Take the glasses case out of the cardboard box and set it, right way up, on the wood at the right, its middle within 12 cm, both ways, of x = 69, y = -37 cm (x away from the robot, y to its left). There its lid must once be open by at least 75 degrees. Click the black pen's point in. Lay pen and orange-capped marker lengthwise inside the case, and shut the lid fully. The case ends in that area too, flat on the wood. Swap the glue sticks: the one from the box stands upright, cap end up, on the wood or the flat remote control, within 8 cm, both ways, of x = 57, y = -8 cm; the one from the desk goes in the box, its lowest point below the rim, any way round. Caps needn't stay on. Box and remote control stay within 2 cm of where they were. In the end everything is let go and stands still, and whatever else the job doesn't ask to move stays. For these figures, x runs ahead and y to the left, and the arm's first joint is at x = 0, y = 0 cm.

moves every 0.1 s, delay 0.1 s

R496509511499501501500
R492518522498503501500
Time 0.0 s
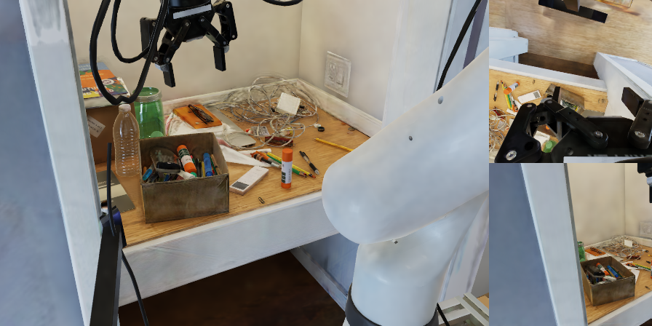C529 R485564433507600504420508440088e566494349

R489526533497504502500
R491523531497504501500
R490525534497505501500
R489524536497505502500
R486524540497505502500
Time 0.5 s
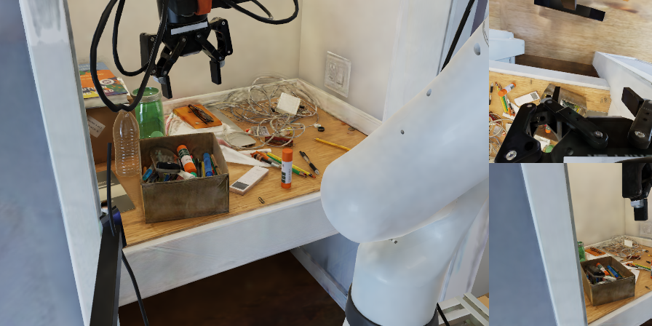C529 R482573442506600500418505443088e561492357

R489517533498505502500
R488518535497505501491
R487520537497505502491
R485523542497506502493
R488518534498505501500
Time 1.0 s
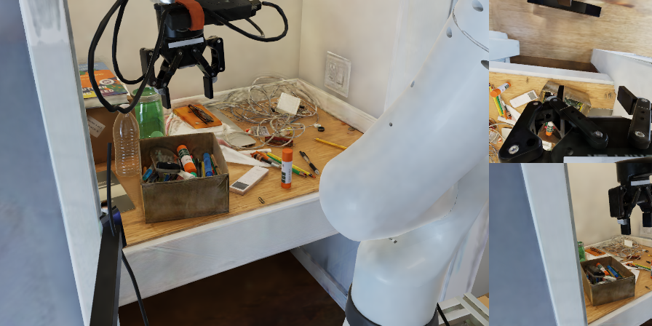C529 R479582453503600495415500447078e554490368

R488520536498505501500
R487521538498505501500
R486524542498506501500
R489518535498505501500
R488520537498505501500
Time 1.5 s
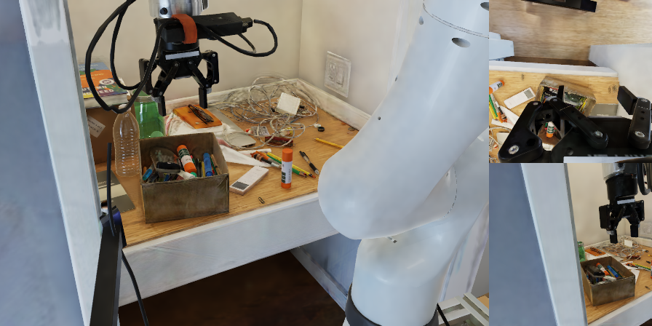C529 R475590464501600491413497451078e548490381

R487522539498505501500
R486524543498506501500
R489519536498505501500
R489521538498505501500
R488523540498506501500
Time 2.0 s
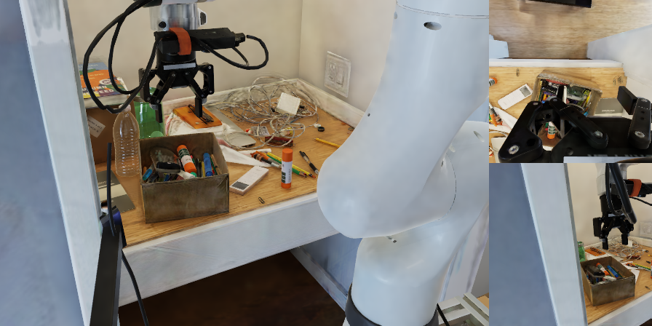C529 R471599474499599487411493455078e542492394

R486525543498506501500
R488520535498505501500
R488522537498505501495
R487523539498506501495
R485525543498506501495
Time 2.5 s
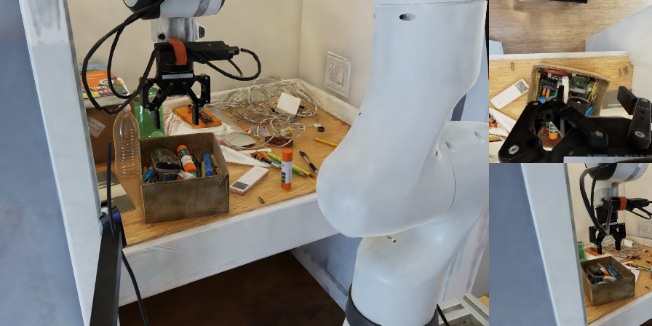C529 R468607485497599484409491459074e537498406

R488520536498505501500
R487522537498506501500
R487523539498506501500
R485526543497507502500
R488520535498505501500
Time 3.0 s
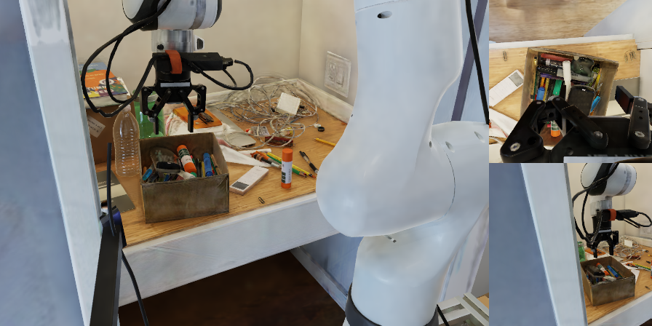C529 R464616496495598481408488464073e532505418

R487522536497506501500
R487523536496506501500
R486523538496506502500
R489519531496505501500
R490517529495505501500
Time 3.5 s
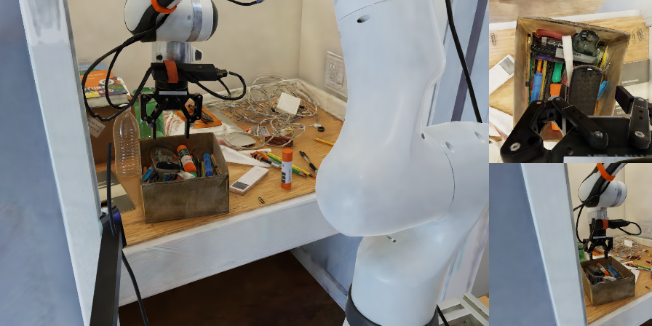C529 R460624507493598480406486468073e528514428

R490514525495505501500
R491511523496505501500
R492509520497505501500
R494508517497504501500
R495505514497504500500
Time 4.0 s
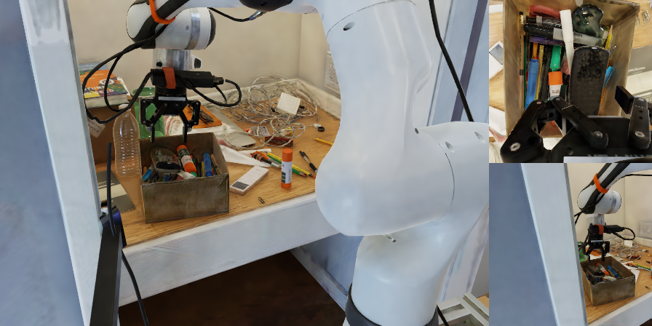C529 R458631514491597478406484471073e525523435

R496504512497503500500
R496503511497503500500
R496503510497503500500
R497504510497503500500
R498502508497503500500
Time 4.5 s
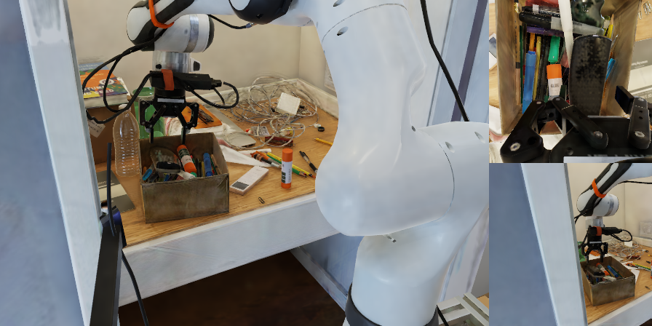C529 R456633518490597476405484473073e524529438

R499500506498503500500
R499498504498503500500
R500497502498503500500
R500497501498502500500
R501497501
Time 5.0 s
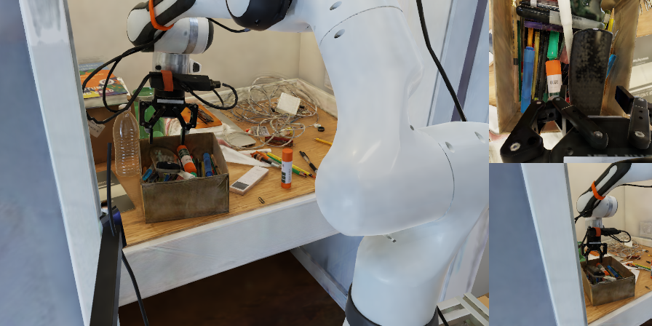C529 R456634519490597476405483474073e523531439

R501498501
hold
hold
hold
hold
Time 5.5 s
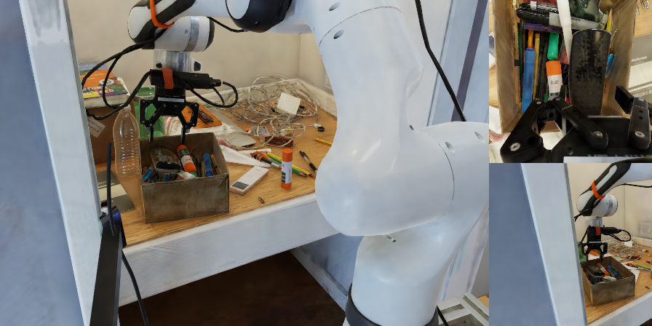C529 R456633520489596475405483475073e523533440

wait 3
R497509500493499498500
R495517500487498497500
R493519503488498497500
R491524506492498498500
R490524505495499499500
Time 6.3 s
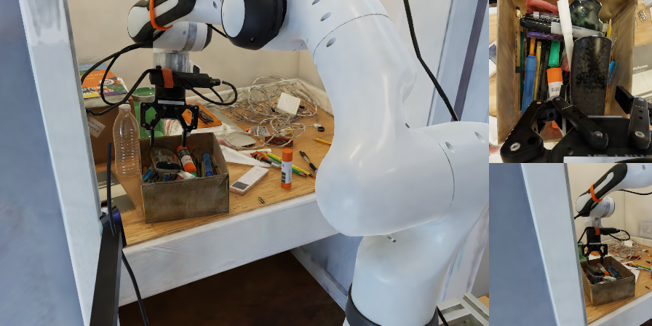C529 R456637518493593463405483475073e521541443

R491520503497499500500
R493512503
R495509502
R496506501
R496507499
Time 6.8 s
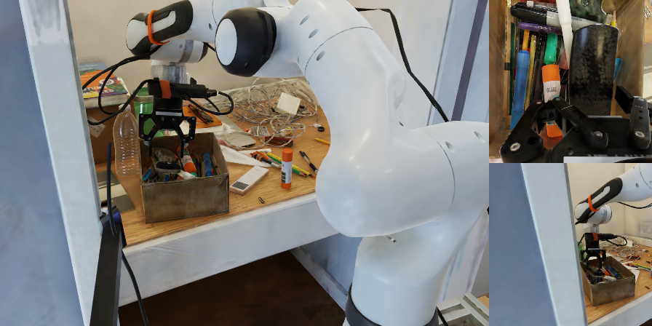C529 R455643518494592460405483475073e519551446

R496508498
R496509498
R497508499
R497506500
R497504501
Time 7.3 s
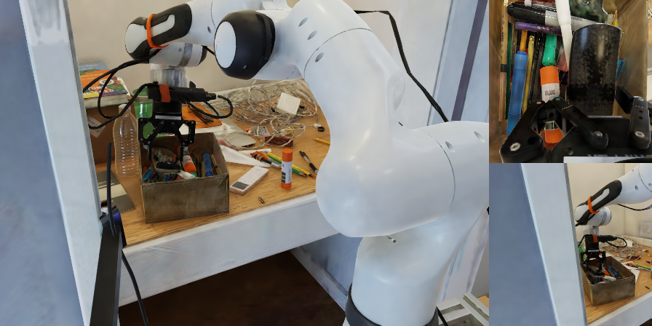C529 R454645517495591459405483475073e518552446

R497503502
R497503502
R497503501501500501460
R498502500501500500460
R499502500501500500460
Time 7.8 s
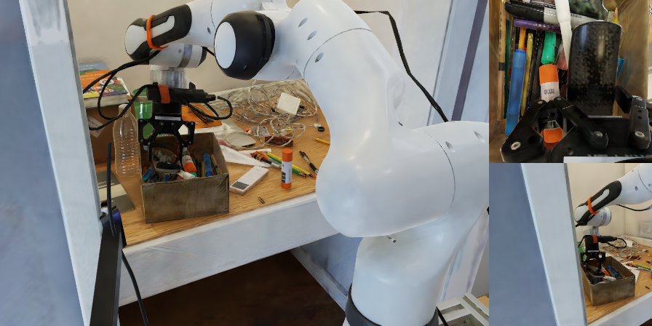C529 R454645517494592460405483475064e518552446

R499501499500500500460
R499501499500500500460
R499501499500500500460
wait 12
R502490495
R505478491
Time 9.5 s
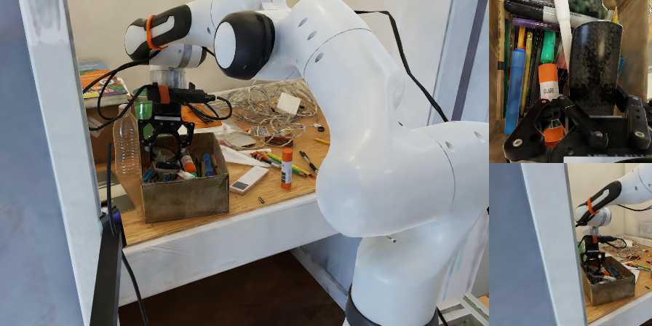C529 R454645517494592461405483475064e518551446

R509463489501498500490
R513447487501497500490
R522436492502493499490
R530431496503489499490
R543446502503485499490
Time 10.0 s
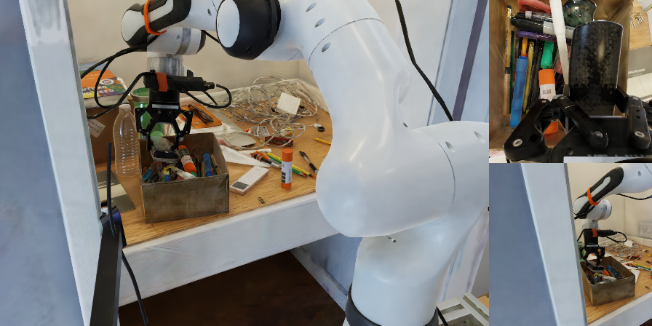C529 R454632516494593464406483471064e521541443

R554463507503483498490
R557478509502484498490
R559487512502484498490
R559491515503484498490
R558491517504484498490
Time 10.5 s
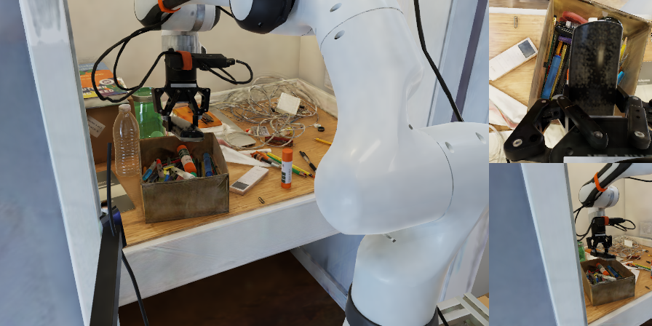C529 R470625521500595468412485455064e526532441

R557490519505484498490
R557489520505484498490
R557489520505484498490
R557491520505484499490
R557492519505485499490
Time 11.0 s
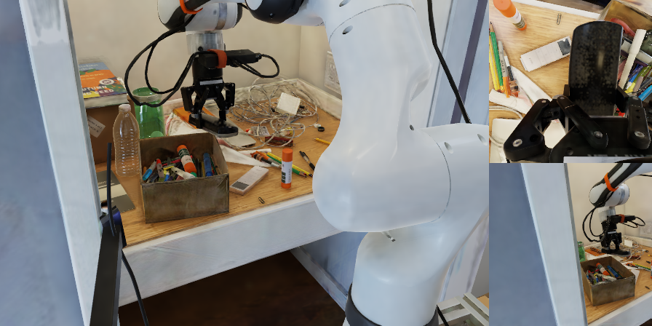C529 R487625528506596474420489441064e532528441

R557493518504485499490
R557495517504486498490
R556497517504486498490
R555498516504486498490
R555501515504487498490
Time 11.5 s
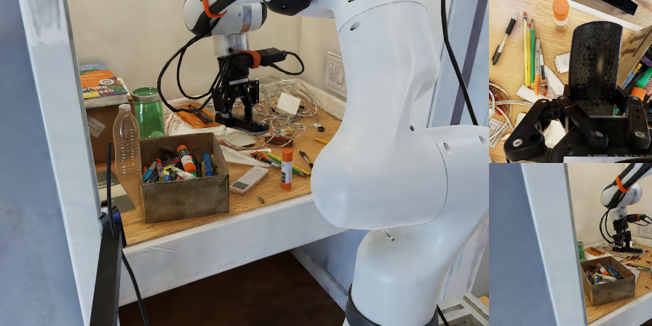C529 R504628535510598480430493429064e537526441

R555502515504487498490
R555503515503488498490
R555504514503488498490
R555505514503489499490
R554506514503489499490
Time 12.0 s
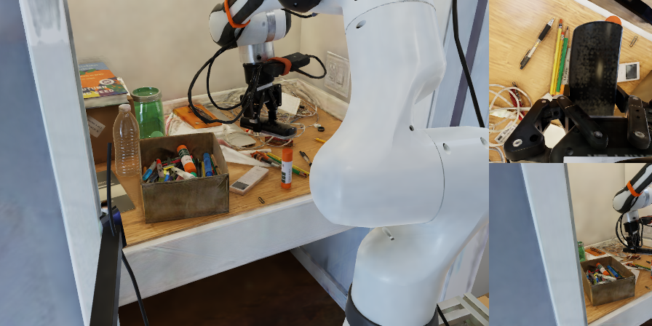C529 R519633540512598485438496422064e542525442

R554506514503489498490
R554506515503488498490
R554507516503488498490
R553508516503489498490
R554510517503489498490
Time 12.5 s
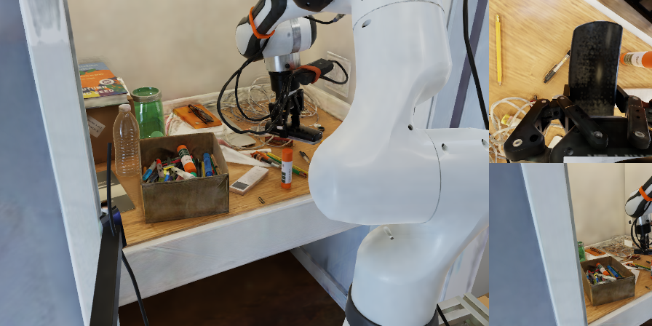C529 R536639544513599490446499416064e548525443

R553512518503489498490
R553514518503489498490
R552516518503490498490
R547514516502491498490
R543515513502492498490
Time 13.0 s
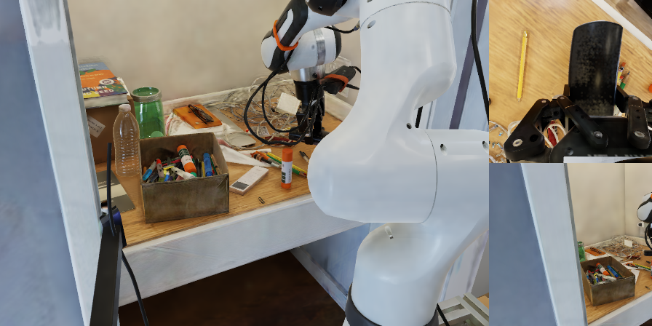C529 R554646549514599496455503411064e554528445

R538514511501494498490
R534513510501495498490
R527508509501495498490
R524507508500496498490
R522505508500496498490
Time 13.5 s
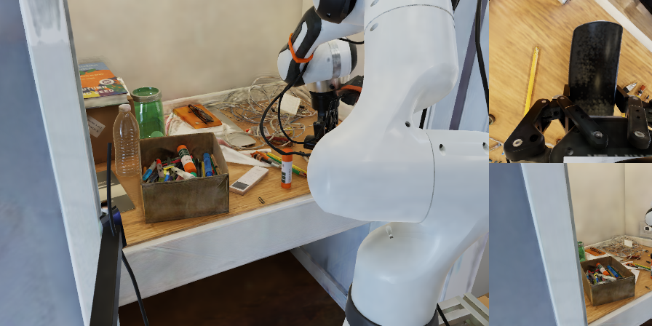C529 R562653550514599497458504409064e558531446

R521504508500497498490
R520503509500497498490
R520503509500497498490
R520502509501497498490
R520502510501497498490
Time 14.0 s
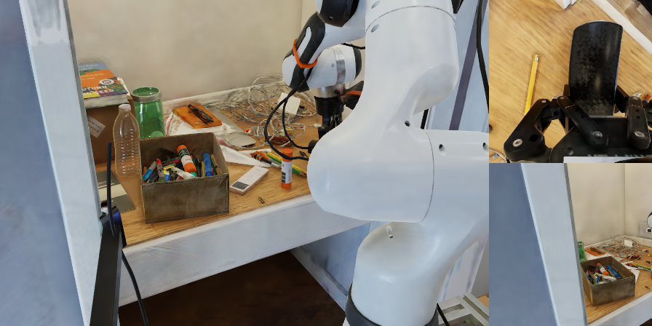C529 R565656549514599497458503409064e559532447

R520502509501497498490
R518500509500497498490
R516498508500497498490
R514496509500497498490
R513495509500497498490
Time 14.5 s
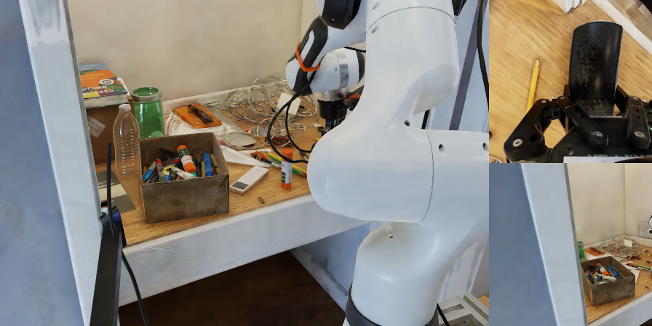C529 R567658549513599497458503409064e560533448

R513495509500496498490
R513495509500497498490
R511496509500497498490
R508497506
R504499502
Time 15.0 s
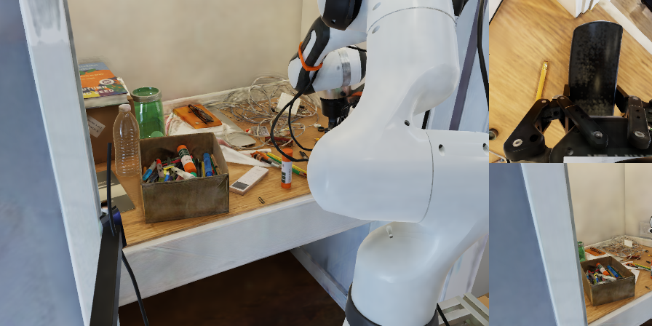C529 R570656552515599499460505408064e560534448

hold
R499500498
R499499498
R498499498
R498499499
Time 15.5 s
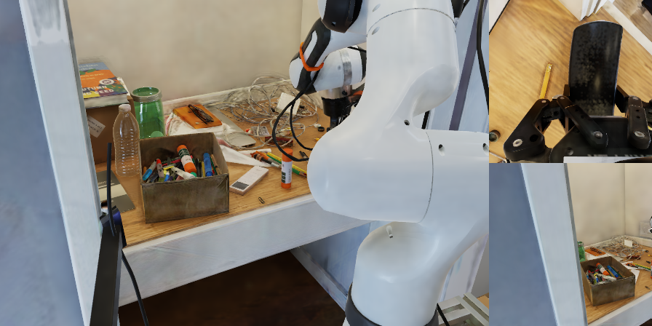C529 R571656552516599498461504408064e560535448

R498499499
R498499499
R498499499
R498499499
hold
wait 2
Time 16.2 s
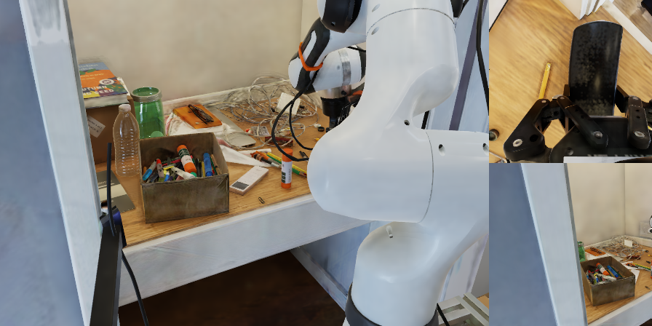C529 R570657552516599498461504408064e560535448

hold
R501505498500502500490
R501509497
R501511497
R501514497500503500490
R501515498501503500490
R502515499501504500490
R502512500502504500490
R502512502502503500490
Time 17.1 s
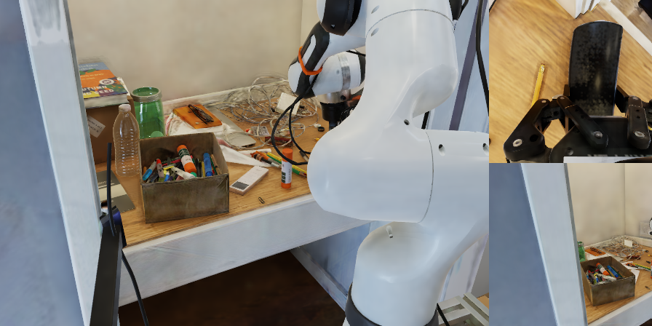C529 R570660550515599496460502408064e560536449

R502512503503503500490
R502510504503502500490
R502509505503502500490
R502507505503502500490
R502505506503502500490
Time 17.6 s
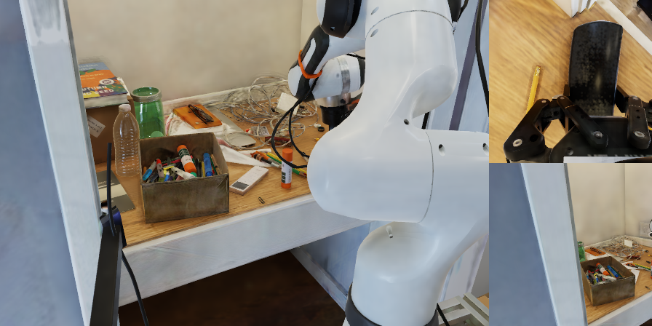C529 R570662549515599495460502408064e560537449

R502505506503502500490
R502505506503502500490
R502505505503502500490
R501505503
R500504501
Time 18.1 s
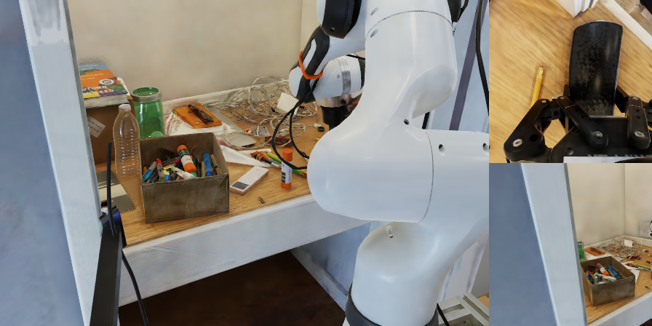C529 R570662551515599498458504409064e560537449

R500504500
R500504499
R500504499
R500503499
R500502499
R502499497499500499514
R505497496499500499512
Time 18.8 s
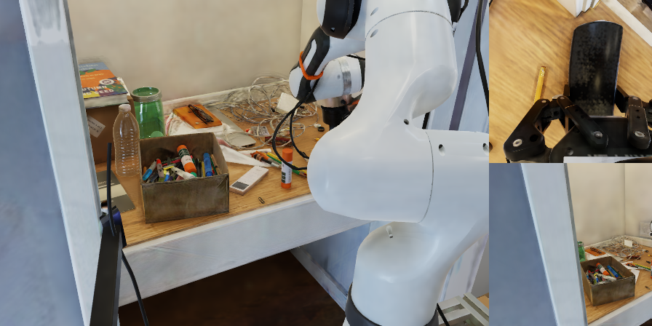C529 R570662551515599498458505409064e560537449

R509494494498500498512
R512490492497500498505
R509489493
R505489493
R502489493
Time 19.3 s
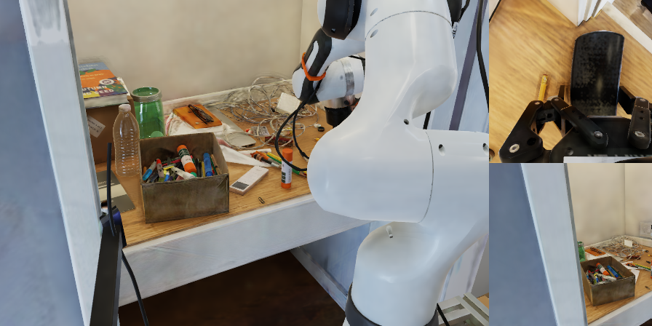C529 R574663551517599497457505410075e560537449

R501489493
R501489493
R501489493
R501489493
R500491495
R499494496
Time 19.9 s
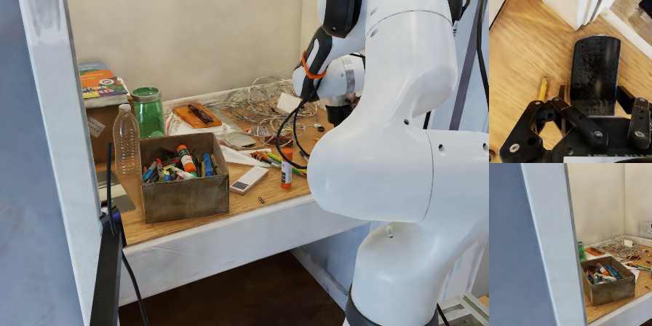C529 R574661550517598496457504410075e561537449

R498498496
R497501497
R497502498
R498502499
hold
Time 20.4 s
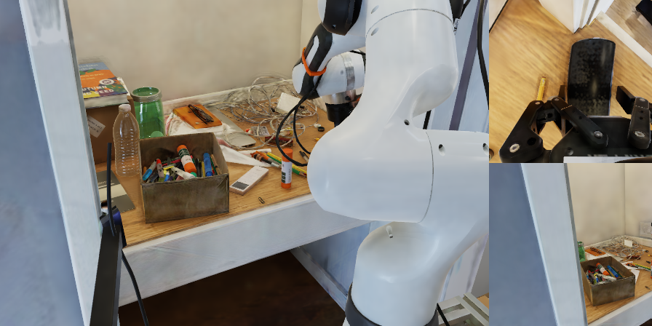C529 R574660549517598495458503409075e560536449

hold
hold
R500499502
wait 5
R501501501501500500473
R501501501501500500473
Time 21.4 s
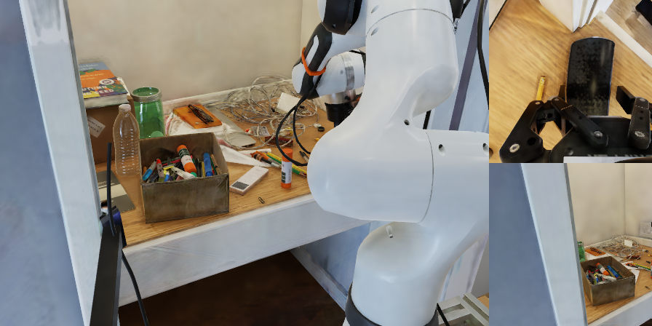C529 R574659549517598495458503409074e560535449

R500501501501500500476
R500501500500500500486
R501501500500500500487
R501501500500500500487
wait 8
R500500500503500499490
R500498500506500498490
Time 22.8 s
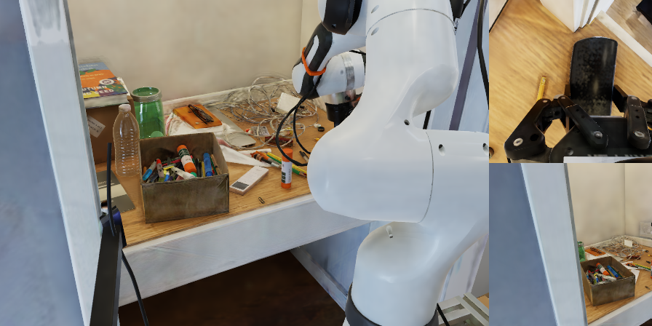C529 R574659549518598496459503409062e560534448

R499495499511501495490
R499492498515502493490
R499490495518503491490
R498489492521503489490
R497489490522503488490
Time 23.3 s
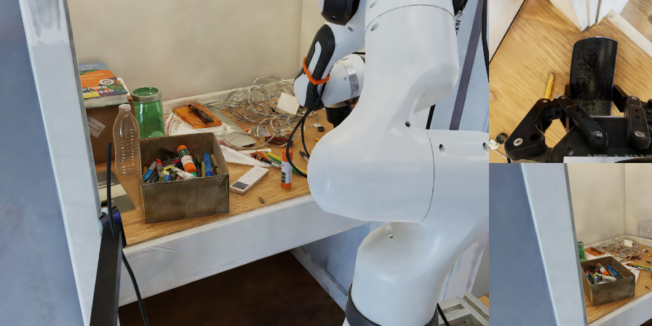C529 R574658551524596515462524411062e556530445

R496489489523504488490
R496489488524504488490
R497488489524504488490
R497486491525504488490
R496487497526503488490
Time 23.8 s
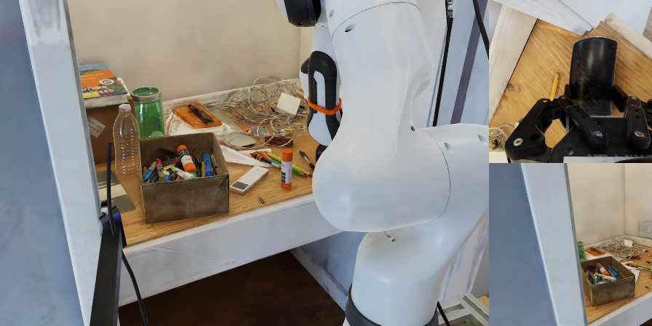C529 R574656547536585539466551421062e539528441

R495488502526502487490
R494488508527501486490
R492489513527500485490
R492489517527499485490
R491490518524498486490
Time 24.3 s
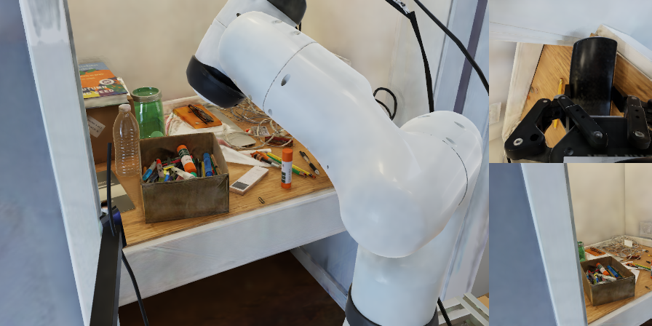C529 R574654541548565558470575441062e501552432

R491491517522497488490
R490492517519497490490
R489491517516497492490
R487490517512497494490
R486491517509496497490
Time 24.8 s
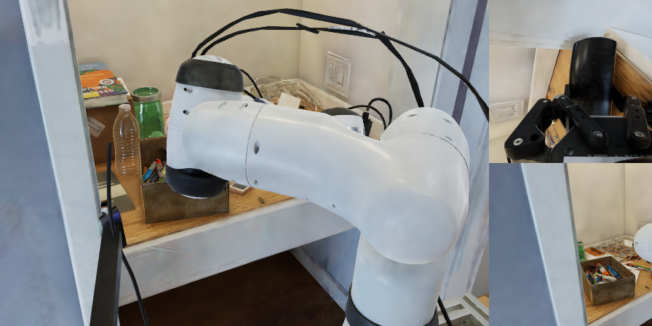C529 R576654541555549568479586454062e488578422

R485491516507496498490
R484491516506497499490e498509494
R483491515505497499490e497505495
R483493513503497499490
R487496509
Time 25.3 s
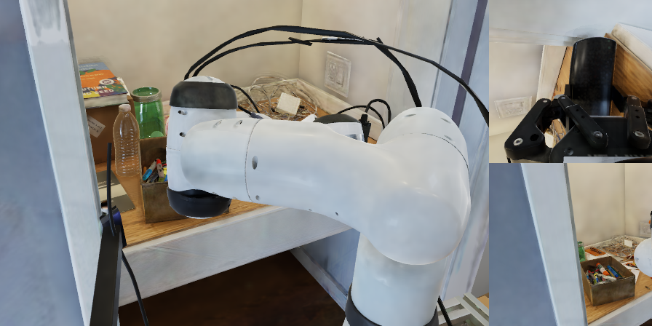C529 R574652544554543572481590460062e488584420

R491499505
R497499503
hold
R503500499
R503500499
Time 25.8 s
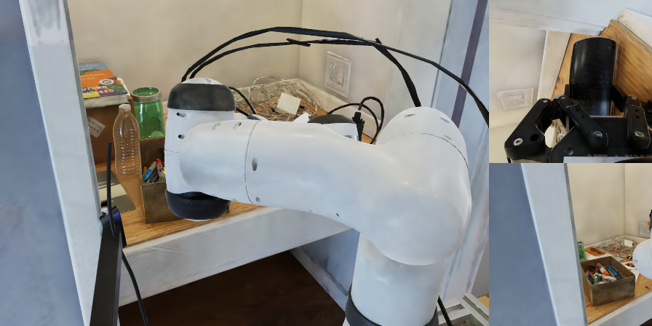C529 R571652546553543573483590460062e487584419

R503500499
R502500499
hold
hold
hold
R500500499500501501514
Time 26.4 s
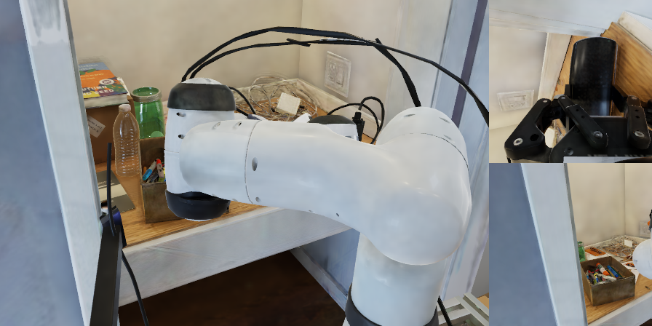C529 R572652546554543573483590460062e487584419

R500500499500500501513
R500500499500500501513
R501500500500500501505
hold
hold
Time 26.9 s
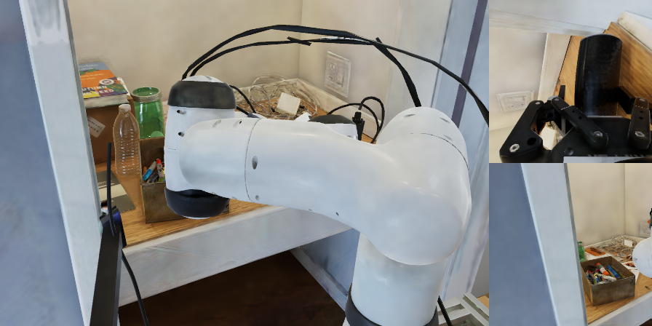C529 R572652545554543572482590460075e487584419

hold
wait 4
R497498495
R494496490
R489491479
R484486469
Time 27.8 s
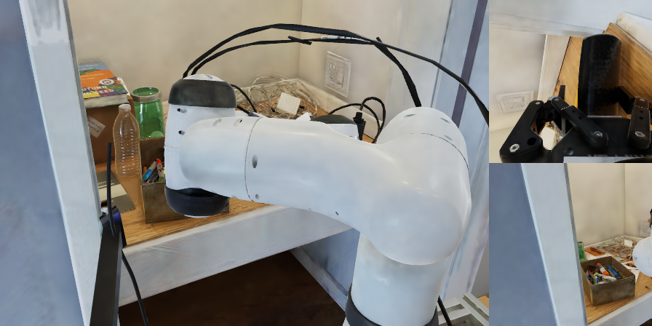C529 R572651544554544572481590460075e486581418

R477473461498502502486
R471462457496505505486
R474462469492509510481e497391485
R479464482488513514491e519368502
R485471495485515518485
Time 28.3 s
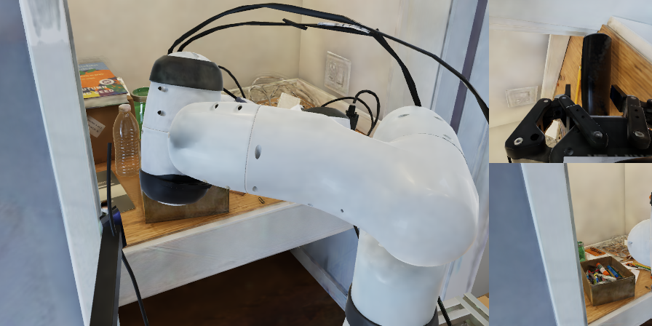C529 R564641535555547569477588458053e484564412

R484477505484516523492
R479479513485516527486
R476477520486516528492e597384528
R475478522486515527486e600405526
R478480522486514524492
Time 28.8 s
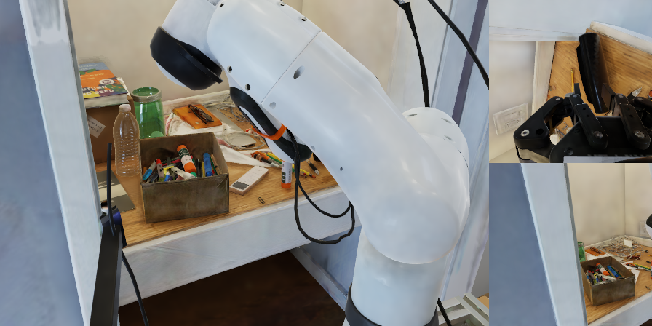C529 R561637537554569549451572451036e499531419

R482485522487515522494
R483496519487515520500
R482510516486515518494
R482523515485515517494
R482532514484515516495
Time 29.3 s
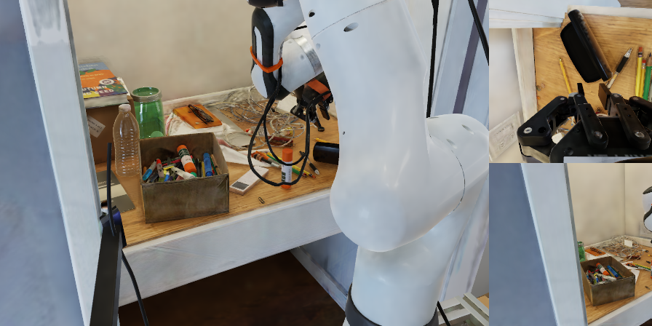C529 R553629547534590527423543454023e527514427

R483537515483515515500
R485540517483516514500
R485544518482516514500
R485548519482515514500
R486551518483515514500
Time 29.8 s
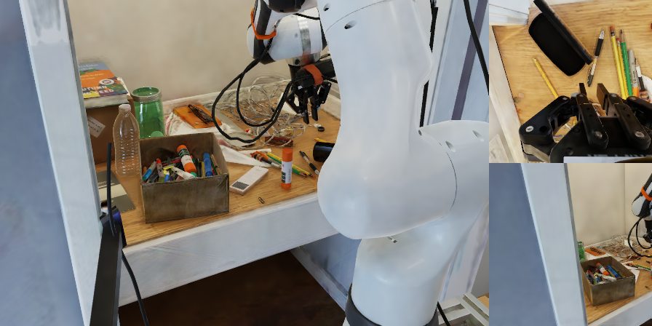C529 R547632552513599507408515463023e536522437

R491557515485513510500
R495560511487510507500
R497558505489507503500
R498556500491505500500
R499552496493504498500
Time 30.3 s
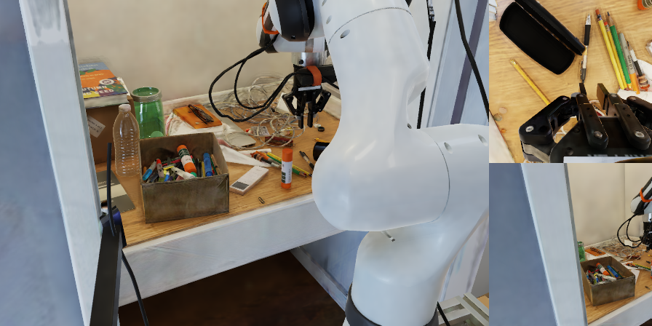C529 R546640559500600497404499471023e541534447

R499548493494503498500
R500545491494503498500
R501543490494503498500
R502543490494503497500
R502543490494503497500
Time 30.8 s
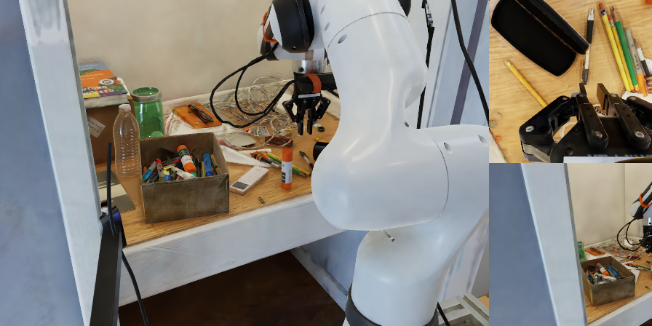C529 R546645559500600496404499471023e541538449

R501543490495503497500
R501541490495503497500
R500538490495503498500
R500536491495503498500
R500535491495503498500
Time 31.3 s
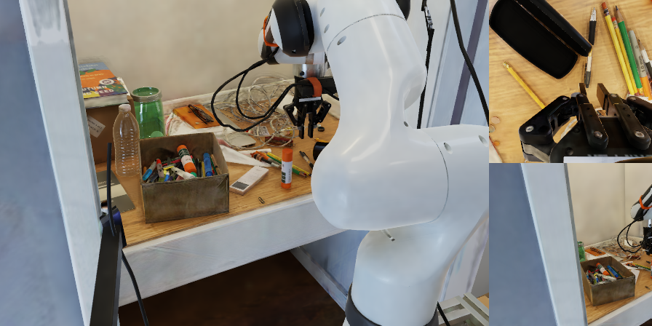C529 R547647559500600496404499471023e541540450

R500535491495503497500
R499535490495503497500
R499533490495503497500
R499526491496503498500
R500515494497502498500
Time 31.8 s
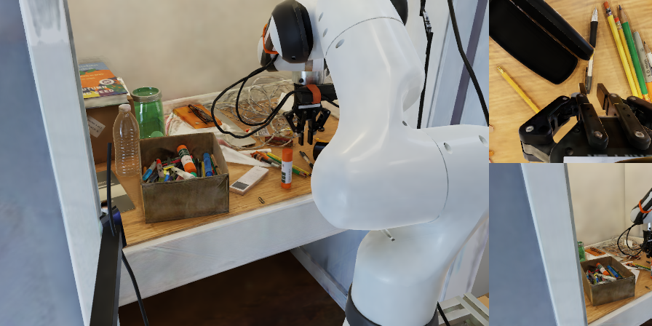C529 R546655558501600493404499472023e541543451

R500505497
R500497499
R501494499
R502495498
R503497497
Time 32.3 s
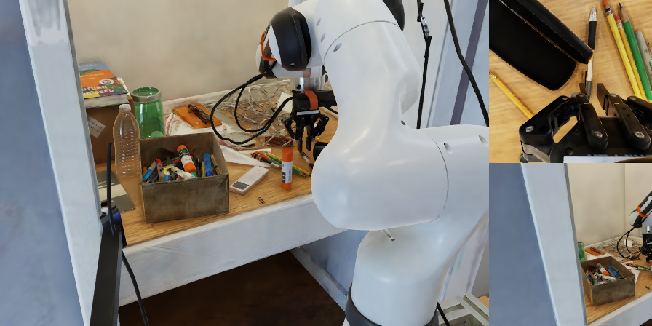C529 R546656558501600492404499474023e541546452

R503498497
R503498497
R503498497
R502498497
R501499497
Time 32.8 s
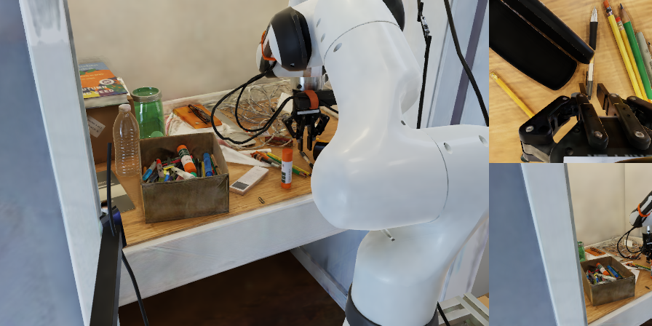C529 R546656558502600491404499474023e541546452

R500499497
R499499497
R499499497
hold
hold
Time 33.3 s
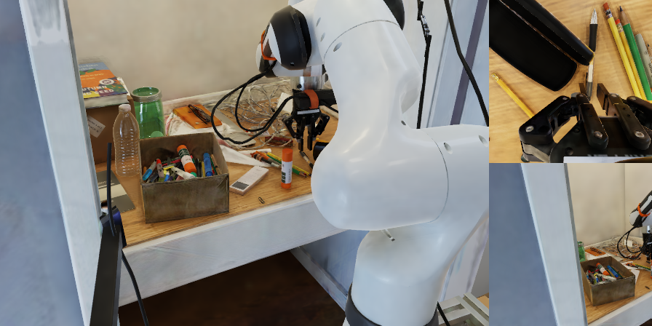C529 R546656557502600491404500473023e541545451

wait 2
R501501502
R500501502
R500501502
R500505502
R500509502501501500500
R500509502
R500511503
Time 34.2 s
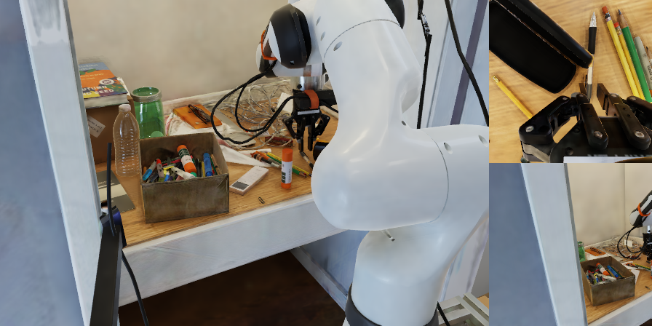C529 R547656556502599490404500474023e541545451

R499513505
R498514505
R498516506
R498517506
R497516507
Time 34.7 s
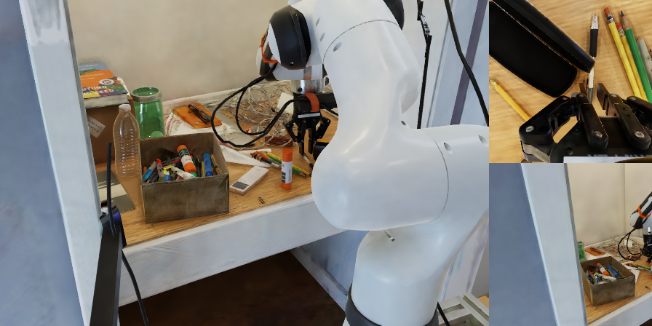C529 R547658555503599490404500474023e541545451

R497513507
R497510507
R496508508502502501500
R496507508502502501500
R496507508
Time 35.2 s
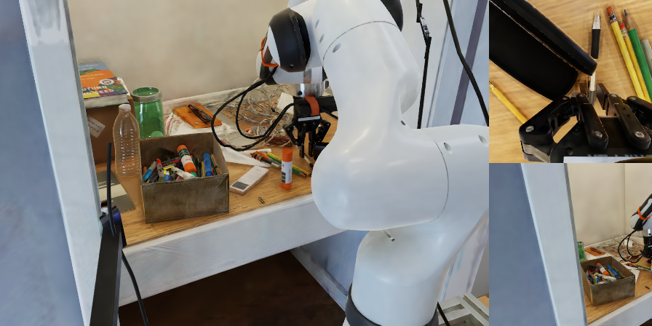C529 R547660555503599490403500474023e540547452

R496507507
R496506506
R497503505
R498501504
R499500502
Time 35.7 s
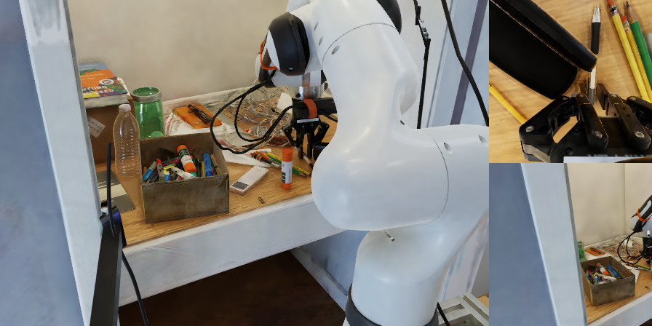C529 R546662557503600491403501475023e540548452

hold
hold
R502500499
hold
hold
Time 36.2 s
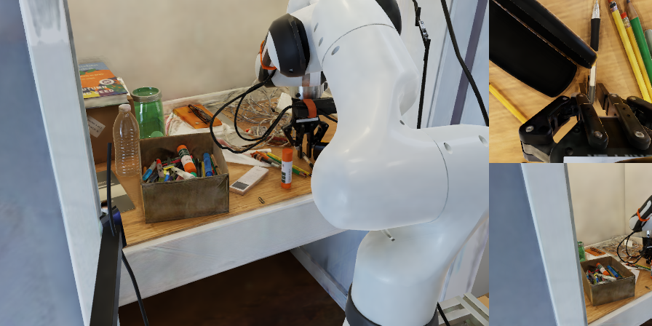C529 R546662557502600492403500475023e540548452

hold
hold
R499500498
R499500498500499500477
R499500498500499500477
R499500498500499500480
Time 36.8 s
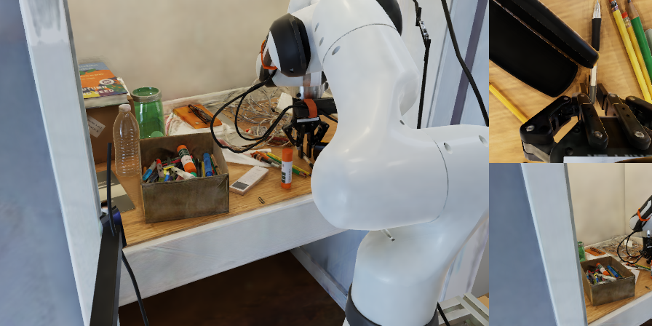C529 R546662557502600492403500476012e541548452

R499500498500499500488
R499500498500499500489
R499500498500499500489
R499500498
R500500498
R500500498
R500500498
R494494496
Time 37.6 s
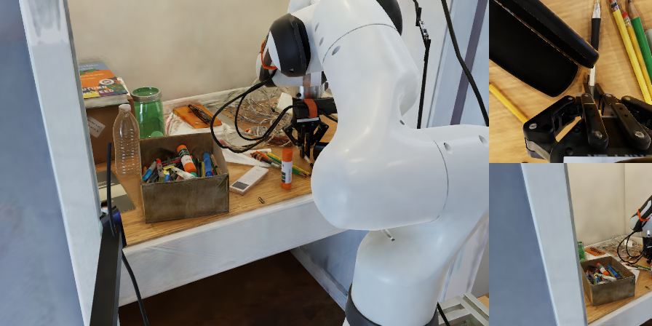C529 R546662557502600492403500475012e540548452

R488487495
R486474494498495497490
R488461495498491494490
R494449495496485490490
R500442495494481487490
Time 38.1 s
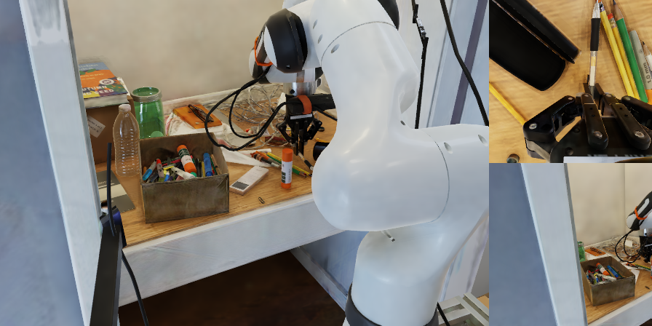C529 R540656557505600491406502467012e538545451

R507447496493478485490
R510455500494477484490
R513470503494477484490
R514482504494477483490
R515489505494477483490
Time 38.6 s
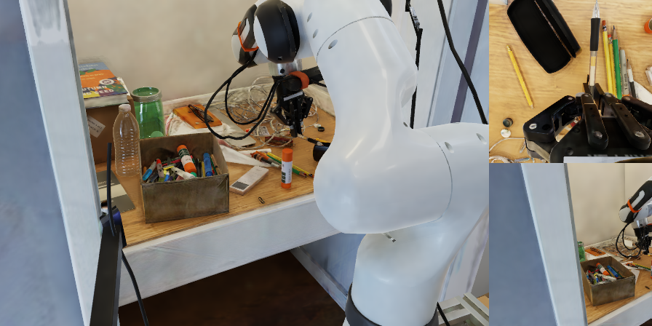C529 R540643555522597489420511441011e534542449

R515493508494477482490
R515495510495477482490
R514495511495477482490
R514495512495477482490
R513494513496476482490
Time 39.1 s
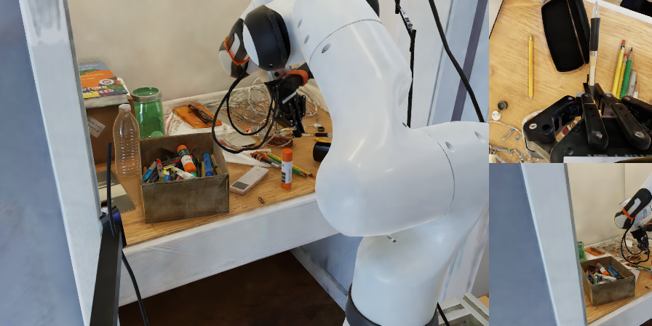C529 R543644555541591491444517419011e529544448

R513493515496476482490
R513493515497476483490
R513494514497476483490
R513494513497476483490
R513493512497476483490
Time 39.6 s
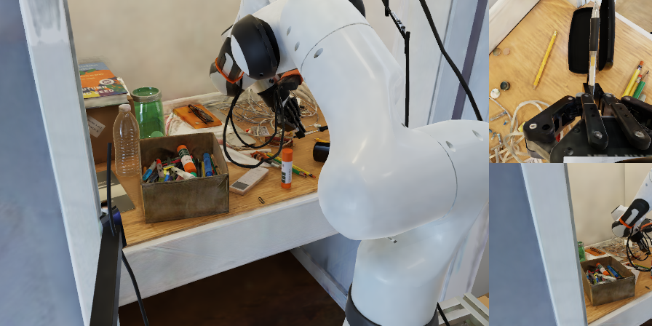C529 R545645557558582500475518405011e524546447

R512492512497476484490
R512493511497476484490e489493492
R511494510497476484490
R511497508497476484490
R509499507497476485490
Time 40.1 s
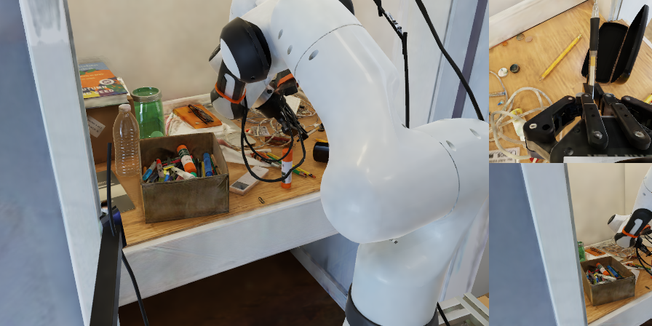C529 R547648560569571515508513401011e520545445

R508501505497477486490
R507501504497480487490
R507500504498483489490
R506498506499486491490
R506496508500488492490
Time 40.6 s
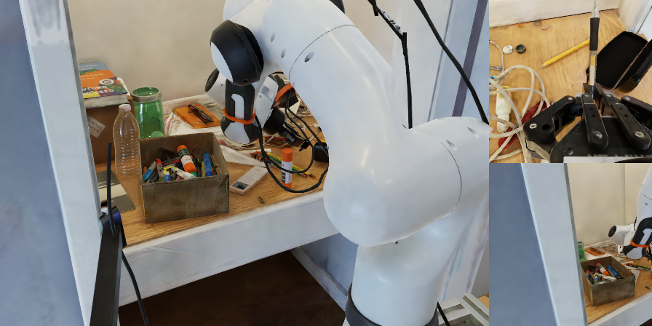C529 R547654559572563529534504406011e517545443

R506495509501490492490
R506495510502490492490
R505496511502491492490
R504495511502492493490
R504492511503495495490
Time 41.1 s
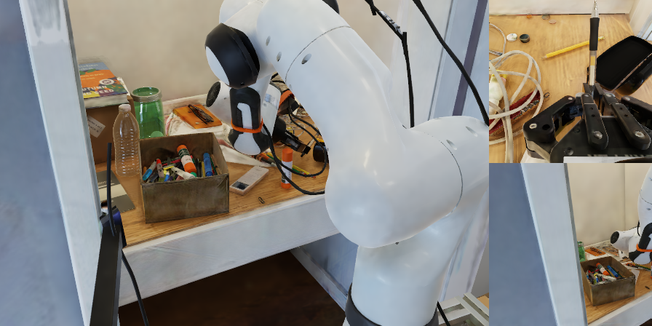C529 R548657558572560535544499410011e515545442

R504489512504497496490
R504488512504498497490
R504489512504499498490
R504489512504499498490
R503490511504499498490
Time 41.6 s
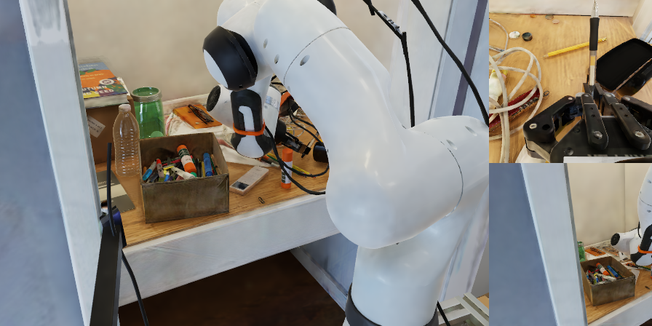C529 R549656559572558537547498412011e514546441

R501493508503500498490
R499496506
R498499504
R499500502
hold
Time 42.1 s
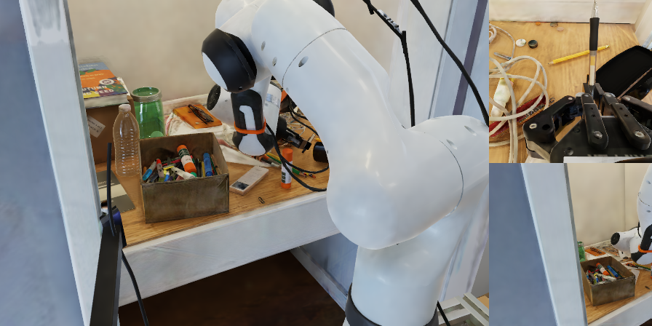C529 R548654561572557539548500412011e513546441

hold
R502499499
R502499499
R502499499
hold
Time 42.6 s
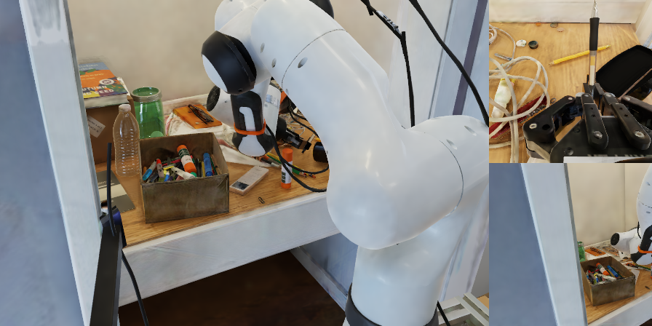C529 R549654561573556539547500412011e513547441

hold
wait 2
R496506497
R492511495
R488516493
R485519492
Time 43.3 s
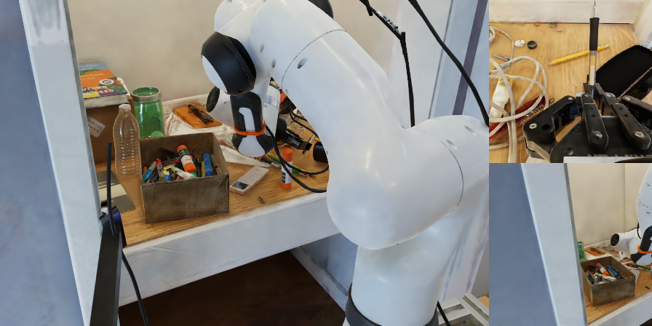C529 R548656560573556539547500412011e513548441

R486517493
R488514495
R491511496
R493511496
R502500500
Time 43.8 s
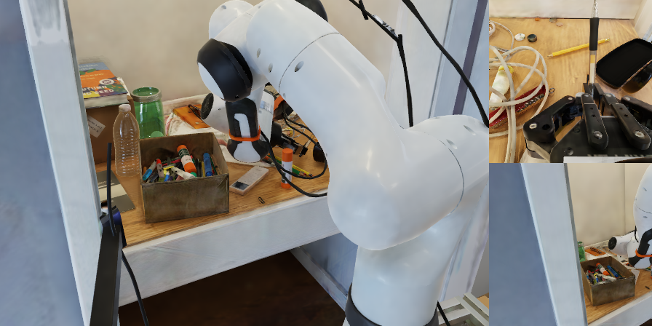C529 R546658559574555539547500412011e512549441

R510488505
R515482506498502506490
R519478507497505509490
R518480504495510514490
R513484500493514519490
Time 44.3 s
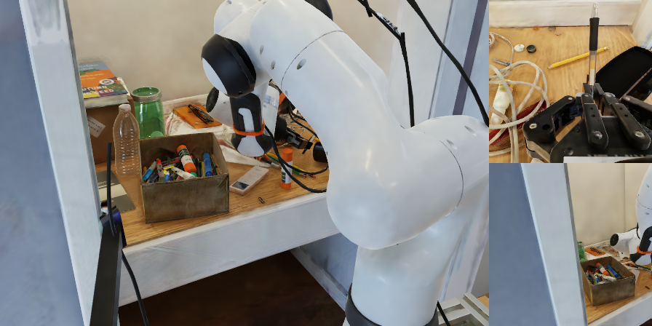C529 R552652562574556537543503410011e515547442

R508488496492516522490
R505490495491517523490
R503491495491517523490
R502492495491517524490
R502494495492517524490
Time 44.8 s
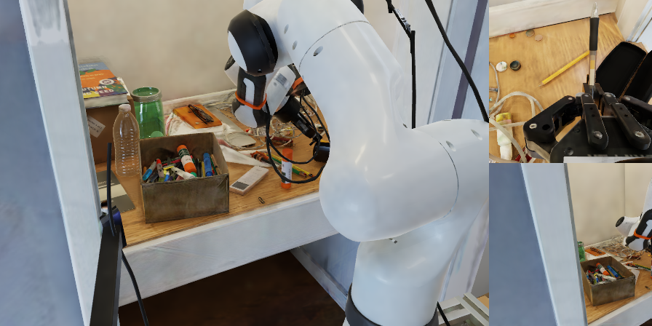C529 R557648561565575516519504402011e526543446

R502495495492517524490
R502497494493517524490
R502498494493516524490
R501500493494516524490
R501502492494516524490
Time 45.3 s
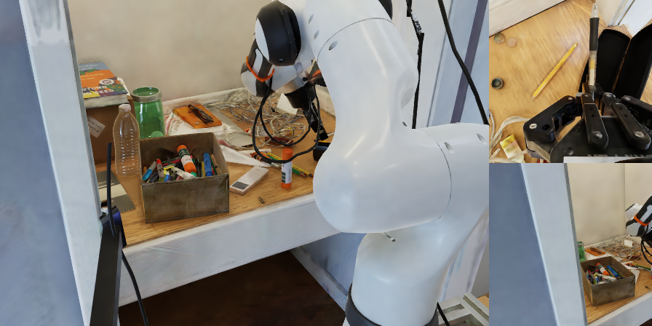C529 R561648559545589496493499400011e538543450

R501504492494516524490
R501506492494516523490
R501507493495516523490
R501508494495515523490
R498507498497510518490
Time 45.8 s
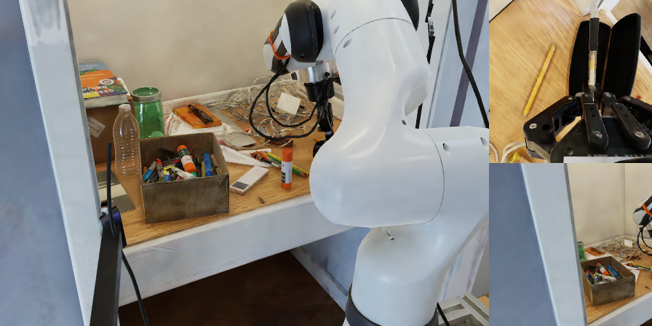C529 R564649554520596482470488405011e548545452

R496508501498506514490
R492509503499504511490
R489510503499503510490
R490511504500503510490
R492511504500503510490
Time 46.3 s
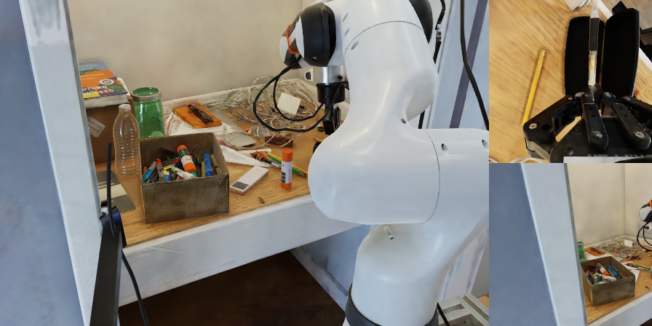C529 R565652553508597478464482409011e553548453

R494509504500503509490
R495505504500502508490
R494502505500501506490
R493500505501500506490
R493500505501500505490
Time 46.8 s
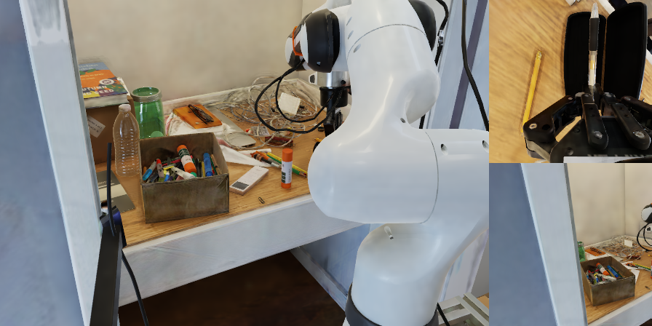C529 R565654553503597477461480410011e555550454

R493500504501500505490
R495500503501499504490
R498500502500499503490
hold
hold
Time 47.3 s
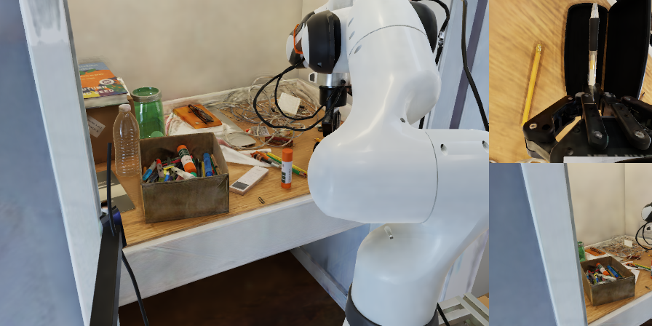C529 R563654554499597477462479410011e556551454

hold
hold
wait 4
R500504499
R500508498
R500507498
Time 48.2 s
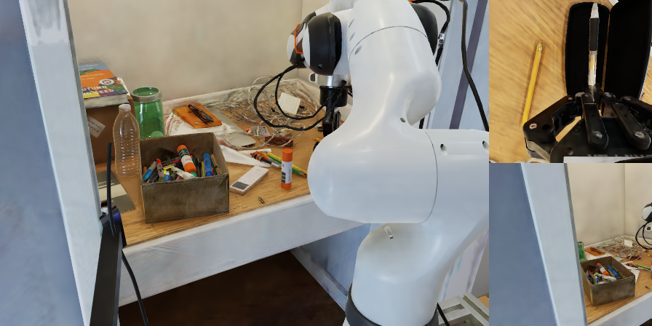C529 R563655554498597477462478410011e556552455

R500509499
R500510499
R500509500
R500510501
R500511501
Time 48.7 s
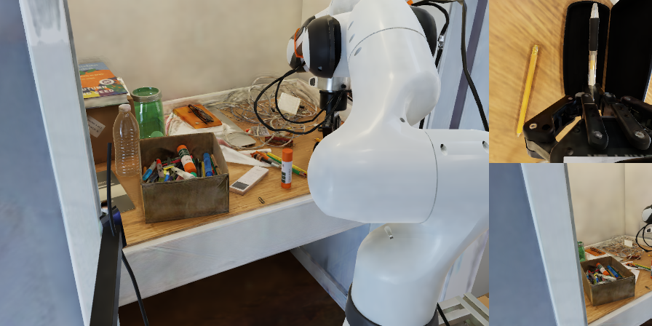C529 R563658552499597476462477410011e556553455

R500511502
R500509503
R500506504503500499490
R500504504503500499490
R500502504503500499490
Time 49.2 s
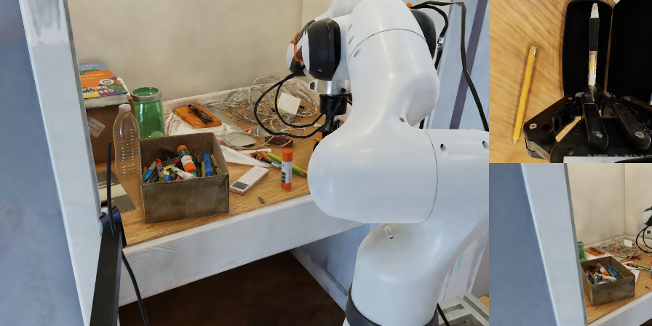C529 R564660552499597475462477410011e556554455

R500502503
R500502503
R500502501
hold
R499500498
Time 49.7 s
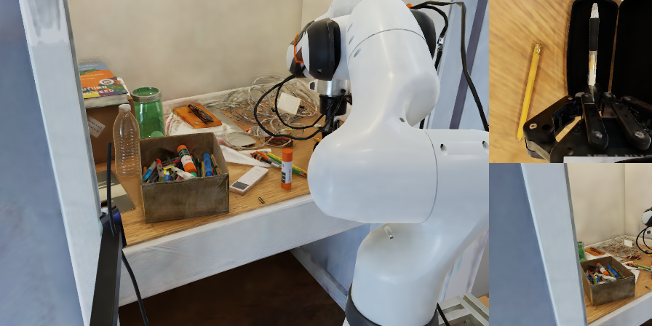C529 R564661553499597478462479410011e556554455

R500499498
R500499497
R500499497
R500499497
R501499498
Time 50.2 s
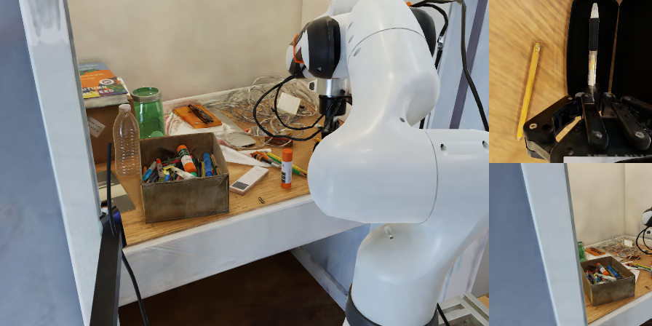C529 R563661553499598478462479410011e556554455

R501499499
R502499500
R502499500
R502499500
R502499500
R502499500
R502499500
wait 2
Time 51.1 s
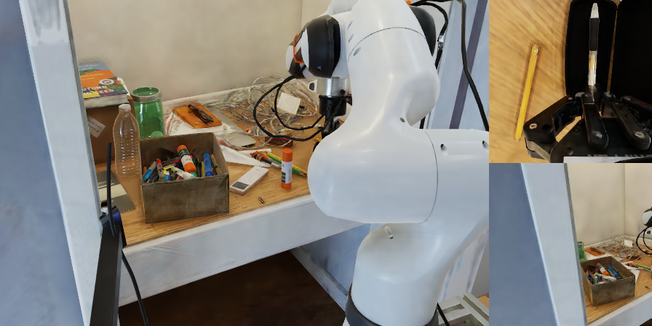C529 R564661553499597478462479410011e555553455

hold
hold
R500499500500500500514
hold
hold
R500500500500500500495
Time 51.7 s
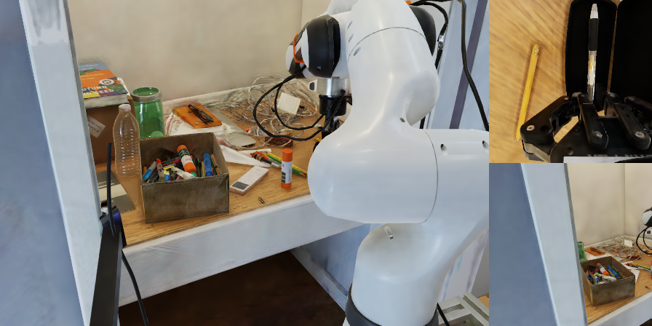C529 R564660553499598478462479410026e555553455

R500501500500500500489
R500501500500500500492
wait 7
R499489503
R499477505500501500500
R495466508503508500500
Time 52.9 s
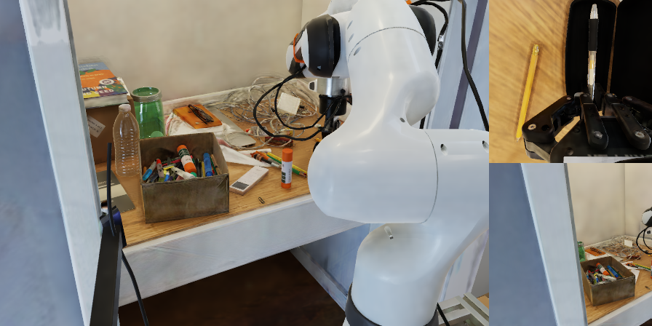C529 R564659553499598478462480410014e555551454

R492459509505514500500
R488457508508520499500
R485459506509523500500
R482463502509525500500
R482467498507526500500
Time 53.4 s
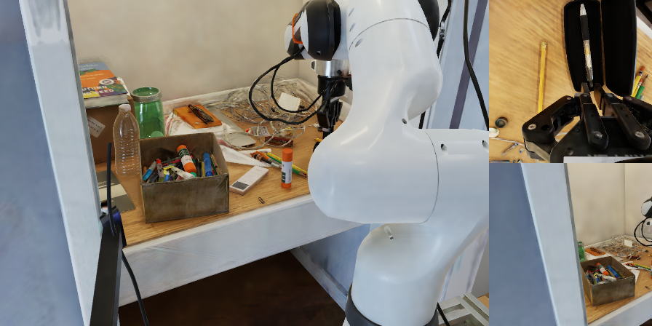C529 R561646558499599487446488417014e554544452

R483473492505527499511
R483478489503528498511
R483484484500528498508
R482488481497528498500
R482490480495528497508
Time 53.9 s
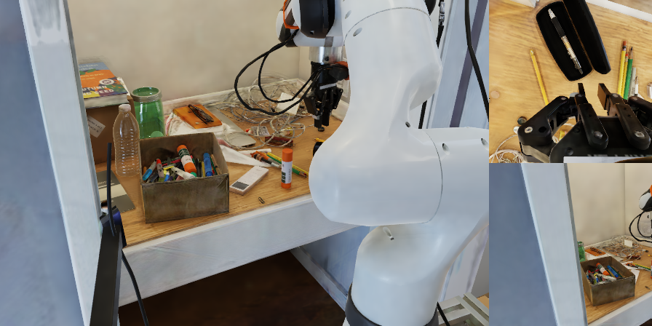C529 R555636555500600491420494441026e549533447

R483491478494528497508
R482491477493528498507
R482491476492528498500
R482490476492528498508
R482490476492528498508
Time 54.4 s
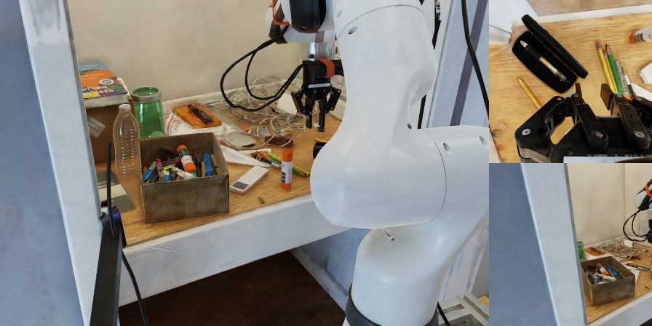C529 R550634548501598483404496472036e545530445

R481490477491528498506
R481491477491527499500
R481493477489526500506
R481494479488525501506
R482496480486524503505
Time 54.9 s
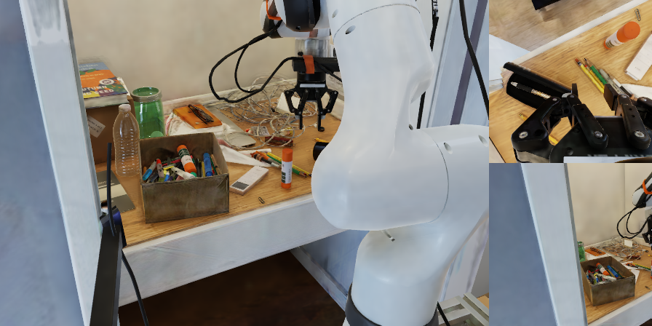C529 R545632538497596471400499505049e543530445

R482497483484523504500
R483501487483522506500
R484505490482522507500
R485508493483520507500
R486508495485518507500
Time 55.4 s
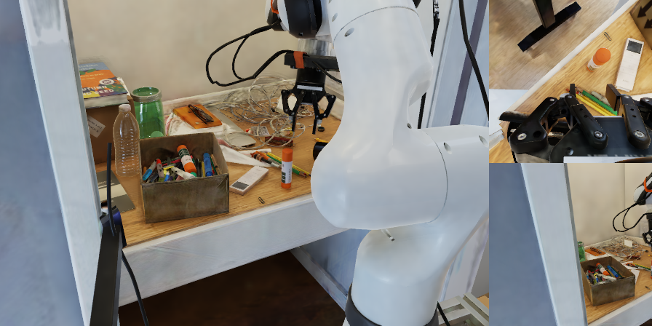C529 R541631529484588455405499532049e545533447

R486507498487515507500
R487504501491510506500
R487502502492509506500
R486501502492509506500
R486500500492509506500
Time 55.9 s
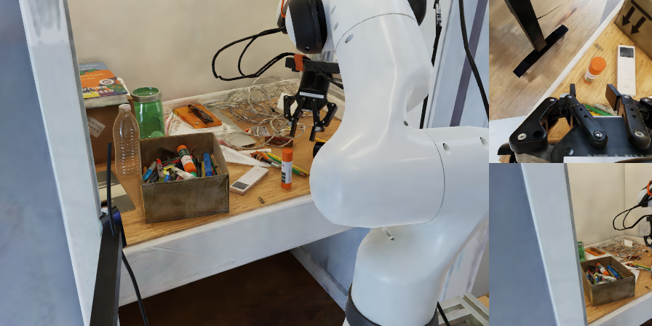C529 R539633526474581447410501545049e548539450

R487501500491510507500
R488501501493508506500
R490501503495506505500
R492500505497504505500
R491499505498503504500
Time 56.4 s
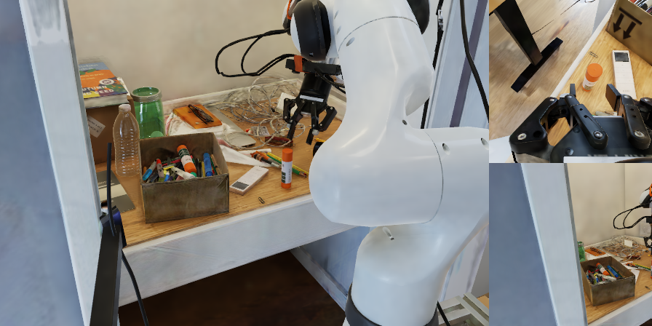C529 R537634524468576444415502552049e550543452

R492498506499502504500
R492498506499502504500
R494499506500501503500
R497499506
R499499504
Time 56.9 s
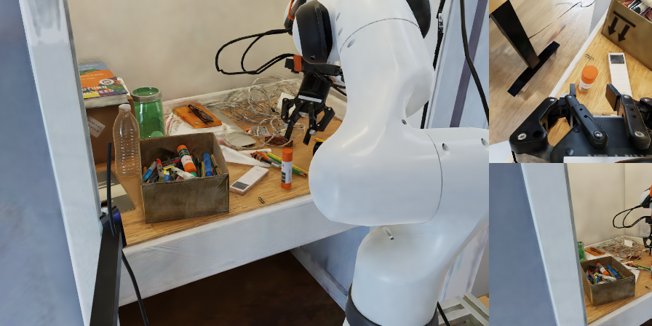C529 R535634525464574443416500554049e551545452

R499498503
R499499501
hold
hold
hold
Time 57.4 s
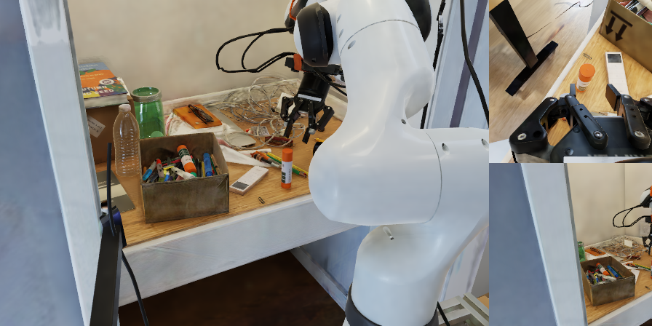C529 R535633526464574444416500554049e551546453

hold
R498507495
R495514491
R493520487
R491524486
R490524486
R491521486
R494513489
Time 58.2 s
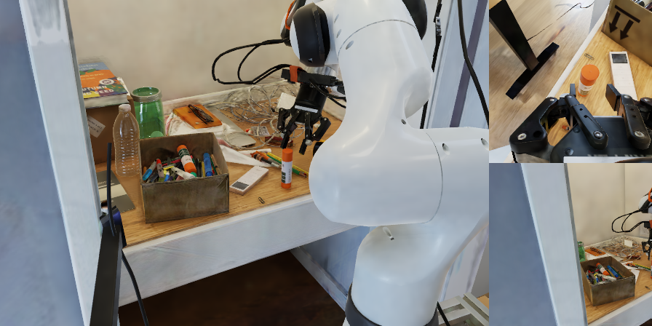C529 R533641522464573442416502554049e550546453

R495509489
R496506490503499502500
R497504490503499502500
R498502492503499502500
R498502492503498501500
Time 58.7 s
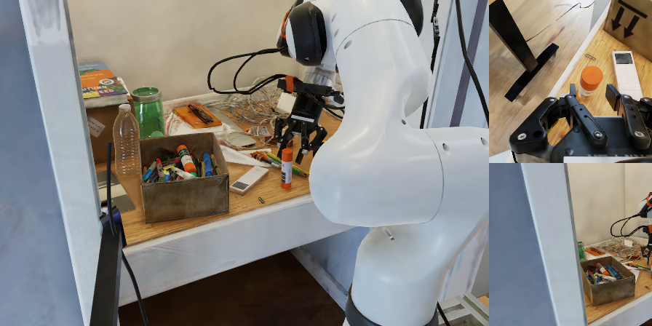C529 R531645519464573442416503555049e548545452

R497503492503498501500
R496504492504498501500
R496505491504498501500
R497503492504498501500
R499500494503498501500
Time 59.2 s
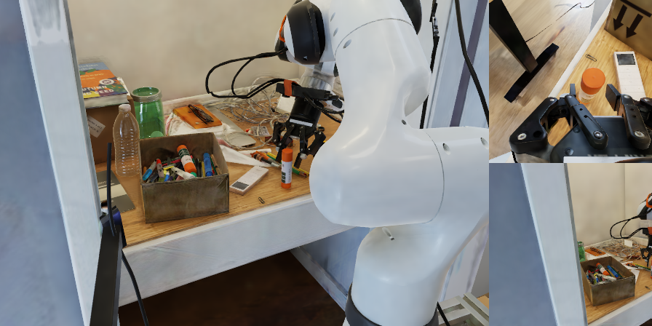C529 R530648518464573442416503555049e547544452

R500498495503498502500
R501498496504499502500
R501498496504499502500
R501498497504499501500
R501497495
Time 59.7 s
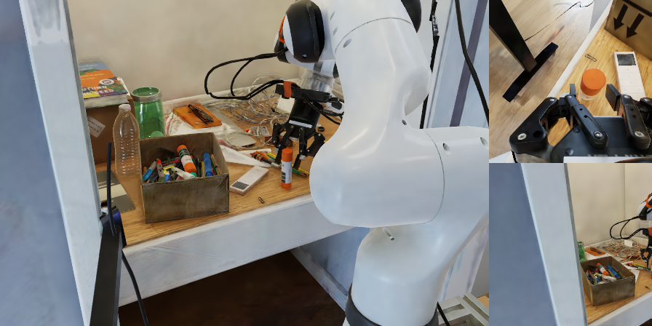C529 R529647518464574443416501554049e547543451

R500499494
R500502494
R501504495
R502504498
R503503500
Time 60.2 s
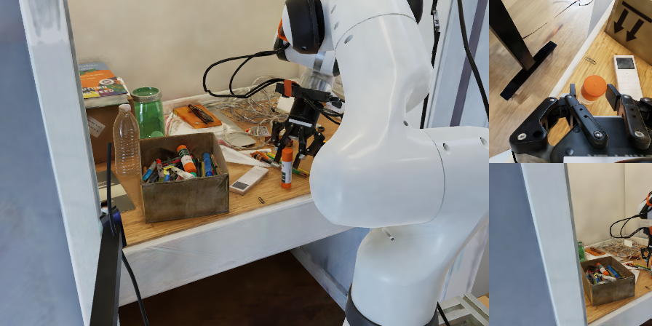C529 R529647517463574444416499554049e546540450

R503501502
R502500503
R501500502
R500500502
R500500502
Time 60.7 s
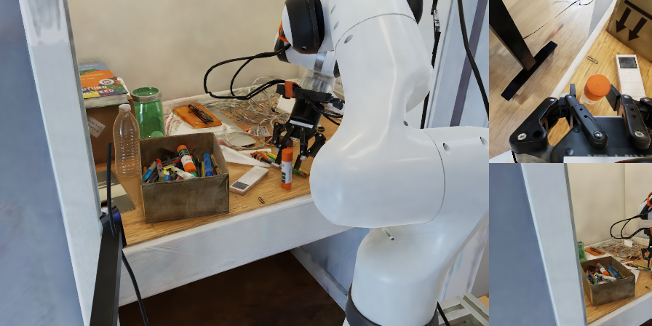C529 R529647516464575444416500554049e546539450

R500500502
R500500502
hold
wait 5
R501501500499499500460
R501501500499500500460
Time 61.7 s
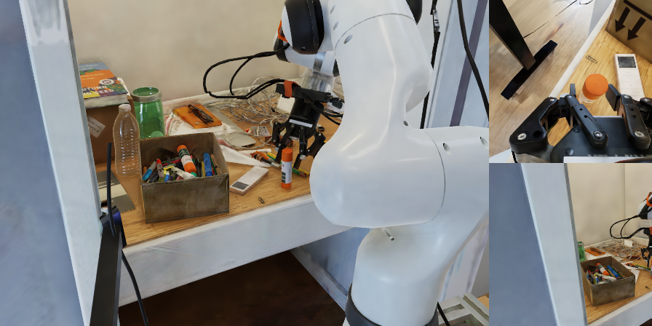C529 R529647517464575444416500554046e546540450

R501500499499500500460
R501499499499500500464
R500498499499500501474
R500498499499500501474
R500499500500500500474
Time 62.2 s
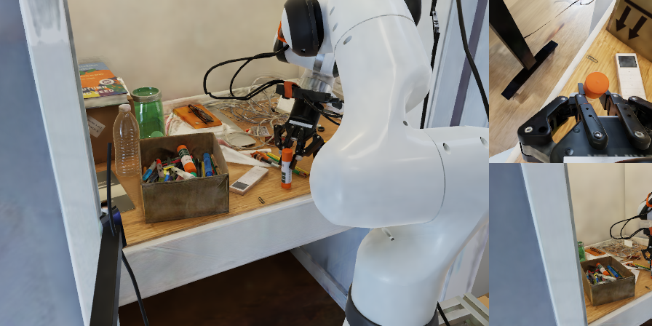C529 R529647517464574443416500554026e546540450

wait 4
R500489500
R499479500
R497468499504498500490
R494460498508497500490
R490455496514494499490
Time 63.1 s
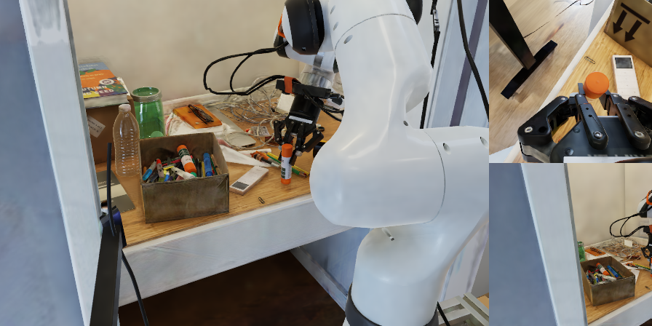C529 R529642519464576445415498553026e546536448

R485454493519492499490
R481457490524490499490
R478460486525490499490
R475466482526490499490
R472472480526490499490
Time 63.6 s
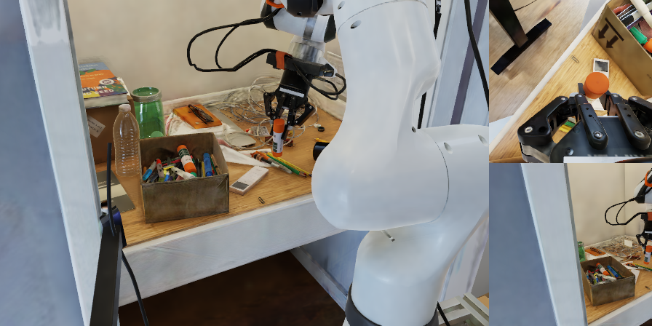C529 R522627522469588463410486542026e542520437

R467479478526489499490
R463484477526489499490
R458489477526489499490
R456492477526489499490
R467495478520491499490
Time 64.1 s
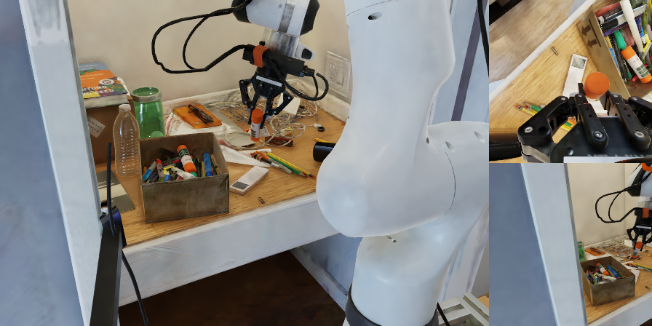C529 R507621521473596489406477526026e539506422

R467495479519491499490
R466495482521491499490
R473495485518493500490
R468495484519492499490
R465493484520491499490
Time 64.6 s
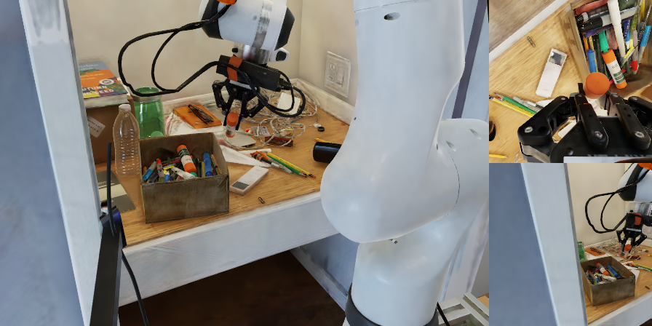C529 R495620518474596506405473513026e537501414

R472494486517492499490
R467496484518492499490
R465497486520491499490
R474497487516493499490
R471502486517492499490
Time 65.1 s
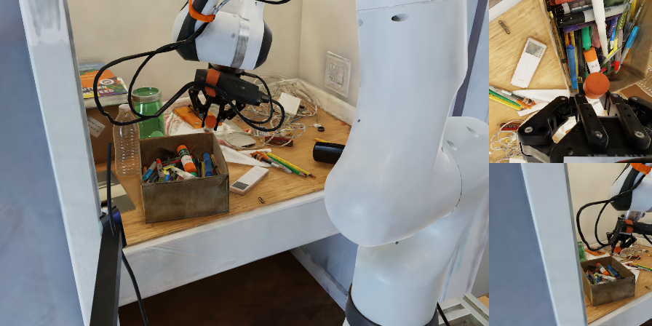C529 R481620517473593524404473500026e534500410

R469505488518492499490
R465512490519491499490
R461520490519491499490
R463525492518492499490
R469526495516494499490
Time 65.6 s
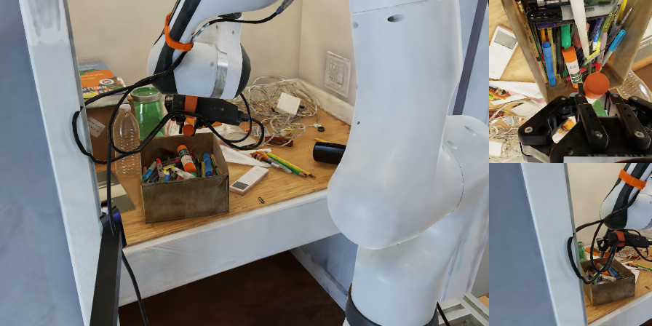C529 R466624514470586541405474485026e528502410

R475523496513495499490
R485514498510496499490
R487509499509497499490
R487505501508497500490
R486504500508497500490
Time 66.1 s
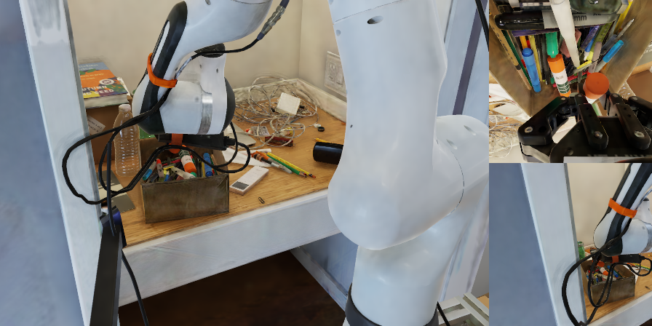C529 R460631513469582549405477479026e522507415

R487504499507497500490
R488504499507497500490
R489504499507497500490
R489503499507497499490
R489503499507497499490
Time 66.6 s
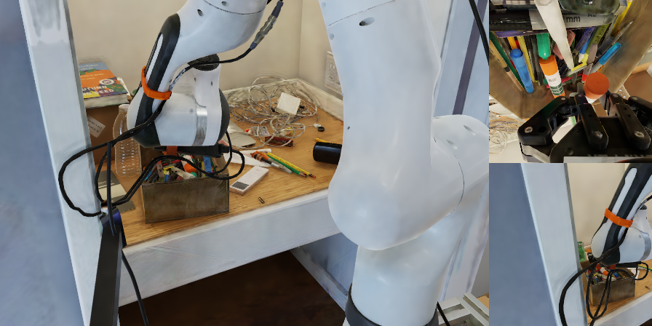C529 R456634513468579552406478476026e519510417

R491501499506498499490
R494499499505499500490
R497498500504499500490
R499497501504499500490
R500496500504499500490
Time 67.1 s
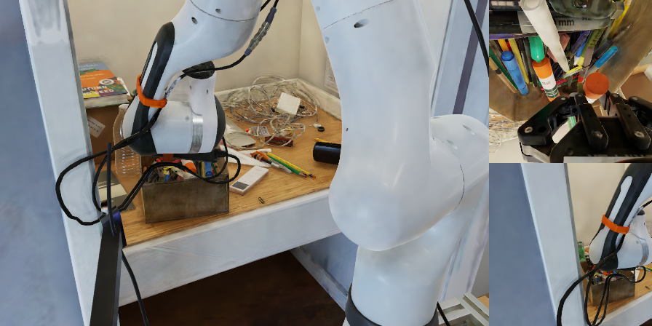C529 R454635513467578553406478474026e517512418

R500496500504499500490
R500498498
R500499497
R500500496
R501500497
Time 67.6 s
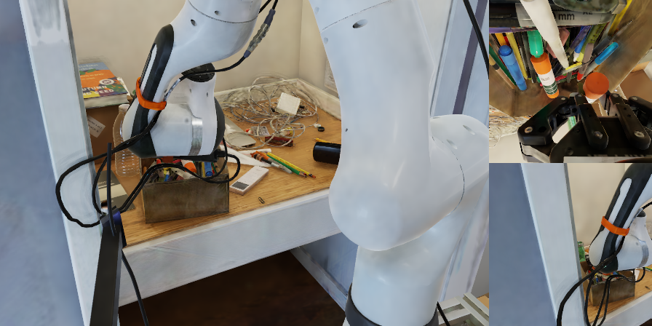C529 R454634513467576555406479473026e517512418

R502500497
R502499498
R501499499
R501498499
R501498500
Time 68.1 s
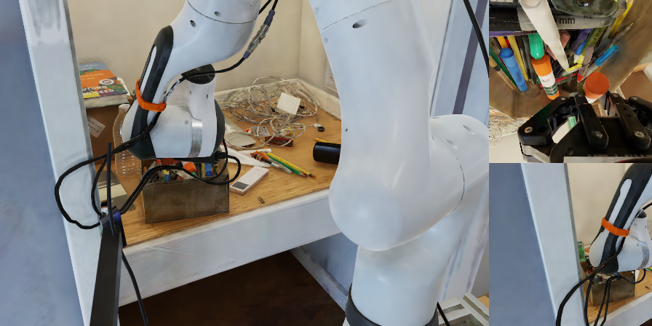C529 R454635513467576555406479473026e516512418

R500498499
R500498499e498498495
R500498499
R501498499
hold
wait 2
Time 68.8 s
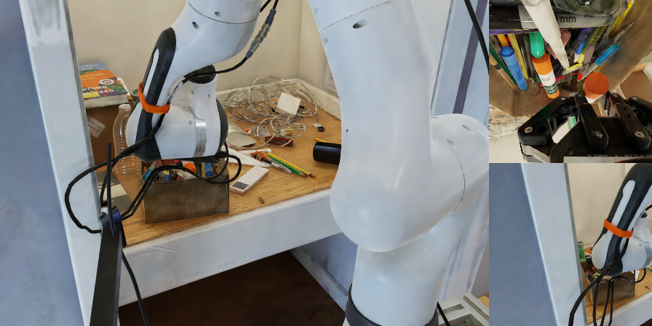C529 R454634513467576556406479472026e516512417

hold
hold
hold
hold
hold
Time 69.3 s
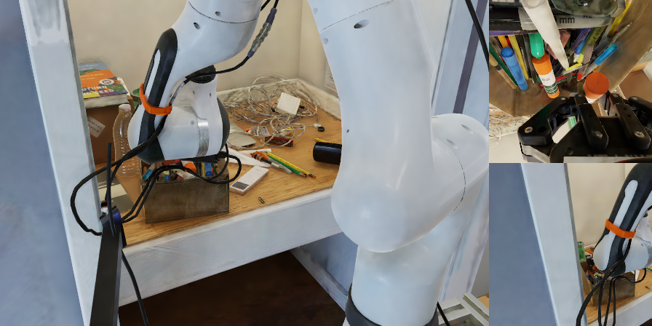C529 R454634512467576556406479473026e516512416

R494506497499501500490
R489510493499502502490
R489509494
R489513494
R490515497501502502490
R492515499501503502490
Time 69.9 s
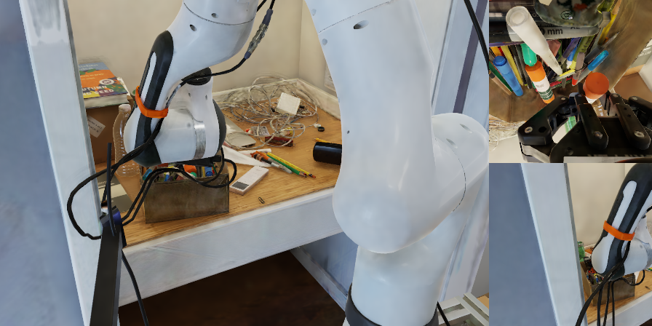C529 R451635509466577554406478473026e515512416

R493515501502503502490
R494514504503502502490
R495513505503502502490
R495514506503502502490
R494514507503502502490
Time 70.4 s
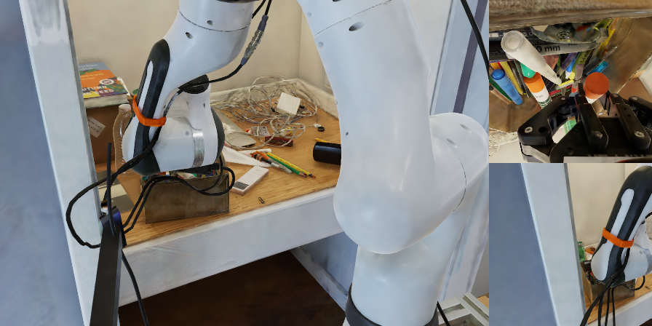C529 R451639508467577554406477475026e513514416

R494513507503502502490
R493510508503501502490
R494510507502501502490
R494510507
R495510507
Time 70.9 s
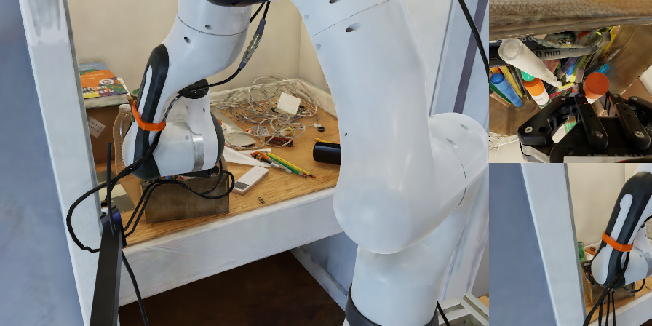C529 R451640508467577555406477474026e512515417

R495509507
R496509506
R497509506
R499508505
R502506504
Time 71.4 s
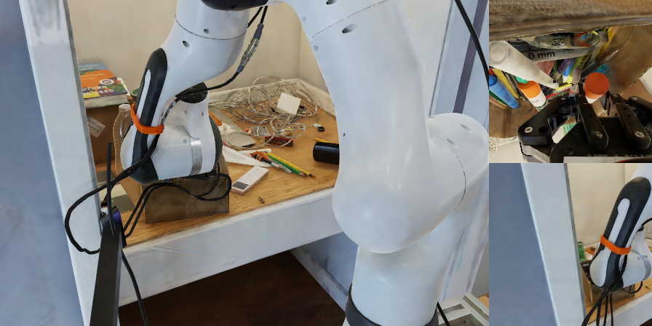C529 R448642509465575556406476474026e511517419

R504504503
R506501502
R506498502
R505496501
R504496500
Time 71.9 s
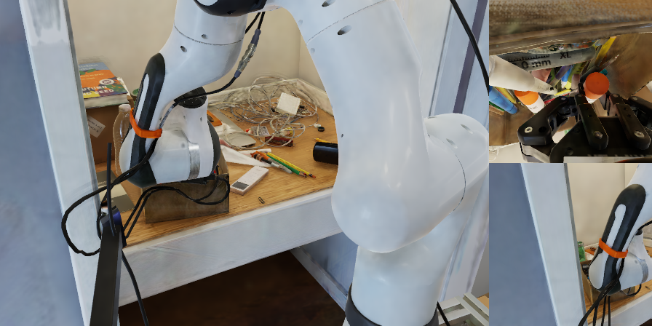C529 R449644510466576556406475476026e510519420

R502496499
R502496499
R502496499
R502496499
R502496499
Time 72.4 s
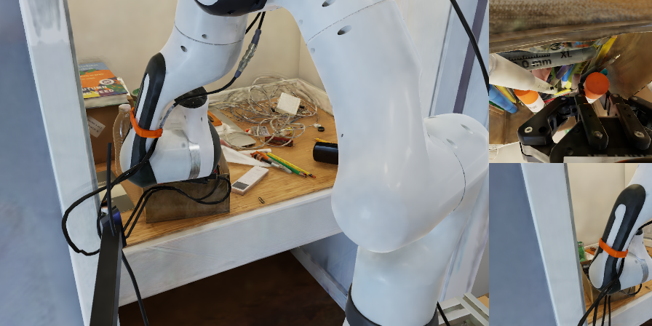C529 R449644510466576556406476475026e511519420

R501496498
R501496498
R501497498
R501498498
R500500499
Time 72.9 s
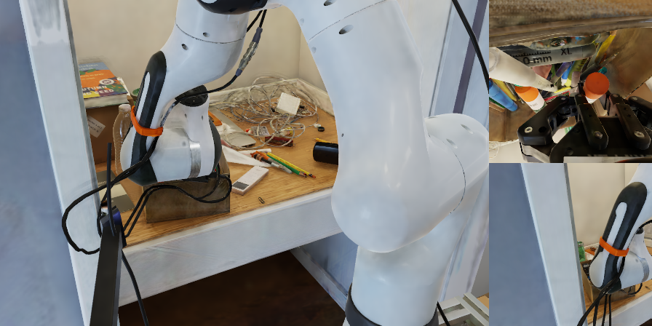C529 R449643510466575556406476475026e511518420

hold
hold
hold
R499502499500500500514
R499502499500500500510
R499502499500500500510
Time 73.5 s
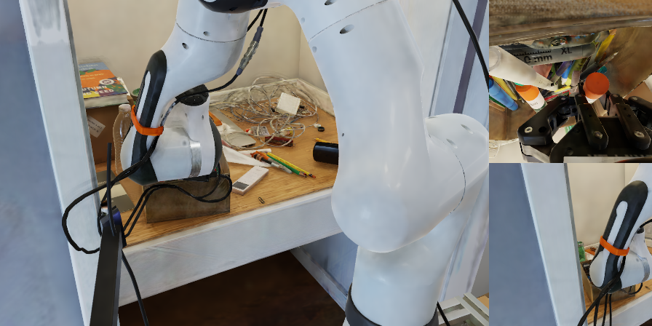C529 R450642510466575556406476475033e511518420

R498501499
R494500499
R494499498
R494499499
R495500499
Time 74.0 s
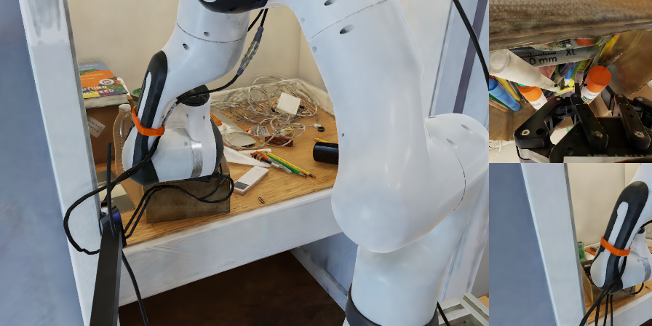C529 R450643509466576556406477475036e511518420

R496500501
R498500501
R498500502
R500492499
R502484496
R509477497500500498500
R515474497499499496500
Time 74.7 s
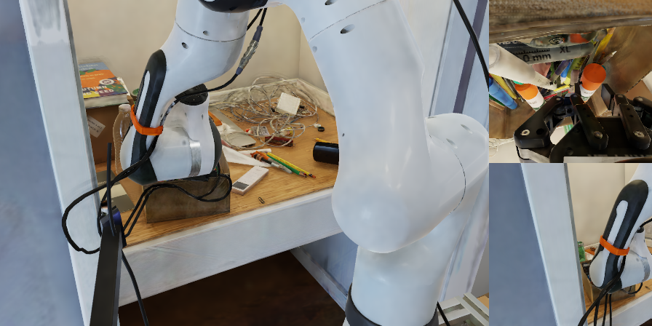C529 R449640510466575557406476475036e512516418

R528478504498496490508
R537483509496494486508
R533489508496495488506
R531496508496496489500
R527503506497495490500
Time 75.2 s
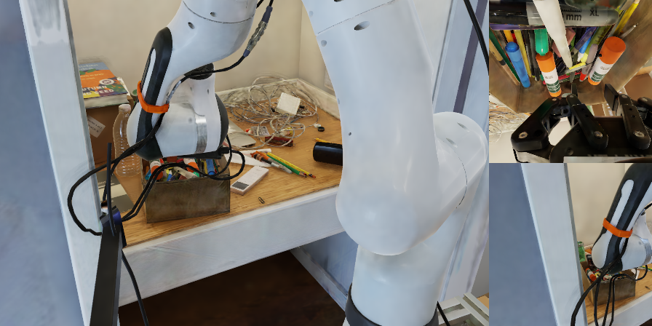C529 R458633515472579555405486471044e514512414

R525508505497495490500
R519507503497496492500
R516507503497496493500
R513507503498496493500
R511507504498496494500
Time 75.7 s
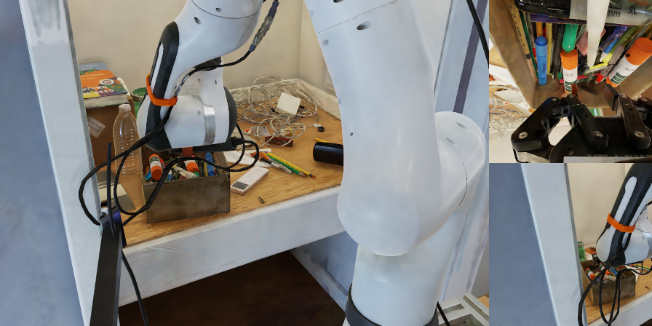C529 R465635517477582553405493468044e515511414

R511507505498496494500
R510508505498497494500
R510508506498497495500
R509508506499497495500
R507509506499497495500
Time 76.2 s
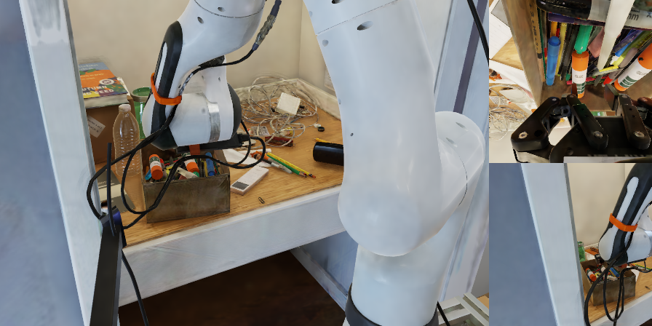C529 R468636518479583552406497467044e515511414

R506508505499497496500
R504507505499498496500
R502506504499498497500
R502506503498498497500
R501506503498498497500
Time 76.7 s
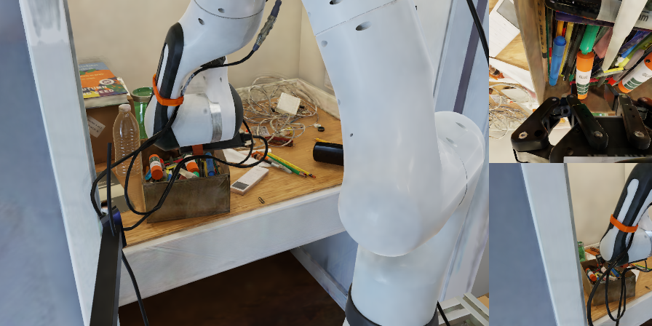C529 R469637519480583552406498466044e515511414

R502506503499498497500
R502504503
R501503502
R500502500
hold
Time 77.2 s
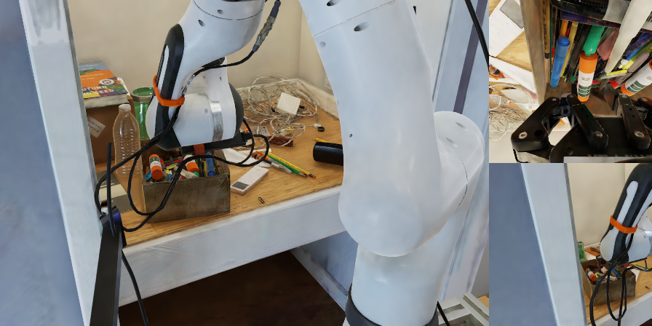C529 R470638520481584551407500464044e514512415

hold
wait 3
R500505504
R498511509
R498516512
R497519515
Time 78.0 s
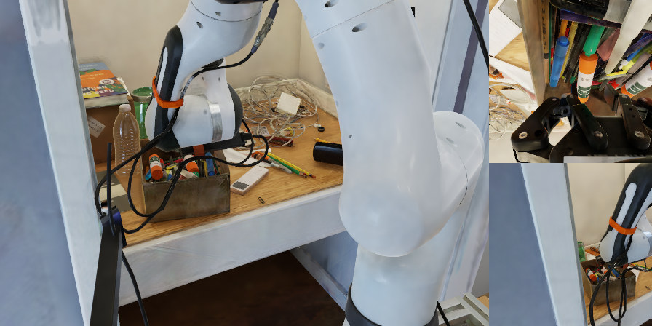C529 R469639521482584551407501464044e513513416

R497516512
R496514511
R495512509
R494511509
R495511508
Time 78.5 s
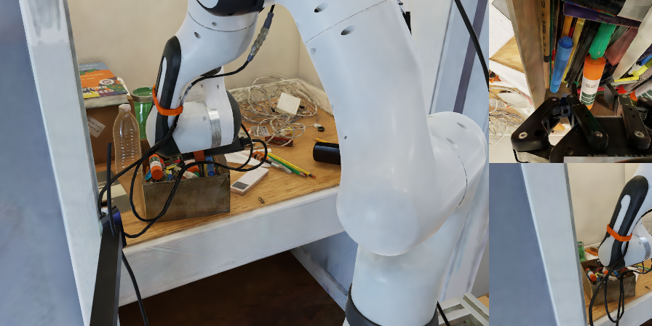C529 R469644524483584551407502464044e512517419

R495510508
R495510508500500503500
R495509507500500503500
R496506506500501503500
R497504505
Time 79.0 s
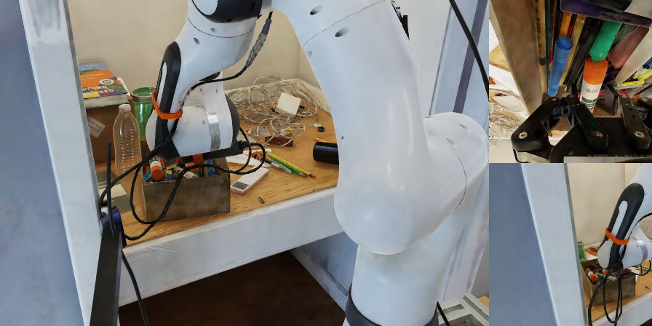C529 R468647525482585550407502464044e511519422

R497502503
R497501502
R497501501
R497501501
R498501501
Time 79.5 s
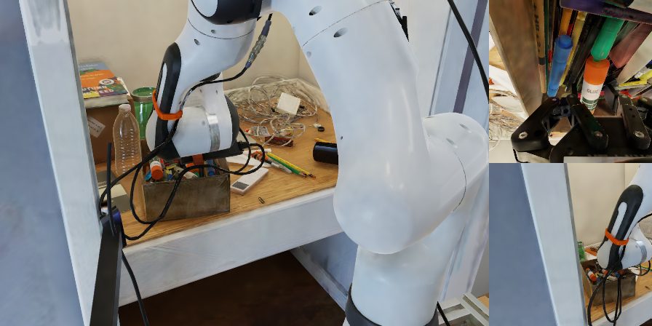C529 R468648526482585550407501464044e511520423

hold
hold
hold
hold
hold
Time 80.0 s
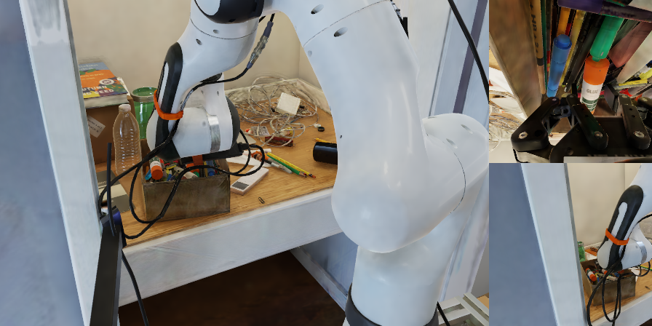C529 R468648526481584550407500464044e512520423

hold
hold
hold
R500500500500500500460
R500500500500500500460
R500500500500500500460
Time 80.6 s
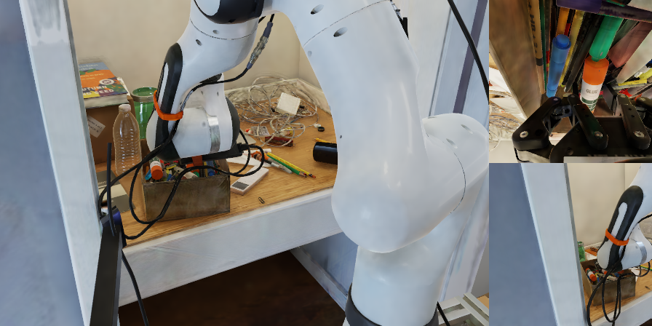C529 R468648526481584550407500464037e512521423

R500500500500500500469
R500500500500500500474
R500500500500500500474
R500500500500500500474
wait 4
R501490498
R502480497
R504462494498501501490
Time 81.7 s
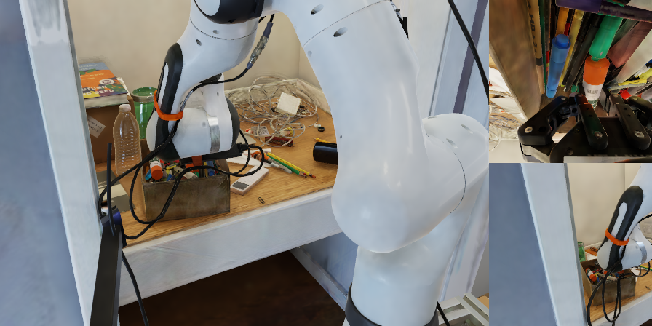C529 R467648527480584551407500464026e513519422

R507445491496502501490
R513435485491504502490
R518430480487506503490
R526441475482509505490
R533457471478510506490
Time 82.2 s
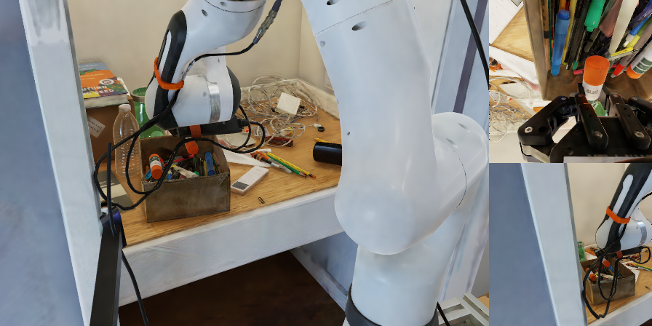C529 R470629527480587545405494470026e519510416

R537471468476512508490
R538480469475512509490
R536484471474513509490
R532484472474512510490
R527485475474512511490
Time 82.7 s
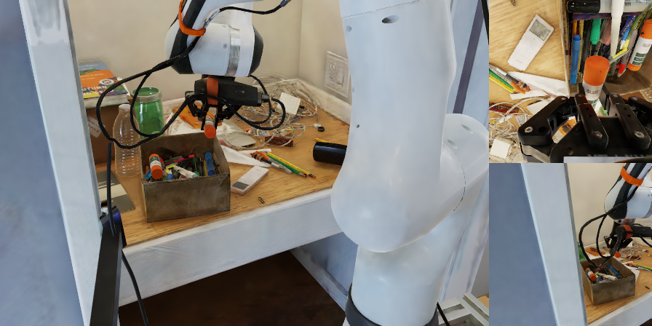C529 R485622520479595523402481489026e530502412

R523486478475513511490
R520491481475513511490
R518495484475513511490
R516499487475513512490
R514502491475513511490
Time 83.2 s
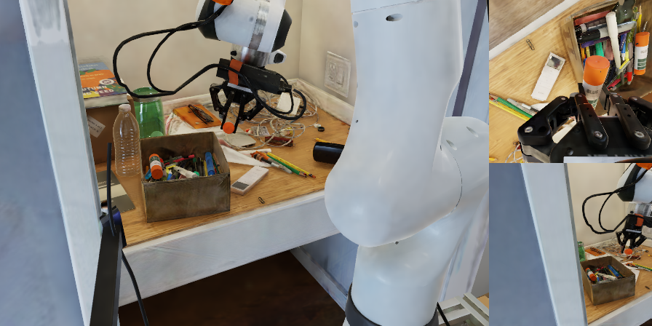C529 R496621515471596498405471512026e536502414

R513506494475513511490
R512507496475513511490
R511508497475513511490
R510507498475513511490
R510505499475513511490
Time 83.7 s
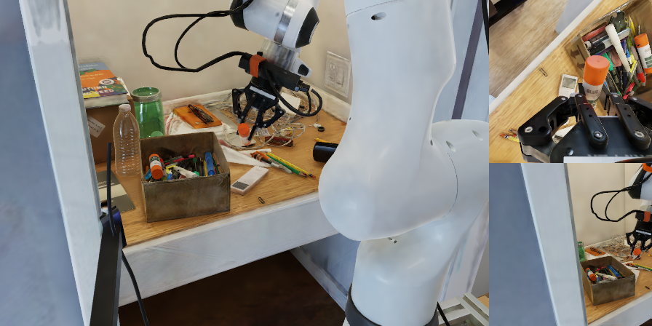C529 R505625512459588477412469537026e539507423

R510504500475513512490
R509504500475513512490
R509503501476513512490
R507505501476513512490
R504507502476513512490
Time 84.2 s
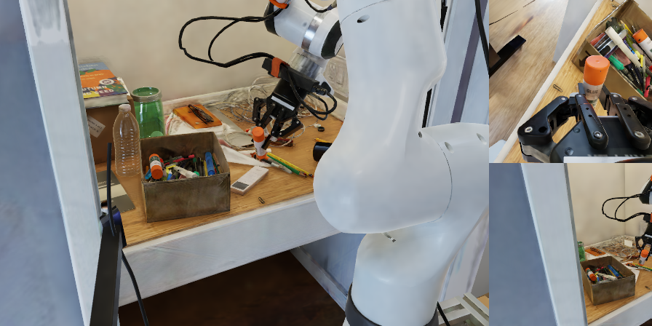C529 R514630510446574461424476560026e543517435

R500511502476513512490
R497514503476513512490
R492517503477512512490
R489516504479511512490
R488512505482509511490
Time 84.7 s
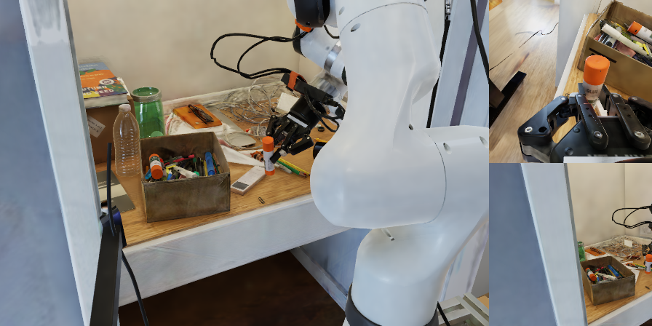C529 R517639509432556453437489577026e548530445

R487503506488506509490
R488498507491505508490
R487495506492505507490
R487493506492505507490
R488494505492505507490
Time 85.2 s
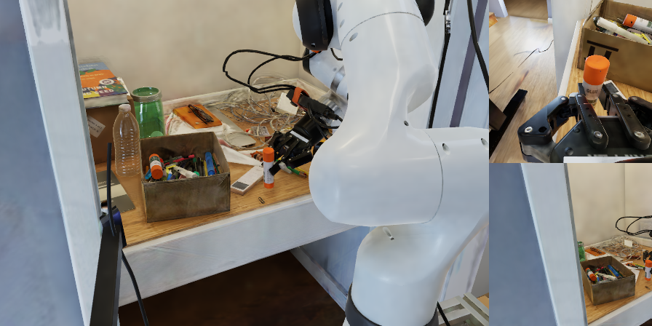C529 R517645509427548451443496582026e551539450

R489495505492505508490
R490496504492505508490
R490495505493504508490
R490492505495503507490
R489489506497502506490
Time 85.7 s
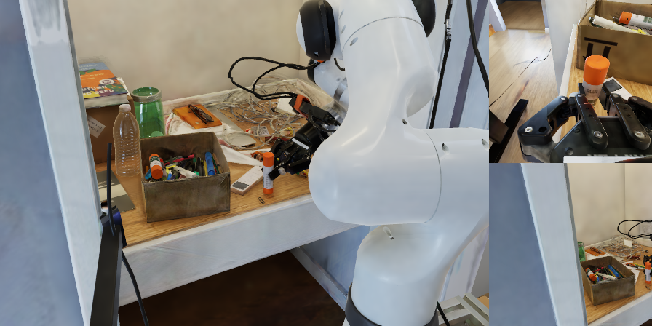C529 R517648508423542451447501585026e553543452

R489486506498501506490
R489484505498501506490
R489484505499501506490
R490485505499501505490
R492489504499501504490
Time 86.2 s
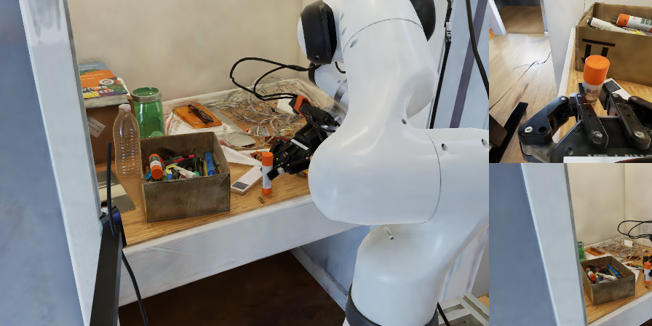C529 R516647509422540451447501585026e553545453

R495493502499501503490
R497497501
hold
hold
hold
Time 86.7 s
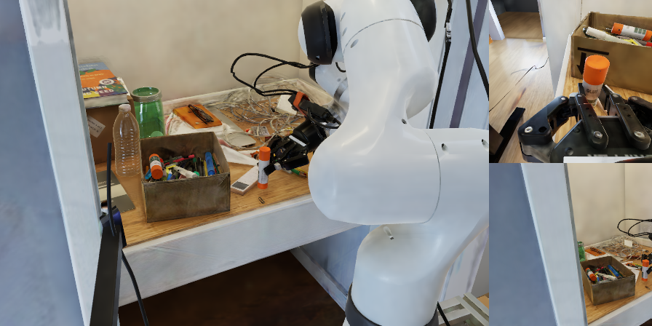C529 R514645510420536451448500585026e553545453

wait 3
R500504500501500499490
R500507499
R500510499501500498490
R500512500502500497490
R500514500503500496490
R500515501503500496490
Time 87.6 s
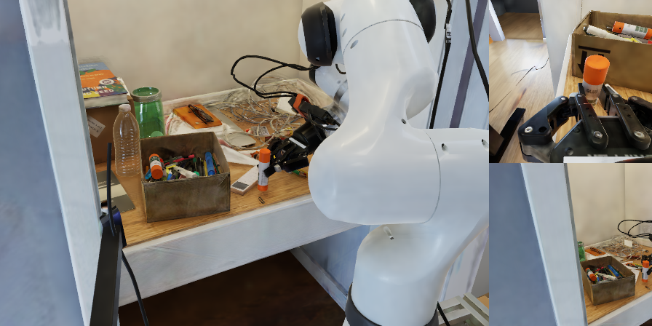C529 R514646509421536451448501586026e553546453

R499513501503500496490
R499511500503499497490
R499510500503499497490
R499508500503499497490
R499508500503499497490
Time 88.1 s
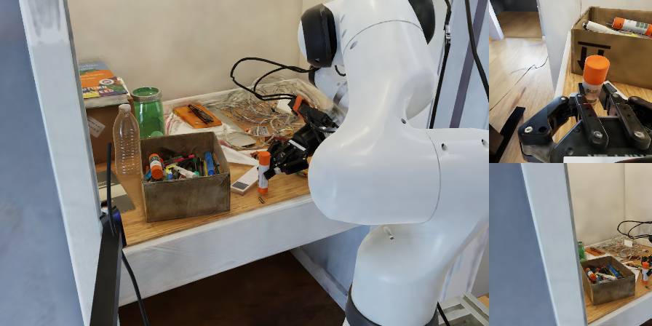C529 R514648510421537452449501586026e553546453

R499508500503499497490
R500507499502499497490
R501505498
R502503496
R504502496
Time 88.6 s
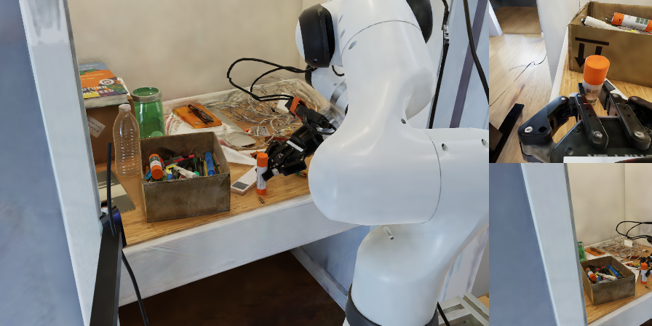C529 R513649510421539453449501586026e552546453

R504502496
R504502496
R503501497501499499532
R501501498501499499532
R503492500501499499529
R502480503500500501521
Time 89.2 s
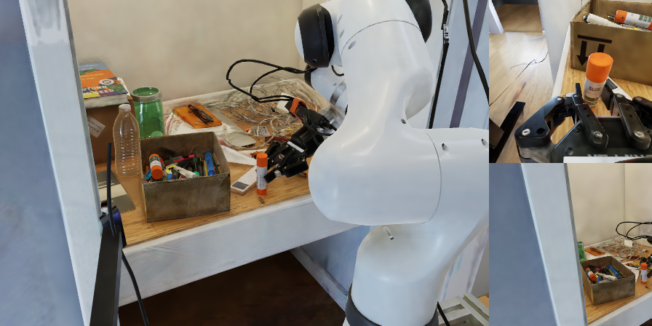C529 R514651510423541452447501585044e552545453

R503463507502498501511
R504450508504495501500
R506437508508489500500
R507431509512484499500
R507443509514481499500
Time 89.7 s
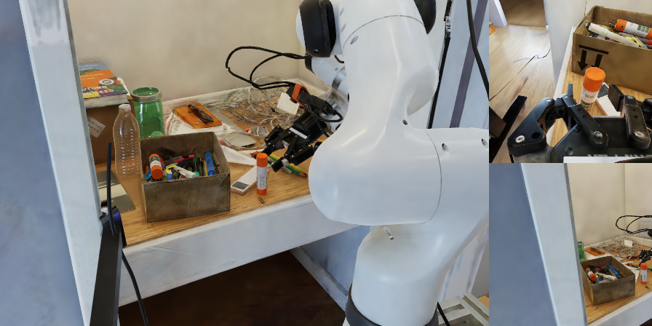C529 R517638512428547449441495580055e552540451

R505458508515479499500
R505477507515478499494
R505490506515478499494
R505497507515478499500
R506498509515478499500
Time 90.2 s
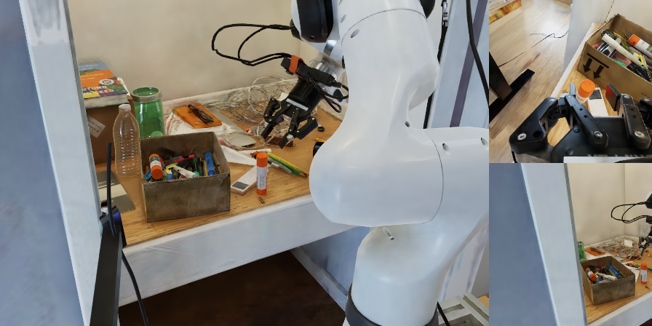C529 R520629514444560443421483559049e549535448

R506499512516479498495
R506499513517479498495
R505499513517479498500
R505497513517479498500
R505496512517479498494
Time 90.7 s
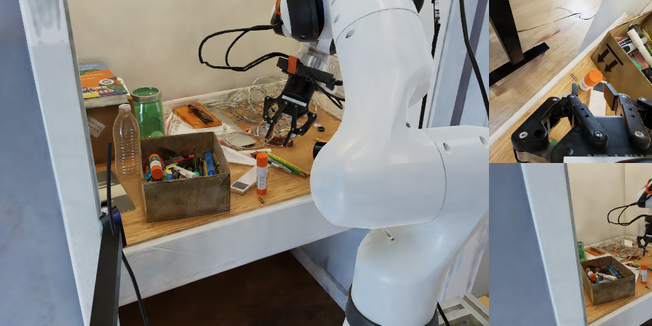C529 R523631518463574444408477531044e544533447

R505496511517479498494
R505497508517480499500
R505498506517480499500
R505499504516480499493
R505500503516480499493
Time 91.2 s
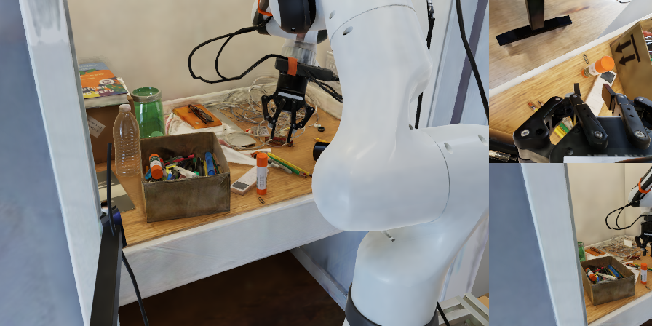C529 R526633523481587455402478499036e540528443

R504503503516480499495
R504505503516480499500
R505508502516480499492
R505510502516480499492
R505511502516480498492
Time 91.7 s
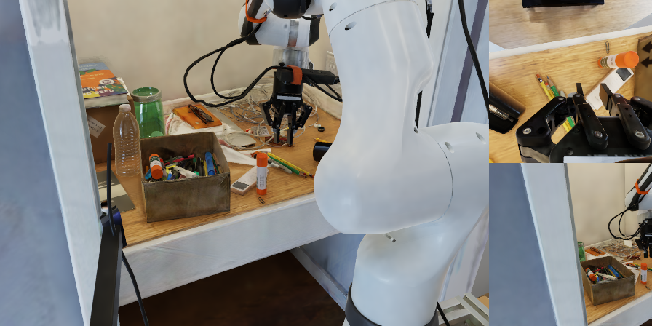C529 R528637527494596471406485469022e537522438

R505511502516480498500
R505511503516480498494
R505511503516480499494
R505515503515482499495
R504516502512485500500
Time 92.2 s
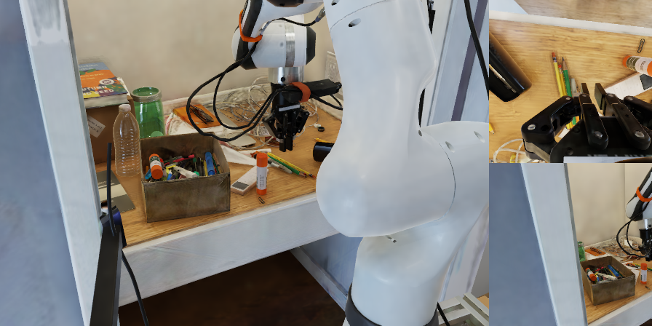C529 R531644531503600492418498443016e535518434

R502513500508490500500
R501511499505494501500
R499509501504496501500
R498509502503498502500
R497509502502499502500
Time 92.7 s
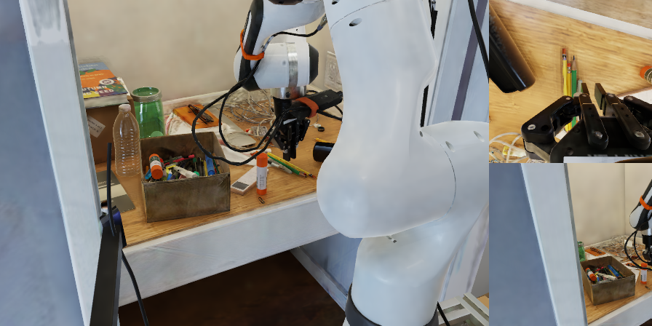C529 R533649531505600500424504435016e534517433

R496510503501499502500
R495511504
R496512505501500502500
R496512506502500502500
R496509506
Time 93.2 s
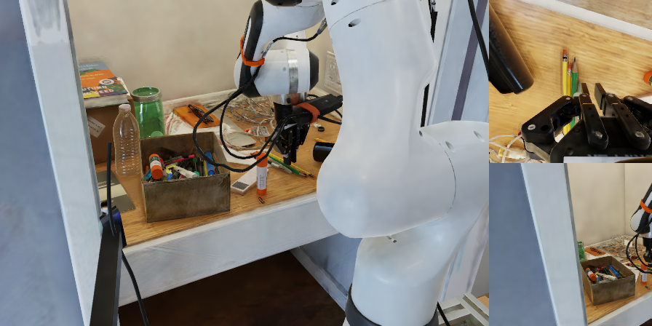C529 R533652531506600502426506433016e534518434

R496506505
R496504505
R496502504
R496502504
R496502504
R496502504
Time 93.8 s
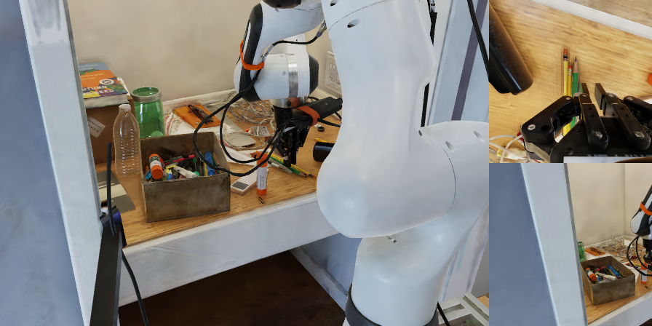C529 R533653531506600503427506432016e534518434

R497502504
R498501504
R498501504
R498501503
R498501502
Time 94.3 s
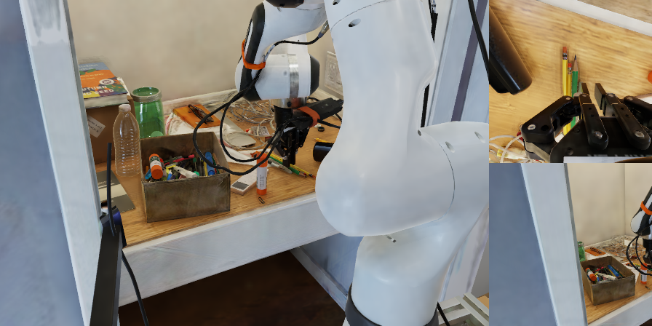C529 R533654532504600504426505433016e535519435

hold
hold
hold
hold
hold
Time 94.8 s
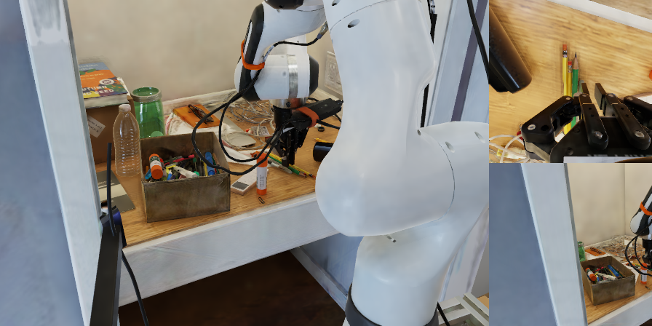C529 R532654532504600504426505433016e535519435

R502501497
R504503495498500500500
R505504493
R507505491498500501500
R507506490
R507506489498499502500
R506506489498499502500
R505506489498499502500
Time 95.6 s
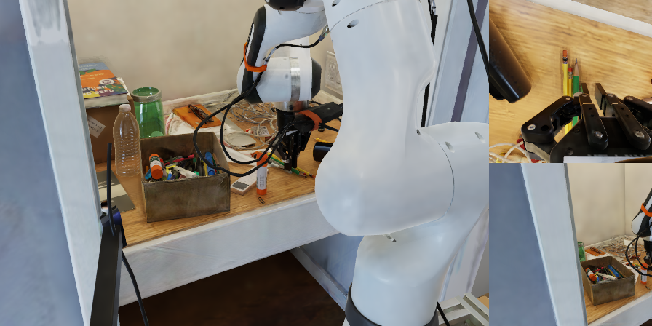C529 R534657531503600502425503434016e535520436

R504507491
R503508492
R502508493
R502509495
R502509496
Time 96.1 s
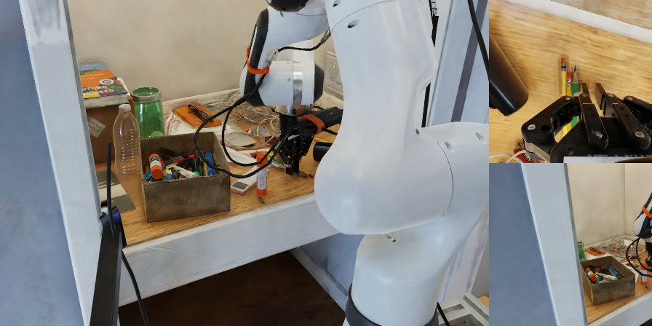C529 R535659529502600500425501434016e536521437

R502508498
R503506501
R505504503
R507502505
R508502508
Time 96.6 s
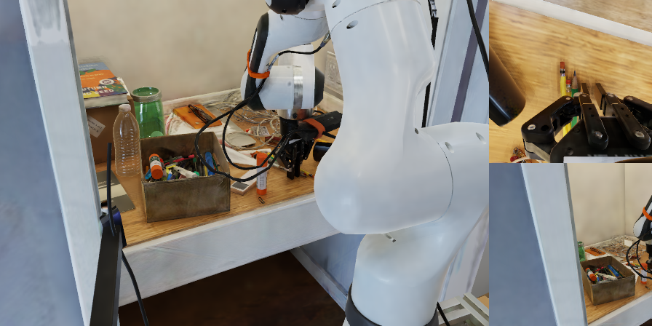C529 R536661529502600499425501434016e536522438

R506501507
R504501505
R501501503
R500501502
hold
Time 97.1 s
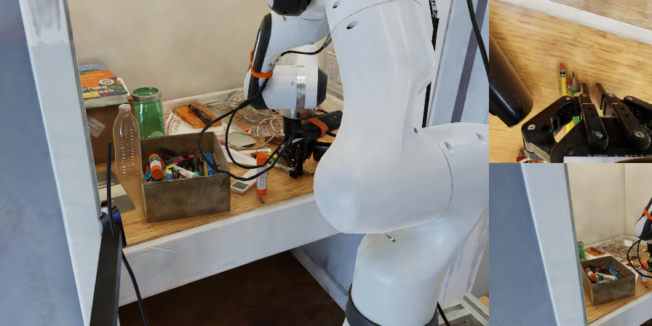C529 R538661530502600500425501434016e537522438

hold
hold
hold
hold
hold
hold
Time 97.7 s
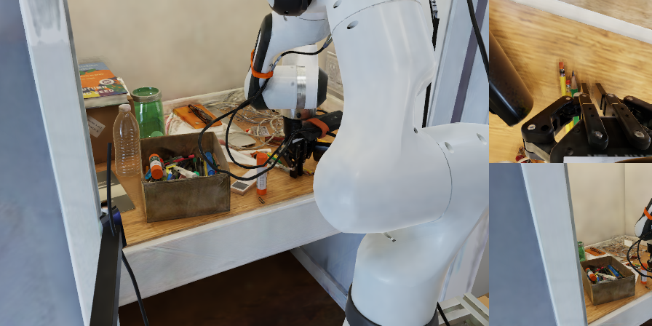C529 R538661530501600501425501433016e537523439

hold
R498500502
R496500504
R495500505
R494501506
R494501506
R495501505
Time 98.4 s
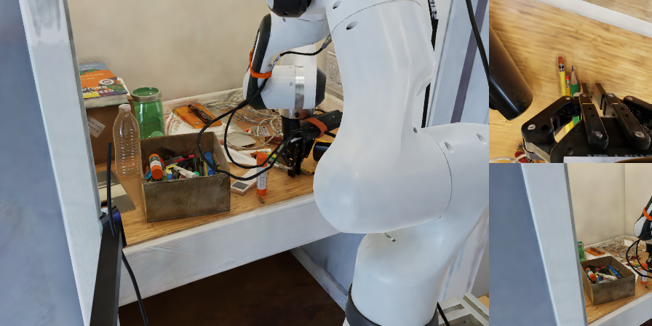C529 R536662532501600501426502433016e537523439

R494501506
R494501506
R494501505
R495501502
R497501499
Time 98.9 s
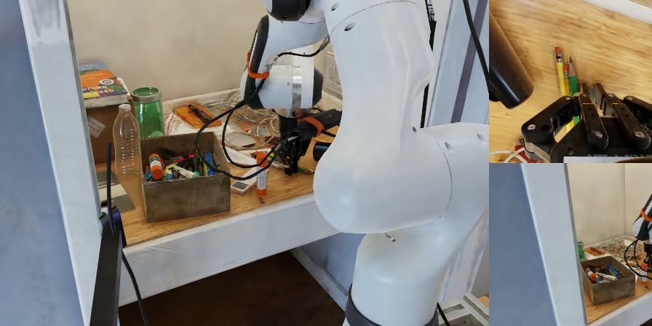C529 R535662535501600503427502432016e536525440

R498501497497502499500
R498501497497502499500
R498501497
R499501498
R500501498
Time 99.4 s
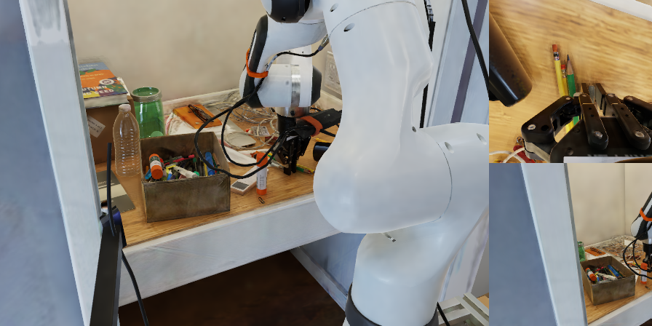C529 R534662535501600501426501433016e536525440

hold
hold
hold
hold
hold
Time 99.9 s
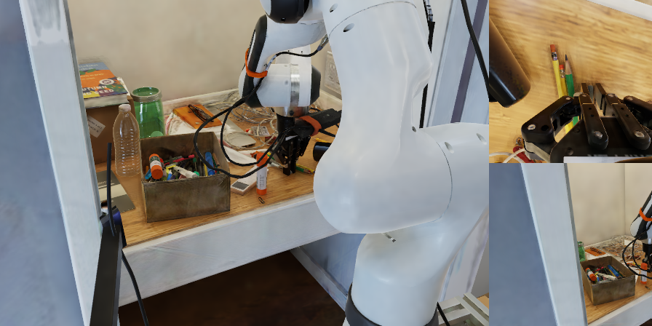C529 R534662535501600500425501434016e536525441

hold
hold
hold
hold
R501500499500499500484
R501501499500500500484
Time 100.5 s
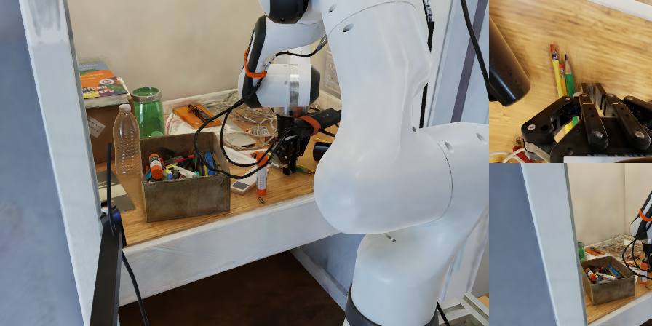C529 R534662535501600500425501433014e536526440

R502501499500500500486
R502500499500500500492
R502500499500500500492
R502500499500500500492
R502500499
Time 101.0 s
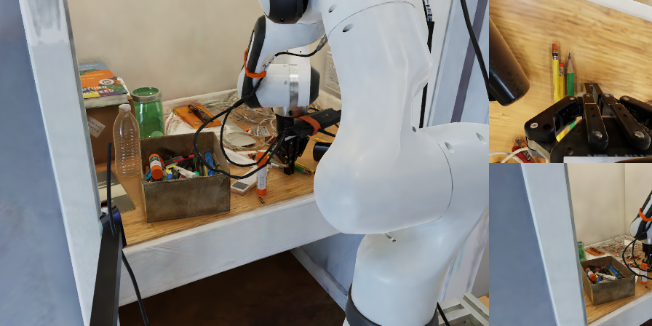C529 R534662535502600500426501433008e536525440

R502500499
R502500499
R502500499
R505500496
R508499493
R510497490
R512495488
R511489488
R500500500
R500500500
R496505503
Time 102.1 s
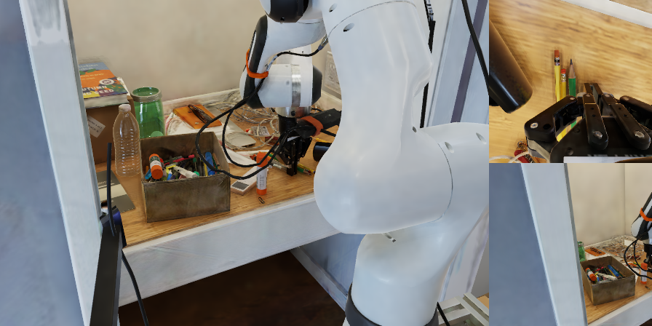C529 R535662534502600500425501434008e536525440

R496505503
R497502503
R497499503
R497498503
R497495503
R498492503
R498492503
R498489503
R498486503
R498485503
R498482503
R497479502
R496479502
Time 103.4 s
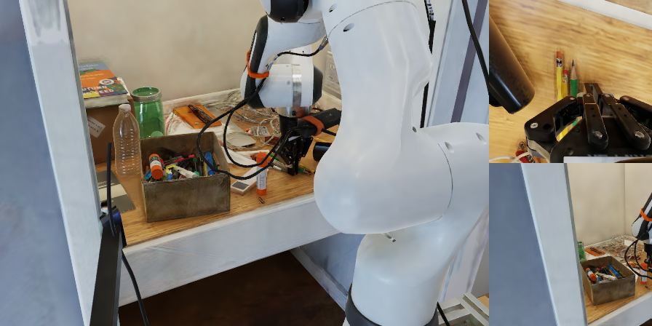C529 R536662534503600500425502433008e536525440

R496476502
R495475502
R496476501
R496476501
R496476500
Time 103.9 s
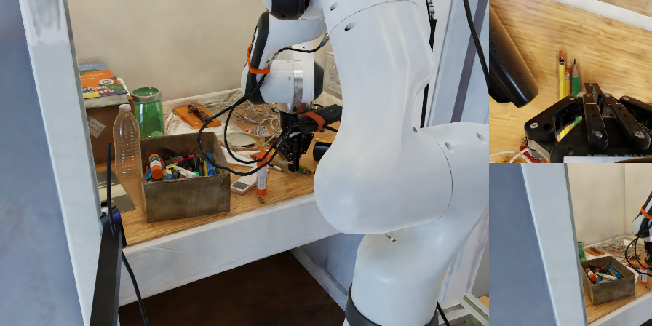C529 R536659534503600500425502433008e536524439

R495477500
R495479500
R495482499
R495483499
R495484499
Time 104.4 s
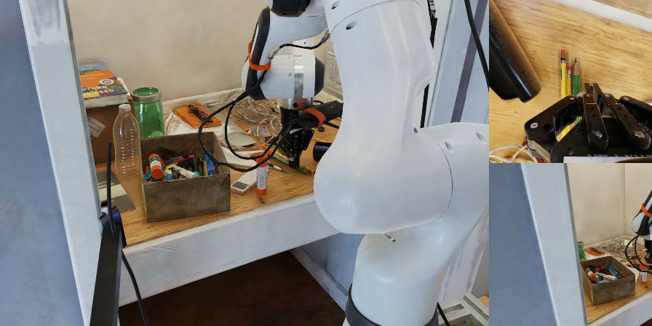C529 R537657535503600500426502433008e537522438

R495486499
R496490498
R497495498
R498500498
R499502499
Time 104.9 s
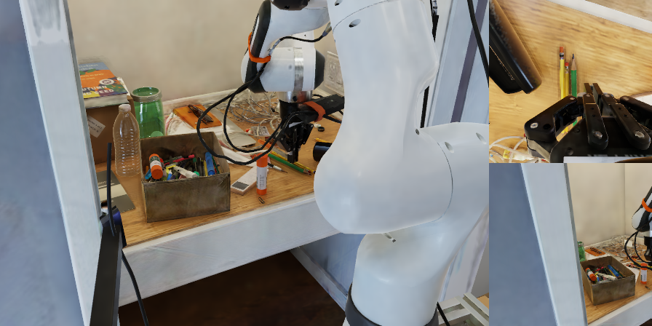C529 R535652534501600500426501433008e537520437

R500503501
R500502502
R501501503
R500501503
R500501503
R500501503
R500501503
R500501503
R500501503
R500501503
R500501503
R501501503
R501502502
R501502502
R501502502
R501502502
hold
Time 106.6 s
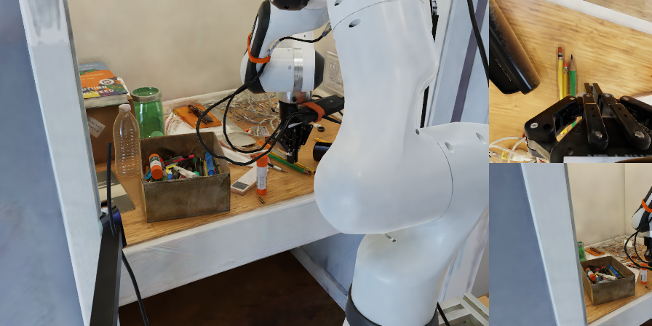C529 R535653534502600500426501433008e537520437

hold
hold
hold
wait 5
R500480500500506500492
R501461501500512501492
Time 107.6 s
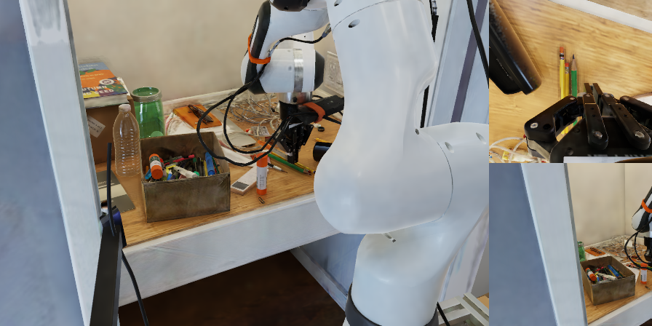C529 R536653535502600500425502434008e537520437

R502450502499518501492
R502444499498521502492
R502454498497523502492
R502468498497525501492
R502482499497526501492
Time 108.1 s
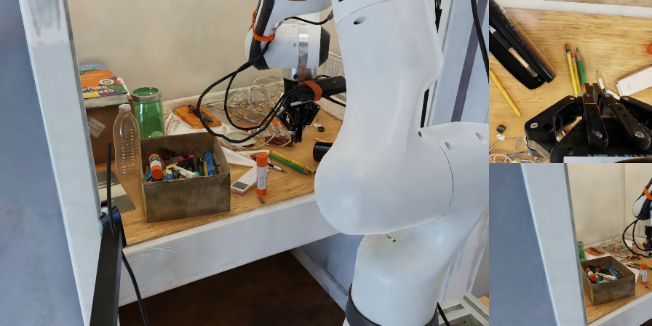C529 R538637539501600502411502455008e538516433

R502491500497527501492
R501494502497528502492
R502496505498528502492
R502497507498528501492
R502498508497528501492
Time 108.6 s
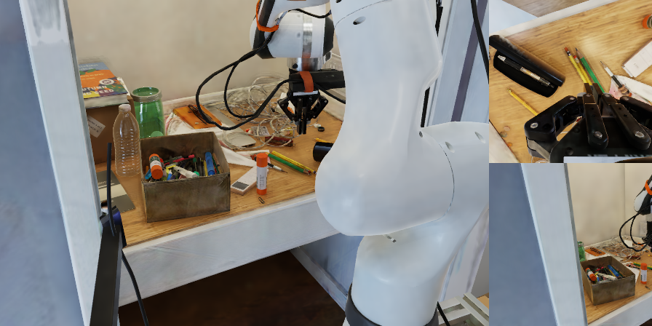C529 R541635541501600502401501485008e538516433

R501498508497528501492
R501498509497528501492
R501497509498528501492
R501497510498528501492
R501498509498528501492
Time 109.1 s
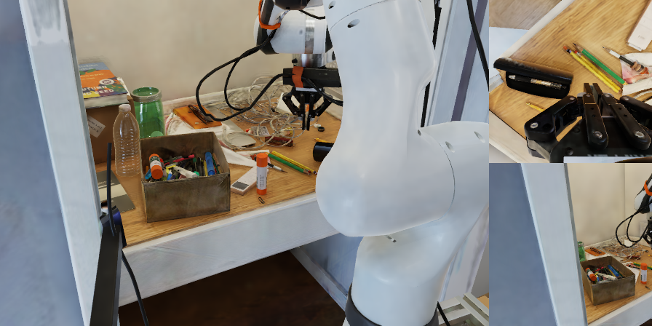C529 R545634546501600502403501524008e537519436

R501499509497528502492
R502501509497528502492
R503503509497528501492
R503504510498528501492
R503506510498528501492
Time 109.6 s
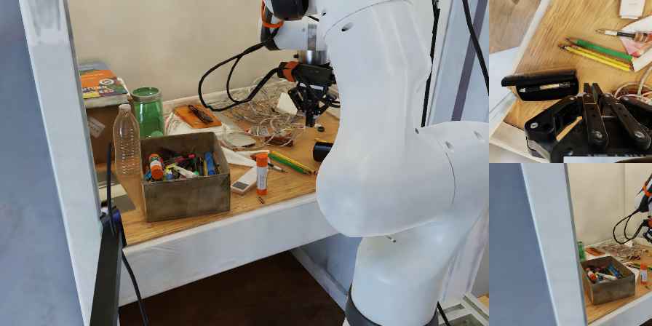C529 R548634550501600502417500556008e536523439

R503506510498528501492
R503506509497528502492
R503506510497528502492
R504506510497528502492
R504507511498528502492
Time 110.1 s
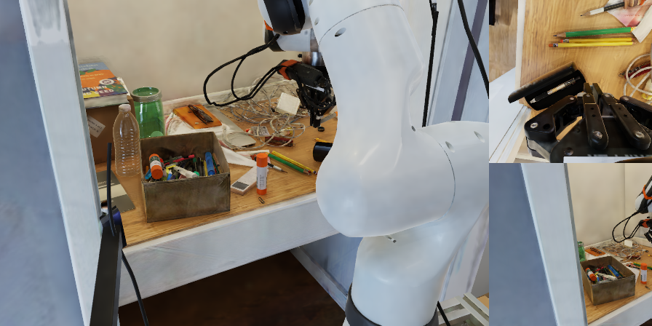C529 R552636555502600502442499581008e536528442

R505507511498528502492
R505507511498528502492
R505507511498528502492
R504508510498528503492
R503509508498528503492
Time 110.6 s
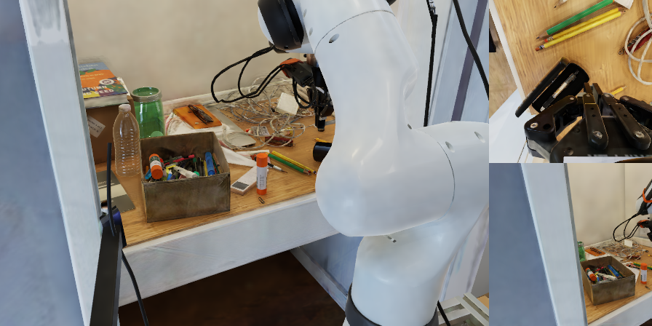C529 R556639559502600502474499596008e536534446

R502510505498528504492
R502511503498528504492
R500513500498528505492
R499514498498528506492
R498515496498527506492
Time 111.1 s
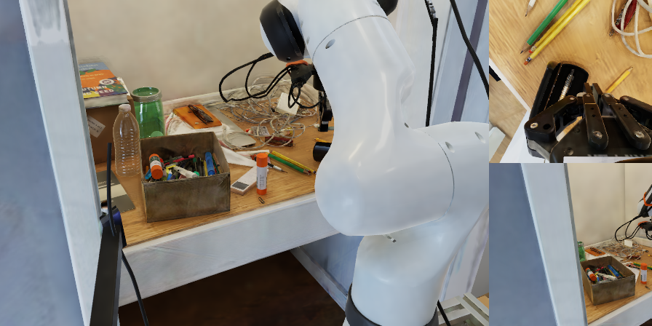C529 R559644561500600502509498600008e537539448

R498515496499526506492
R497511497499519505492
R496510498499513504492
R496510498500509503492
R495510499500507503492
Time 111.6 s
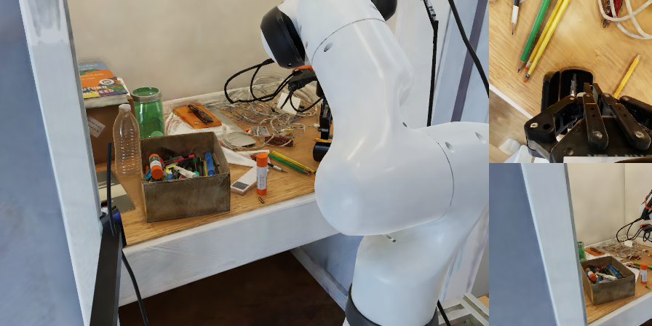C529 R560648560498600501531500595008e537541449

R495510500500506503492
R495510500500505503492
R495510500501505503492
R495508501501504503492
R495506500501503503492
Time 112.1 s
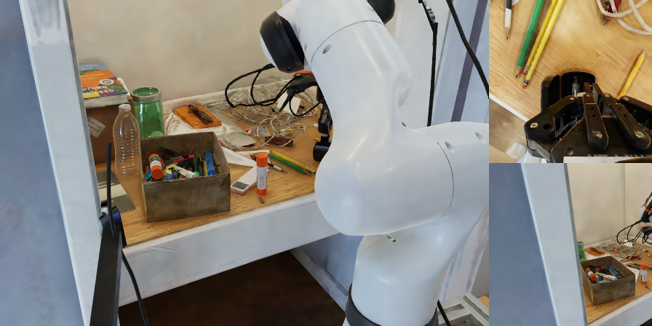C529 R560652559497600502536500593008e537543450

R495503500500502503492
R494501500500502503492
R494500500500501503492
R494500500
R494500500
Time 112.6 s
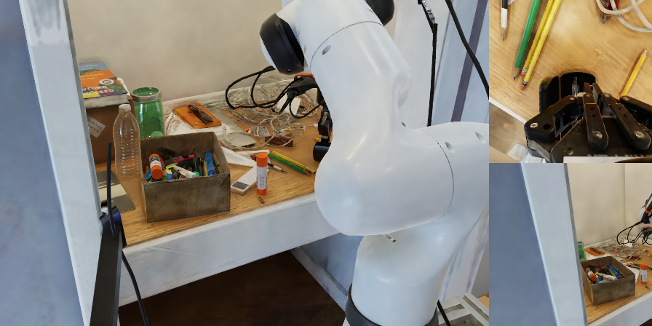C529 R560653559497600502538500593008e536543450

R494500500
R496500499
R497500499
R498500499
R498500499
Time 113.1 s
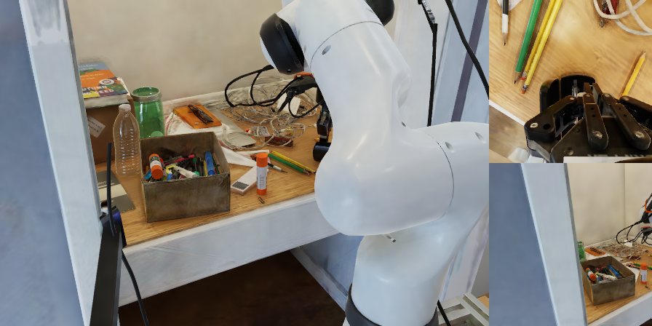C529 R559653560495600502539500592008e536543450

R498500498
R499500499
R499499499
hold
hold
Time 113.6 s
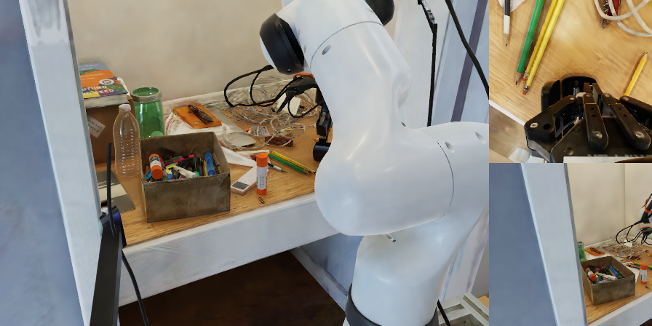C529 R559653559495600502538500592008e536543450

hold
hold
hold
hold
hold
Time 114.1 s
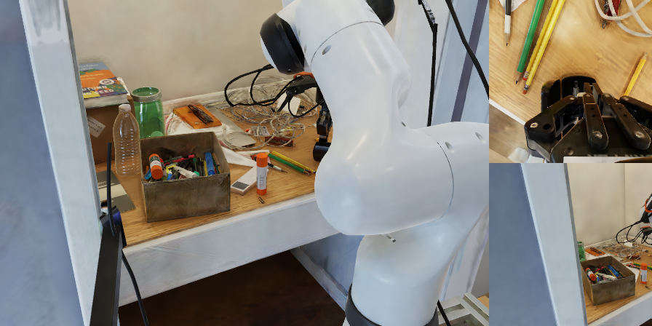C529 R559653559495600502538501593008e537543450

hold
R500504499
R500508499
R501511499
R502513499
R502512500
R502512501
R502512502
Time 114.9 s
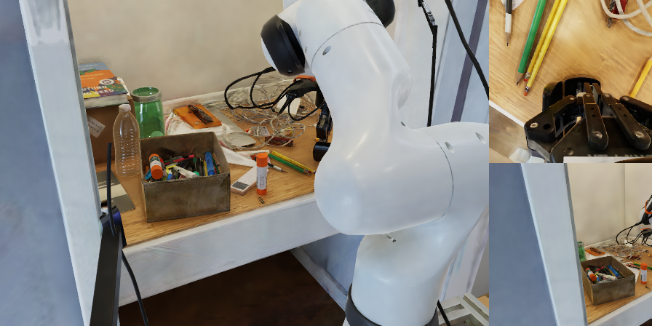C529 R558656558494600500538502593008e537544450

R502512503
R502510504
R503507505503500499492
R503505506503500498492
R503504506503500498492
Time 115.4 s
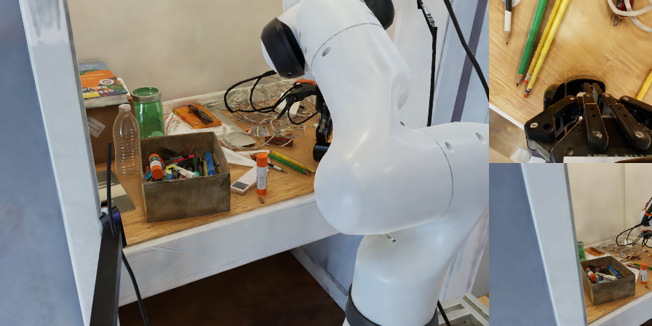C529 R558658557494600499537503593008e537545451

R503503505503500498492
R503503505503500498493
R502503504
R501503501
hold
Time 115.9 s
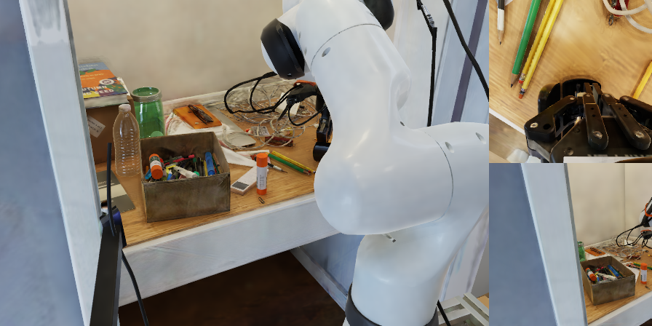C529 R559658559495600502537500593008e537546451

hold
hold
R499499498
R499499498
R500499498
R501499498
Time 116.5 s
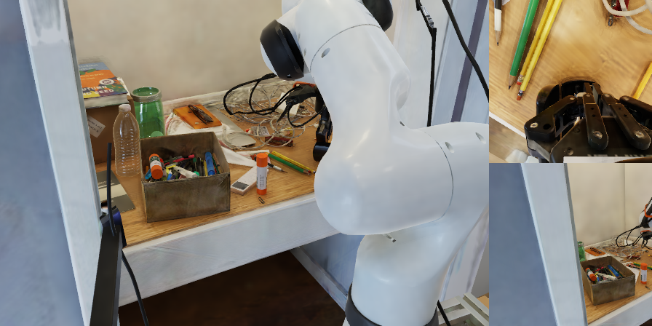C529 R559659559495600502537500593008e537546451

R501498499
R501498499
R501498499
R501498499
R501498499
R500498499
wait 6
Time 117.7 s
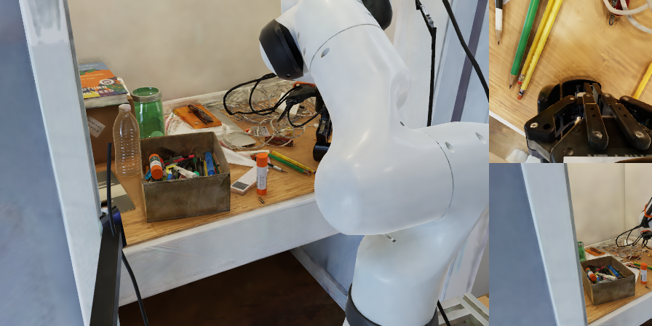C529 R559659559495600502537500593008e536546451

hold
hold
R500500500500500501514
R500500500500500501507
R500500500500500500506
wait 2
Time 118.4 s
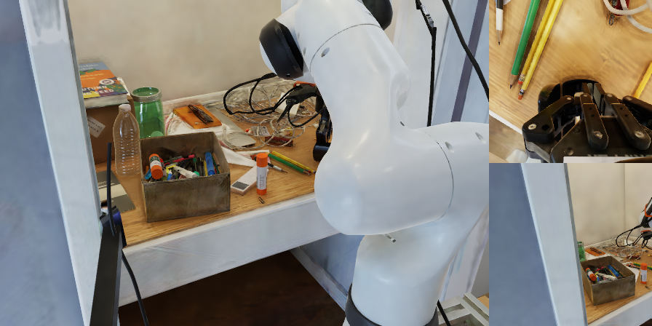C529 R559659559495600502538500593014e536545451

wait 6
R501490500
R502480499
R509468497
R516460492
R526455484
R534453477497500500500
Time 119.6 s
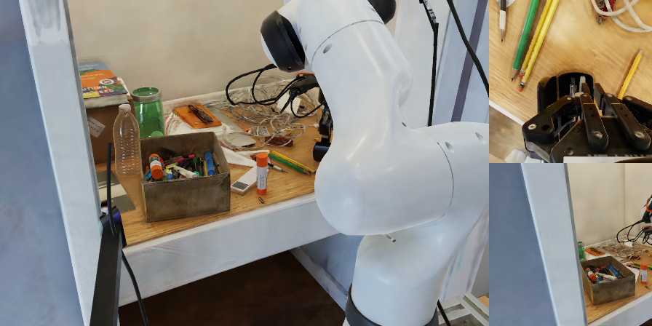C529 R562651560495600504538498592014e537541449

R531462474497500500486
R524473475497499500486
R515483478497499500488
R510490481497499500500
R508493484
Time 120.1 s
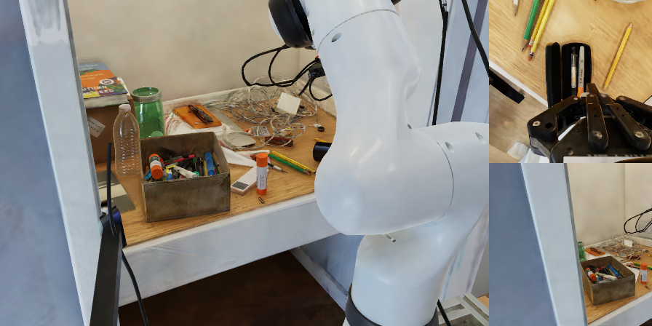C529 R572638554494600504538499592000e540531445

R507494487
R507493488
R508492490
R508492490
R507493492
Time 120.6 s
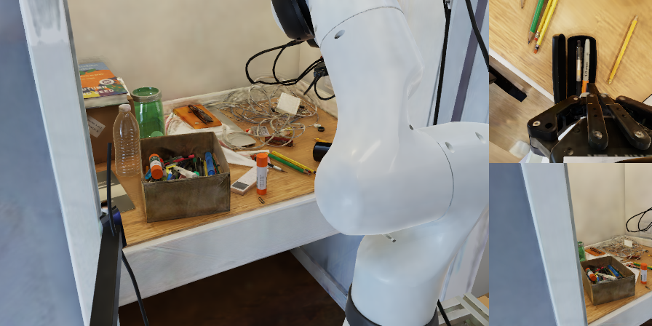C529 R574637551494600503538500592000e540528444

R504494493
R503495495
R502496496
R502497497
R502497498
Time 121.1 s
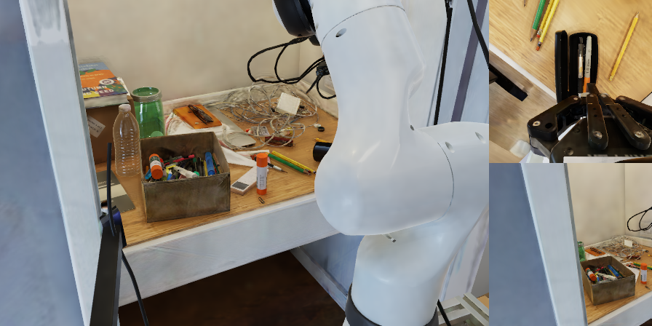C529 R575636549494600503538500593000e541527443

R502497498
R501498498
hold
hold
hold
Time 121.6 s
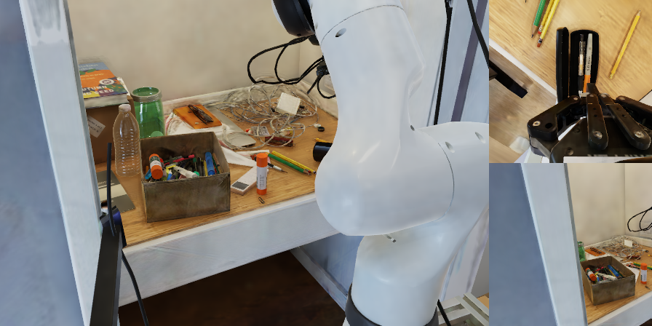C529 R576635549495600502537500593000e540527442

hold
hold
R491500488
R483501476
R475501465
R479500471
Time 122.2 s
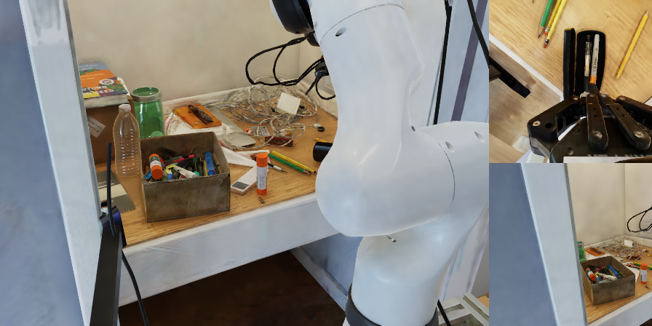C529 R572636544494600500537502593000e539524440

R478502469
R479504467503502499500
R482505469503502499500
R487516477503502499500
R493526487503501499500
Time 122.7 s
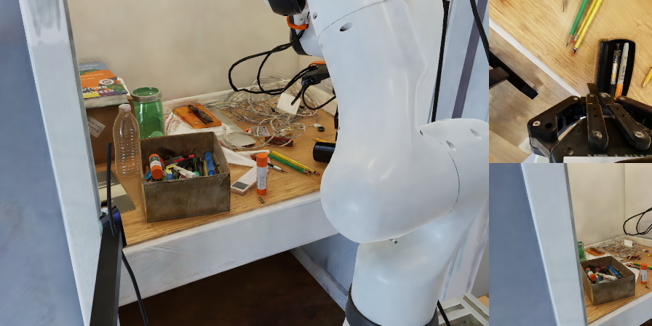C529 R563639532494600499537503593000e534518434

R503527505503501499500
R509525521503501500500
R514520537504501500500
R518517548504501500500
R519516552504501501500
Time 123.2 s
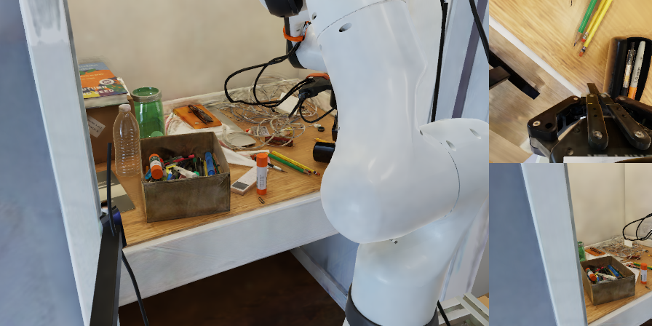C529 R564644532496600499537502593000e534519435

R516517551503500501500
R510516540
R508517537
R506518533
R504517530
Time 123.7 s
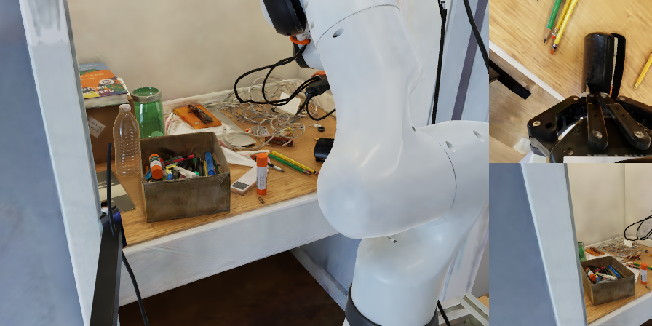C529 R570647543497600501538500593000e536527442

R504518527
R503518524501501503500
R502518521501501503500
R501516519501501503500
R500516517501501503500
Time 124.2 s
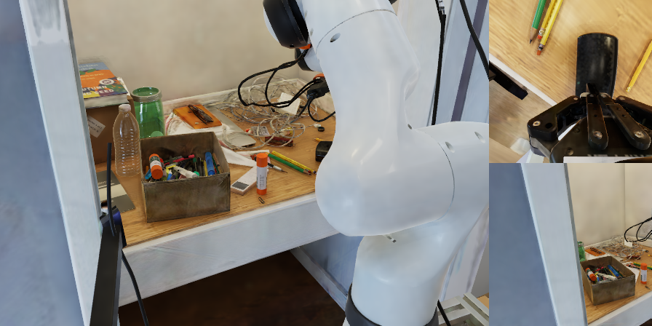C529 R572650547498600501537500593000e538532445

R499516516501501503500
R499517515501501503500
R499516514502501503500
R499514513502501503500
R498512513502501503500
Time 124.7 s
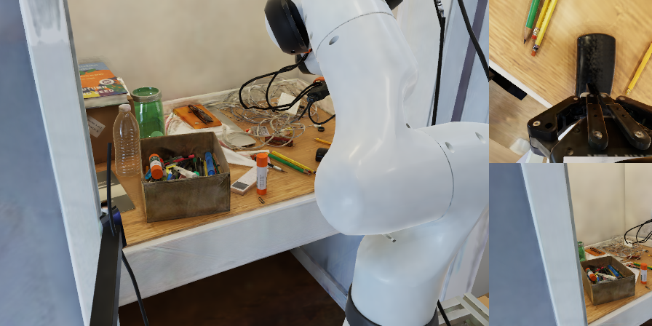C529 R572653548497600500537501593000e538535447

R499510513502501503500
R499509513502501503500
R499509512502501503500
R499509512502501503500
R500509510
R501507508
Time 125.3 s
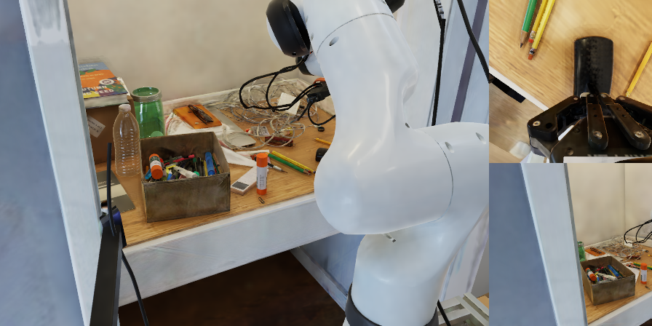C529 R572654550495600501538501592000e539536448

R500504505
R499502502
R499502499
R499502498
R499502498
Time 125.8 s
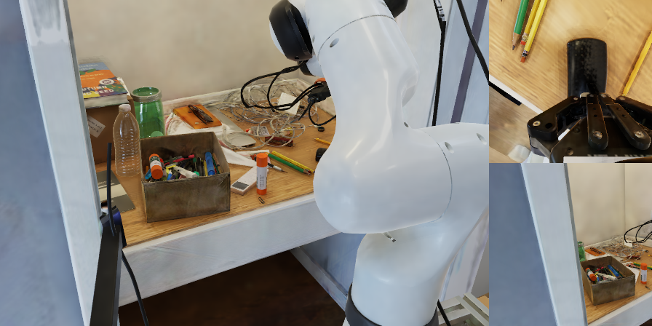C529 R572655552495600502539500592000e540538449

R499502498
R499502498
R499502498
R499502498
R499502498
R496492499
R493482500499501499500
R479481501499508499500
R466480501498515498500
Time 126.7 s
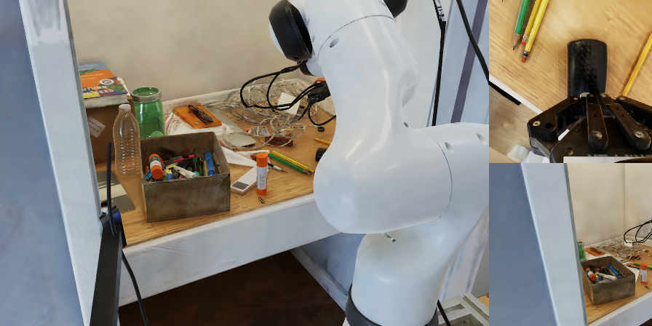C529 R571655552495600502538500592000e539538448

R456482500498521497500
R452484499498524496500
R463486498498521496500
R466489497498522496500
R469492496497523496500
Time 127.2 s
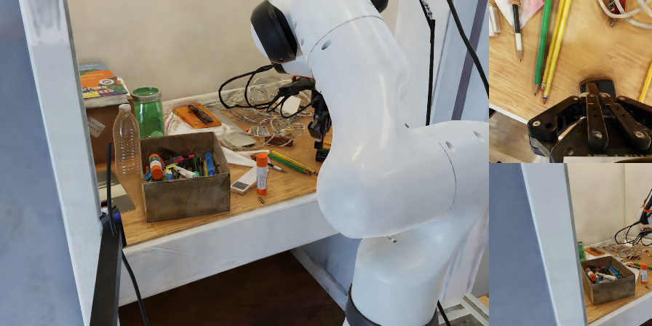C529 R552653554496600502558501582000e532538446

R478493497498520496500
R481500498498517496500
R484506499499515496500
R490513499499511497500
R496515499500508497500
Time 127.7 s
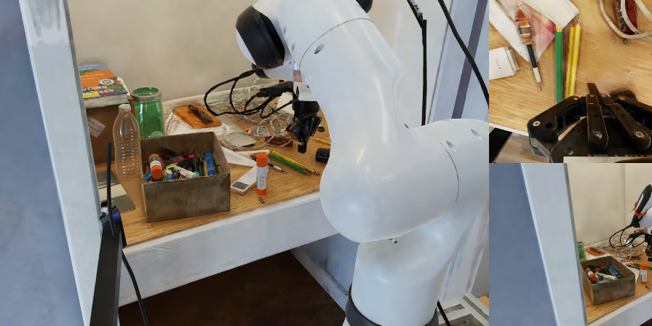C529 R542657551498600499571502570000e526540445

R500510502500505497500
R502506504501504497500
R501502505502504497500
R499498505503504498500
R497497503503504498500
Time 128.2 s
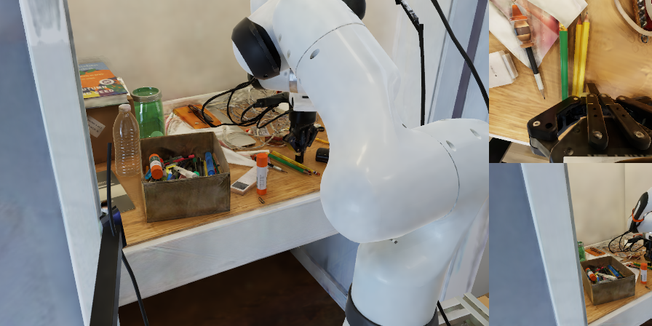C529 R542662550498600497572503569000e525543446

R495497501503504498500
R494497499503504498500
R494497497502504498500
R494497495502504498500
R494497493502503498500
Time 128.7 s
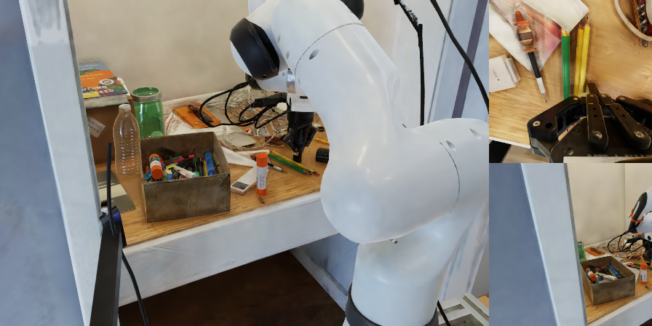C529 R540662550499600498572502569000e524543446

R493497492502503498500
R494496492501503498500
R495496492501504499500
R496496492501504499500
R497497492501504499500
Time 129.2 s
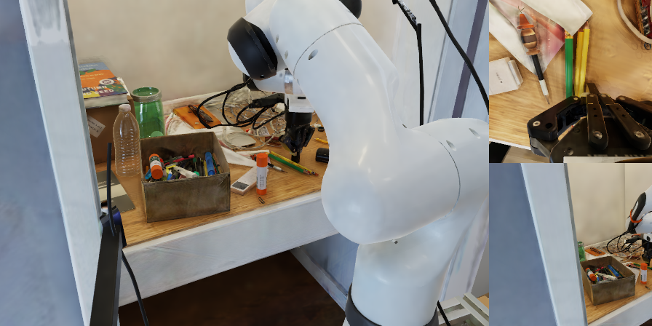C529 R539662550499600499572501569000e523543445

R497497492501504499500
R497496492501504499500
R497496492501504499500
R497496492500504499500
R497497492500504499500
R497496492500504499500
R497495492500504499500
R497493492500504499500
R496493491500503499500
R495493490500503499500
R495493490500503499500
R496493491500504499500
R497493491500504499500
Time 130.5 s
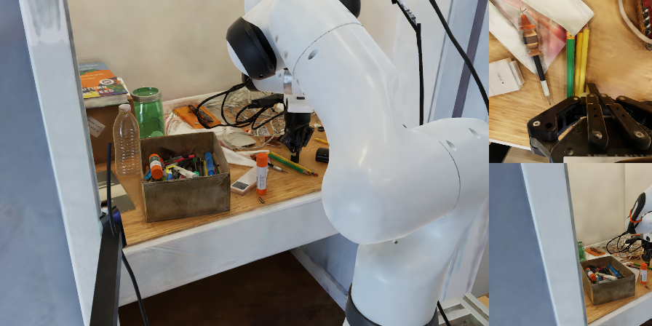C529 R538662550499600499572501569000e523542445

R497493491500504499500
R498493492500503499500
R500493495
R503493499
R505493503
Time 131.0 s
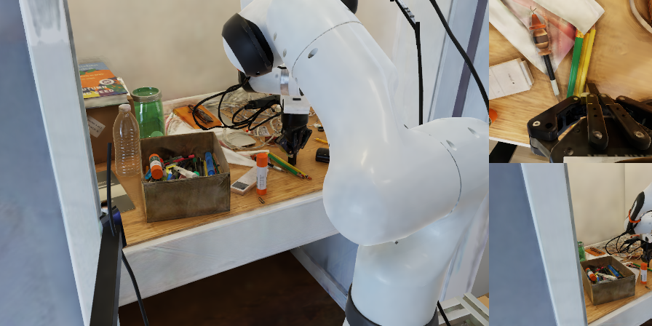C529 R536662547500600498574502567000e521541443

R505495504
R504497504
R502499503
R501501502
R500501502
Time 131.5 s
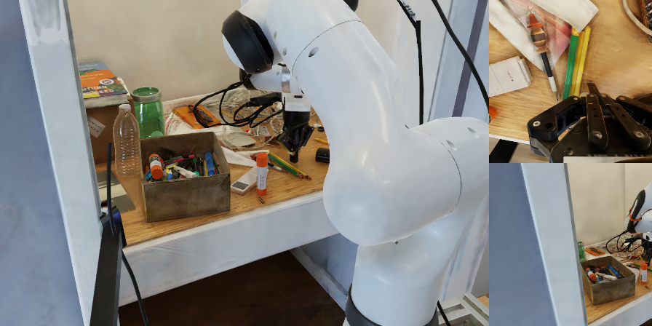C529 R538660547500600499575500566000e521540443

R500501502
R500501502
R499501502
R499501502
R499501502
R499501502
R499501502
R499501502
R500502501
R500502501
R500502501
hold
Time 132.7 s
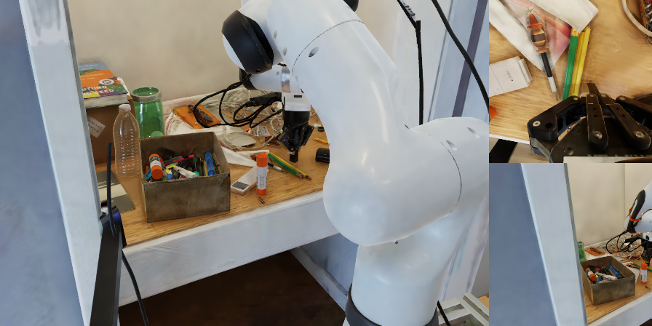C529 R538660548500600499575500567000e521540443

hold
hold
hold
hold
hold
hold
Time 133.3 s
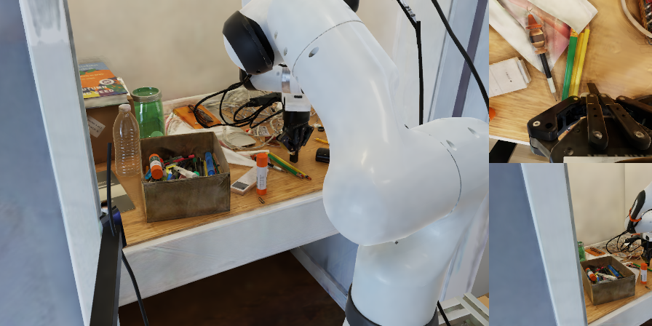C529 R538660548500600499574500567000e522540443

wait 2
R501490500500500500514
R502480500
R503468500
R504457497500500501492
R505445493499500501512
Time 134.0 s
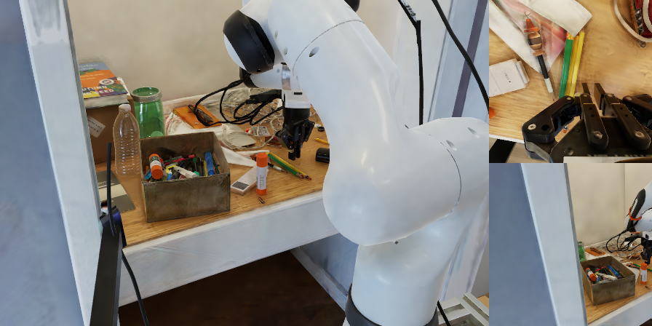C529 R539656550501600501574498567012e522538442

R506437489498500501515
R507432485498501501540
R506430482498501501532
R506430480498501502540
R506432478498500502535
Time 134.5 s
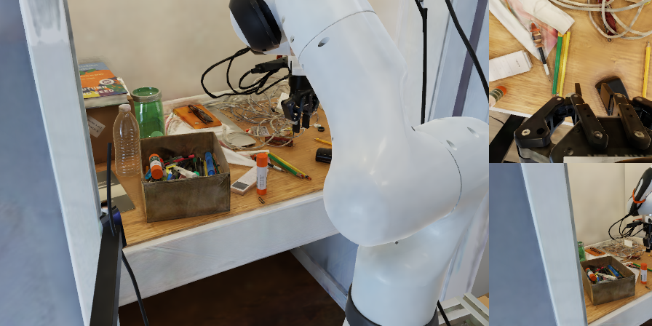C529 R542633552502600502574498567044e525529438

R503452479498500502526
R500472480498500502517
R497489481497500501508
R496499482
R496501484
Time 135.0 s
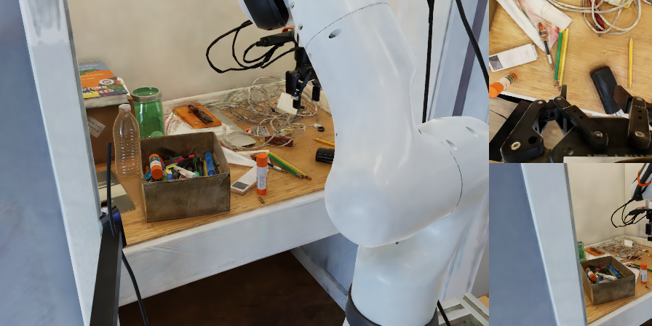C529 R544621550501600502574499567070e527522434

R496500486
R497498489
R498496492
R499495495
R500496498
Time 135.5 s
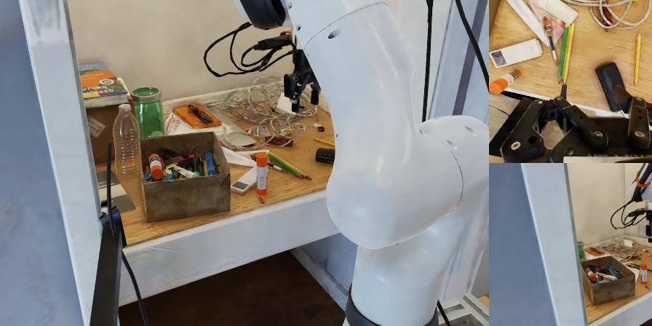C529 R543621546501600499574500567070e526521433

R500498500
hold
hold
R500502501
R500502502
R500501502
R500501502
R500501502
R500501502
R500501502
R500501502
R500501502
R500501502
R500501502
R500501502
R500501502
R500501502
R500501502
R500500502
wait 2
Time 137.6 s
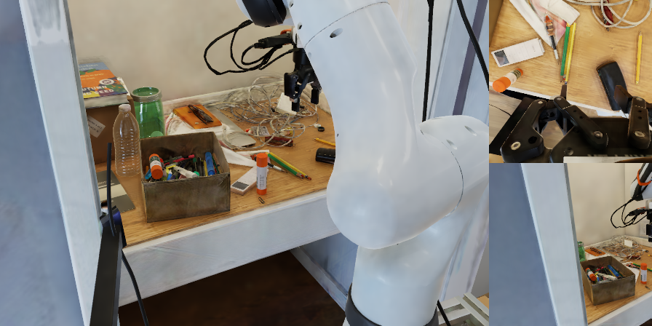C529 R543621546501600499574500567070e526520433

hold
hold
hold
hold
hold
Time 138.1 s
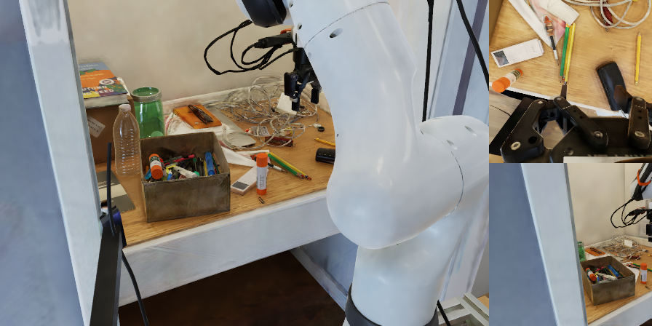C529 R543621546501600499574500567070e526520433

done
